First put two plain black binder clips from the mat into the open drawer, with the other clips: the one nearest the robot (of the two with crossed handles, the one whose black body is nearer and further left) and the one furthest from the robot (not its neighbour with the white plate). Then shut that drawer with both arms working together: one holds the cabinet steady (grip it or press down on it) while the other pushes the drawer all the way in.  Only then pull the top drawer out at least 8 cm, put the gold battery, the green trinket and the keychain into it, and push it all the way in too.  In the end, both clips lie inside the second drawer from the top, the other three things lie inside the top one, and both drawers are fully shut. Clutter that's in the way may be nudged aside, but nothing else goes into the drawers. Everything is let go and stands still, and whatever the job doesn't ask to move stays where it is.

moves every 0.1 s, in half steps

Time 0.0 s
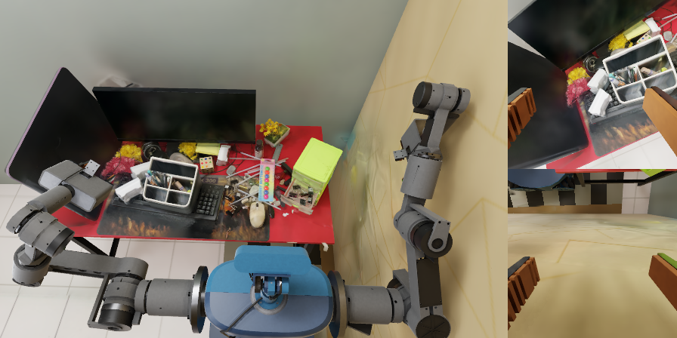C558 R614705376498600500503500600068 L391688367504564576583540462068

L509502508
L532512528494500500500
L565526552487500501500
L600548572482500500500
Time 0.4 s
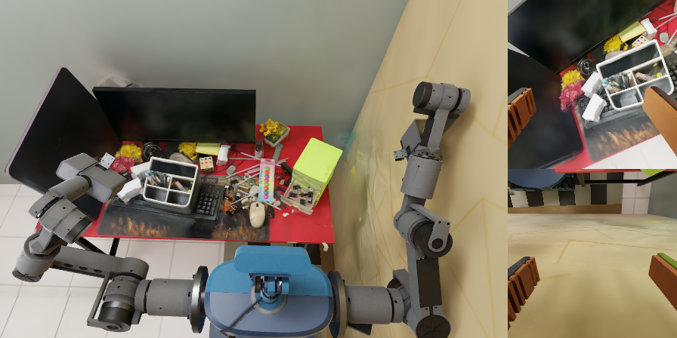C558 R614705376498600500503500600068 L401692375504568573583538460068

L633578583477502499500
L659610579473506497500
L680642563469510495500
L690666535465514493500
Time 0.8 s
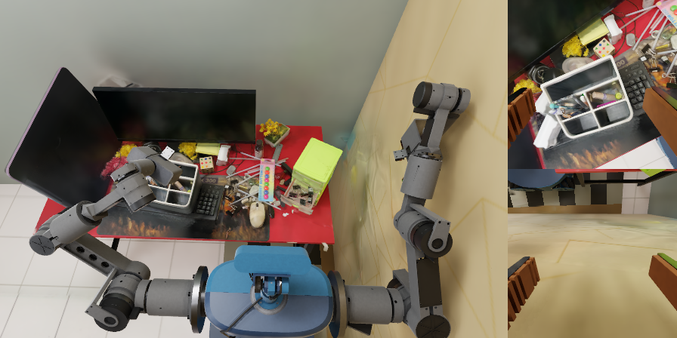C558 R614705376498600500503500600068 L436717390510581558582526449068

L688678503462514490500
L673672470463512488500
L648650450465510488500
L611612448472508490500
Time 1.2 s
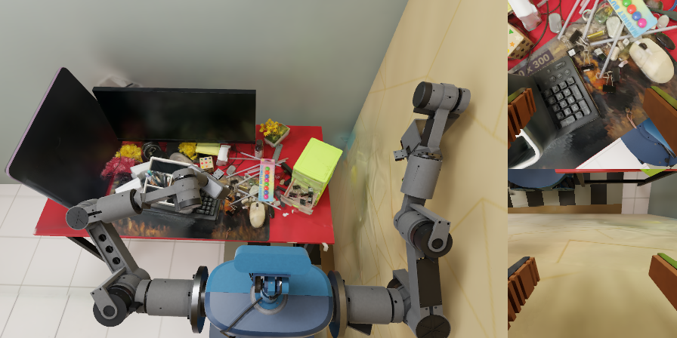C558 R614705376498600500503500600068 L468747385520591537579507439068

L565566462483504493500
L522526486493500498500
L502506499
hold
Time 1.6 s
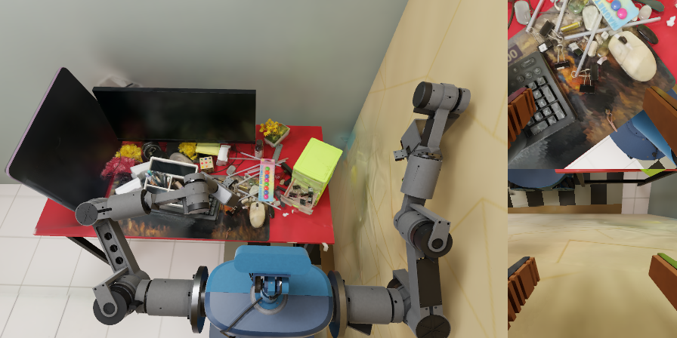C558 R614705376498600500503500600068 L476755380523593530578501437068

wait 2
L497510503
L495538510500502500500
L493570517500506500500
L493594514498508501500
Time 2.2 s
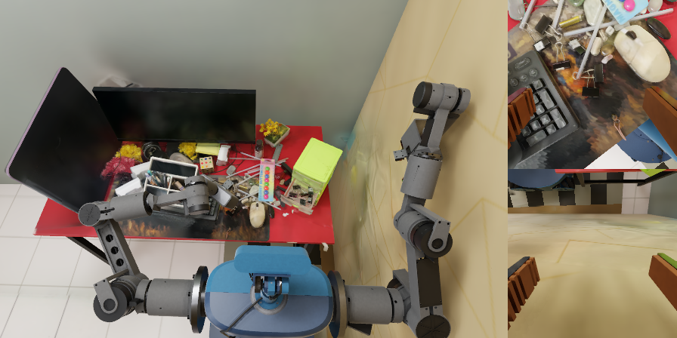C558 R614705376498600500503500600068 L475763382524593530577501436068

L492610507498508501500
L493612495500508500500
L495600488499510498500
L497580484499508498500
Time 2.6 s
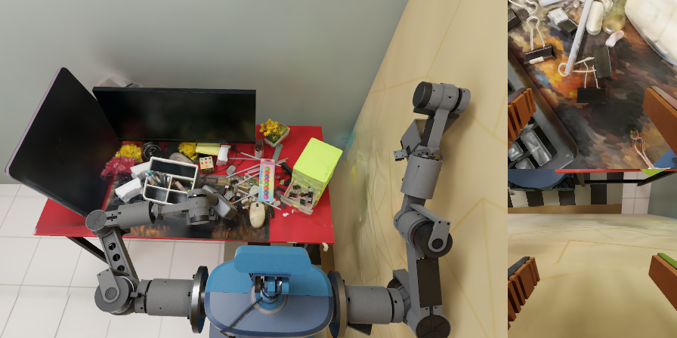C558 R614705376498600500503500600068 L475787382526593527571501430068

L497550487
L498520494
hold
hold
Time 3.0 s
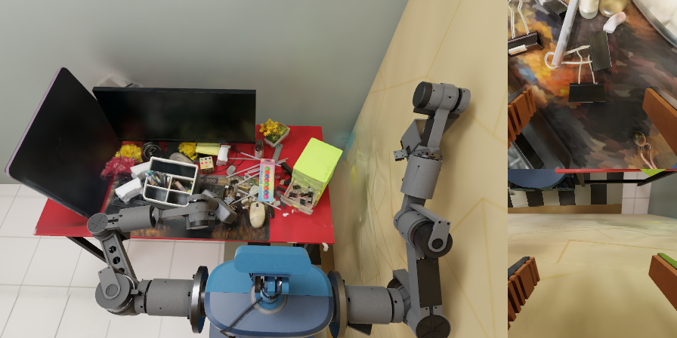C558 R614705376498600500503500600068 L474791380526593527571500430068

hold
hold
L498512501500500500478
L496524501500498500478
L494528500500496500492
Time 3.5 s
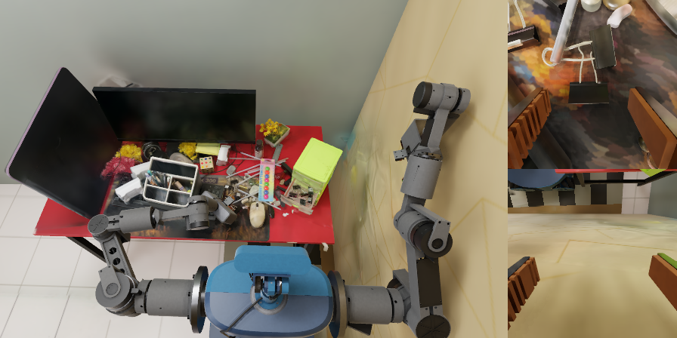C558 R614705376498600500503500600068 L474794381526593527572500430048

L497516500
L498514501500500500493
L497520503500498500493
L500522500
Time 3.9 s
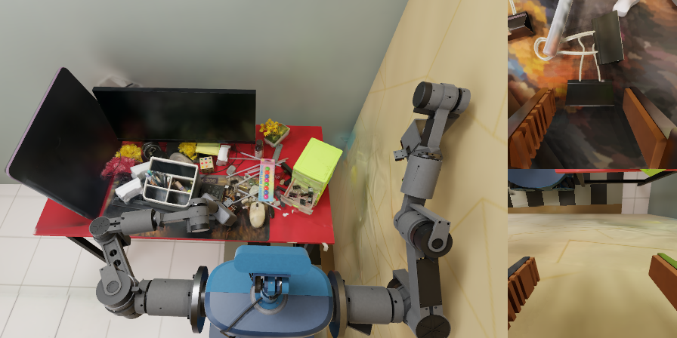C558 R614705376498600500503500600068 L473798381526593528572500431042

L503518497500502500500
L502510499500502500480
L500502500500500500480
L500500500500500500492
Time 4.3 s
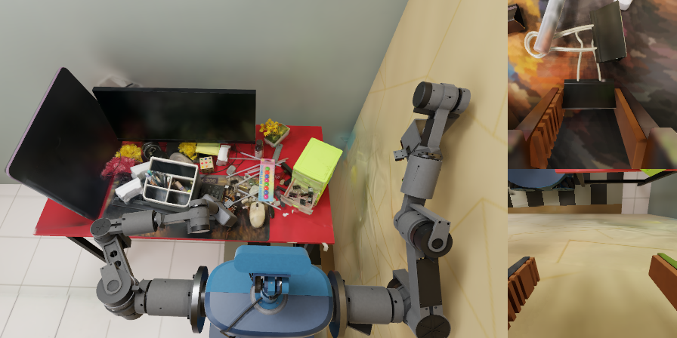C558 R614705376498600500503500600068 L474800381526592528572500431030

L500500500500500500492
L500500500500500500492
L499496498489500509490
L496490498480500520490
L499488496479500521490
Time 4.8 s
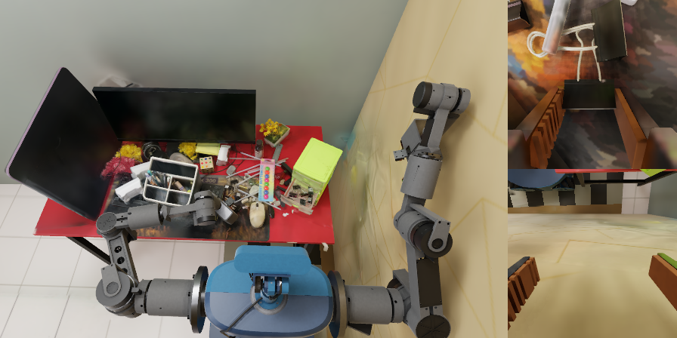C558 R614705376498600500503500600068 L473799381517597520572501431030

L502488496477500520490
L500488494477500520490
L499488493479500518490
L495494491488500511490
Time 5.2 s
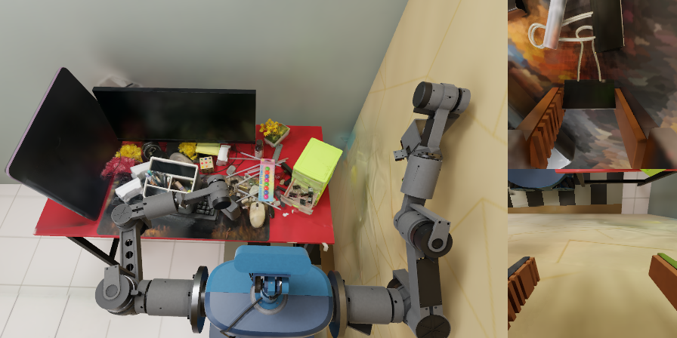C558 R614705376498600500503500600068 L472796380504600505572500431030

L492498488
L489498488
L489494488
L489488488
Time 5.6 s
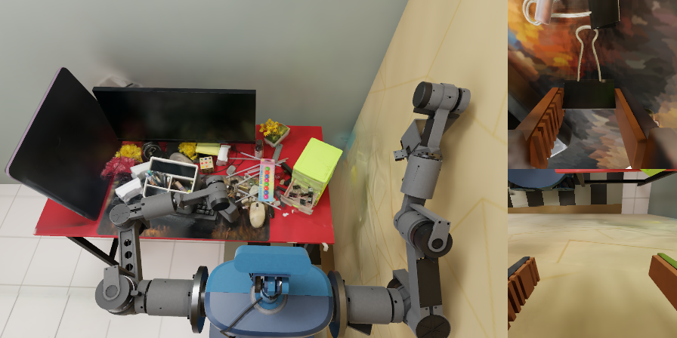C558 R614705376498600500503500600068 L470796377503600504572500431030

L491482492
L495480497
L497478497
L497478497
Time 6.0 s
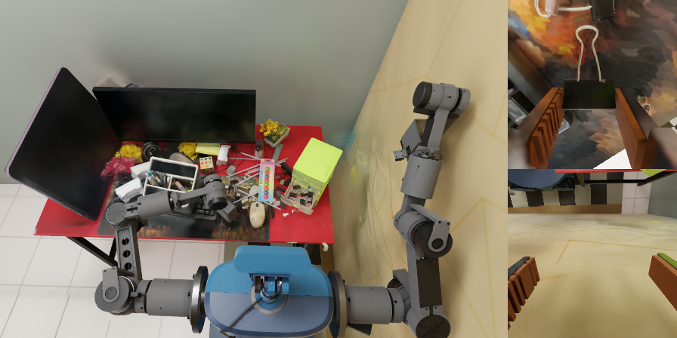C558 R614705376498600500503500600068 L469791376503600504572500431030

L499486498
hold
hold
hold
L519492507503502495490
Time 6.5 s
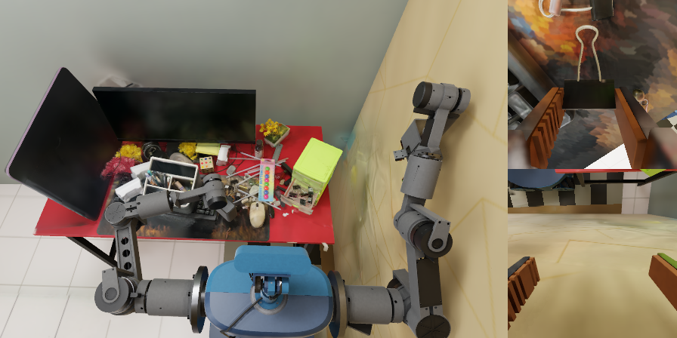C558 R614705376498600500503500600068 L470790376504600504572500431030

L569466527508508485490
L632432547517516474490
L679398553524524466490
L704374548528528459490
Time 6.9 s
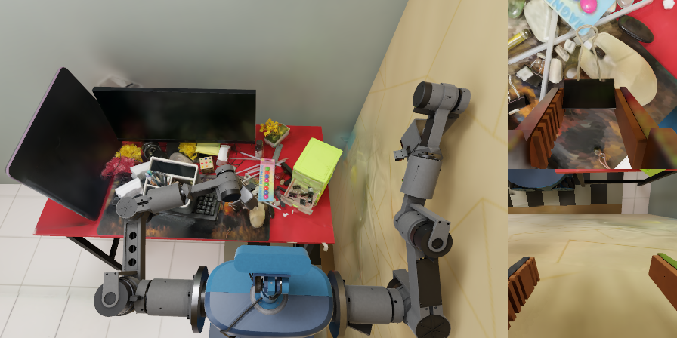C558 R614705376498600500503500600068 L500773386526595516561496421030

L706364532531528460490
L686368515531526465490
L647390501524520473490
L588432495515512484490
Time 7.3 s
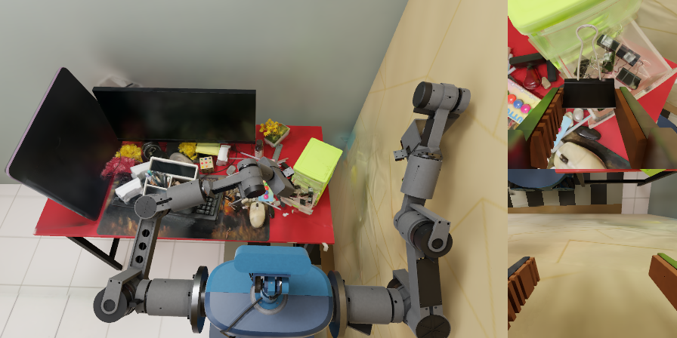C558 R614705376498600500503500600068 L534749389550582527547500412030

L534474494508506493490
L507494499
hold
hold
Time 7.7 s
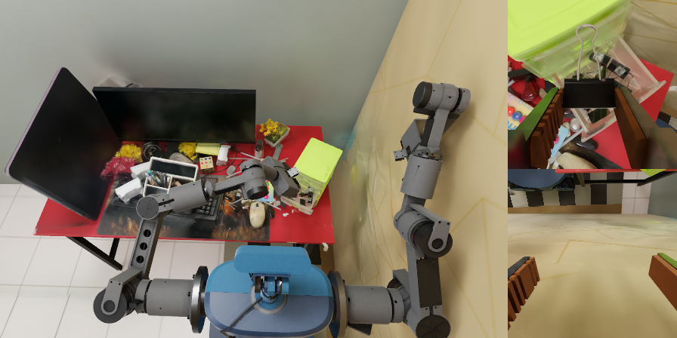C558 R614705376498600500503500600068 L537747388552581527545501411030

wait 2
L506510498
L511520498
L514526495
L512520495
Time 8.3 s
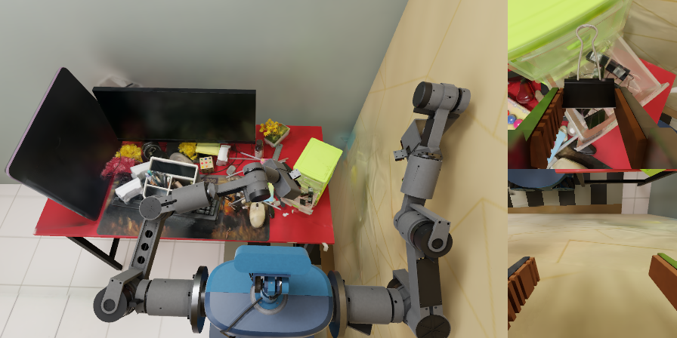C558 R614705376498600500503500600068 L539750388552581527545501411030

L512518495
L514522495
L516524494
L512518495
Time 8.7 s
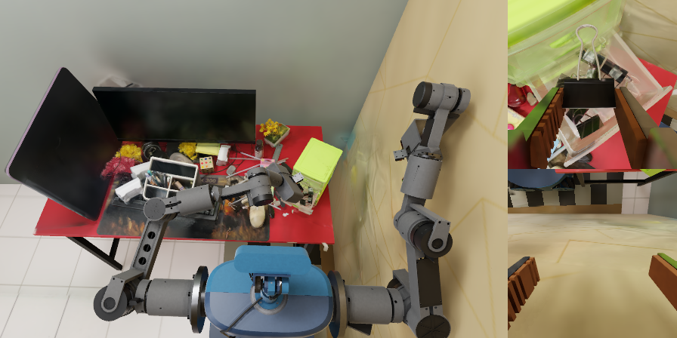C558 R614705376498600500503500600068 L542755387552581527545501411030

L511518498
L513522497
L516524494
L513518497
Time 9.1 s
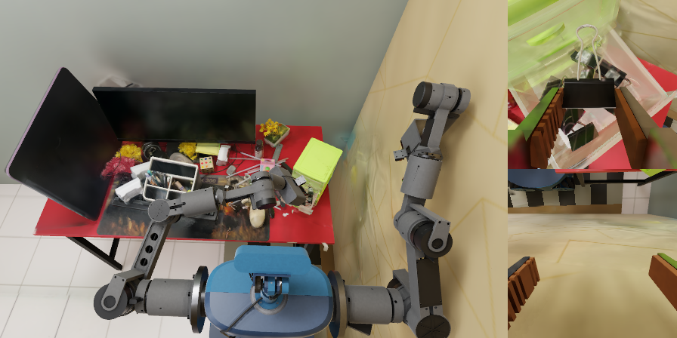C558 R614705376498600500503500600068 L544759386552581527545501411030

L510520499
L510524502
L511526504
L508520503
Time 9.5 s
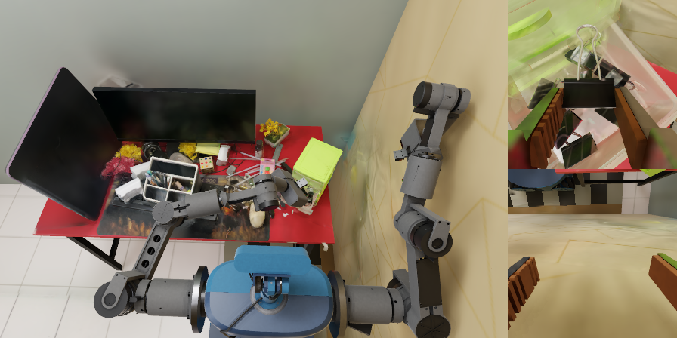C558 R614705376498600500503500600068 L546763387552581527545501411030

L507520505
L507524508
L507526508
L504520507
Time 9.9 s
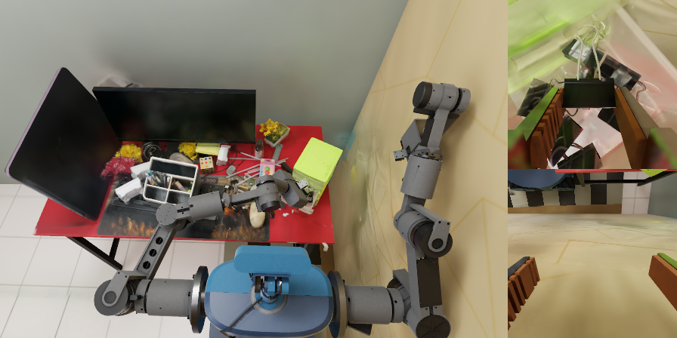C558 R614705376498600500503500600068 L547768388552581527545501411030

L503510503500500500514
L501502502500500500511
hold
hold
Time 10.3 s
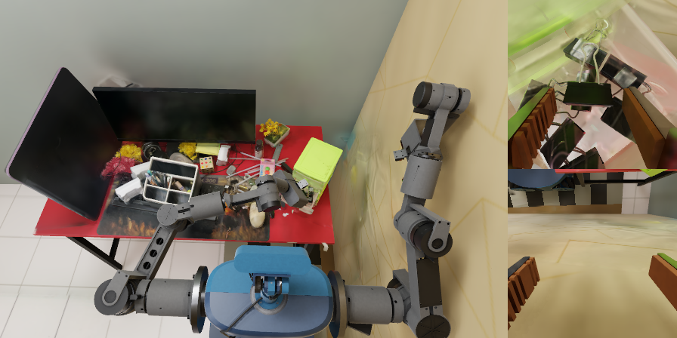C558 R614705376498600500503500600068 L548769389552581527545501411041

hold
hold
L499488496
L498476494
L498472494
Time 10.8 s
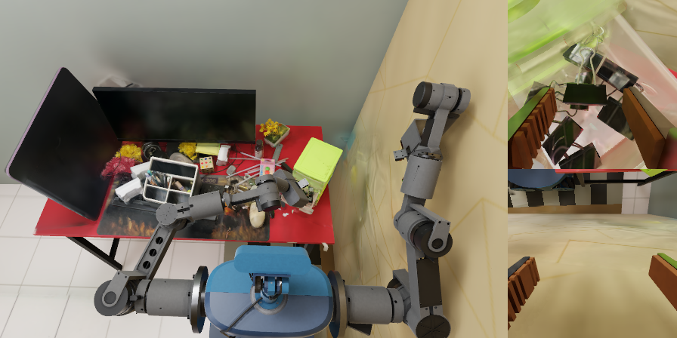C558 R614705376498600500503500600068 L548766388552581527545501411041

L497482497
L495482497
L492476497
L490474498
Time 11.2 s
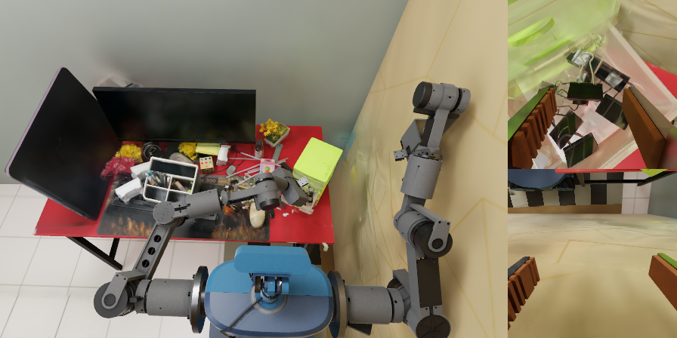C558 R614705376498600500503500600068 L546761387552581527545501411041

L493482498
L492482499
L489478499
L486476499
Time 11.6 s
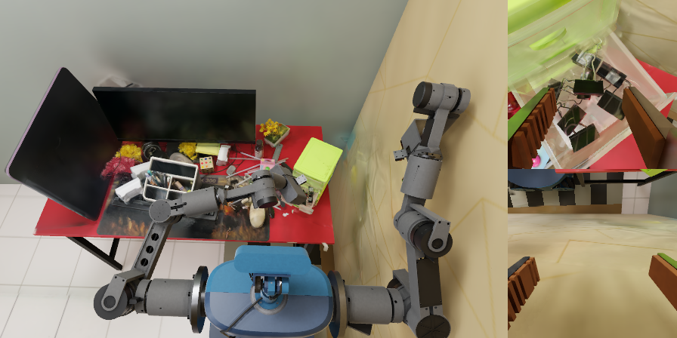C558 R614705376498600500503500600068 L544757387552581527545501411041

L489482499
L490482501500500500507
L487478501500500500507
L486476499
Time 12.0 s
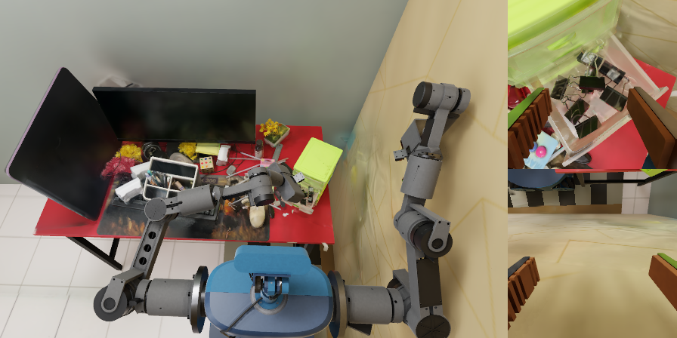C558 R614705376498600500503500600068 L542753387552581527545501411048

L490484501
L496494501
hold
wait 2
L495502504497496500500
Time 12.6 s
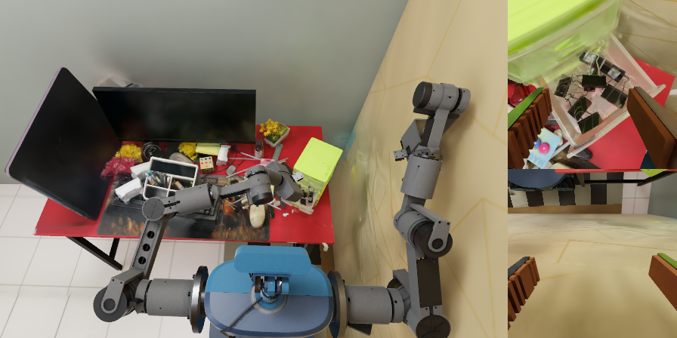C558 R614705376498600500503500600068 L541752387552581527546501411048

L483512517494488502500
L467524535491476502500
L448536550487464503500
L432548559486456505500
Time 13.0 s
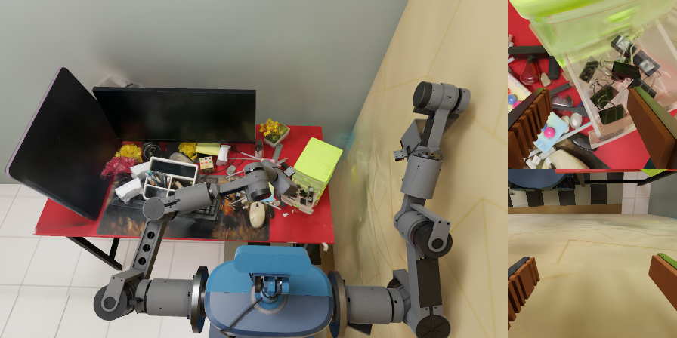C558 R614705376498600500503500600068 L534756393546583530560496420048

L419558566484448506500
L406566569485442508500
L395570565485438508500
L387572559487436509500
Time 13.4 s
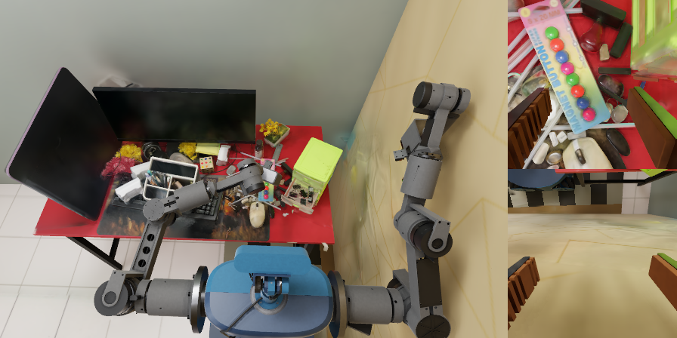C558 R614705376498600500503500600068 L512771409525590537591492459048

L384574553489436509500
L387570544492438509500
L390564532494442508500
L401556523497448508500
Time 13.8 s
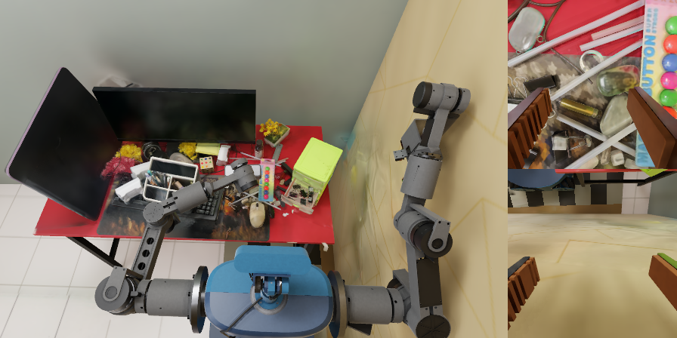C558 R614705376498600500503500600068 L488785417502593538600496504048

L417546517499458508500
L440532510500470506500
L464518505500482503500
L486508502500492503500
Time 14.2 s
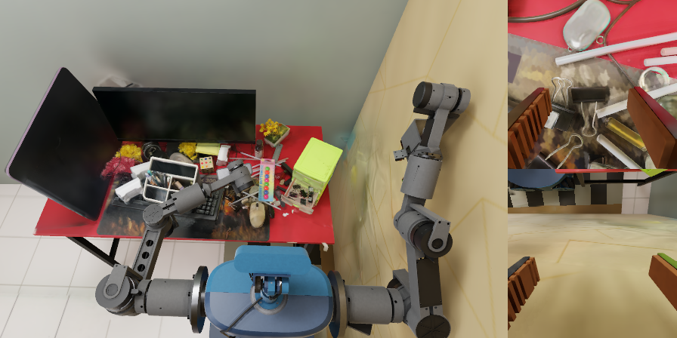C558 R614705376498600500503500600068 L477791420491593537597500524048

hold
hold
hold
hold
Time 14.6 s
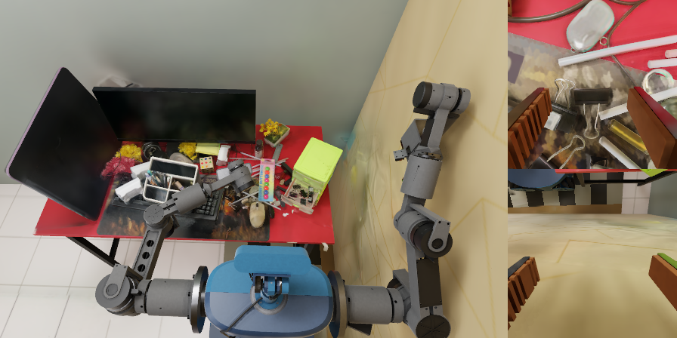C558 R614705376498600500503500600068 L477791420491593537597500524048

L502502511499500498478
L504504523499500498478
L507504526500498500492
L506504516
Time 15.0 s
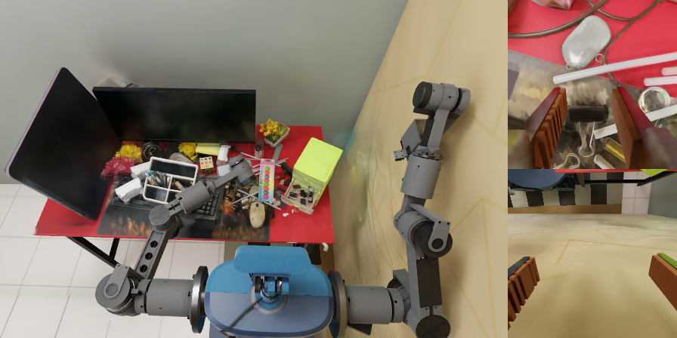C558 R614705376498600500503500600068 L477792424490593537597500525027

L505510509500500500494
L501516510500500500495
L500518506
L500518500
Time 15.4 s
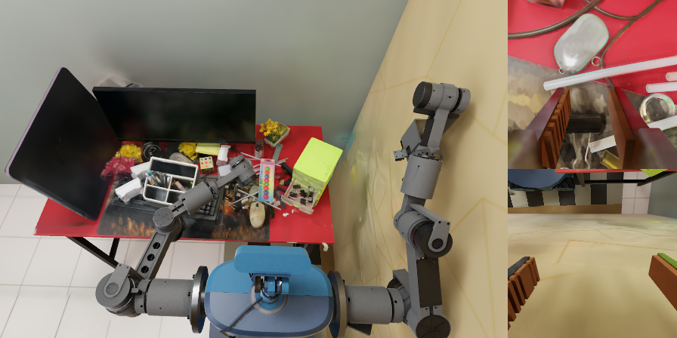C558 R614705376498600500503500600068 L478795425491593536597500525023

L502518499
L500518500
L500518500
L500520500
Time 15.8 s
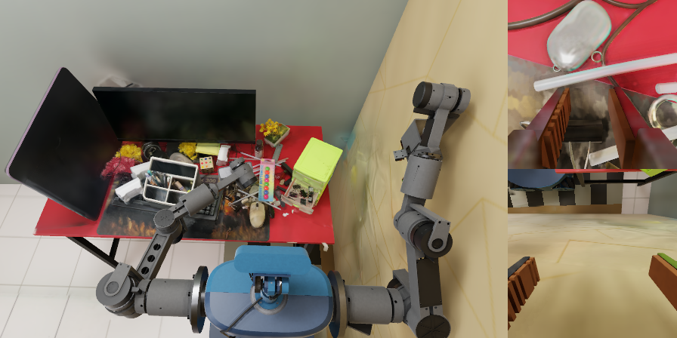C558 R614705376498600500503500600068 L478799425491593536597500525023

L496512498500498500507
L490502498500498500507
L489500496500500500510
L489500496500500500508
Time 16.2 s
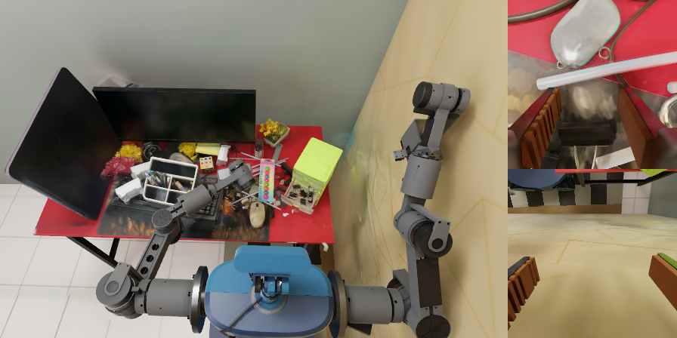C558 R614705376498600500503500600068 L476800425491593536597500525036

L496500493
L502500487
L504500486
L501500486
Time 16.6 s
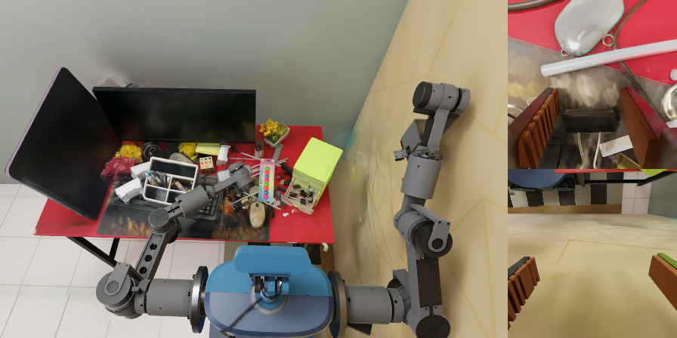C558 R614705376498600500503500600068 L477800422491593536597500525037

L501500492500500500484
L502500499500500500484
L500500500500500500492
L500500500500500500492
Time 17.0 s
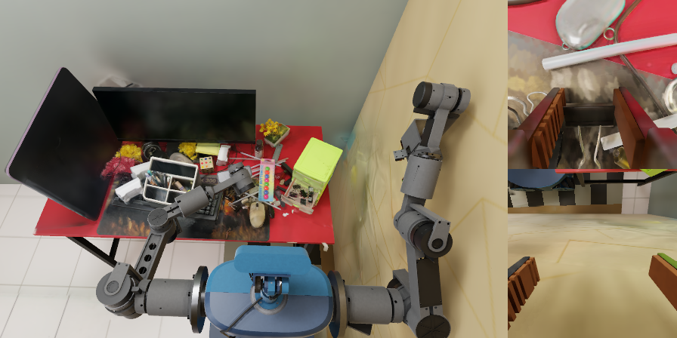C558 R614705376498600500503500600068 L477800421491593536597500525029

L500500500500500500492
L500488500
L501476502
L501472502
L502484499
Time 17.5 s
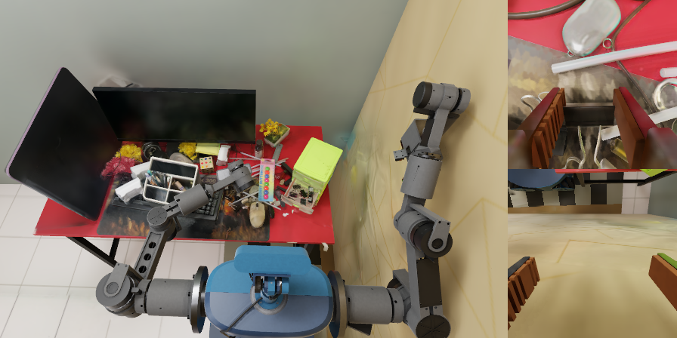C558 R614705376498600500503500600068 L476796422490593536597500526029

L500484500
L500476500
L500472500
L500484500
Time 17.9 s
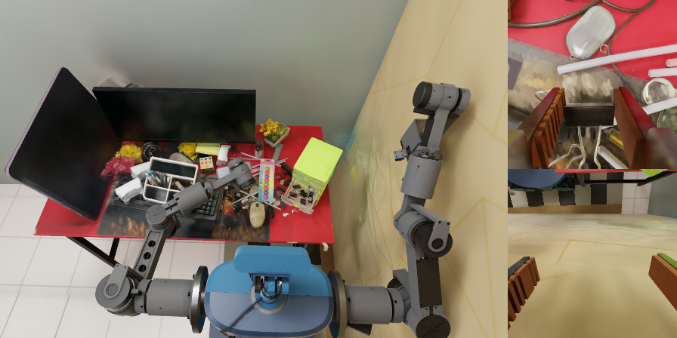C558 R614705376498600500503500600068 L477791422490593536597500526029

L500496500
hold
hold
L507496499500504500490
L527486498502516499490
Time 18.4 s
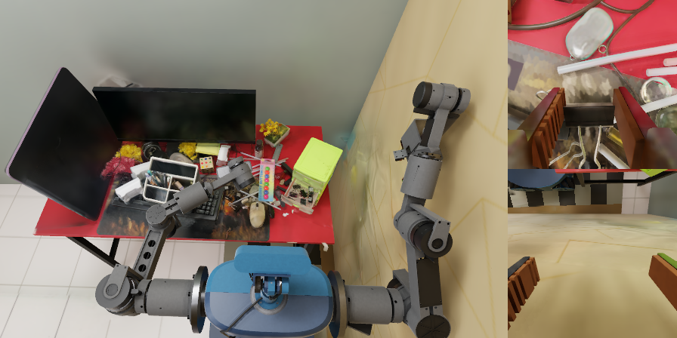C558 R614705376498600500503500600068 L477791422490593536597500525029

L556472494503530495490
L582460487503542492490
L599448480505550490490
L614438469508558491490
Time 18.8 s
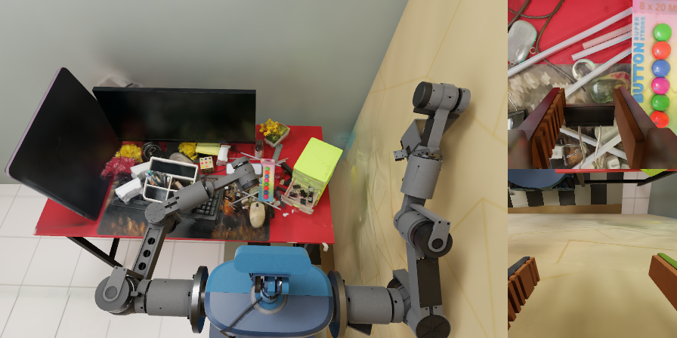C558 R614705376498600500503500600068 L496781418510591540599495489029

L622430460511564491490
L621428450513566491490
L619428441515566492490
L609432436517562493490
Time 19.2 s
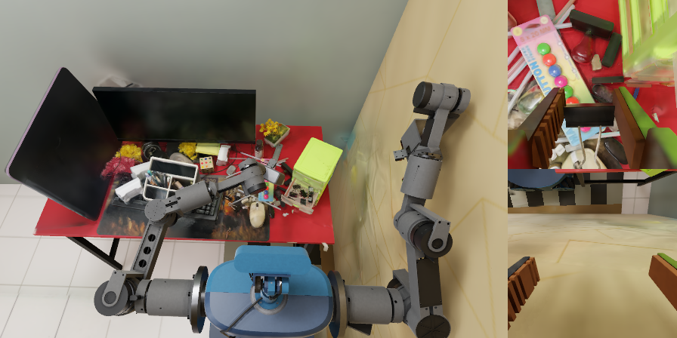C558 R614705376498600500503500600068 L521766407534586538581493442029

L598438433517558493490
L581446434517550495490
L565456443514540495490
L547468456510530496490
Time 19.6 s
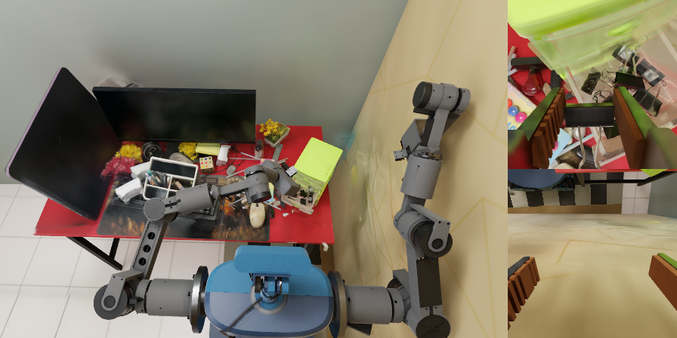C558 R614705376498600500503500600068 L536757395548581533558499419029

L527482473506518498490
L509492489503506500490
L502498499
hold
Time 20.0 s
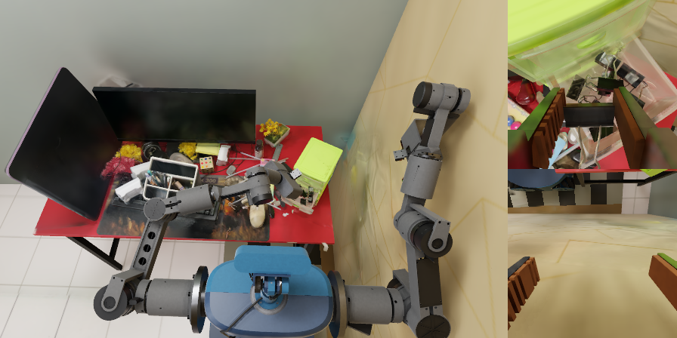C558 R614705376498600500503500600068 L540754392551580532552501414029

hold
hold
R492510512501498502500
R467536542502494509500
R435570575505490517500
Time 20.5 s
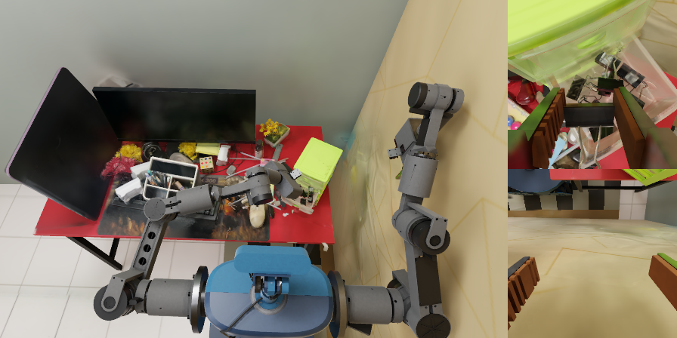C558 R609710382493600502500498600068 L540754392551580532552501414029

R404598597507488526500
R377614605508488533500
R360618596507492539500
R357610580504496541500
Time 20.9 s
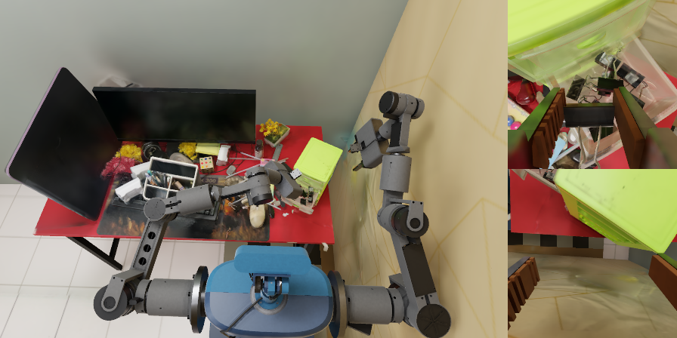C558 R583732403468594507495491599068 L540754392551580532552501414029

R367594561500500540500
R395570541498502531500
R436542521499502520500
R475516508499500508500
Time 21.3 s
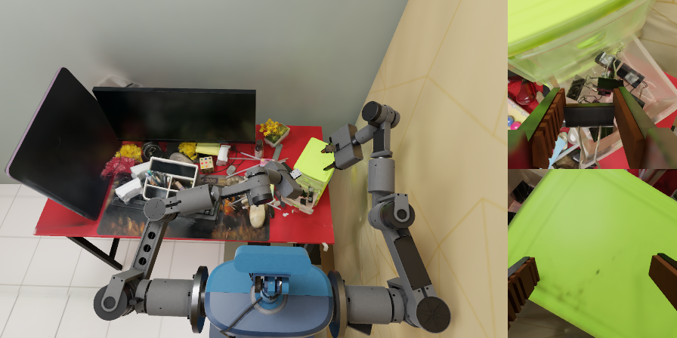C558 R565745411450587506497491600068 L540754392551580532552501414029

R494504502
hold
hold
hold
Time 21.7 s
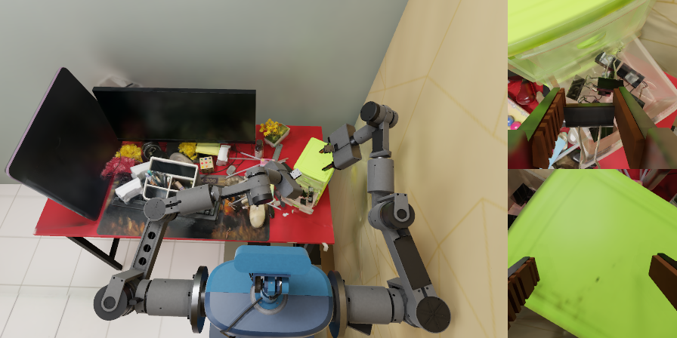C558 R564745411450586506496491600068 L540754392551580532552501414029

R502500499499502498483 L510508502
R500502497497502500483 L517516504
R499504498498500501494 L518518503
R502504499499500498481 L517518504
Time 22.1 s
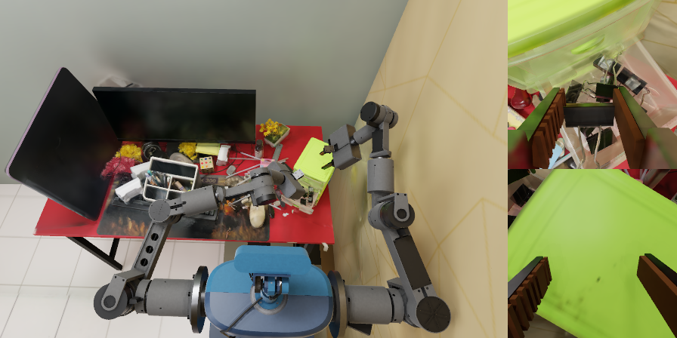C558 R564745411450586506497492600047 L543757392551580532552501415029

R500504497497500500481 L518522503
R500504497497500500493 L514522501
R502504499497500500481 L508524501
R502504499497500500481 L506526500
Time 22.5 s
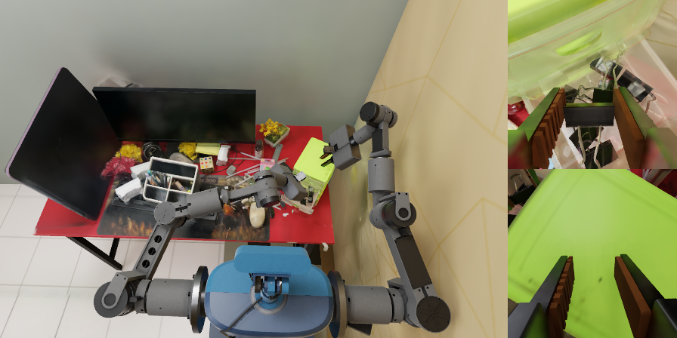C558 R564746411450587504497493600024 L545761393551580532552501415029

R502504499500500500493 L503526500
R499504498500500500481 L502526499
R499504498497500500481 L500526500
R500504497 L500526500
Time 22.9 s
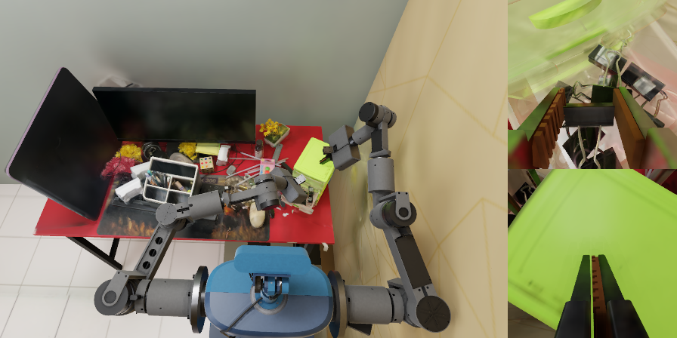C558 R564747410450586503497494600000 L546767393551580532552501414029

R502504499 L500514500500500500514
R500504500 L500504500500500500510
L500492500
R500502500 L500484500
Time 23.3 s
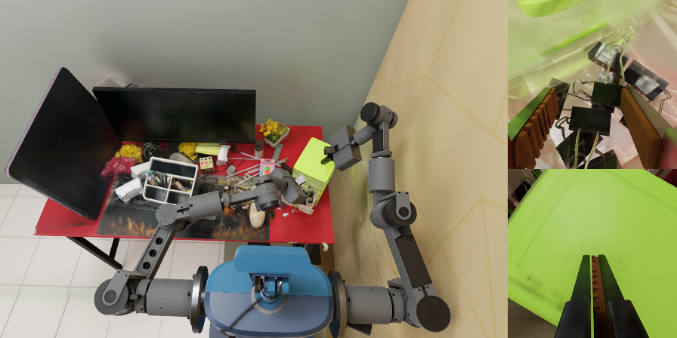C558 R565747411450586503497495600000 L546767393551580532552501414039

R500504500 L500482500
L500484500
L499486498
R500502500 L497486497
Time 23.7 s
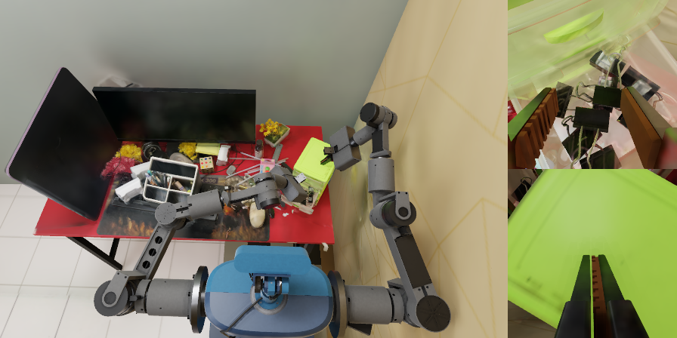C558 R564748410450586503497495600000 L546765393551580532552501415039

L497488497
L499490498
R502502499 L497490500
L497490500
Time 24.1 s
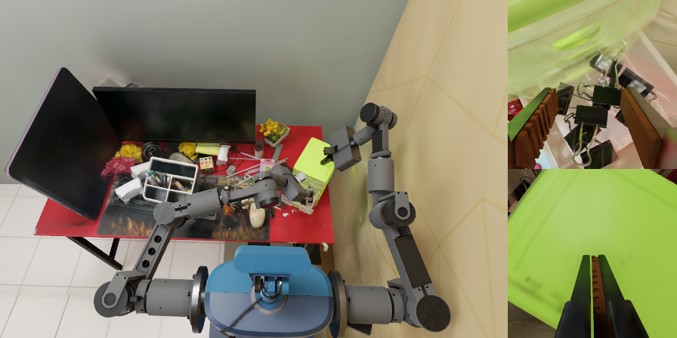C558 R564748410450586503497495600000 L545762393551580532552501415039

L499494498
L499496498
L497494497
L496494498
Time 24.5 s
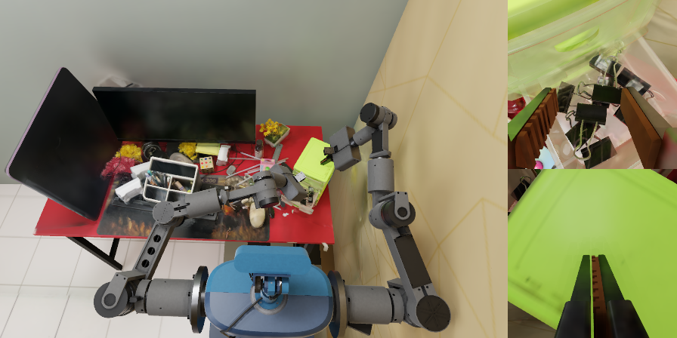C558 R564748410450586503497495600000 L545761392551580532552501414039

L496496498
L497496497
L497496497
L497496500
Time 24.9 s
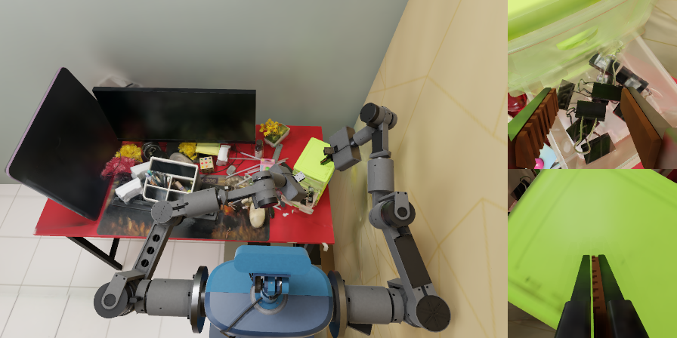C558 R564748410450586503497495600000 L544760392551580532552501414039

L497498500
L497498497
L497496497
L499496498
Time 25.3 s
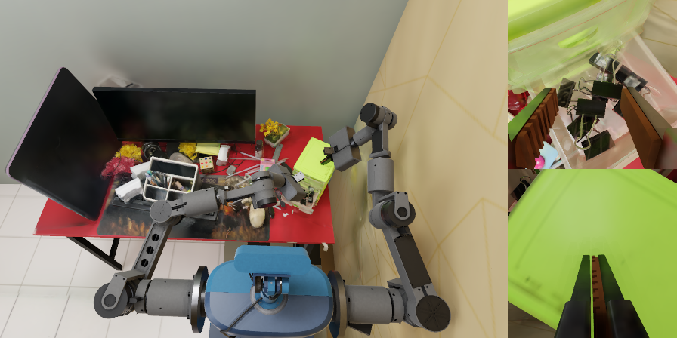C558 R564748410450586503497495600000 L544759391551580532552501414039

L497496500
L496496498
L497496497
hold
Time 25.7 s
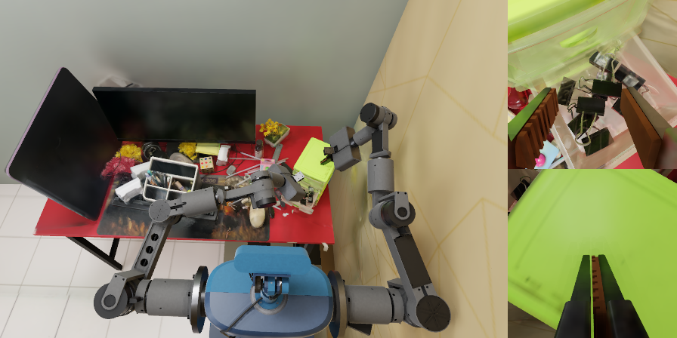C558 R564748410450586503497495600000 L543758391551580532552501414039

hold
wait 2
R500502500 L495502494503496495493
L488504486505492490493
R498502501 L484502485508492491490
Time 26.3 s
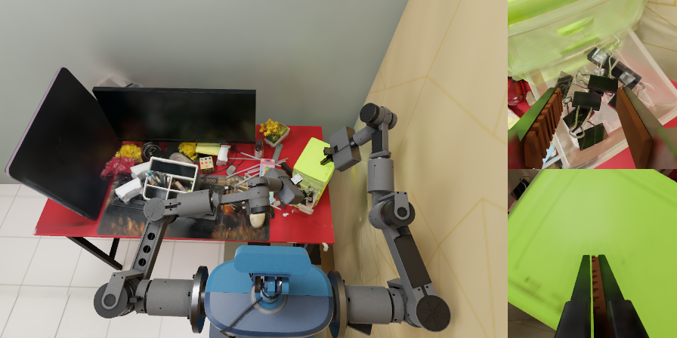C558 R564748410450586503497495600000 L541759389553577536555500417031

R500502500 L486502483508492491492
R500504500 L484502485508490491491
R500504500 L483502483509490492492
L483504483509492492490
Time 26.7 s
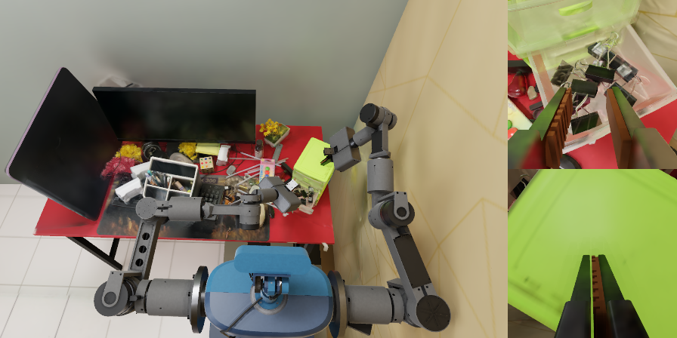C558 R564749410450586503497495600000 L539759385555571543561500421021

L484504485509490489492
L484504485508490491492
L486506483508492493494
L484508485505496496500
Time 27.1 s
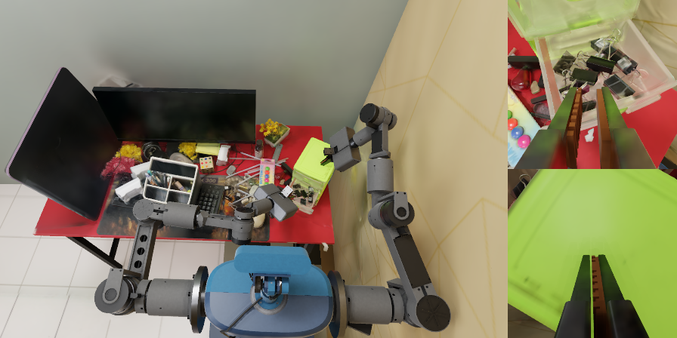C558 R564749410450586503497495600000 L535760381557564551567500425008

L484508485
L482510486
L485512486
L491506492
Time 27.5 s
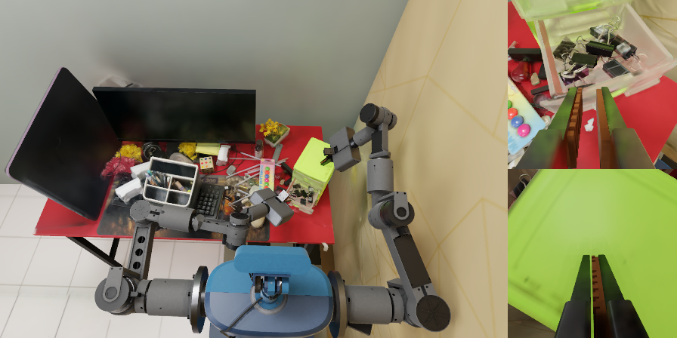C558 R564749410450586503497495600000 L532762379557564551566501425008

L492508494500500500492
L491512492500500500492
L492510494
L496510495
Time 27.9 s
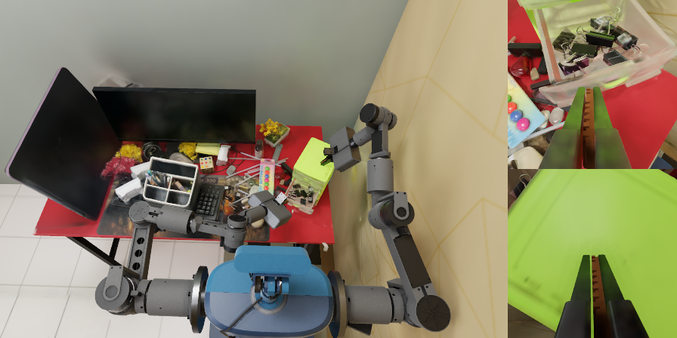C558 R564749410450586503497495600000 L530764377557564551566501425000

L497512497
L497514497
L499512498
L500510500
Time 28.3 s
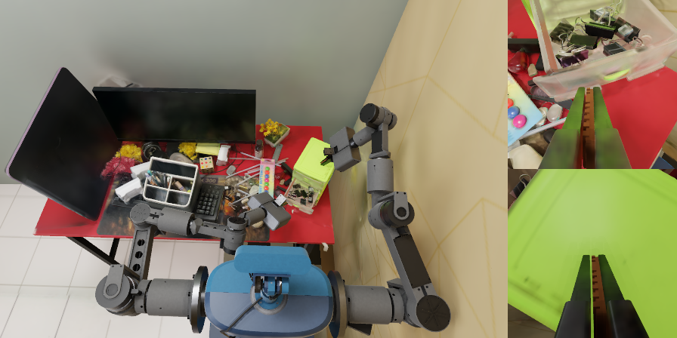C558 R564749410450586503497495600000 L530767377557564551567500425000

L500508500
L500508500
L501508502
L501508502
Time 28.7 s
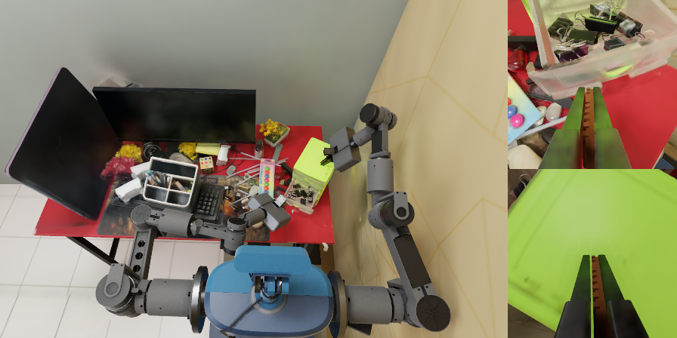C558 R564749410450586503497495600000 L530768377557564551567500425000

L502506499
L502504499
L500504500
L500504500
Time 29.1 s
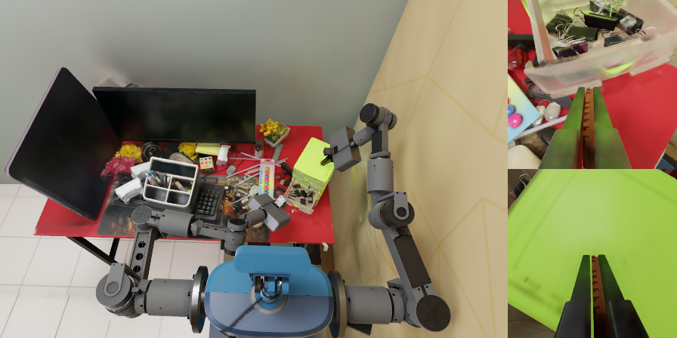C558 R564749410450586503497495600000 L530769377557564551567500425000

L500504500
L500506500
L500506500
L501504502
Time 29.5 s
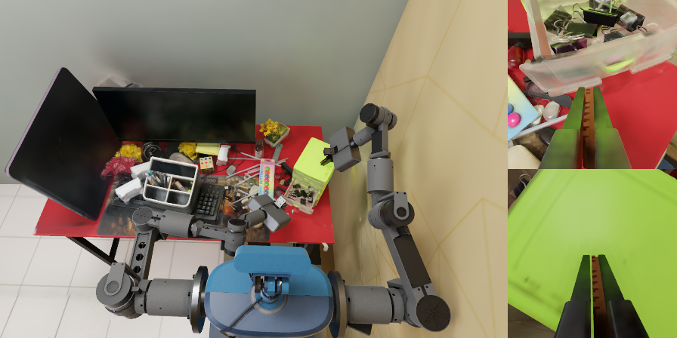C558 R564749410450586503497495600000 L530770377557564551567500425000

L501504502
L500504500
L500506500
L500506500
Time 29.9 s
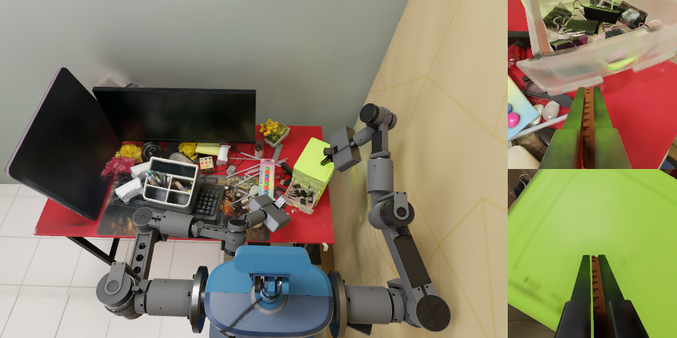C558 R564749410450586503497495600000 L530772377557564551567500425000

hold
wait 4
R500502500
R500504500
hold
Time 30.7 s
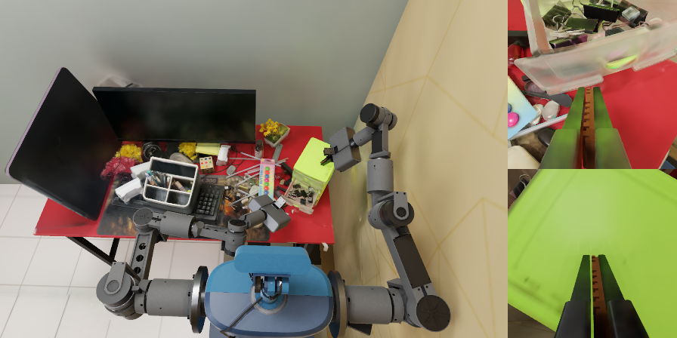C558 R564749410449586503497495600000 L530772377557564551567500425000

hold
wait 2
L506500510
L513498521
L515498524
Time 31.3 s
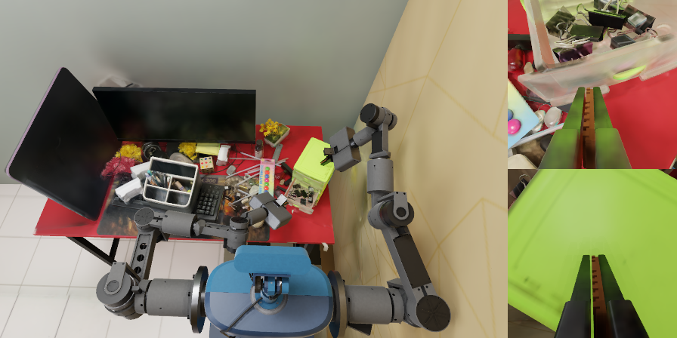C558 R564749410449586503497495600000 L531772379557564552567501426000

L510500515
L510500515
L513498521
L514498522
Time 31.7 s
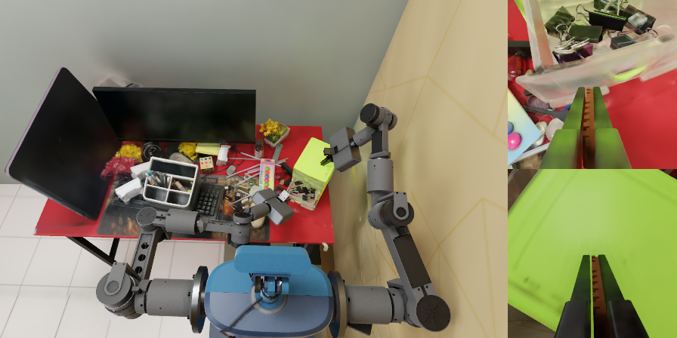C558 R564749410449586503497495600000 L534772384557564552567501426000

L509500513
L510500515
L513500521
L514500525
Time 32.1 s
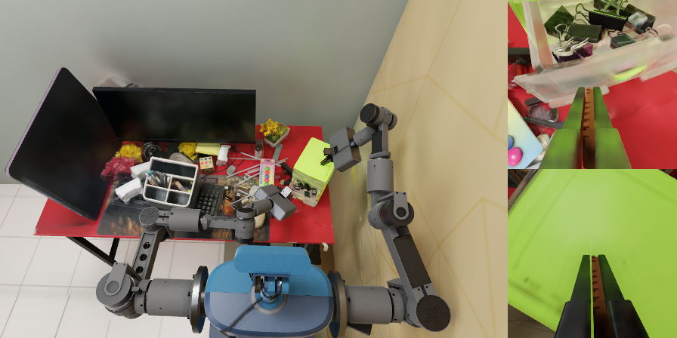C558 R564749410449586503497495600000 L536772388557564552567501426000

L509500516
L509500513
L513500521
L514500525
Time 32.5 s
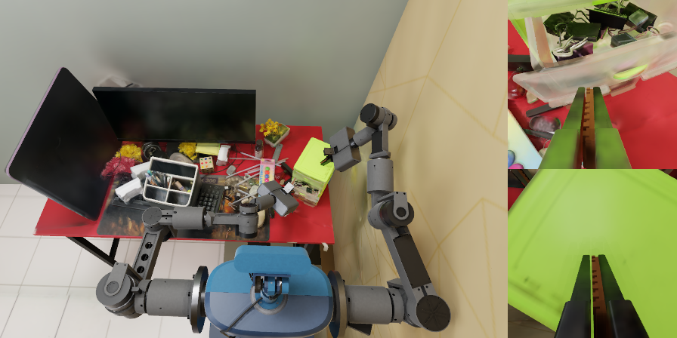C558 R564749410449586503497495600000 L539772392557564552567501426000

L510500515
L510500515
L513500521
L514500522
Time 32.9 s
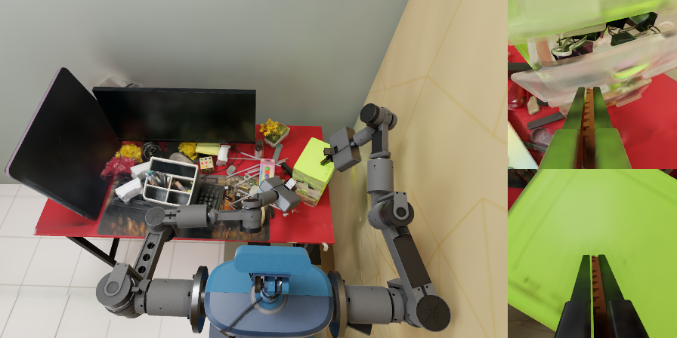C558 R564749410449586503497495600000 L541772397557564552567501426000

L509500513
L505498506
L504498507
L504500507
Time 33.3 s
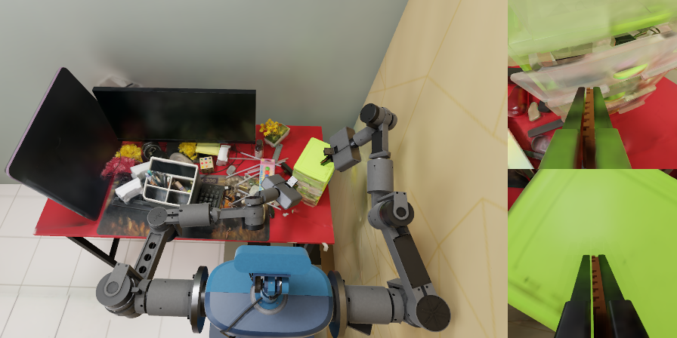C558 R564749410449586503497495600000 L542772399557564552567501426000

L504500505
L503500503
L503500503
L495494494
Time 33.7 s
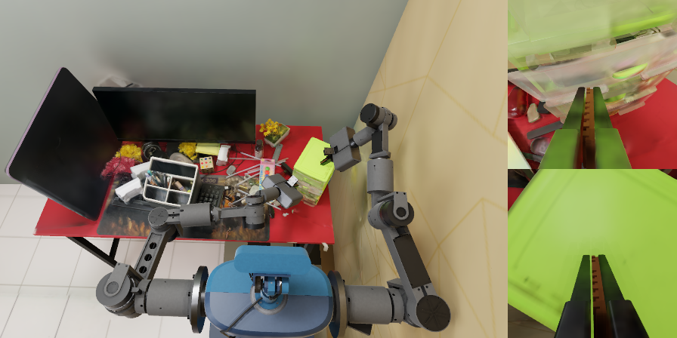C558 R565749411449586504498494600000 L543772399557564551567500425000

L490486485
L487484482
L492490488
L501486492496494495514
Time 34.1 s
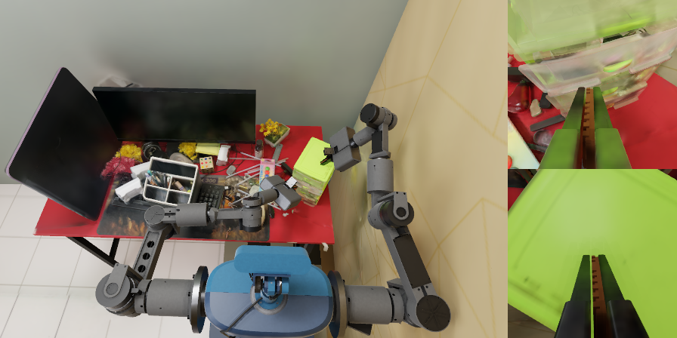C558 R565749411449586504498494600000 L541769396557564551566501425000

L506480489493490492509
L508480488496490493500
L510482494495488491508
L512484495492488491509
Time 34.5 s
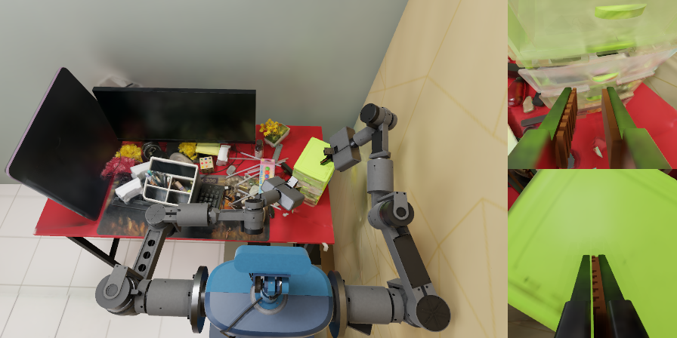C558 R565749411449586504498494600000 L542765394557563553572493431015

L510486496493488492500
L509488498495490494500
L509490498495492494510
L509490498496492495510
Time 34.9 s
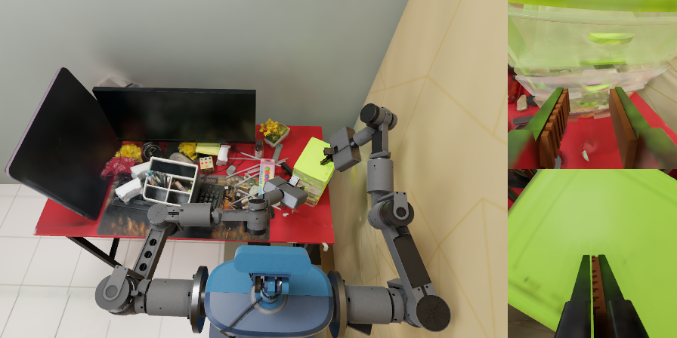C558 R565749411449586504498494600000 L544763394556562555577486438025

L507490496496492495500
L506490498496492495500
L506492498498494494500
L506492498498494494500
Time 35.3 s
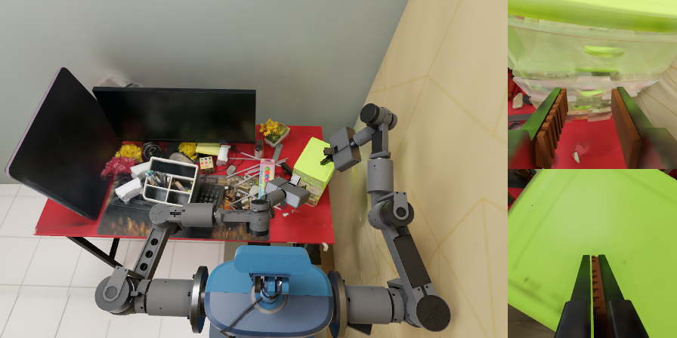C558 R565749411449586504498494600000 L546761393555562556580481443027

L504494499
L504496499499496498511
L504496499497496497511
L503496497497496497500
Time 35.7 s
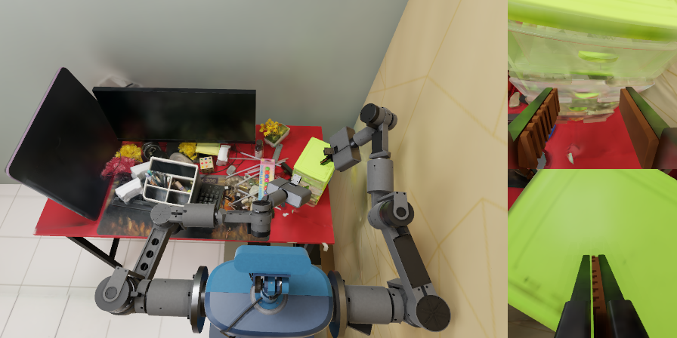C558 R565749411449586504498494600000 L546759393554561557581478446038

L502494499
L504496499499496498500
L504496499497496497500
L503496497
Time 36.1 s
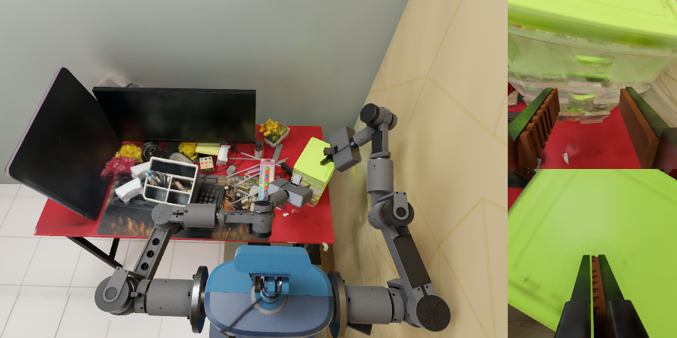C558 R565749411449586504498494600000 L547759393554561558582477448038

L502496499499496498500
L503496500497496497500
L504496499
L502496499497496497500
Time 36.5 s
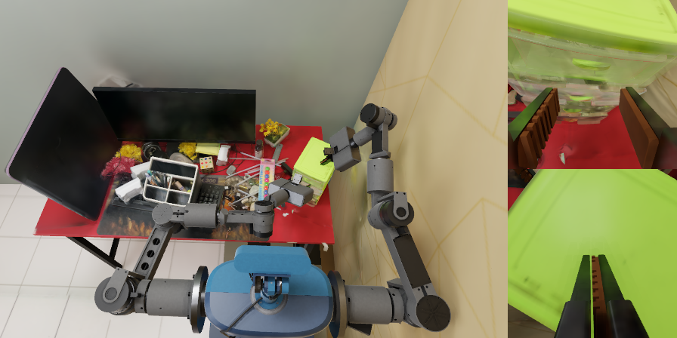C558 R565749411449586504498494600000 L547758393554561558583475450038

L503496497
L504496499499498498500
L503496500499496498500
hold
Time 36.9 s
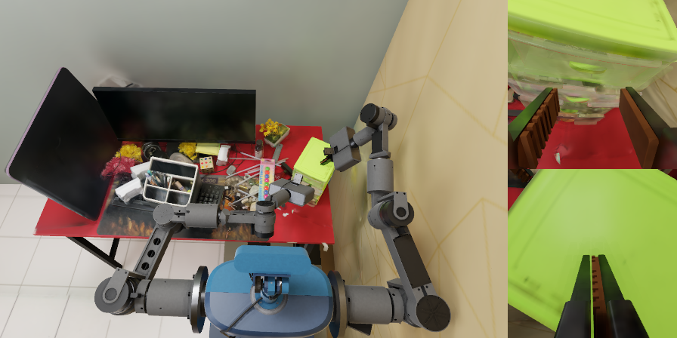C558 R565749411449586504498494600000 L548757393553561559584473453038

hold
hold
hold
L507502508
L514502517500502500500
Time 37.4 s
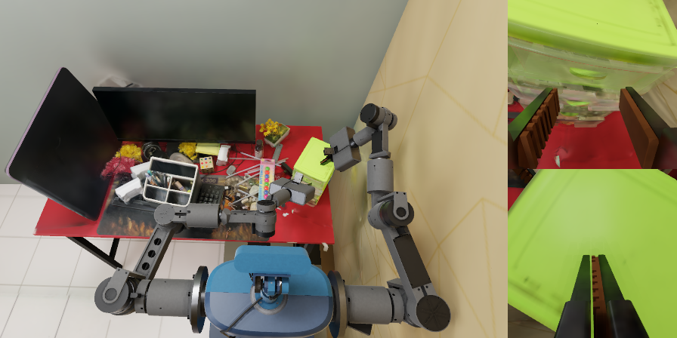C558 R565749411449586504498494600000 L548757394553561559584473453038

L512502514
L506500510
L504500505499500498475
L501500502500500500475
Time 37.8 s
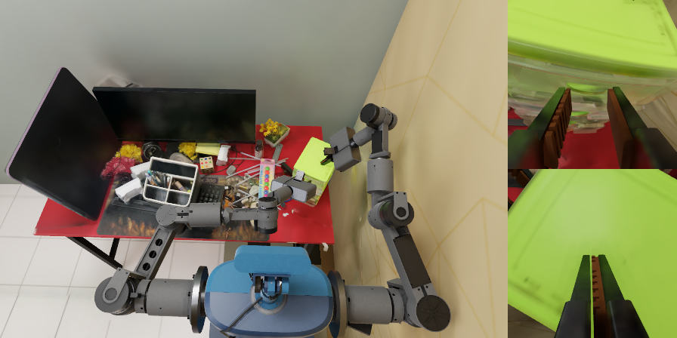C558 R565749411449586504498494600000 L550757396553561559584473453021

L500502500500500500491
L502500499500500500494
L502500499500500500494
L502500499500500500493
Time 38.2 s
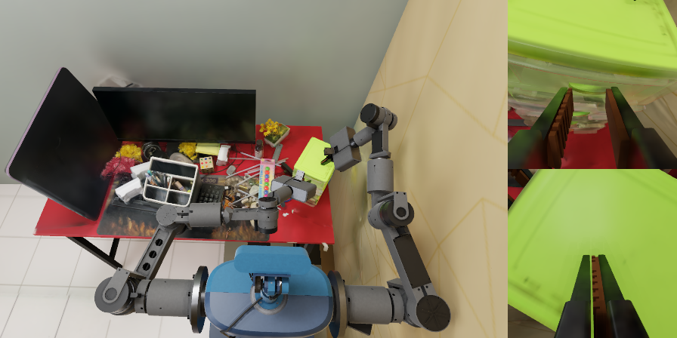C558 R565749411449586504498494600000 L550757396553561559584473453020

L495498494500500500504
L488496489
L487498482500500500490
L486500478500500500504
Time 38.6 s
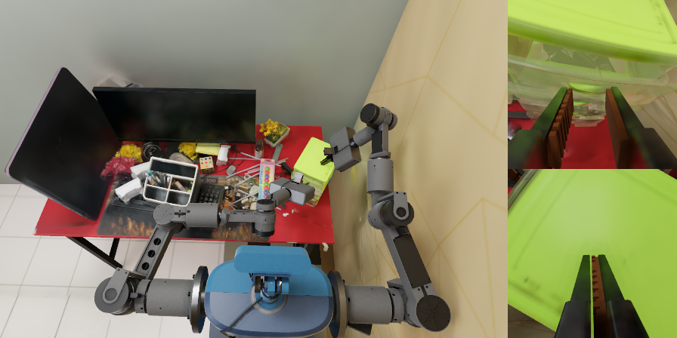C558 R565749411449586504498494600000 L548757393553562558584473453020

L486500475
L489500478
L490500479
L487500476
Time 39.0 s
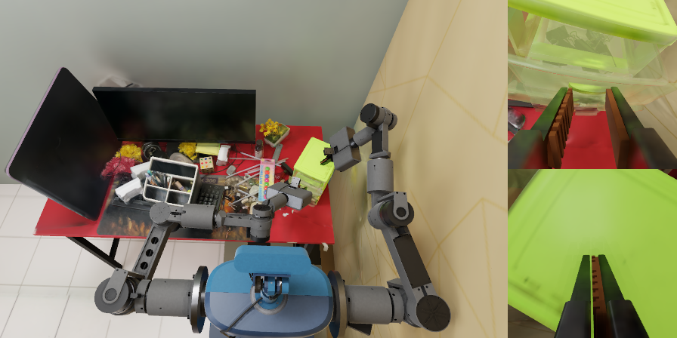C558 R565749411449586504498494600000 L546757389553562558584473453020

L486500475
L489500481
L489500481
L487500476
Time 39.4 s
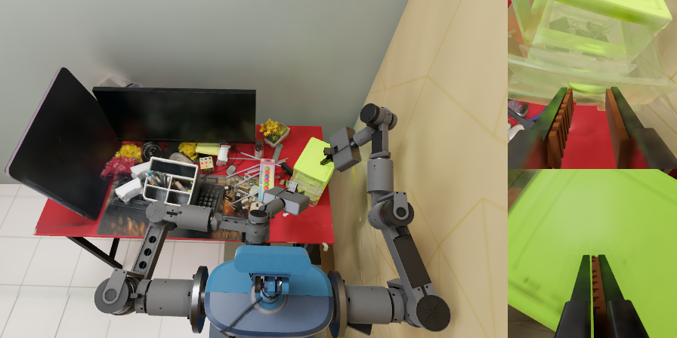C558 R565749411449586504498494600000 L543757384553561558584473453020

L486500475
L489500478
L489500478
L487500476
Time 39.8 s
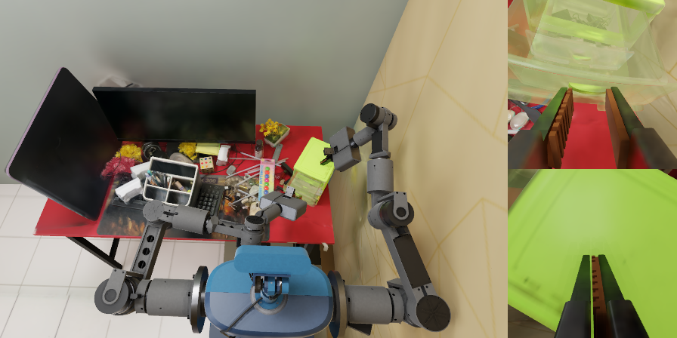C558 R565749411449586504498494600000 L540757379553561559584473453020

L487500476
L490500479
L495498488500500500514
L499500496500500500513
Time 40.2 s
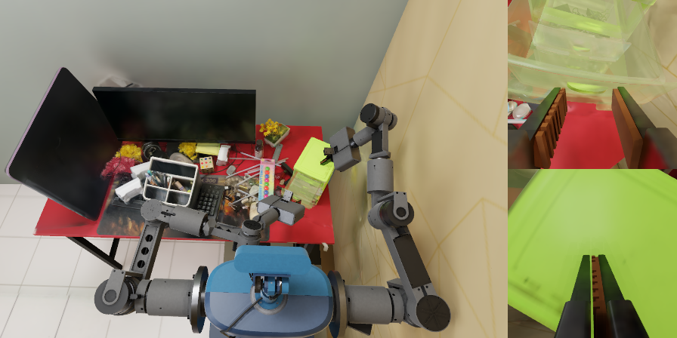C558 R564749411449586504498494600000 L538757376553561559584473453030

hold
hold
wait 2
R500498500 L496490495
R500494500 L491480492
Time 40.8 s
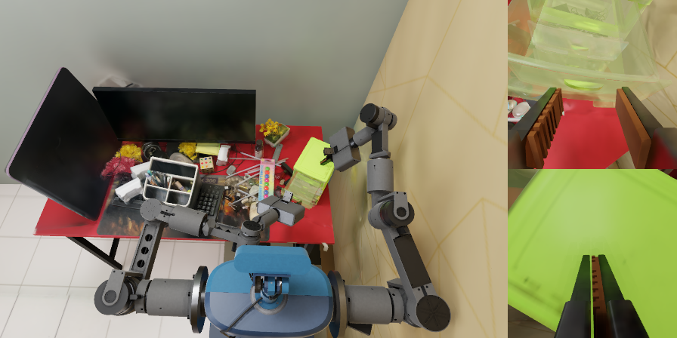C558 R564749411449586503497494600000 L538756375553561558584473453033

R501492502502500499500 L488476492
R501494502 L492484494
R498494501 L489486499
R498492501501502502500 L484484503
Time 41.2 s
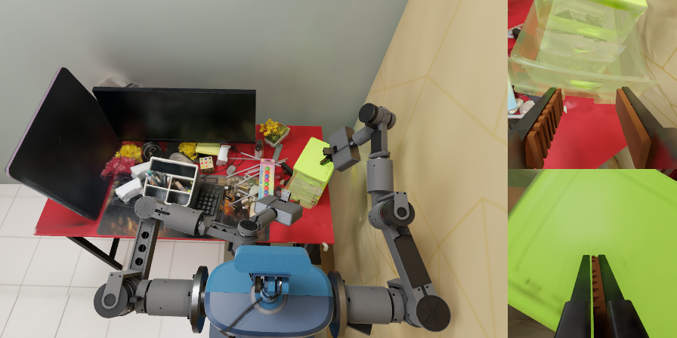C558 R564748411450587504497494600000 L535752374553561558584473453033

R501492502 L483482505
R501492502503500500500 L486484505
R500494503 L487486503
R498494501 L487488503
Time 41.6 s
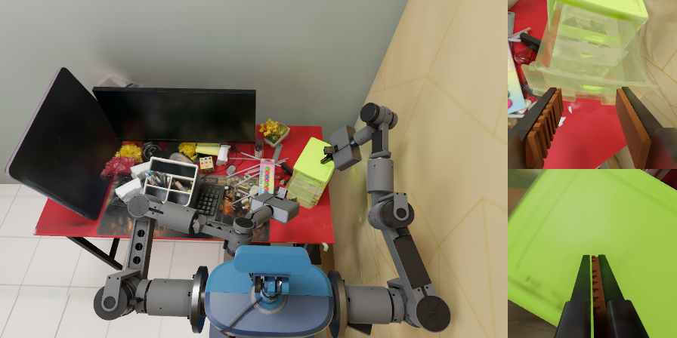C558 R564747411450586505497493600000 L532749375553561558584472453033

R500494500 L487488503
R500494500 L489490502
R500496500 L491490502
R501496502 L491492502
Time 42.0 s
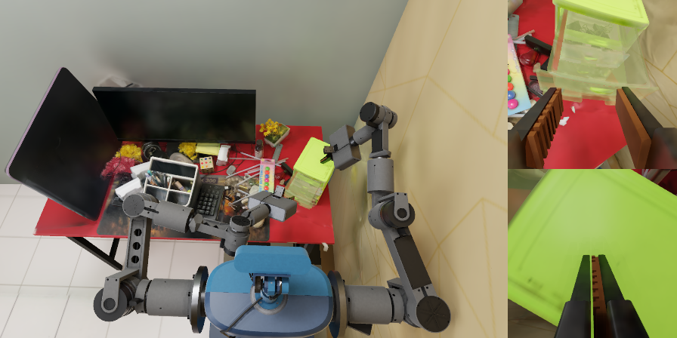C558 R564746411450587505497493600000 L530747375553561558584472453033

R500496503503500500500 L494494502
R501496502 L494494502
R500496500 L493494501
L493494501
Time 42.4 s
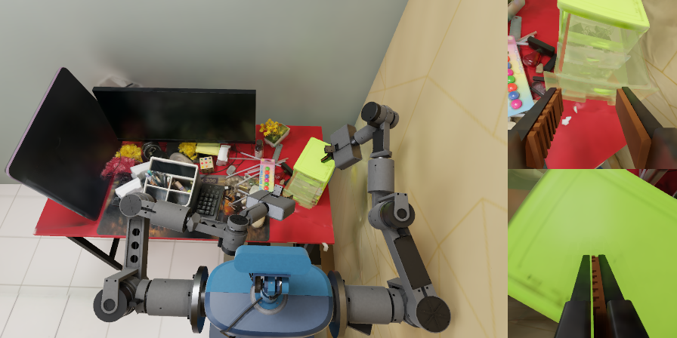C558 R565746411450586506498492600000 L529746375553561558584472453033

R500498500 L494494502
R500496500 L494494502
L496496501
L497496503
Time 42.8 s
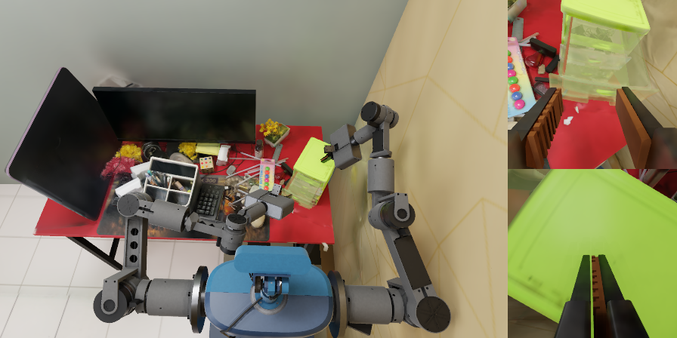C558 R564745411450586506497491600000 L528745376553561558584472453033

R498498501 L497496500
L496496501
R500498500 L496498501
L497498500
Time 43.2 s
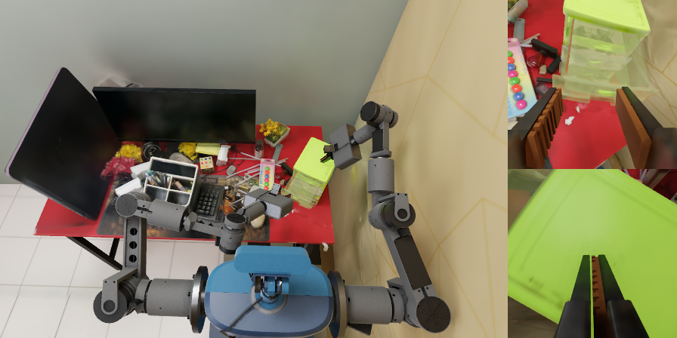C558 R564745411450586506497492600000 L527744376553561558584473453033

R500498500 L497496500
R501498502 L497496503
R501498502 L497496503
R500498500 L496496501
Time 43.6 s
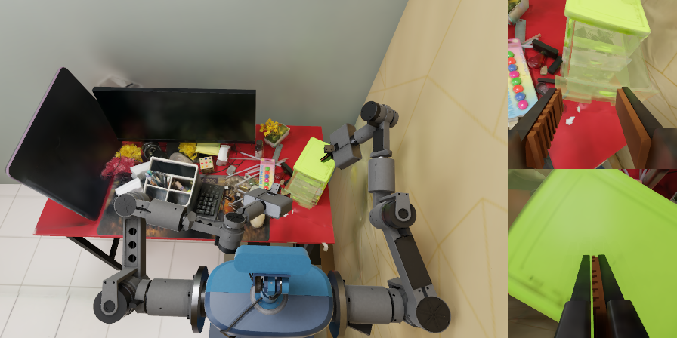C558 R564745411450586506497492600000 L527743376553561558584472453033

R500498500 L496496501
hold
hold
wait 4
L498502504501502502500
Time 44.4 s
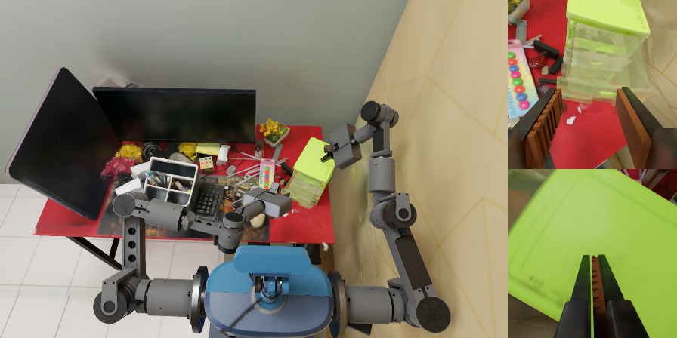C558 R564745411450586506497492600000 L526743376553561558584473452033

L497504508501502504500
L495506512500502506500
L493508517499502508500
L490512519499502508500
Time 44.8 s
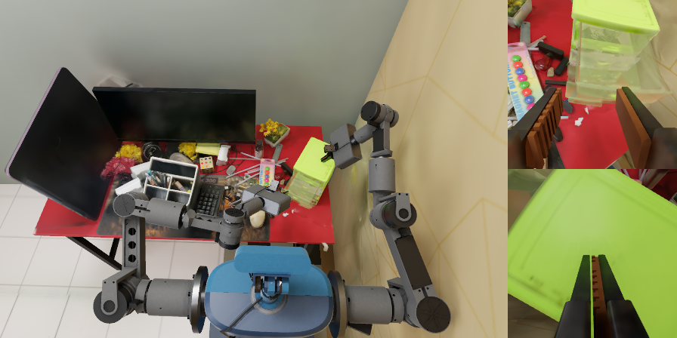C558 R564745411450586506497492600000 L525744379551564558584478450033

L490514522499504511500
L490516525498506513500
L487516527498506513500
L484520527498508513500
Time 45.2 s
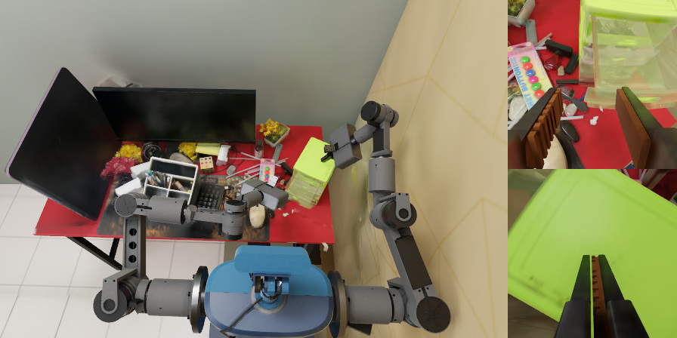C558 R564745411450586506497492600000 L522748384547569555583486446033

L484522527498508515500
L483524529496510517500
L483526529495512515500
L480528528495512515500
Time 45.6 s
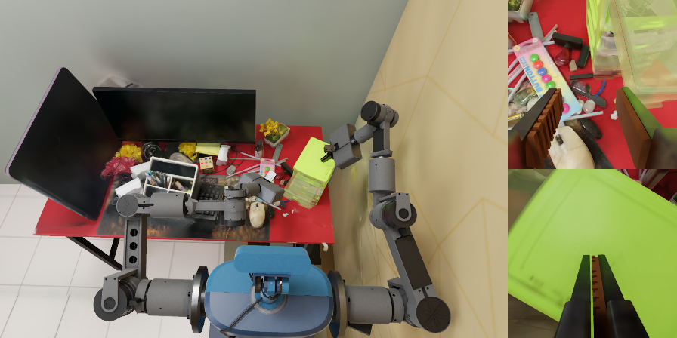C558 R564745411450586506497492600000 L518753391543576549579495439033

L478530527495514515500
L478532527493516514500
L478532527493518514500
L477534525492518512500
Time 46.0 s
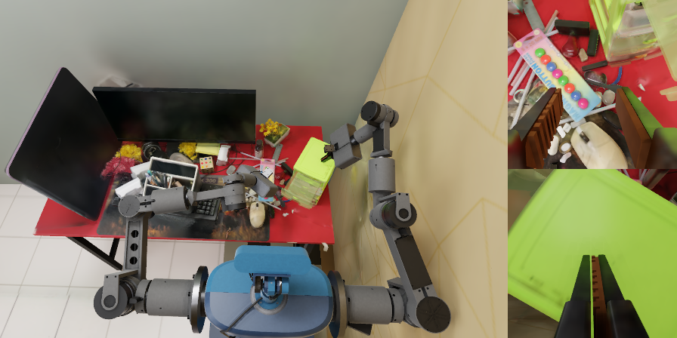C558 R564745411450586506497492600000 L514760396540582541570501429033

L477534523491518511500
L477534520491520511500
L478534517492522509500
L479536516492524507500
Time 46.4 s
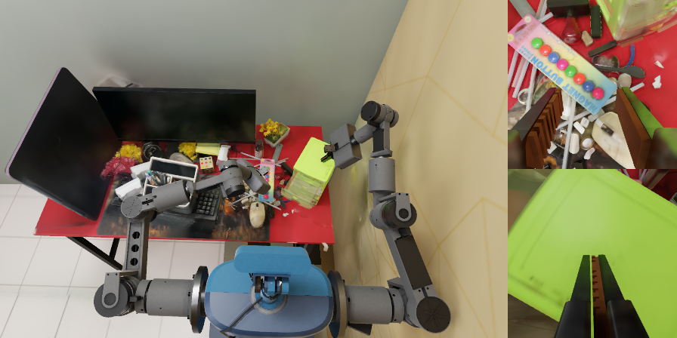C558 R564745411450586506497492600000 L509767401539587529557502418033

L479534516493524504500
L479534516491524502500
L479534513493524501500
L481532511494522500500
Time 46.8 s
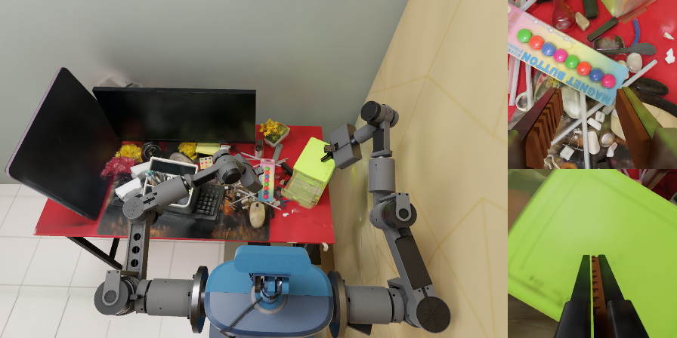C558 R564745411450586506497492600000 L505773404541589519542499409033

L482530510495524497500
L482528510496524495500
L484528509496522495500
L484526509498522494500
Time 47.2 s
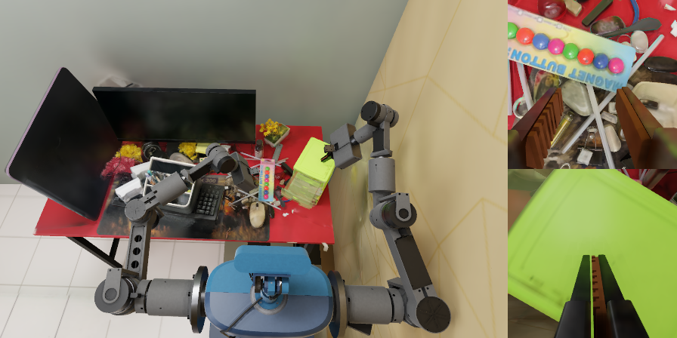C558 R564745411450586506497492600000 L501779406546589508525496403033

L485524508498520491500
L485522508499520490500
L485520508501520492500
L487520509502516490500
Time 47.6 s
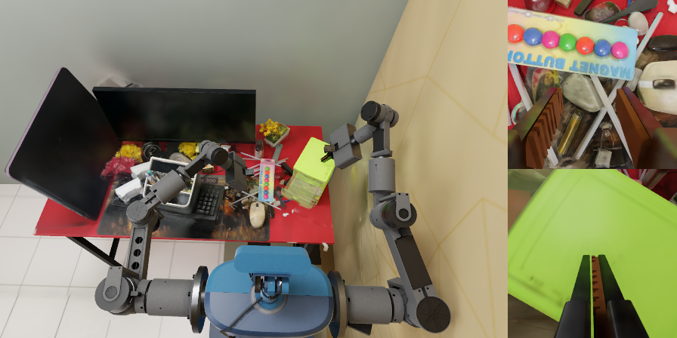C558 R564745411450586506497492600000 L498785408553585500506496400033

L488518508502516490500
L488516508502514490500
L490514506502512490500
L490514506505512490500
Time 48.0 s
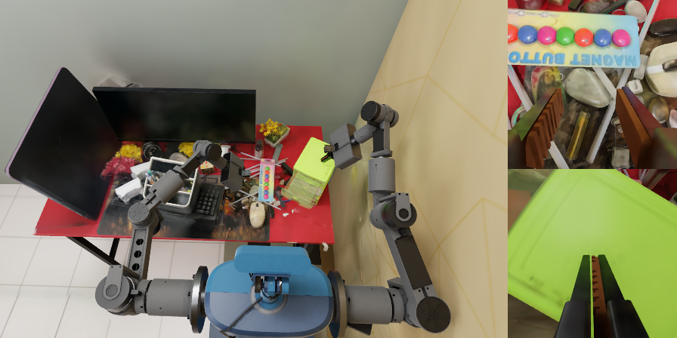C558 R564745411450586506497492600000 L495788409558581496495498400033

L490512506505510493500
L491510508505508493500
L492508507503508492500
L494506502502506493500
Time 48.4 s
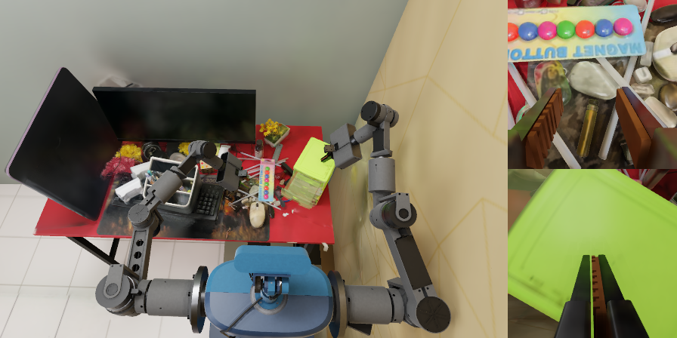C558 R564745411450586506497492600000 L493790411562578494488502401033

L494506502502504496500
L497504503
L497502503502502499500
hold
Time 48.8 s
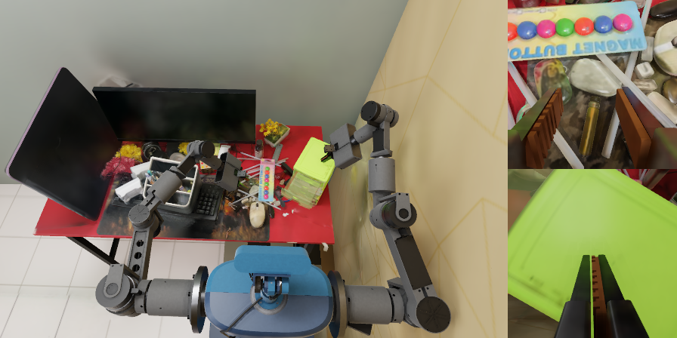C558 R564745411450586506497492600000 L493791411563577494486504401033

hold
hold
hold
hold
L500512500500500500488
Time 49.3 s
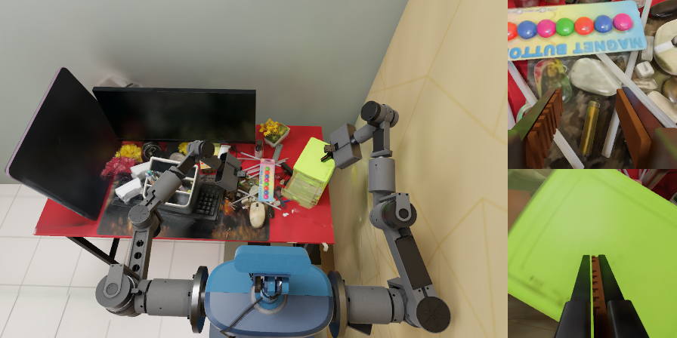C558 R564745411450586506497492600000 L493791411564577494486504401029

L500524500500502500488
L500526500500502500495
L502524499500500500495
L500520500
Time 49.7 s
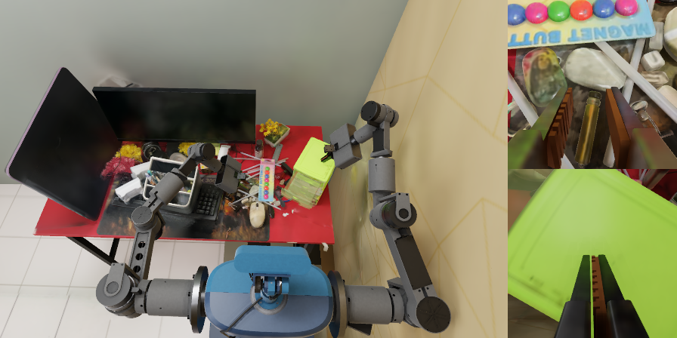C558 R564745411450586506497492600000 L493796411564577493485504401019

L498512501
L500510500
L500514500
L500512500
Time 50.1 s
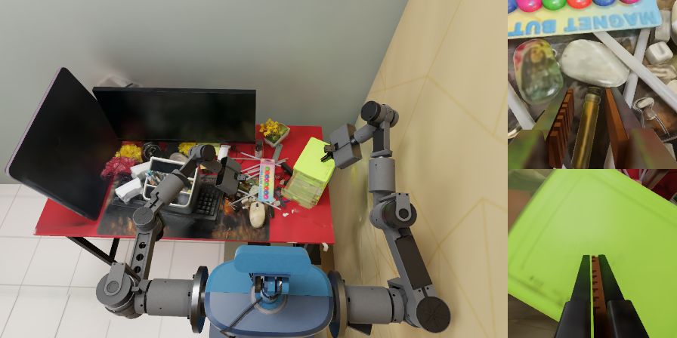C558 R564745411450586506497492600000 L493798411564577493485504401019

L502506499
L502502499500500500487
L498502501500500500487
L500500500
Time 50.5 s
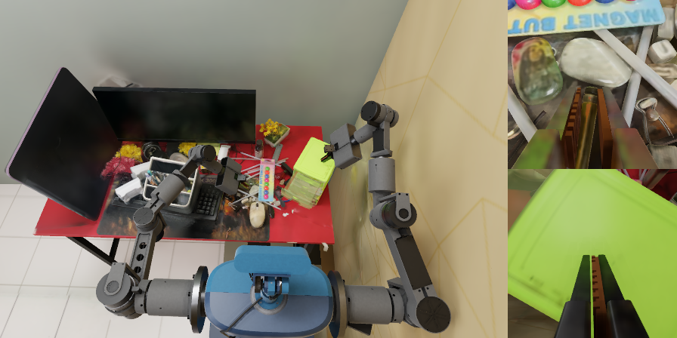C558 R564745411450586506497492600000 L493799411564577493485504401009

L500500500
hold
L500488500
L498476501
L498478501
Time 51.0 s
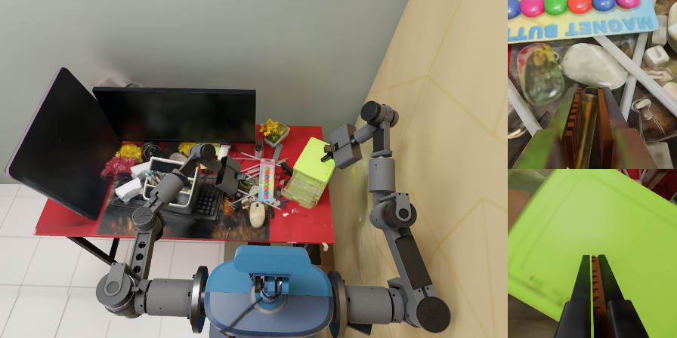C558 R564745411450586506497492600000 L493797411564577493485504401009

L500478500
L500474500
L498482501
L500494500
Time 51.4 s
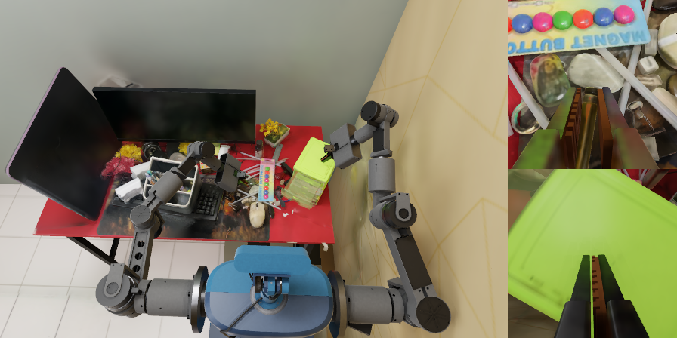C558 R564745411450586506497492600000 L493793411564577493485504401009

hold
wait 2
L502498499
L506492500498498501491
L513486502497496503491
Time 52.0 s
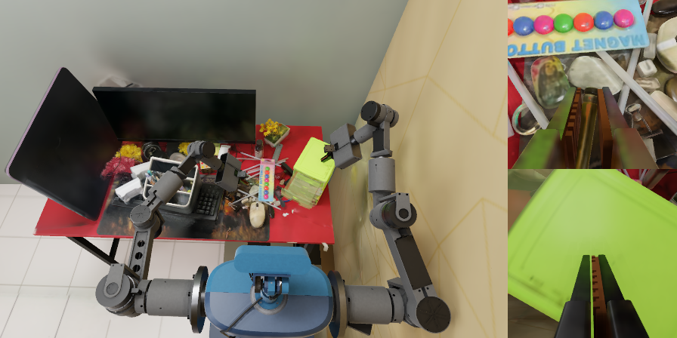C558 R564745411450586506497492600000 L493792411563577493486503401009

L518480503498492504491
L524474503500490506491
L528468502500488506491
L534462502500486506491
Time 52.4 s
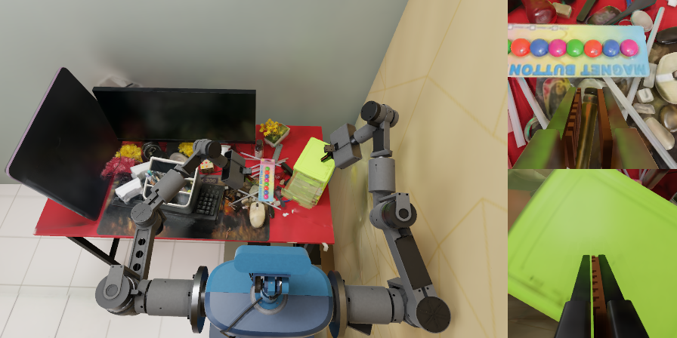C558 R564745411450586506497492600000 L499786412561579498495501400009

L537458502500486506491
L541454498501484504491
L546450497501482504491
L547446496504480505491
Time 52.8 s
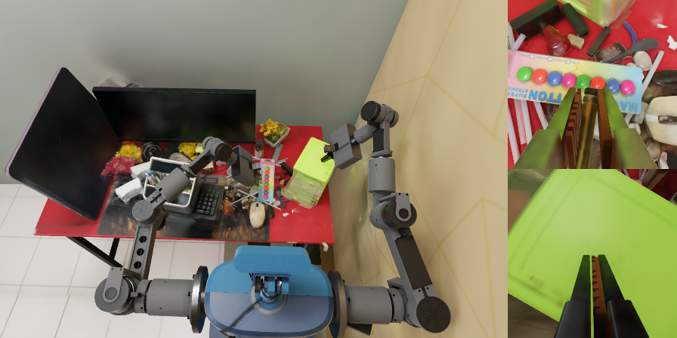C558 R564745411450586506497492600000 L507776412558582506509500400009

L549444492503480503491
L549442489504480502492
L550442488506478500491
L552442484504480499492
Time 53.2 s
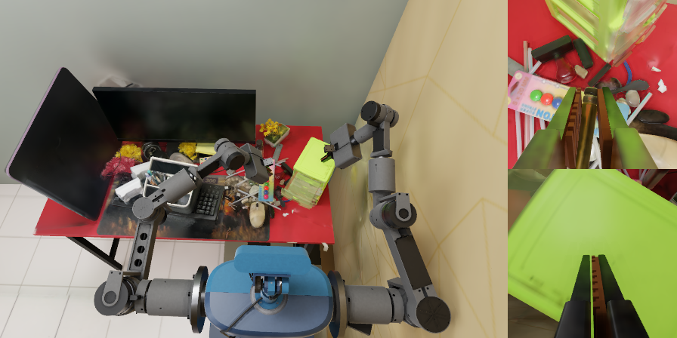C558 R564745411450586506497492600000 L518764409555582517526502404009

L552442481505480496492
L551444476506480495492
L550446475506482495492
L547448472505484493492
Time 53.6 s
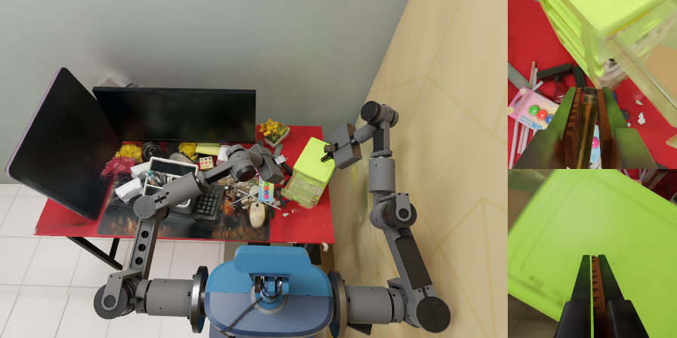C558 R564745411450586506497492600000 L528752405555579528541503409009

L545452469503484492492
L542456469503486492492
L539462469503488492492
L536466471503490492492
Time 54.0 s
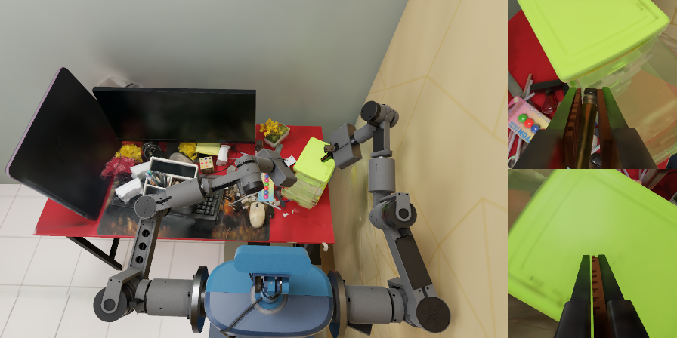C558 R564745411450586506497492600000 L537743398557574535551502414009

L532472472503492492492
L526476475502494493504
L520482480502496496500
L514488485502496496490
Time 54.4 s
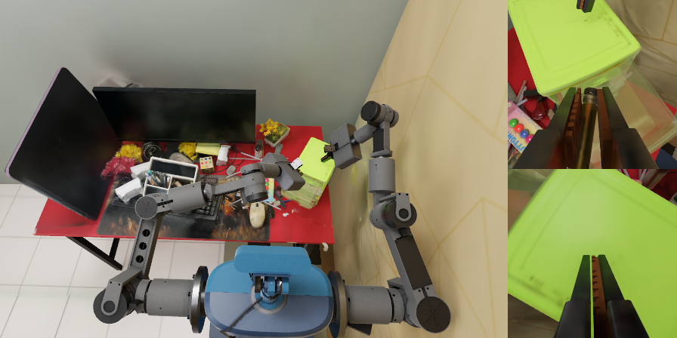C558 R564745411450586506497492600000 L541739394558572539555500417009

L508494491
L503496495
L502498499
hold
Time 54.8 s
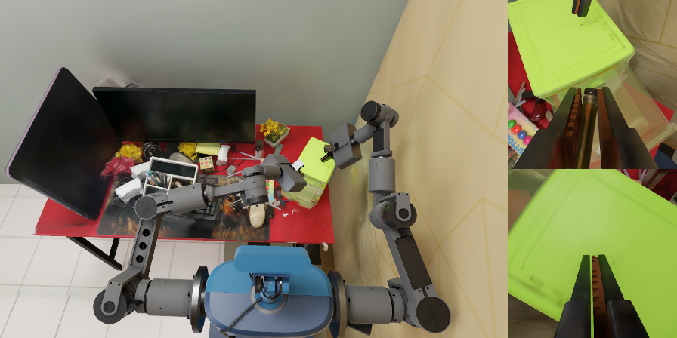C558 R564745411450586506497492600000 L542738393559571540556500417009

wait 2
L509508498500500500504
L517516495
L520520496500500500490
L517516495
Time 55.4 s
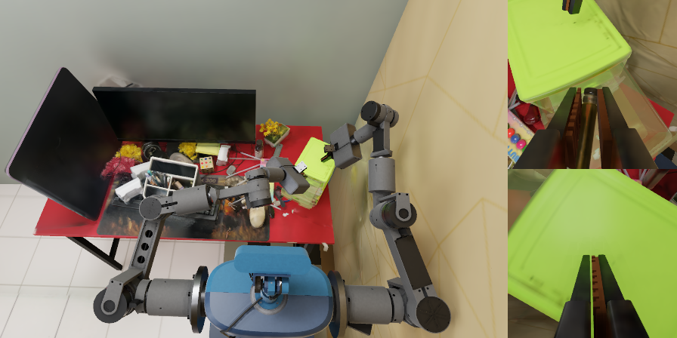C558 R564745411450586506497492600000 L546741392559571540556500417009

L517516495500500500504
L520518496
L520520496500500500490
L516516497
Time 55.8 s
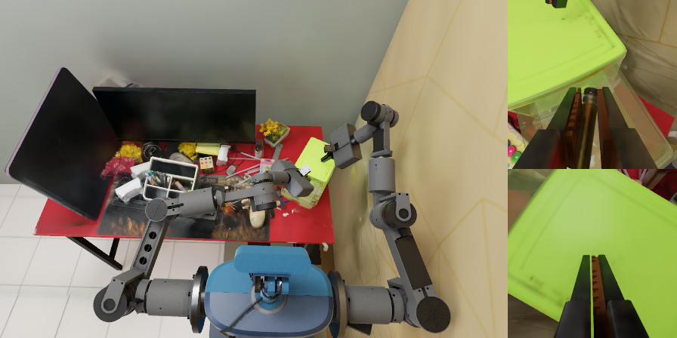C558 R564745411450586506497492600000 L549744391559571540556500417009

L516516497500500500504
L520518496
L522522494500500500490
L514518495
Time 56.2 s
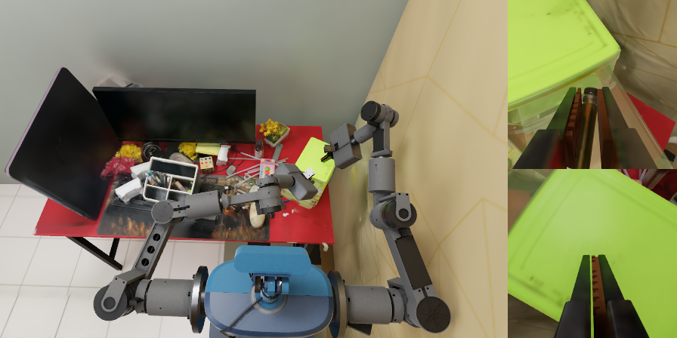C558 R564745411450586506497492600000 L553748390559571540556500417009

L509520498500500500504
L504524499
L504528499500500500490
L504522499
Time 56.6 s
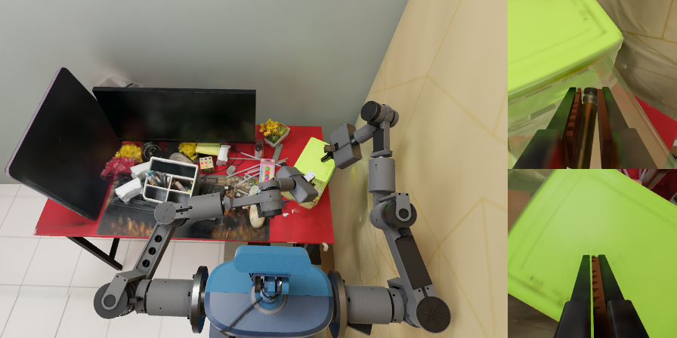C558 R564745411450586506497492600000 L554753390559570540556500417009

L503522500500500500504
L502526499
L502528499500500500490
L500522500
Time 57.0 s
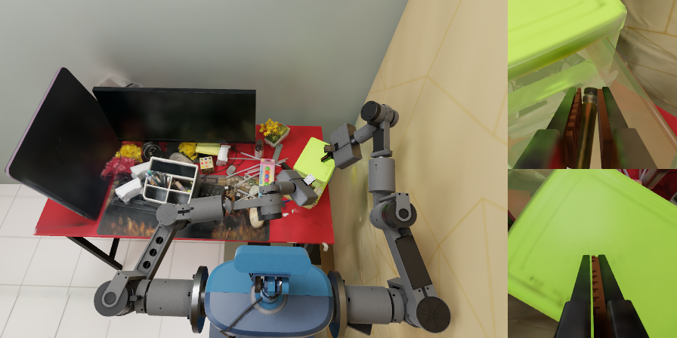C558 R564745411450586506497492600000 L555758390559570540556500417009

L500510500500500500514
L500502500500500500512
hold
hold
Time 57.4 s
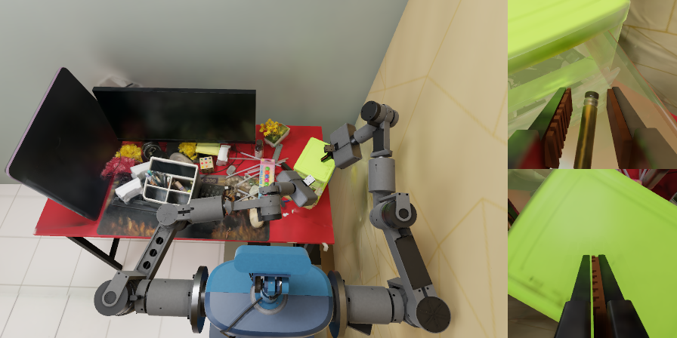C558 R564745411450586506497492600000 L555759390559570540556501417021

hold
hold
L500488500
L500476500
L500472500
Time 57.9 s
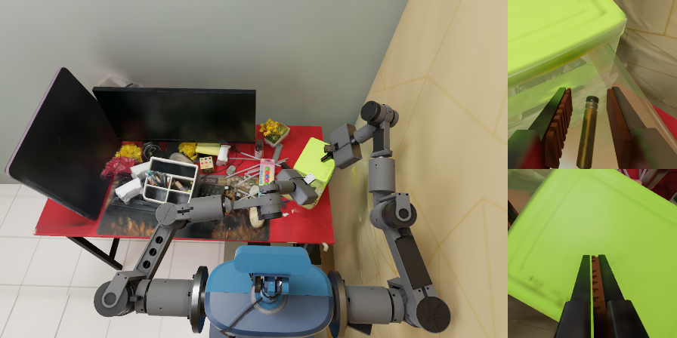C558 R564745411450586506497492600000 L555756390559570540556500417021

L500480500
L498480501
L496476501
L494472502
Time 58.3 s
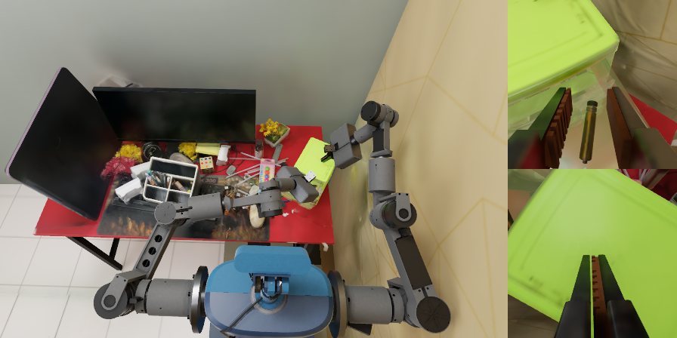C558 R564745411450586506497492600000 L554751390559570540556500417021

L497480503
L491482505500500500510
L487480506500500500510
L484476509
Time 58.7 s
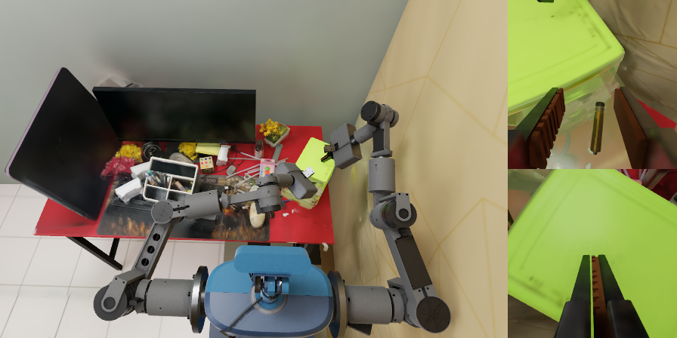C558 R564745411450586506497492600000 L552747392559570540556500417031

L490484506
L490484506500500500509
L485480508500500500509
L484476509
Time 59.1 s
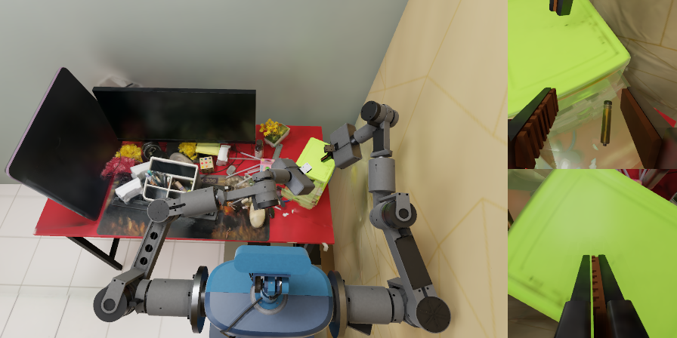C558 R564745411450586506497492600000 L550743393559570540556500417039

L490482506
L490484506500500500508
L487480506500500500508
L484478509
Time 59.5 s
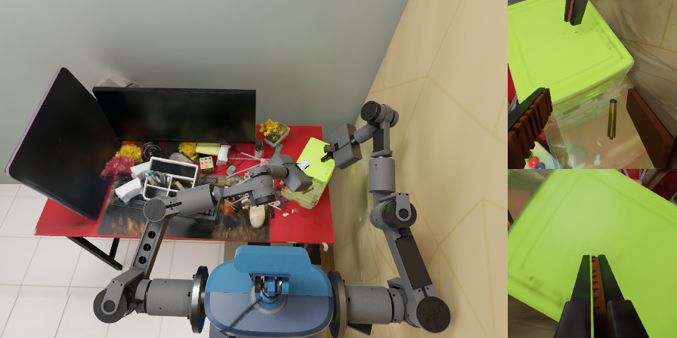C558 R564745411450586506497492600000 L547739394559570540556500417047

L488484508
L495492504
hold
hold
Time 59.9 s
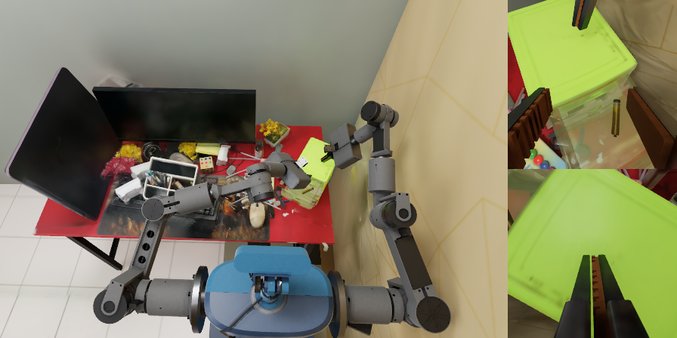C558 R564745411450586506497492600000 L546737395559570540556500417047

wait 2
L494506505
L476520524498504501500
L453540546497508500500
L428562563496508498500
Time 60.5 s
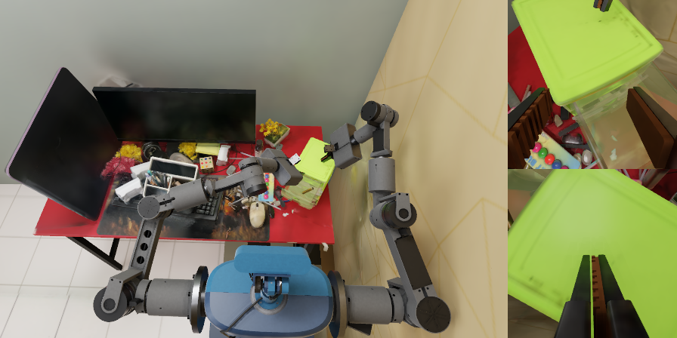C558 R564745411450586506497492600000 L539743402560571537552500415047

L407586570497508500500
L391608569497508500500
L380626560497508500500
L375636546497506503500
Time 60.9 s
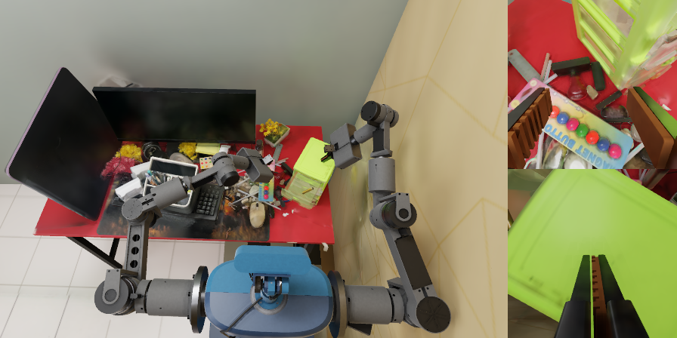C558 R564745411450586506497492600000 L516767415562572532546500411047

L379634529497506505500
L393618514498506504500
L416594504498502504500
L449556499
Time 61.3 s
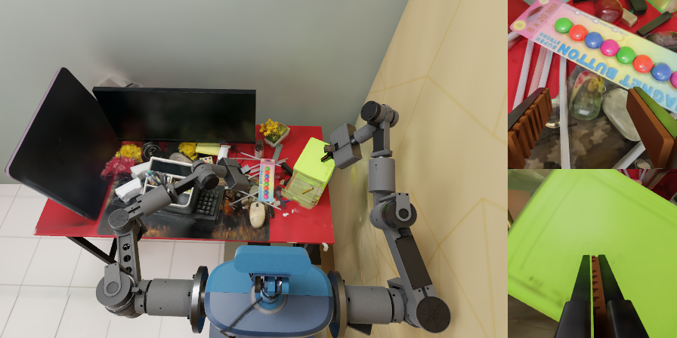C558 R564745411450586506497492600000 L497788418561574529543500410047

L482520500
L497504500
hold
hold
hold
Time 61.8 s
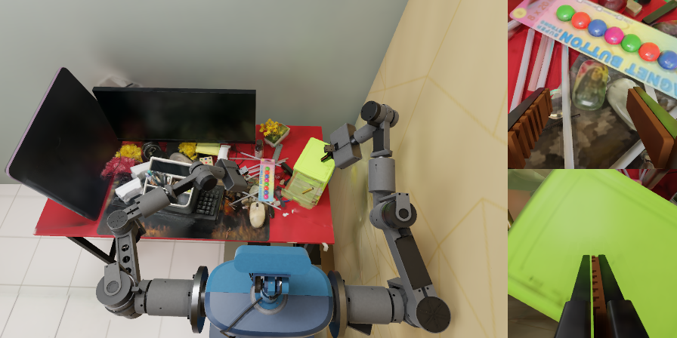C558 R564745411450586506497492600000 L495790418560574529543500410047

L500512494500512500480
L499522490500520500480
L499522490499518498493
L499522493499514498491
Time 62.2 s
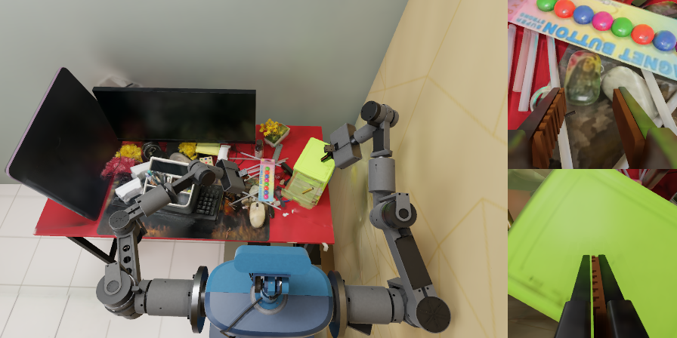C558 R564745411450586506497492600000 L494794416563574522532501405029

L500524494497510500491
L502522499
L501518502500502500500
L500510506503500500507
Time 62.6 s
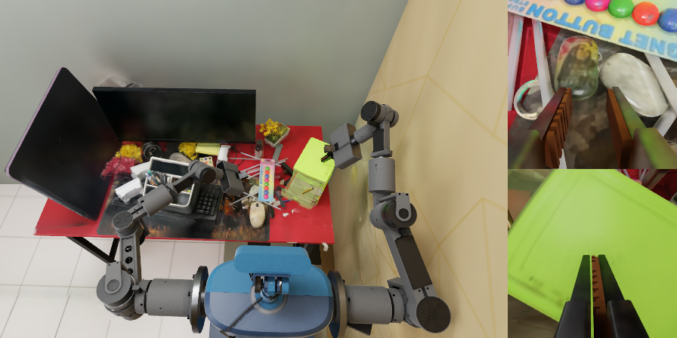C558 R564745411450586506497492600000 L494798416564574519527501404023

L499502508500500500507
L499498511500500500511
L501498510500500500509
L507502508
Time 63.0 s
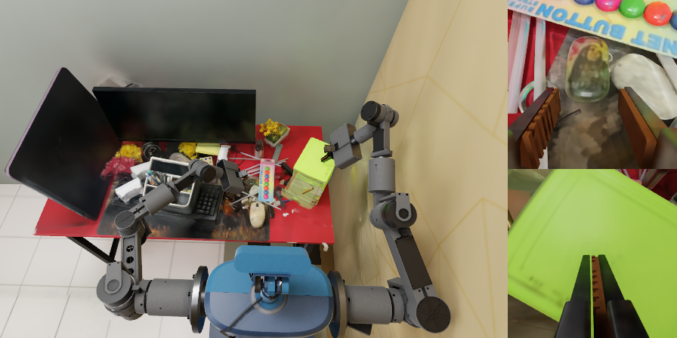C558 R564745411450586506497492600000 L494799418564574519528501404036

L514506504
L515504502
L513500502
L513498502
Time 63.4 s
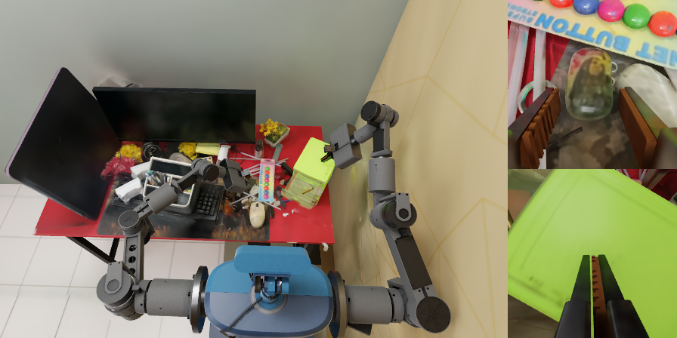C558 R564745411450586506497492600000 L497799419564574519527501404036

L512498505
L508500503
L503504500
L500504500
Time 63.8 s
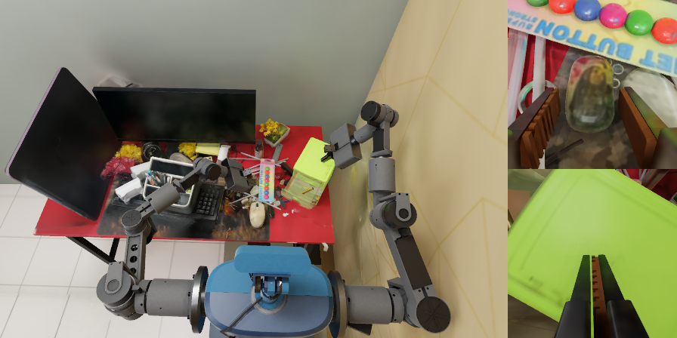C558 R564745411450586506497492600000 L499799420564574519527501404036

L500504500
L500502500500500500483
L499502498500500500483
L499502498500500500490
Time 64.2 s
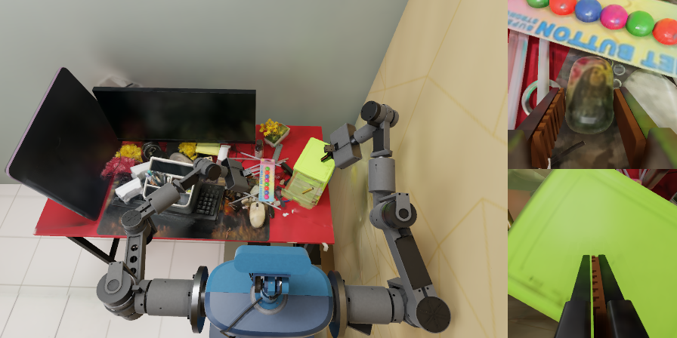C558 R564745411450586506497492600000 L499799420564574520527502404030

L500500500500500500490
L500500500498500501490
L495490497
L490480495
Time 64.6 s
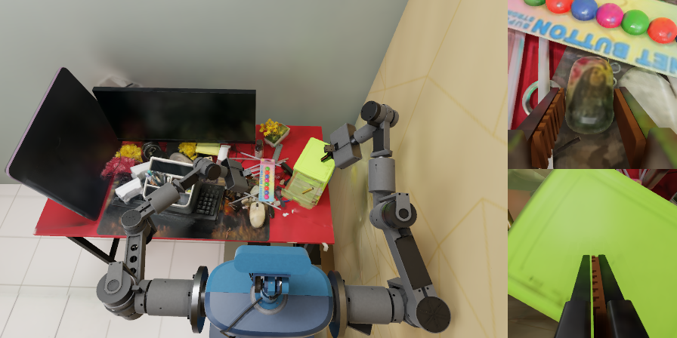C558 R564745411450586506497492600000 L498798419564575519527501404030

L489476496499498498490
L490474498
L492472499
L493476498
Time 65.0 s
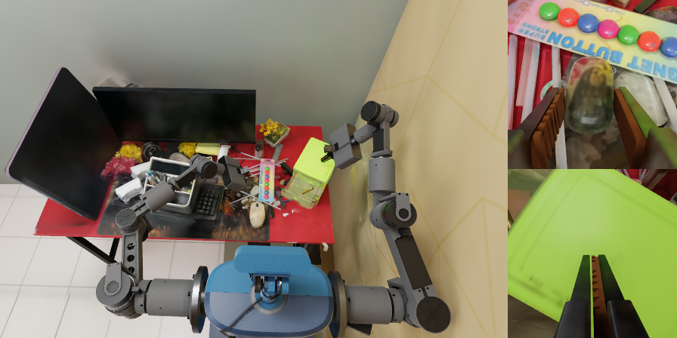C558 R564745411450586506497492600000 L496793419564574519528501404030

L497488500
hold
hold
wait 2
L502496499
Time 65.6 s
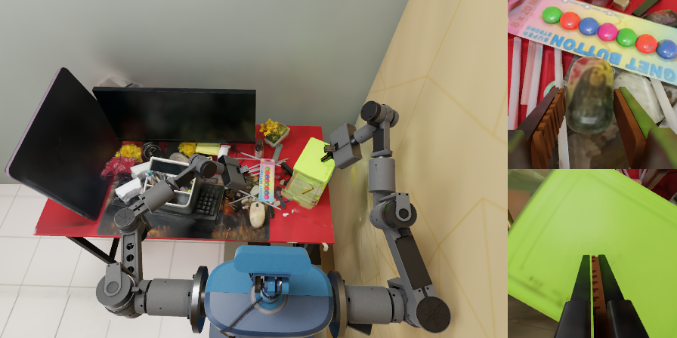C558 R564745411450586506497492600000 L496792419564574519528501404030

L511482498
L524466495497498500490
L537450491497494500490
L546436486497494500490
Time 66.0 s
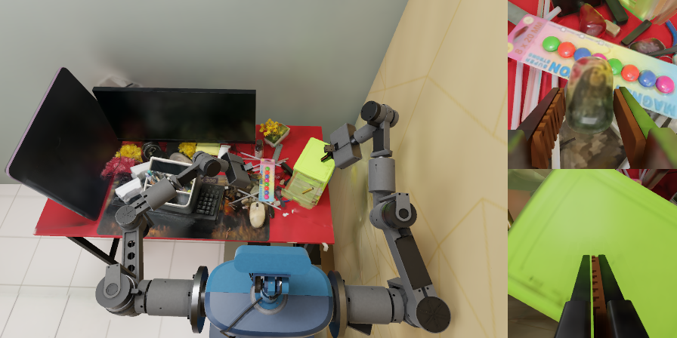C558 R564745411450586506497492600000 L502783417564574519531498405030

L552426481498494501490
L558420476498490501490
L562416470498490501490
L559414464498490501490
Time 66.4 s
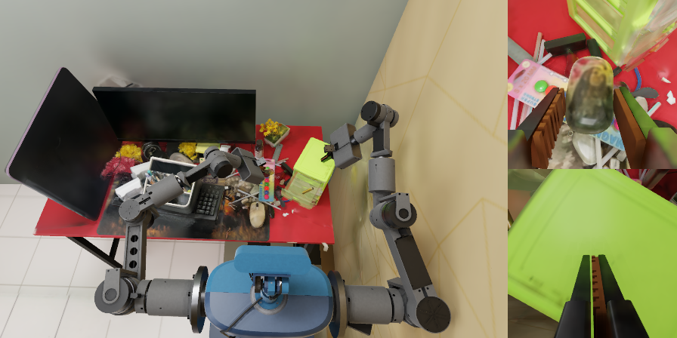C558 R564745411450586506497492600000 L514766412562575523539496408030

L558416457501488502490
L555420454501486502490
L553426451503486503490
L549432449503484503490
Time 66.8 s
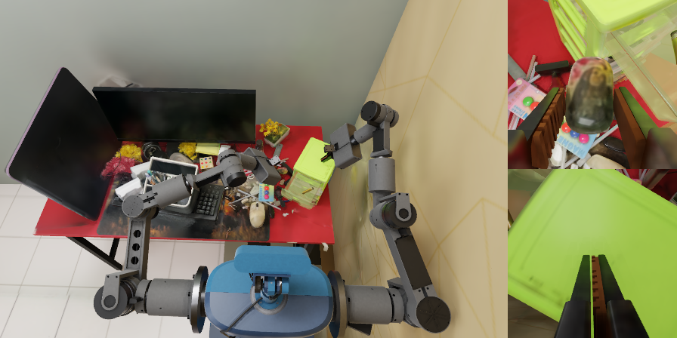C558 R564745411450586506497492600000 L524751403559576529548496412030

L544440451504484502490
L540448452504484502490
L531456454504486502490
L527462458506488500490
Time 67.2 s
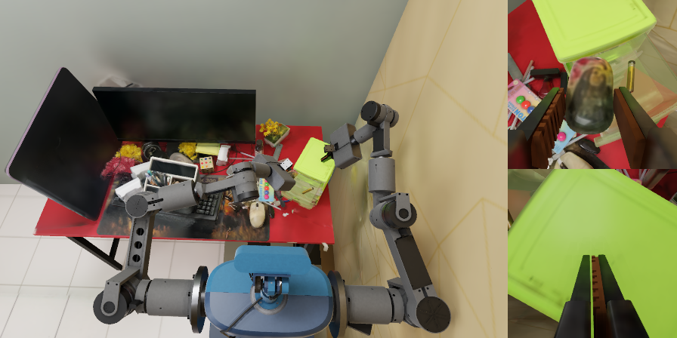C558 R564745411450586506497492600000 L533739392553575538560498420030

L522470465506488500490
L516478473506490500490
L511486479503492500490
L506492489
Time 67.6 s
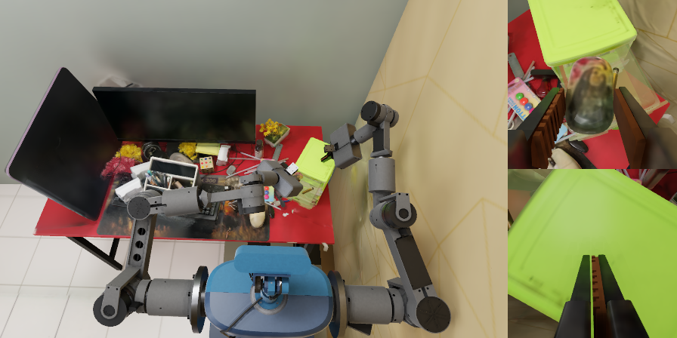C558 R564745411450586506497492600000 L536735387551574544565500424030

L503496495
hold
hold
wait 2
L507510502
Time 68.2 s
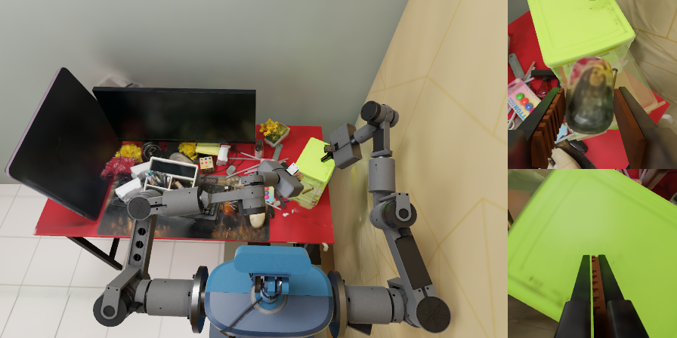C558 R564745411450586506497492600000 L536735386550574544565500424030

L513520502
L515524502
L513520502
L513520502
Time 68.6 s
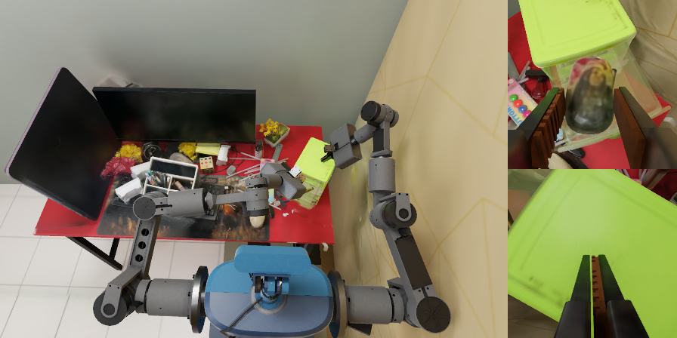C558 R564745411450586506497492600000 L539739387550574544566500424030

L515522502
L518524503
L513520502
L513520502
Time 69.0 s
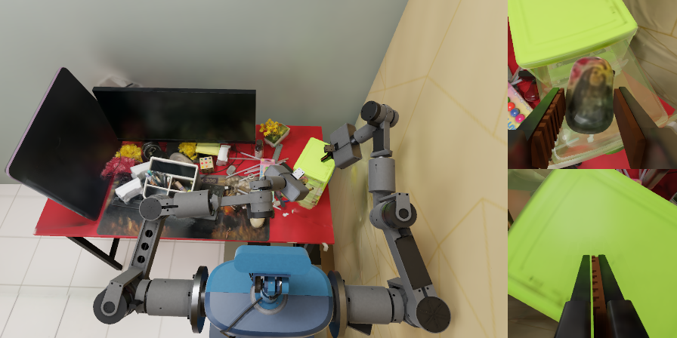C558 R564745411450586506497492600000 L542743387550574544565500424029

L515524502
L517526501
L513520502
L510522502
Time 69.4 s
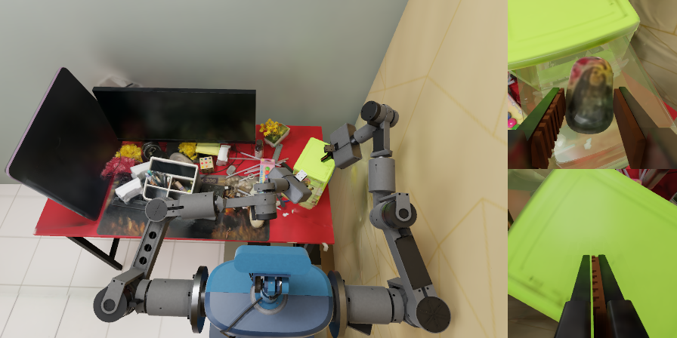C558 R564745411450586506497492600000 L545749388550574544566500424029

L507526502
L506528500
L504522502
L507520508
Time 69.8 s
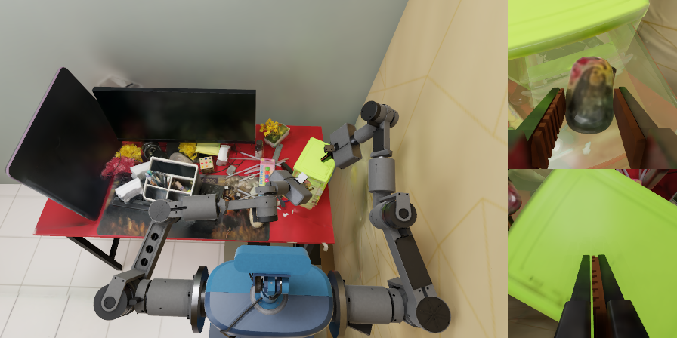C558 R564745411450586506497492600000 L546754389550574544566500425029

L509522513
L508522515
L506518510
L504510505500500500514
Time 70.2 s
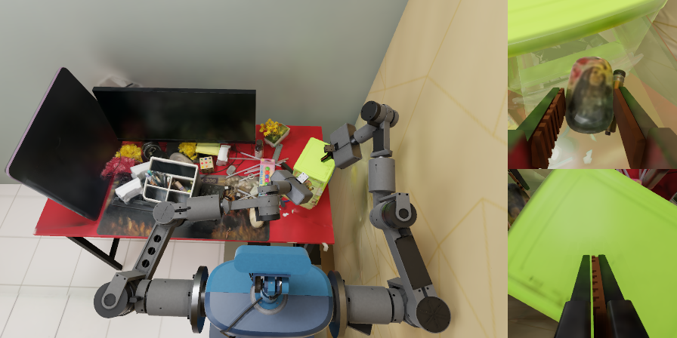C558 R564745411450586506497492600000 L547757391550574544566500425029

L501502502500500500508
hold
hold
hold
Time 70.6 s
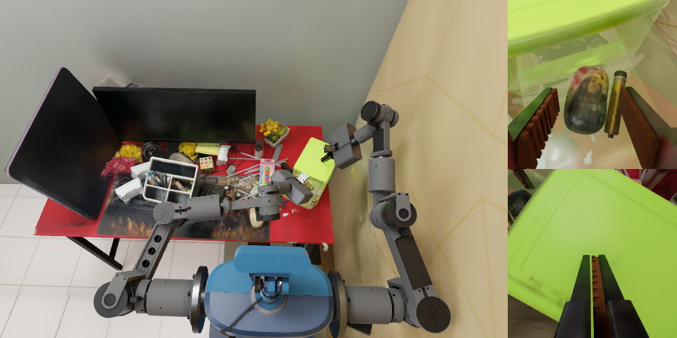C558 R564745411450586506497492600000 L547758391550574544566500425038

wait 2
L499488498
L496478495
L496474493
L498478494
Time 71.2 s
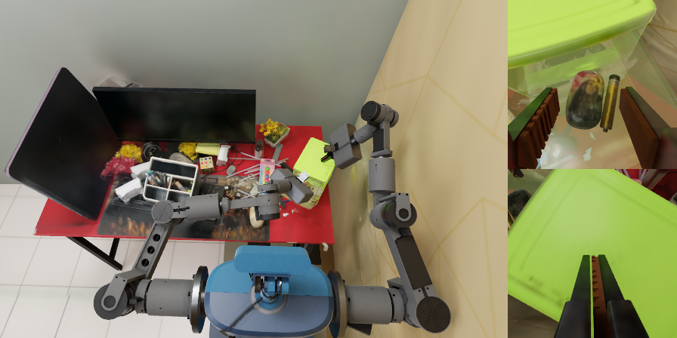C558 R564745411450586506497492600000 L547753390550574544566500424038

L495478497
L492476497
L489474496
L490480495
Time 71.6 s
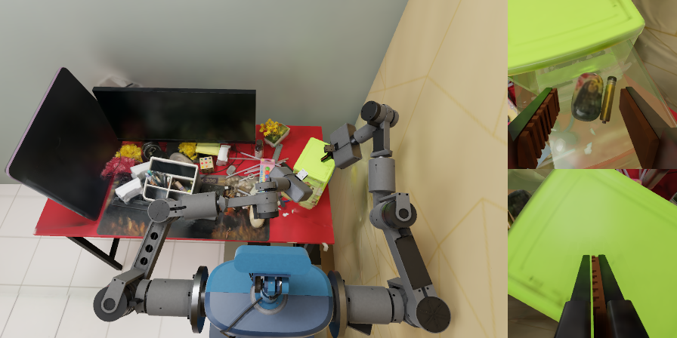C558 R564745411450586506497492600000 L546749389550574544566500425038

L489480496
L486478496
L483476496
L487482498
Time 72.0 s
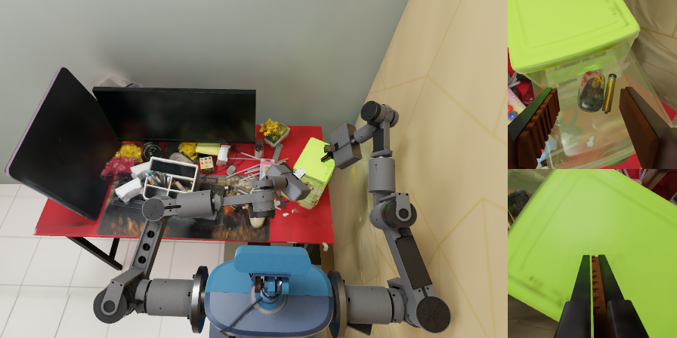C558 R564745411450586506497492600000 L543744389550574544566500425038

L487482498
L486478496
L485476495
L487480498
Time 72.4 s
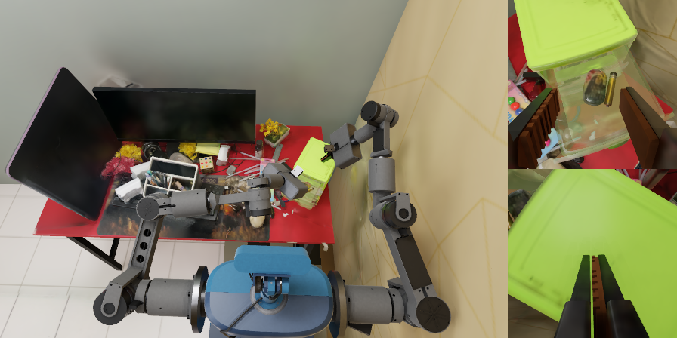C558 R564745411450586506497492600000 L540740388550574544566500425038

L487480498
L486478496
L485476495
L486482496
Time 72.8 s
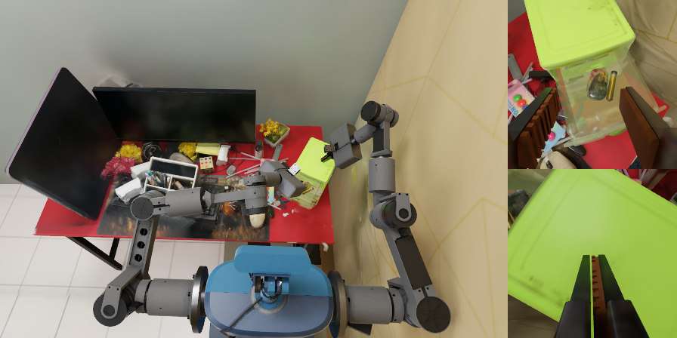C558 R564745411450586506497492600000 L537735387550574544566500425038

L494492500
hold
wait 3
L479522492495494504500
L442560479487484509500
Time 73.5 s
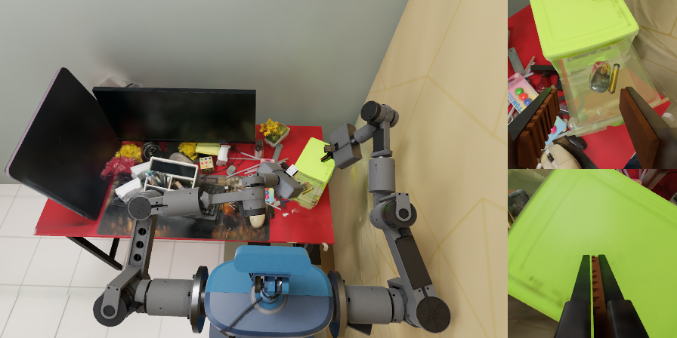C558 R564745411450586506497492600000 L533739385547577544568499427038

L435566477484482509500
L465532491493492504500
L492506499
hold
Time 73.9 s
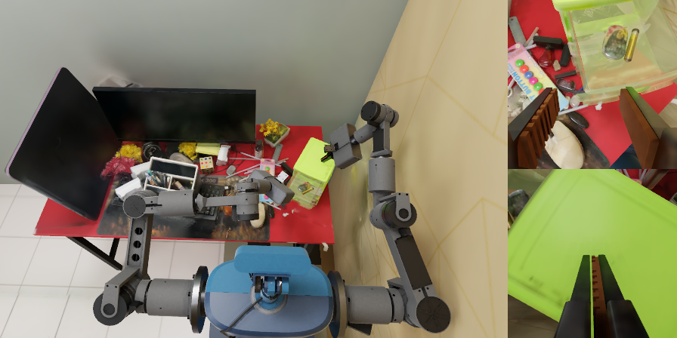C558 R564745411450586506497492600000 L527745383542580542573498431038

hold
hold
L477524499493494504500
L420586490477478510500
L353652472460458519500
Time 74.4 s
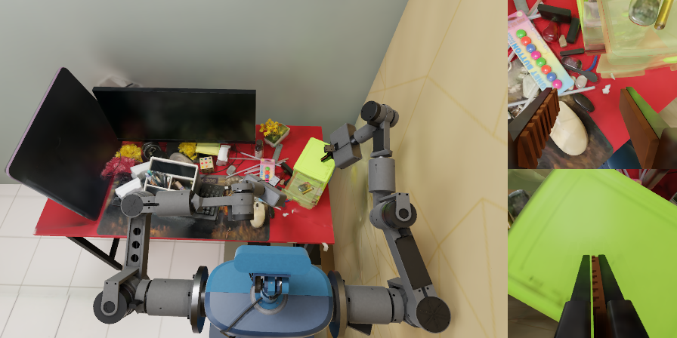C558 R564745411450586506497492600000 L519753382537585539578495437038

L308684445451448527500
L300676420454448530500
L327640415464458529500
L388584439477474520500
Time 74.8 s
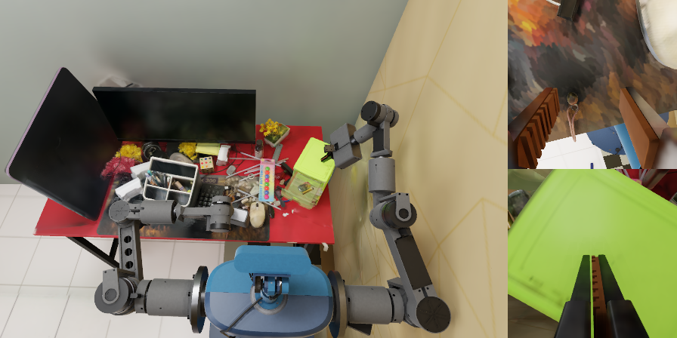C558 R564745411450586506497492600000 L480788367507598517596498471038

L456532474491490508500
L492506497
hold
hold
hold
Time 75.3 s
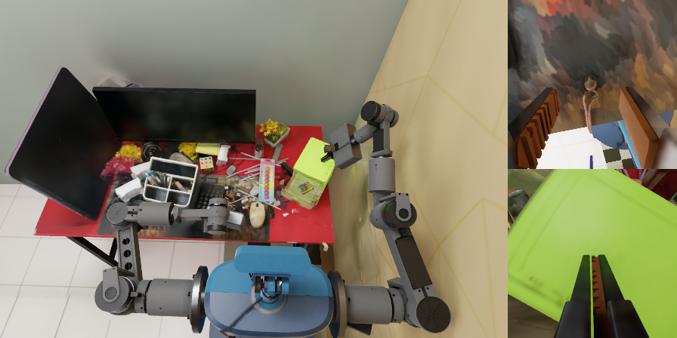C558 R564745411450586506497492600000 L475792364503599514597500476038

L500512500500500500490
L501522502500500500490
L501524502
L501518502
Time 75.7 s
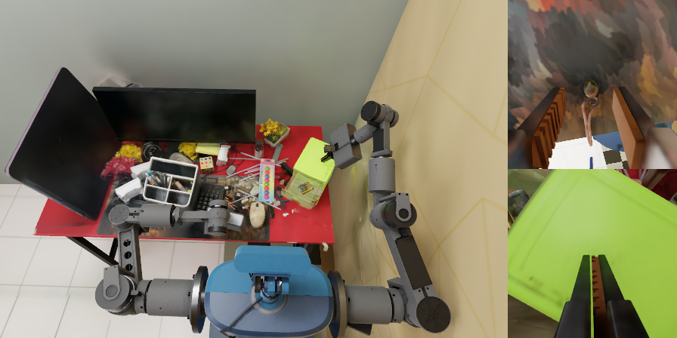C558 R564745411450586506497492600000 L475796365503599514597500476029

L502516499502502499500
L502518499
L500512500
L500512500
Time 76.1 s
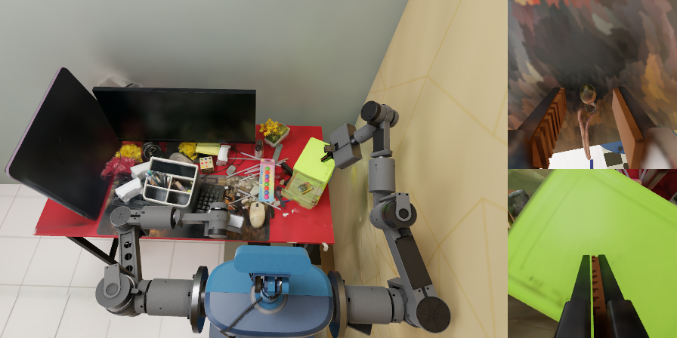C558 R564745411450586506497492600000 L475799364504599514597500475029

L500514500
L500510500
L500504500498500501477
L500500500500500500477
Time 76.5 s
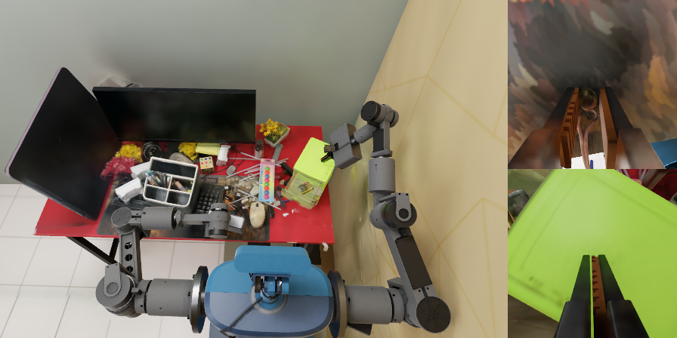C558 R564745411450586506497492600000 L475800364504599514597500475011

L502500499500500500494
L494500502
L497496500
hold
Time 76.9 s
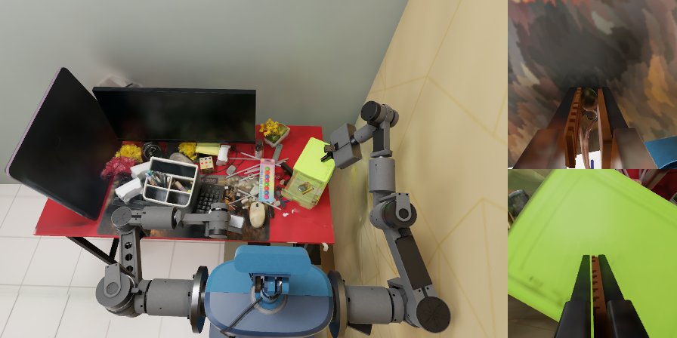C558 R564745411450586506497492600000 L475800365504599514597500475009

L500488500
L499476498
L499480498
L500480500
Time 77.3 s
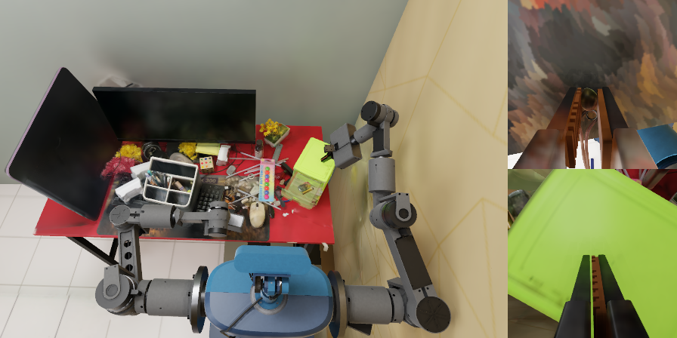C558 R564745411450586506497492600000 L475797364503599514597500474009

L500476500
L500482500
L500494500
hold
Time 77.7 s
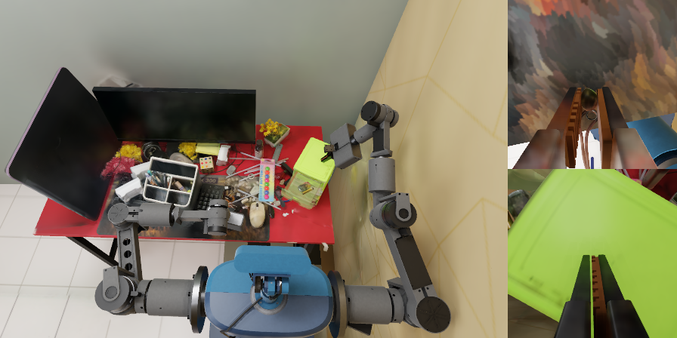C558 R564745411450586506497492600000 L475794364503599514597500474009

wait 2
L508496506502502499500
L534482524505510493500
L568464544507518486500
L595446563511526482500
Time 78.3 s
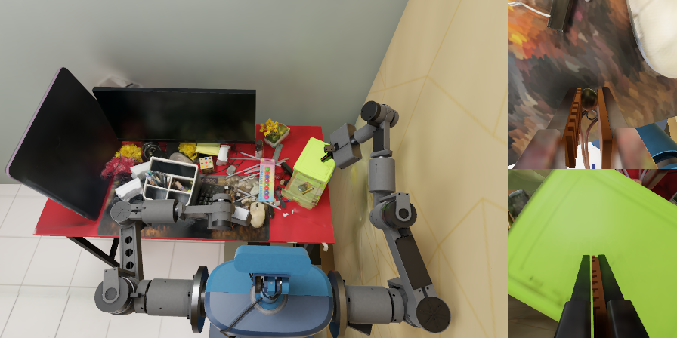C558 R564745411450586506497492600000 L485788371512598517593495465009

L617426573518532479500
L632406578524534476500
L638390581529536475500
L638378576534538475500
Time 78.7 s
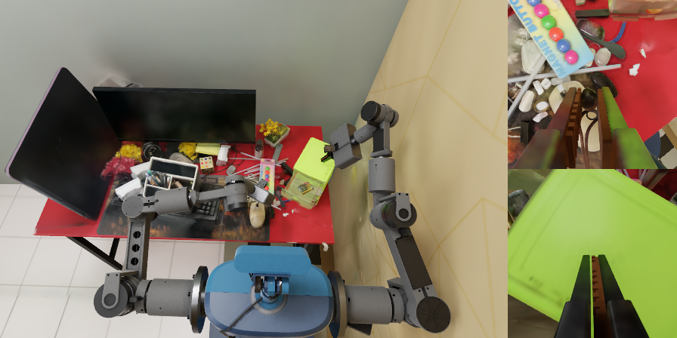C558 R564745411450586506497492600000 L513767388534589529579490439009

L629372565537536478500
L616374553537530481500
L595388539532524485500
L569412527525518489500
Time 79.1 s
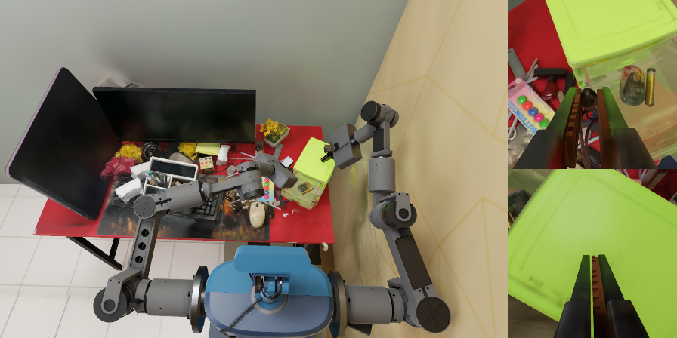C558 R564745411450586506497492600000 L535743399552575541563498422009

L542446514515512492500
L514480504506504498500
hold
hold
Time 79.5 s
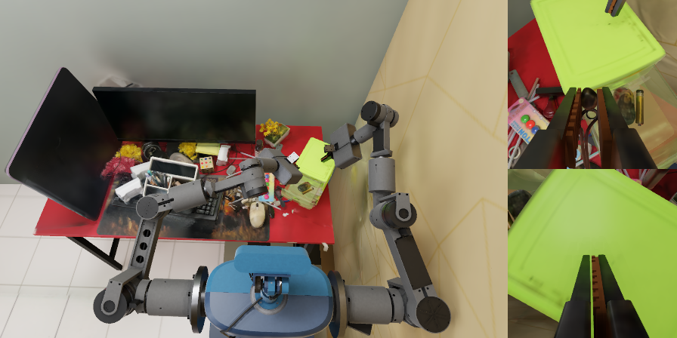C558 R564745411450586506497492600000 L538738400555572542560500420009

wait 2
L509508495
L518514490
L519518486
L513512491
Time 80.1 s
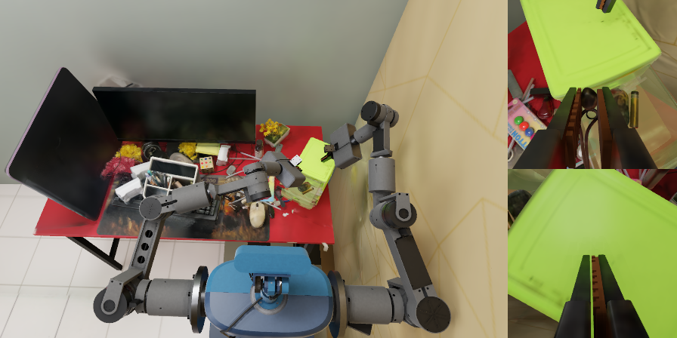C558 R564745411450586506497492600000 L541740398555572542561500420009

L513512491
L518516487
L519516486
L513512491
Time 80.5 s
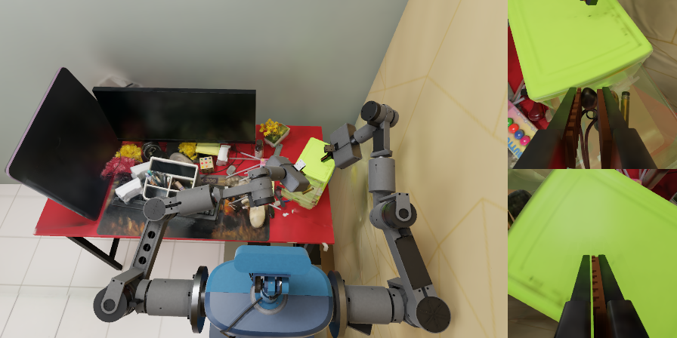C558 R564745411450586506497492600000 L545743395555572542560501420009

L512514492
L515518490
L516520488
L511514491
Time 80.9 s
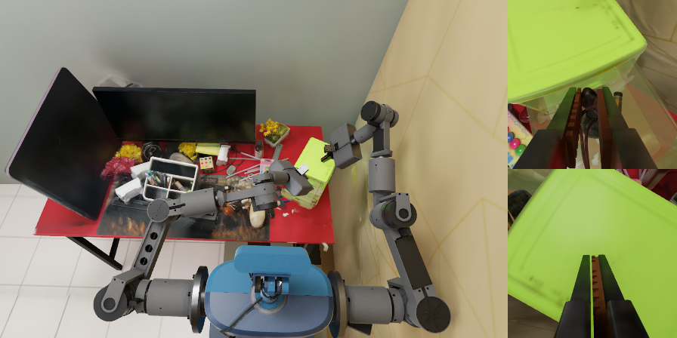C558 R564745411450586506497492600000 L547747394555572542560500420009

L506518495
L503524497
L503528497
L502520499
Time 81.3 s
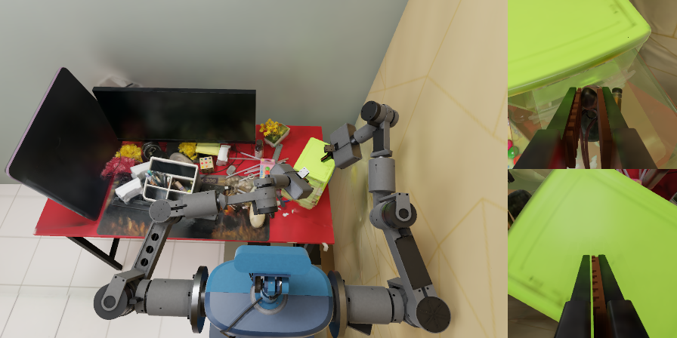C558 R564745411450586506497492600000 L548751393555572542560500420009

L502520499
L500524500
L500526500
L500520500
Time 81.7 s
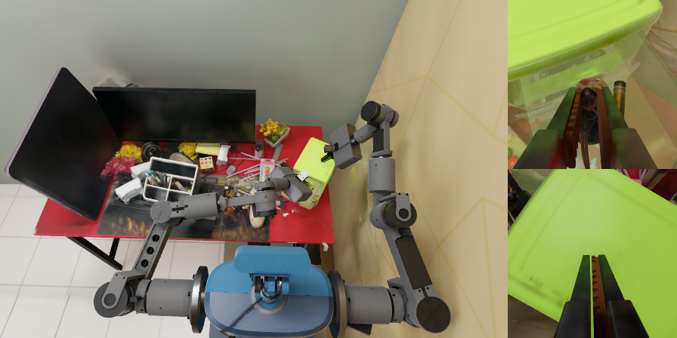C558 R564745411450586506497492600000 L548756393555572542560501420009

L500510500500500500513
L498502501500500500513
L500500500500500500505
hold
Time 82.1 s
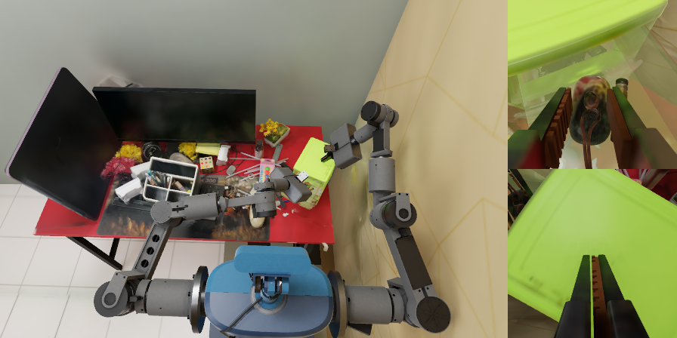C558 R564745411450586506497492600000 L548757393555572542560501420021

hold
hold
L498488501
L500476500
L500472500
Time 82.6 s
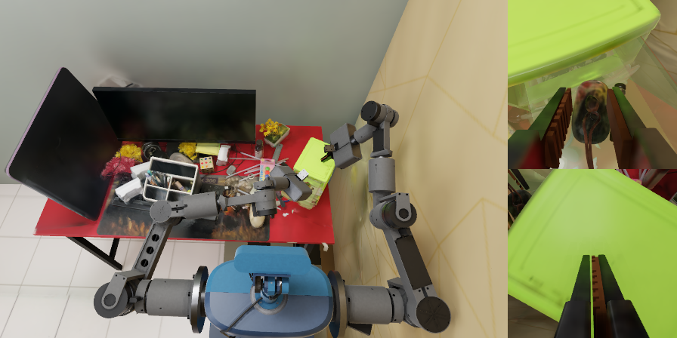C558 R564745411450586506497492600000 L548754393555572542560500420021

L499476498
L493478495
L488476492
L486476491
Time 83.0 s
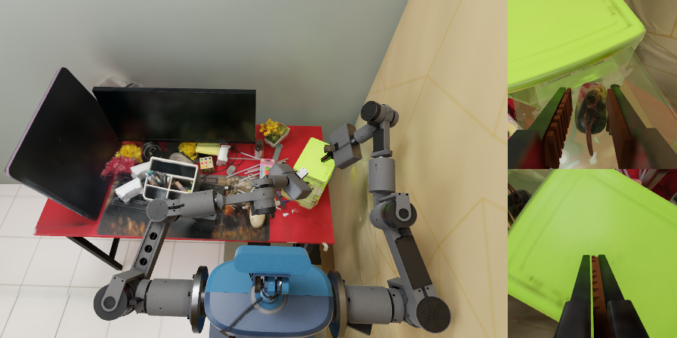C558 R564745411450586506497492600000 L547749392555572542560501420021

L489480494
L495490497
hold
hold
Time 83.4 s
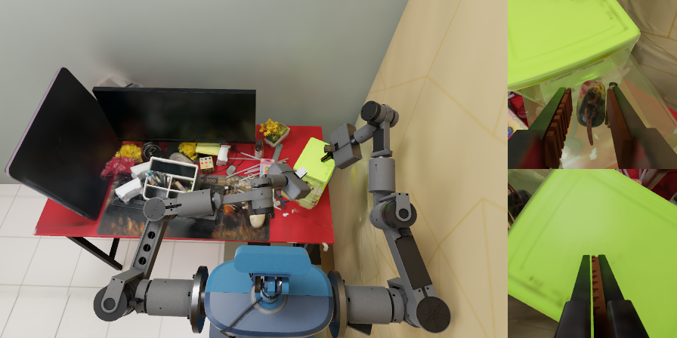C558 R564745411450586506497492600000 L546747391555572542560501420021

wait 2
R499502498 L493502492503498497500
R499506498 L488504484503496495500
R502508499 L484504482505496496495
R500508497497500500500 L483504480505496496495
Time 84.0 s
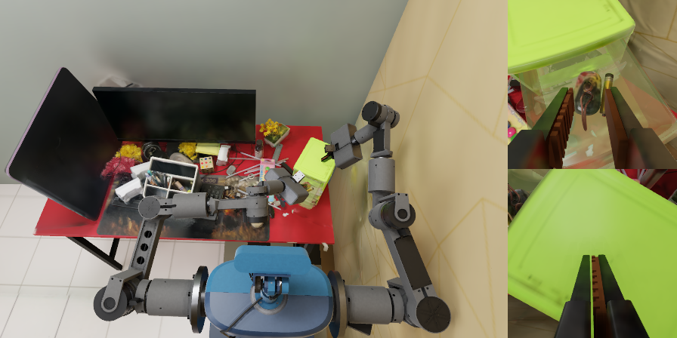C558 R565745411450586507498491600000 L544747388556570545562500422019

R497508497 L483504480505496496494
R497510497 L483502480505494496495
R500510497497500500500 L483502480505494496495
R499510496 L483504480505496496500
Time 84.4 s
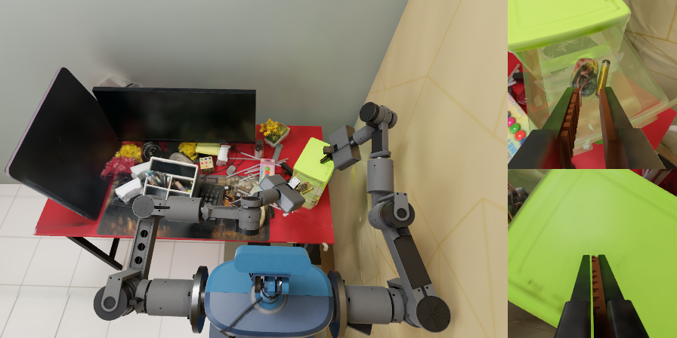C558 R564747411450586505497493600000 L540748383557566550566500425012

R500508497497500500500 L484506479503496497500
R499508498 L484508479503496497500
R499508498 L486510481
R499506498 L486510481
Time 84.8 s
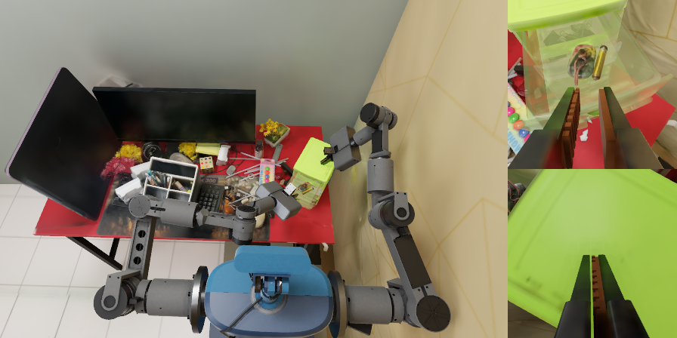C558 R564748411450586504498494600000 L537750378557564552567500426011

R499504498 L487512482500500500495
R500504500 L489514481500500500495
R500504500 L490518482500500500494
R499504498 L490520485
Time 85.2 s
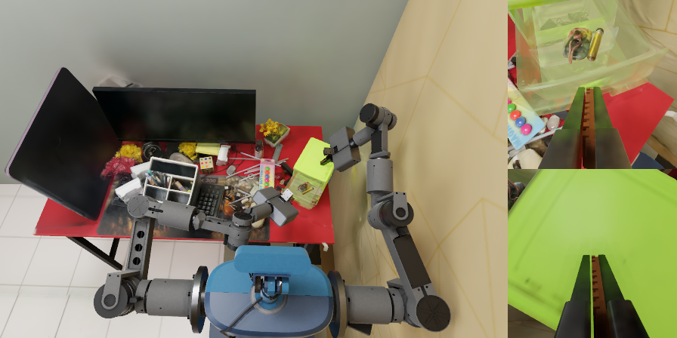C558 R564749410450586504498495600000 L534753375557564552567500426000

R499504498 L493522492
R500504500 L497526497
R500504500 L502528496
L503528495500502500500
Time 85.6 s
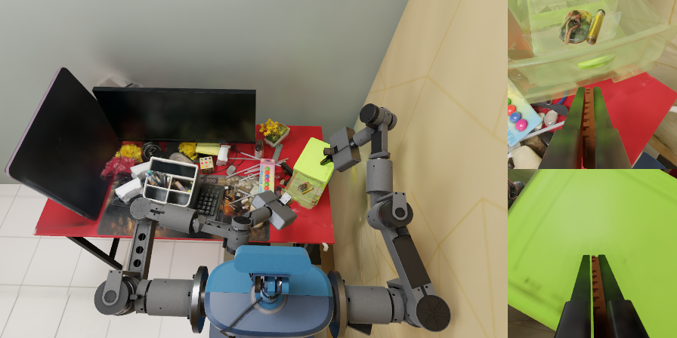C558 R564749410450586504498494600000 L534759374557564552567500426000

L503526500
L502526506
L508518515
L513510521
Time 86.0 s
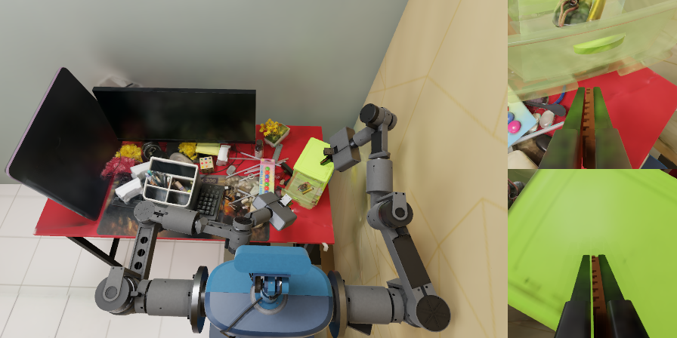C558 R564749410450586504498494600000 L535763376557564551567500426000

L516504521
L513502521
L511500522
L513500524
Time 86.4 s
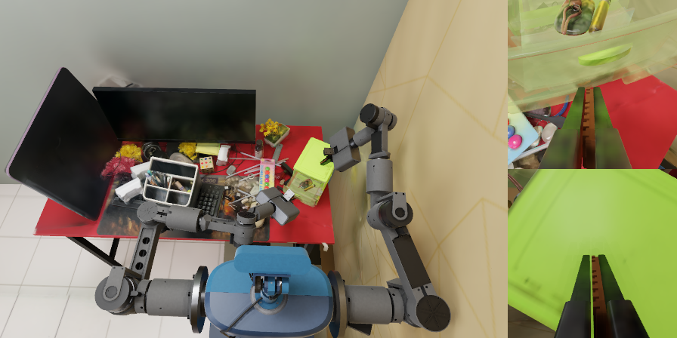C558 R564749410450586504498494600000 L538763381557564552567500426000

L514500522
L514500522
L514500522
L513500524
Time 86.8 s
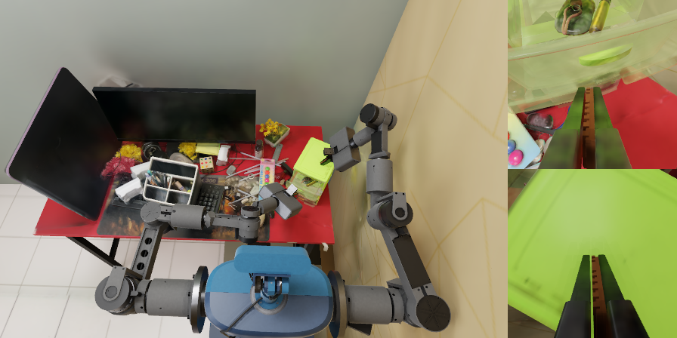C558 R564749410450586504498494600000 L540763385557564552567501426000

L513500524
L514500522
L514500522
L514502522
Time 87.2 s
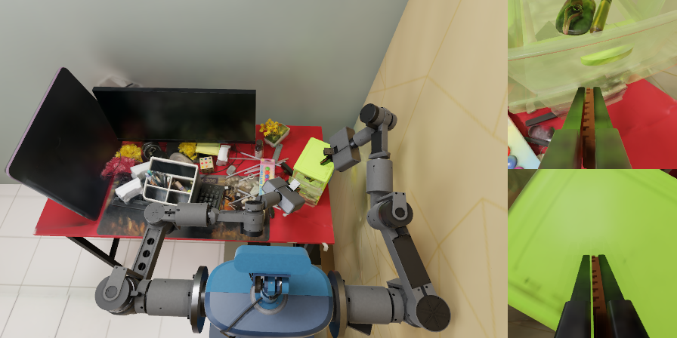C558 R564749410450586504498494600000 L543763390557564552567501426000

L513502524
L514500522
R500500500 L513500521
R500498500 L510500518
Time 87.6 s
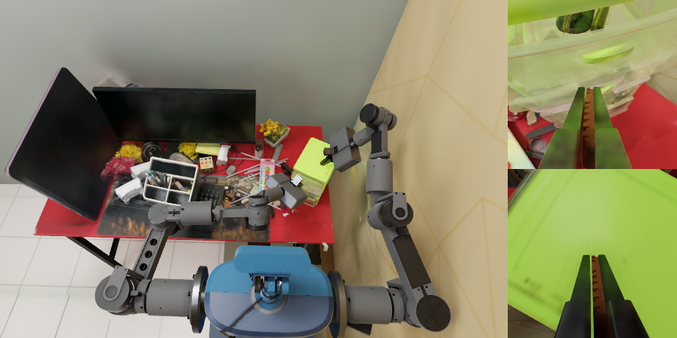C558 R564749410450586504498494600000 L546763396557564552567501426000

R500496500 L508500512
R498494501 L505500509
R498494501 L507500508
R500494500503500500500 L507500508
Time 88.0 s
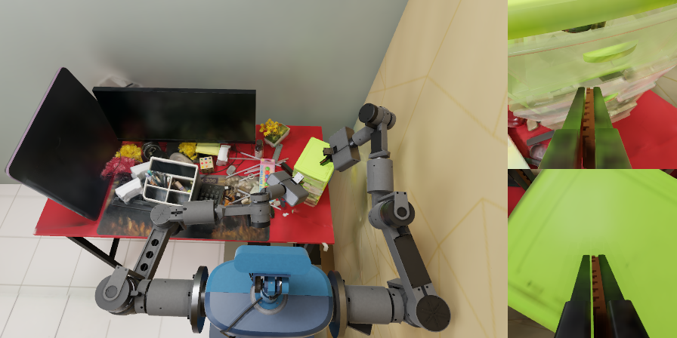C558 R565749410450586503498495600000 L547763398557564552567500426000

R498492501 L503500503
R497488503503500500500
R500486503503500500514 L493496495
R501488502503500500507 L487492488
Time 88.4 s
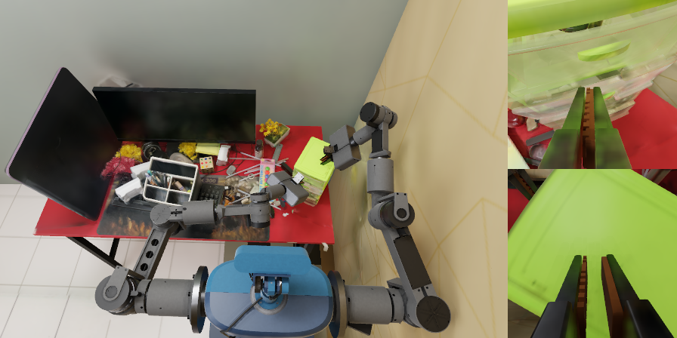C558 R564746411450586505497493600008 L546763397557564551567500425000

R500488503 L487490485
R498488501503500500500 L488492484
R500492500503500500505 L494496490
R498492501502500499510 L495492491500498500514
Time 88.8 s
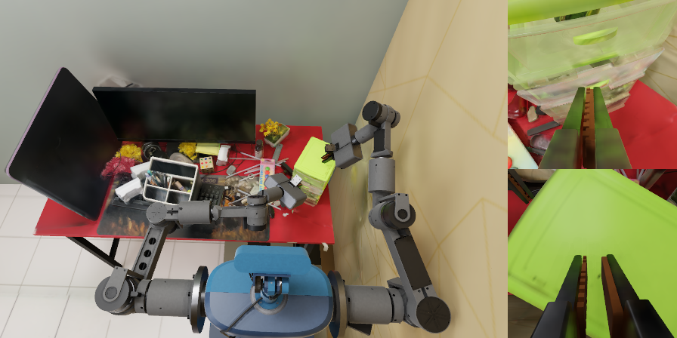C558 R564744411450586507498491600011 L545762394557564551567500426004

R498490501502500499507 L494486487500498500510
R501488502503500500507 L494482490500500500511
R501488502503500500505 L495480494500500500508
R498488501503500500507 L496478493500500500513
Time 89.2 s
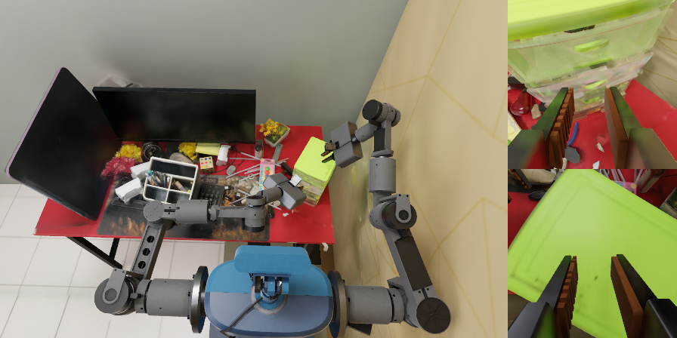C558 R564742412450586508498489599022 L543758392557564552567500426023

R498488501504498499505 L495478491500500500511
R500488503504500499507 L495478491500500500513
R500488503503500500505 L496478493500500500511
R500492500 L497488497
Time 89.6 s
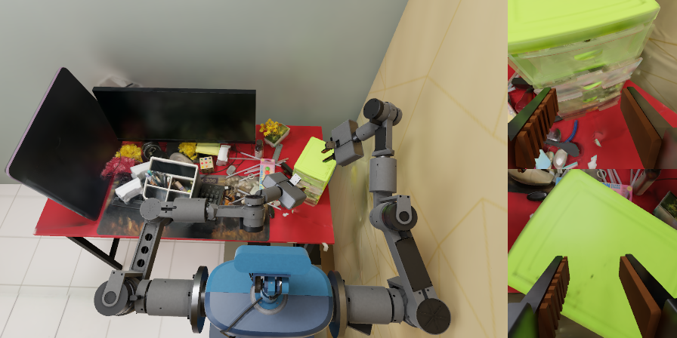C558 R564739412450586510497487599030 L543753390557564552567500426039

hold
hold
hold
hold
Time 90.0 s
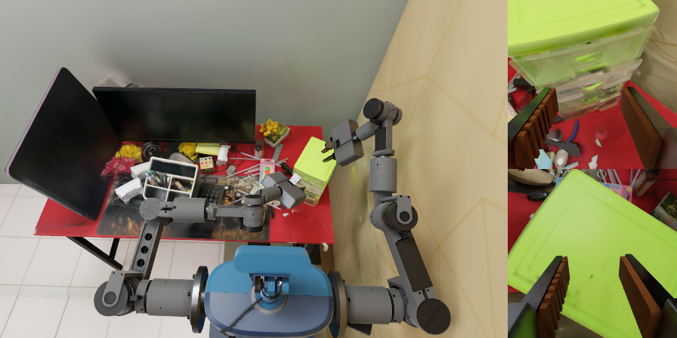C558 R564739412450586510497487599030 L542753390557564552567500426039

hold
hold
hold
hold
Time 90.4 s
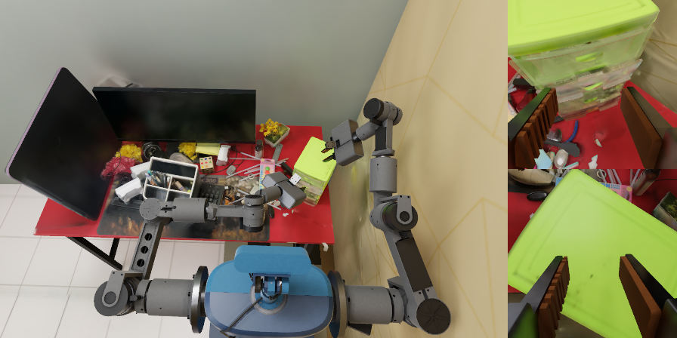C558 R564739412450586510497487599030 L542753390557564552567500426039

hold
hold
hold
hold
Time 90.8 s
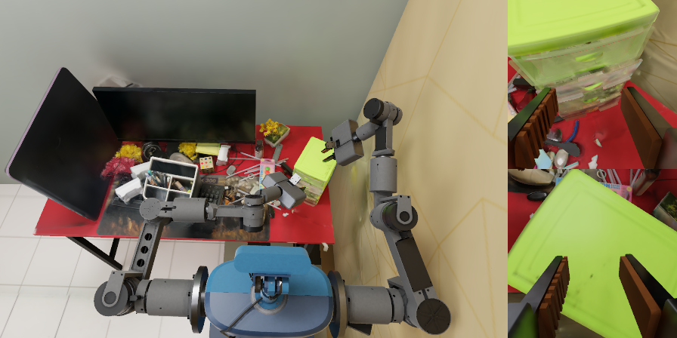C558 R564739412450586510497487599030 L542753390557564552567500426039

done
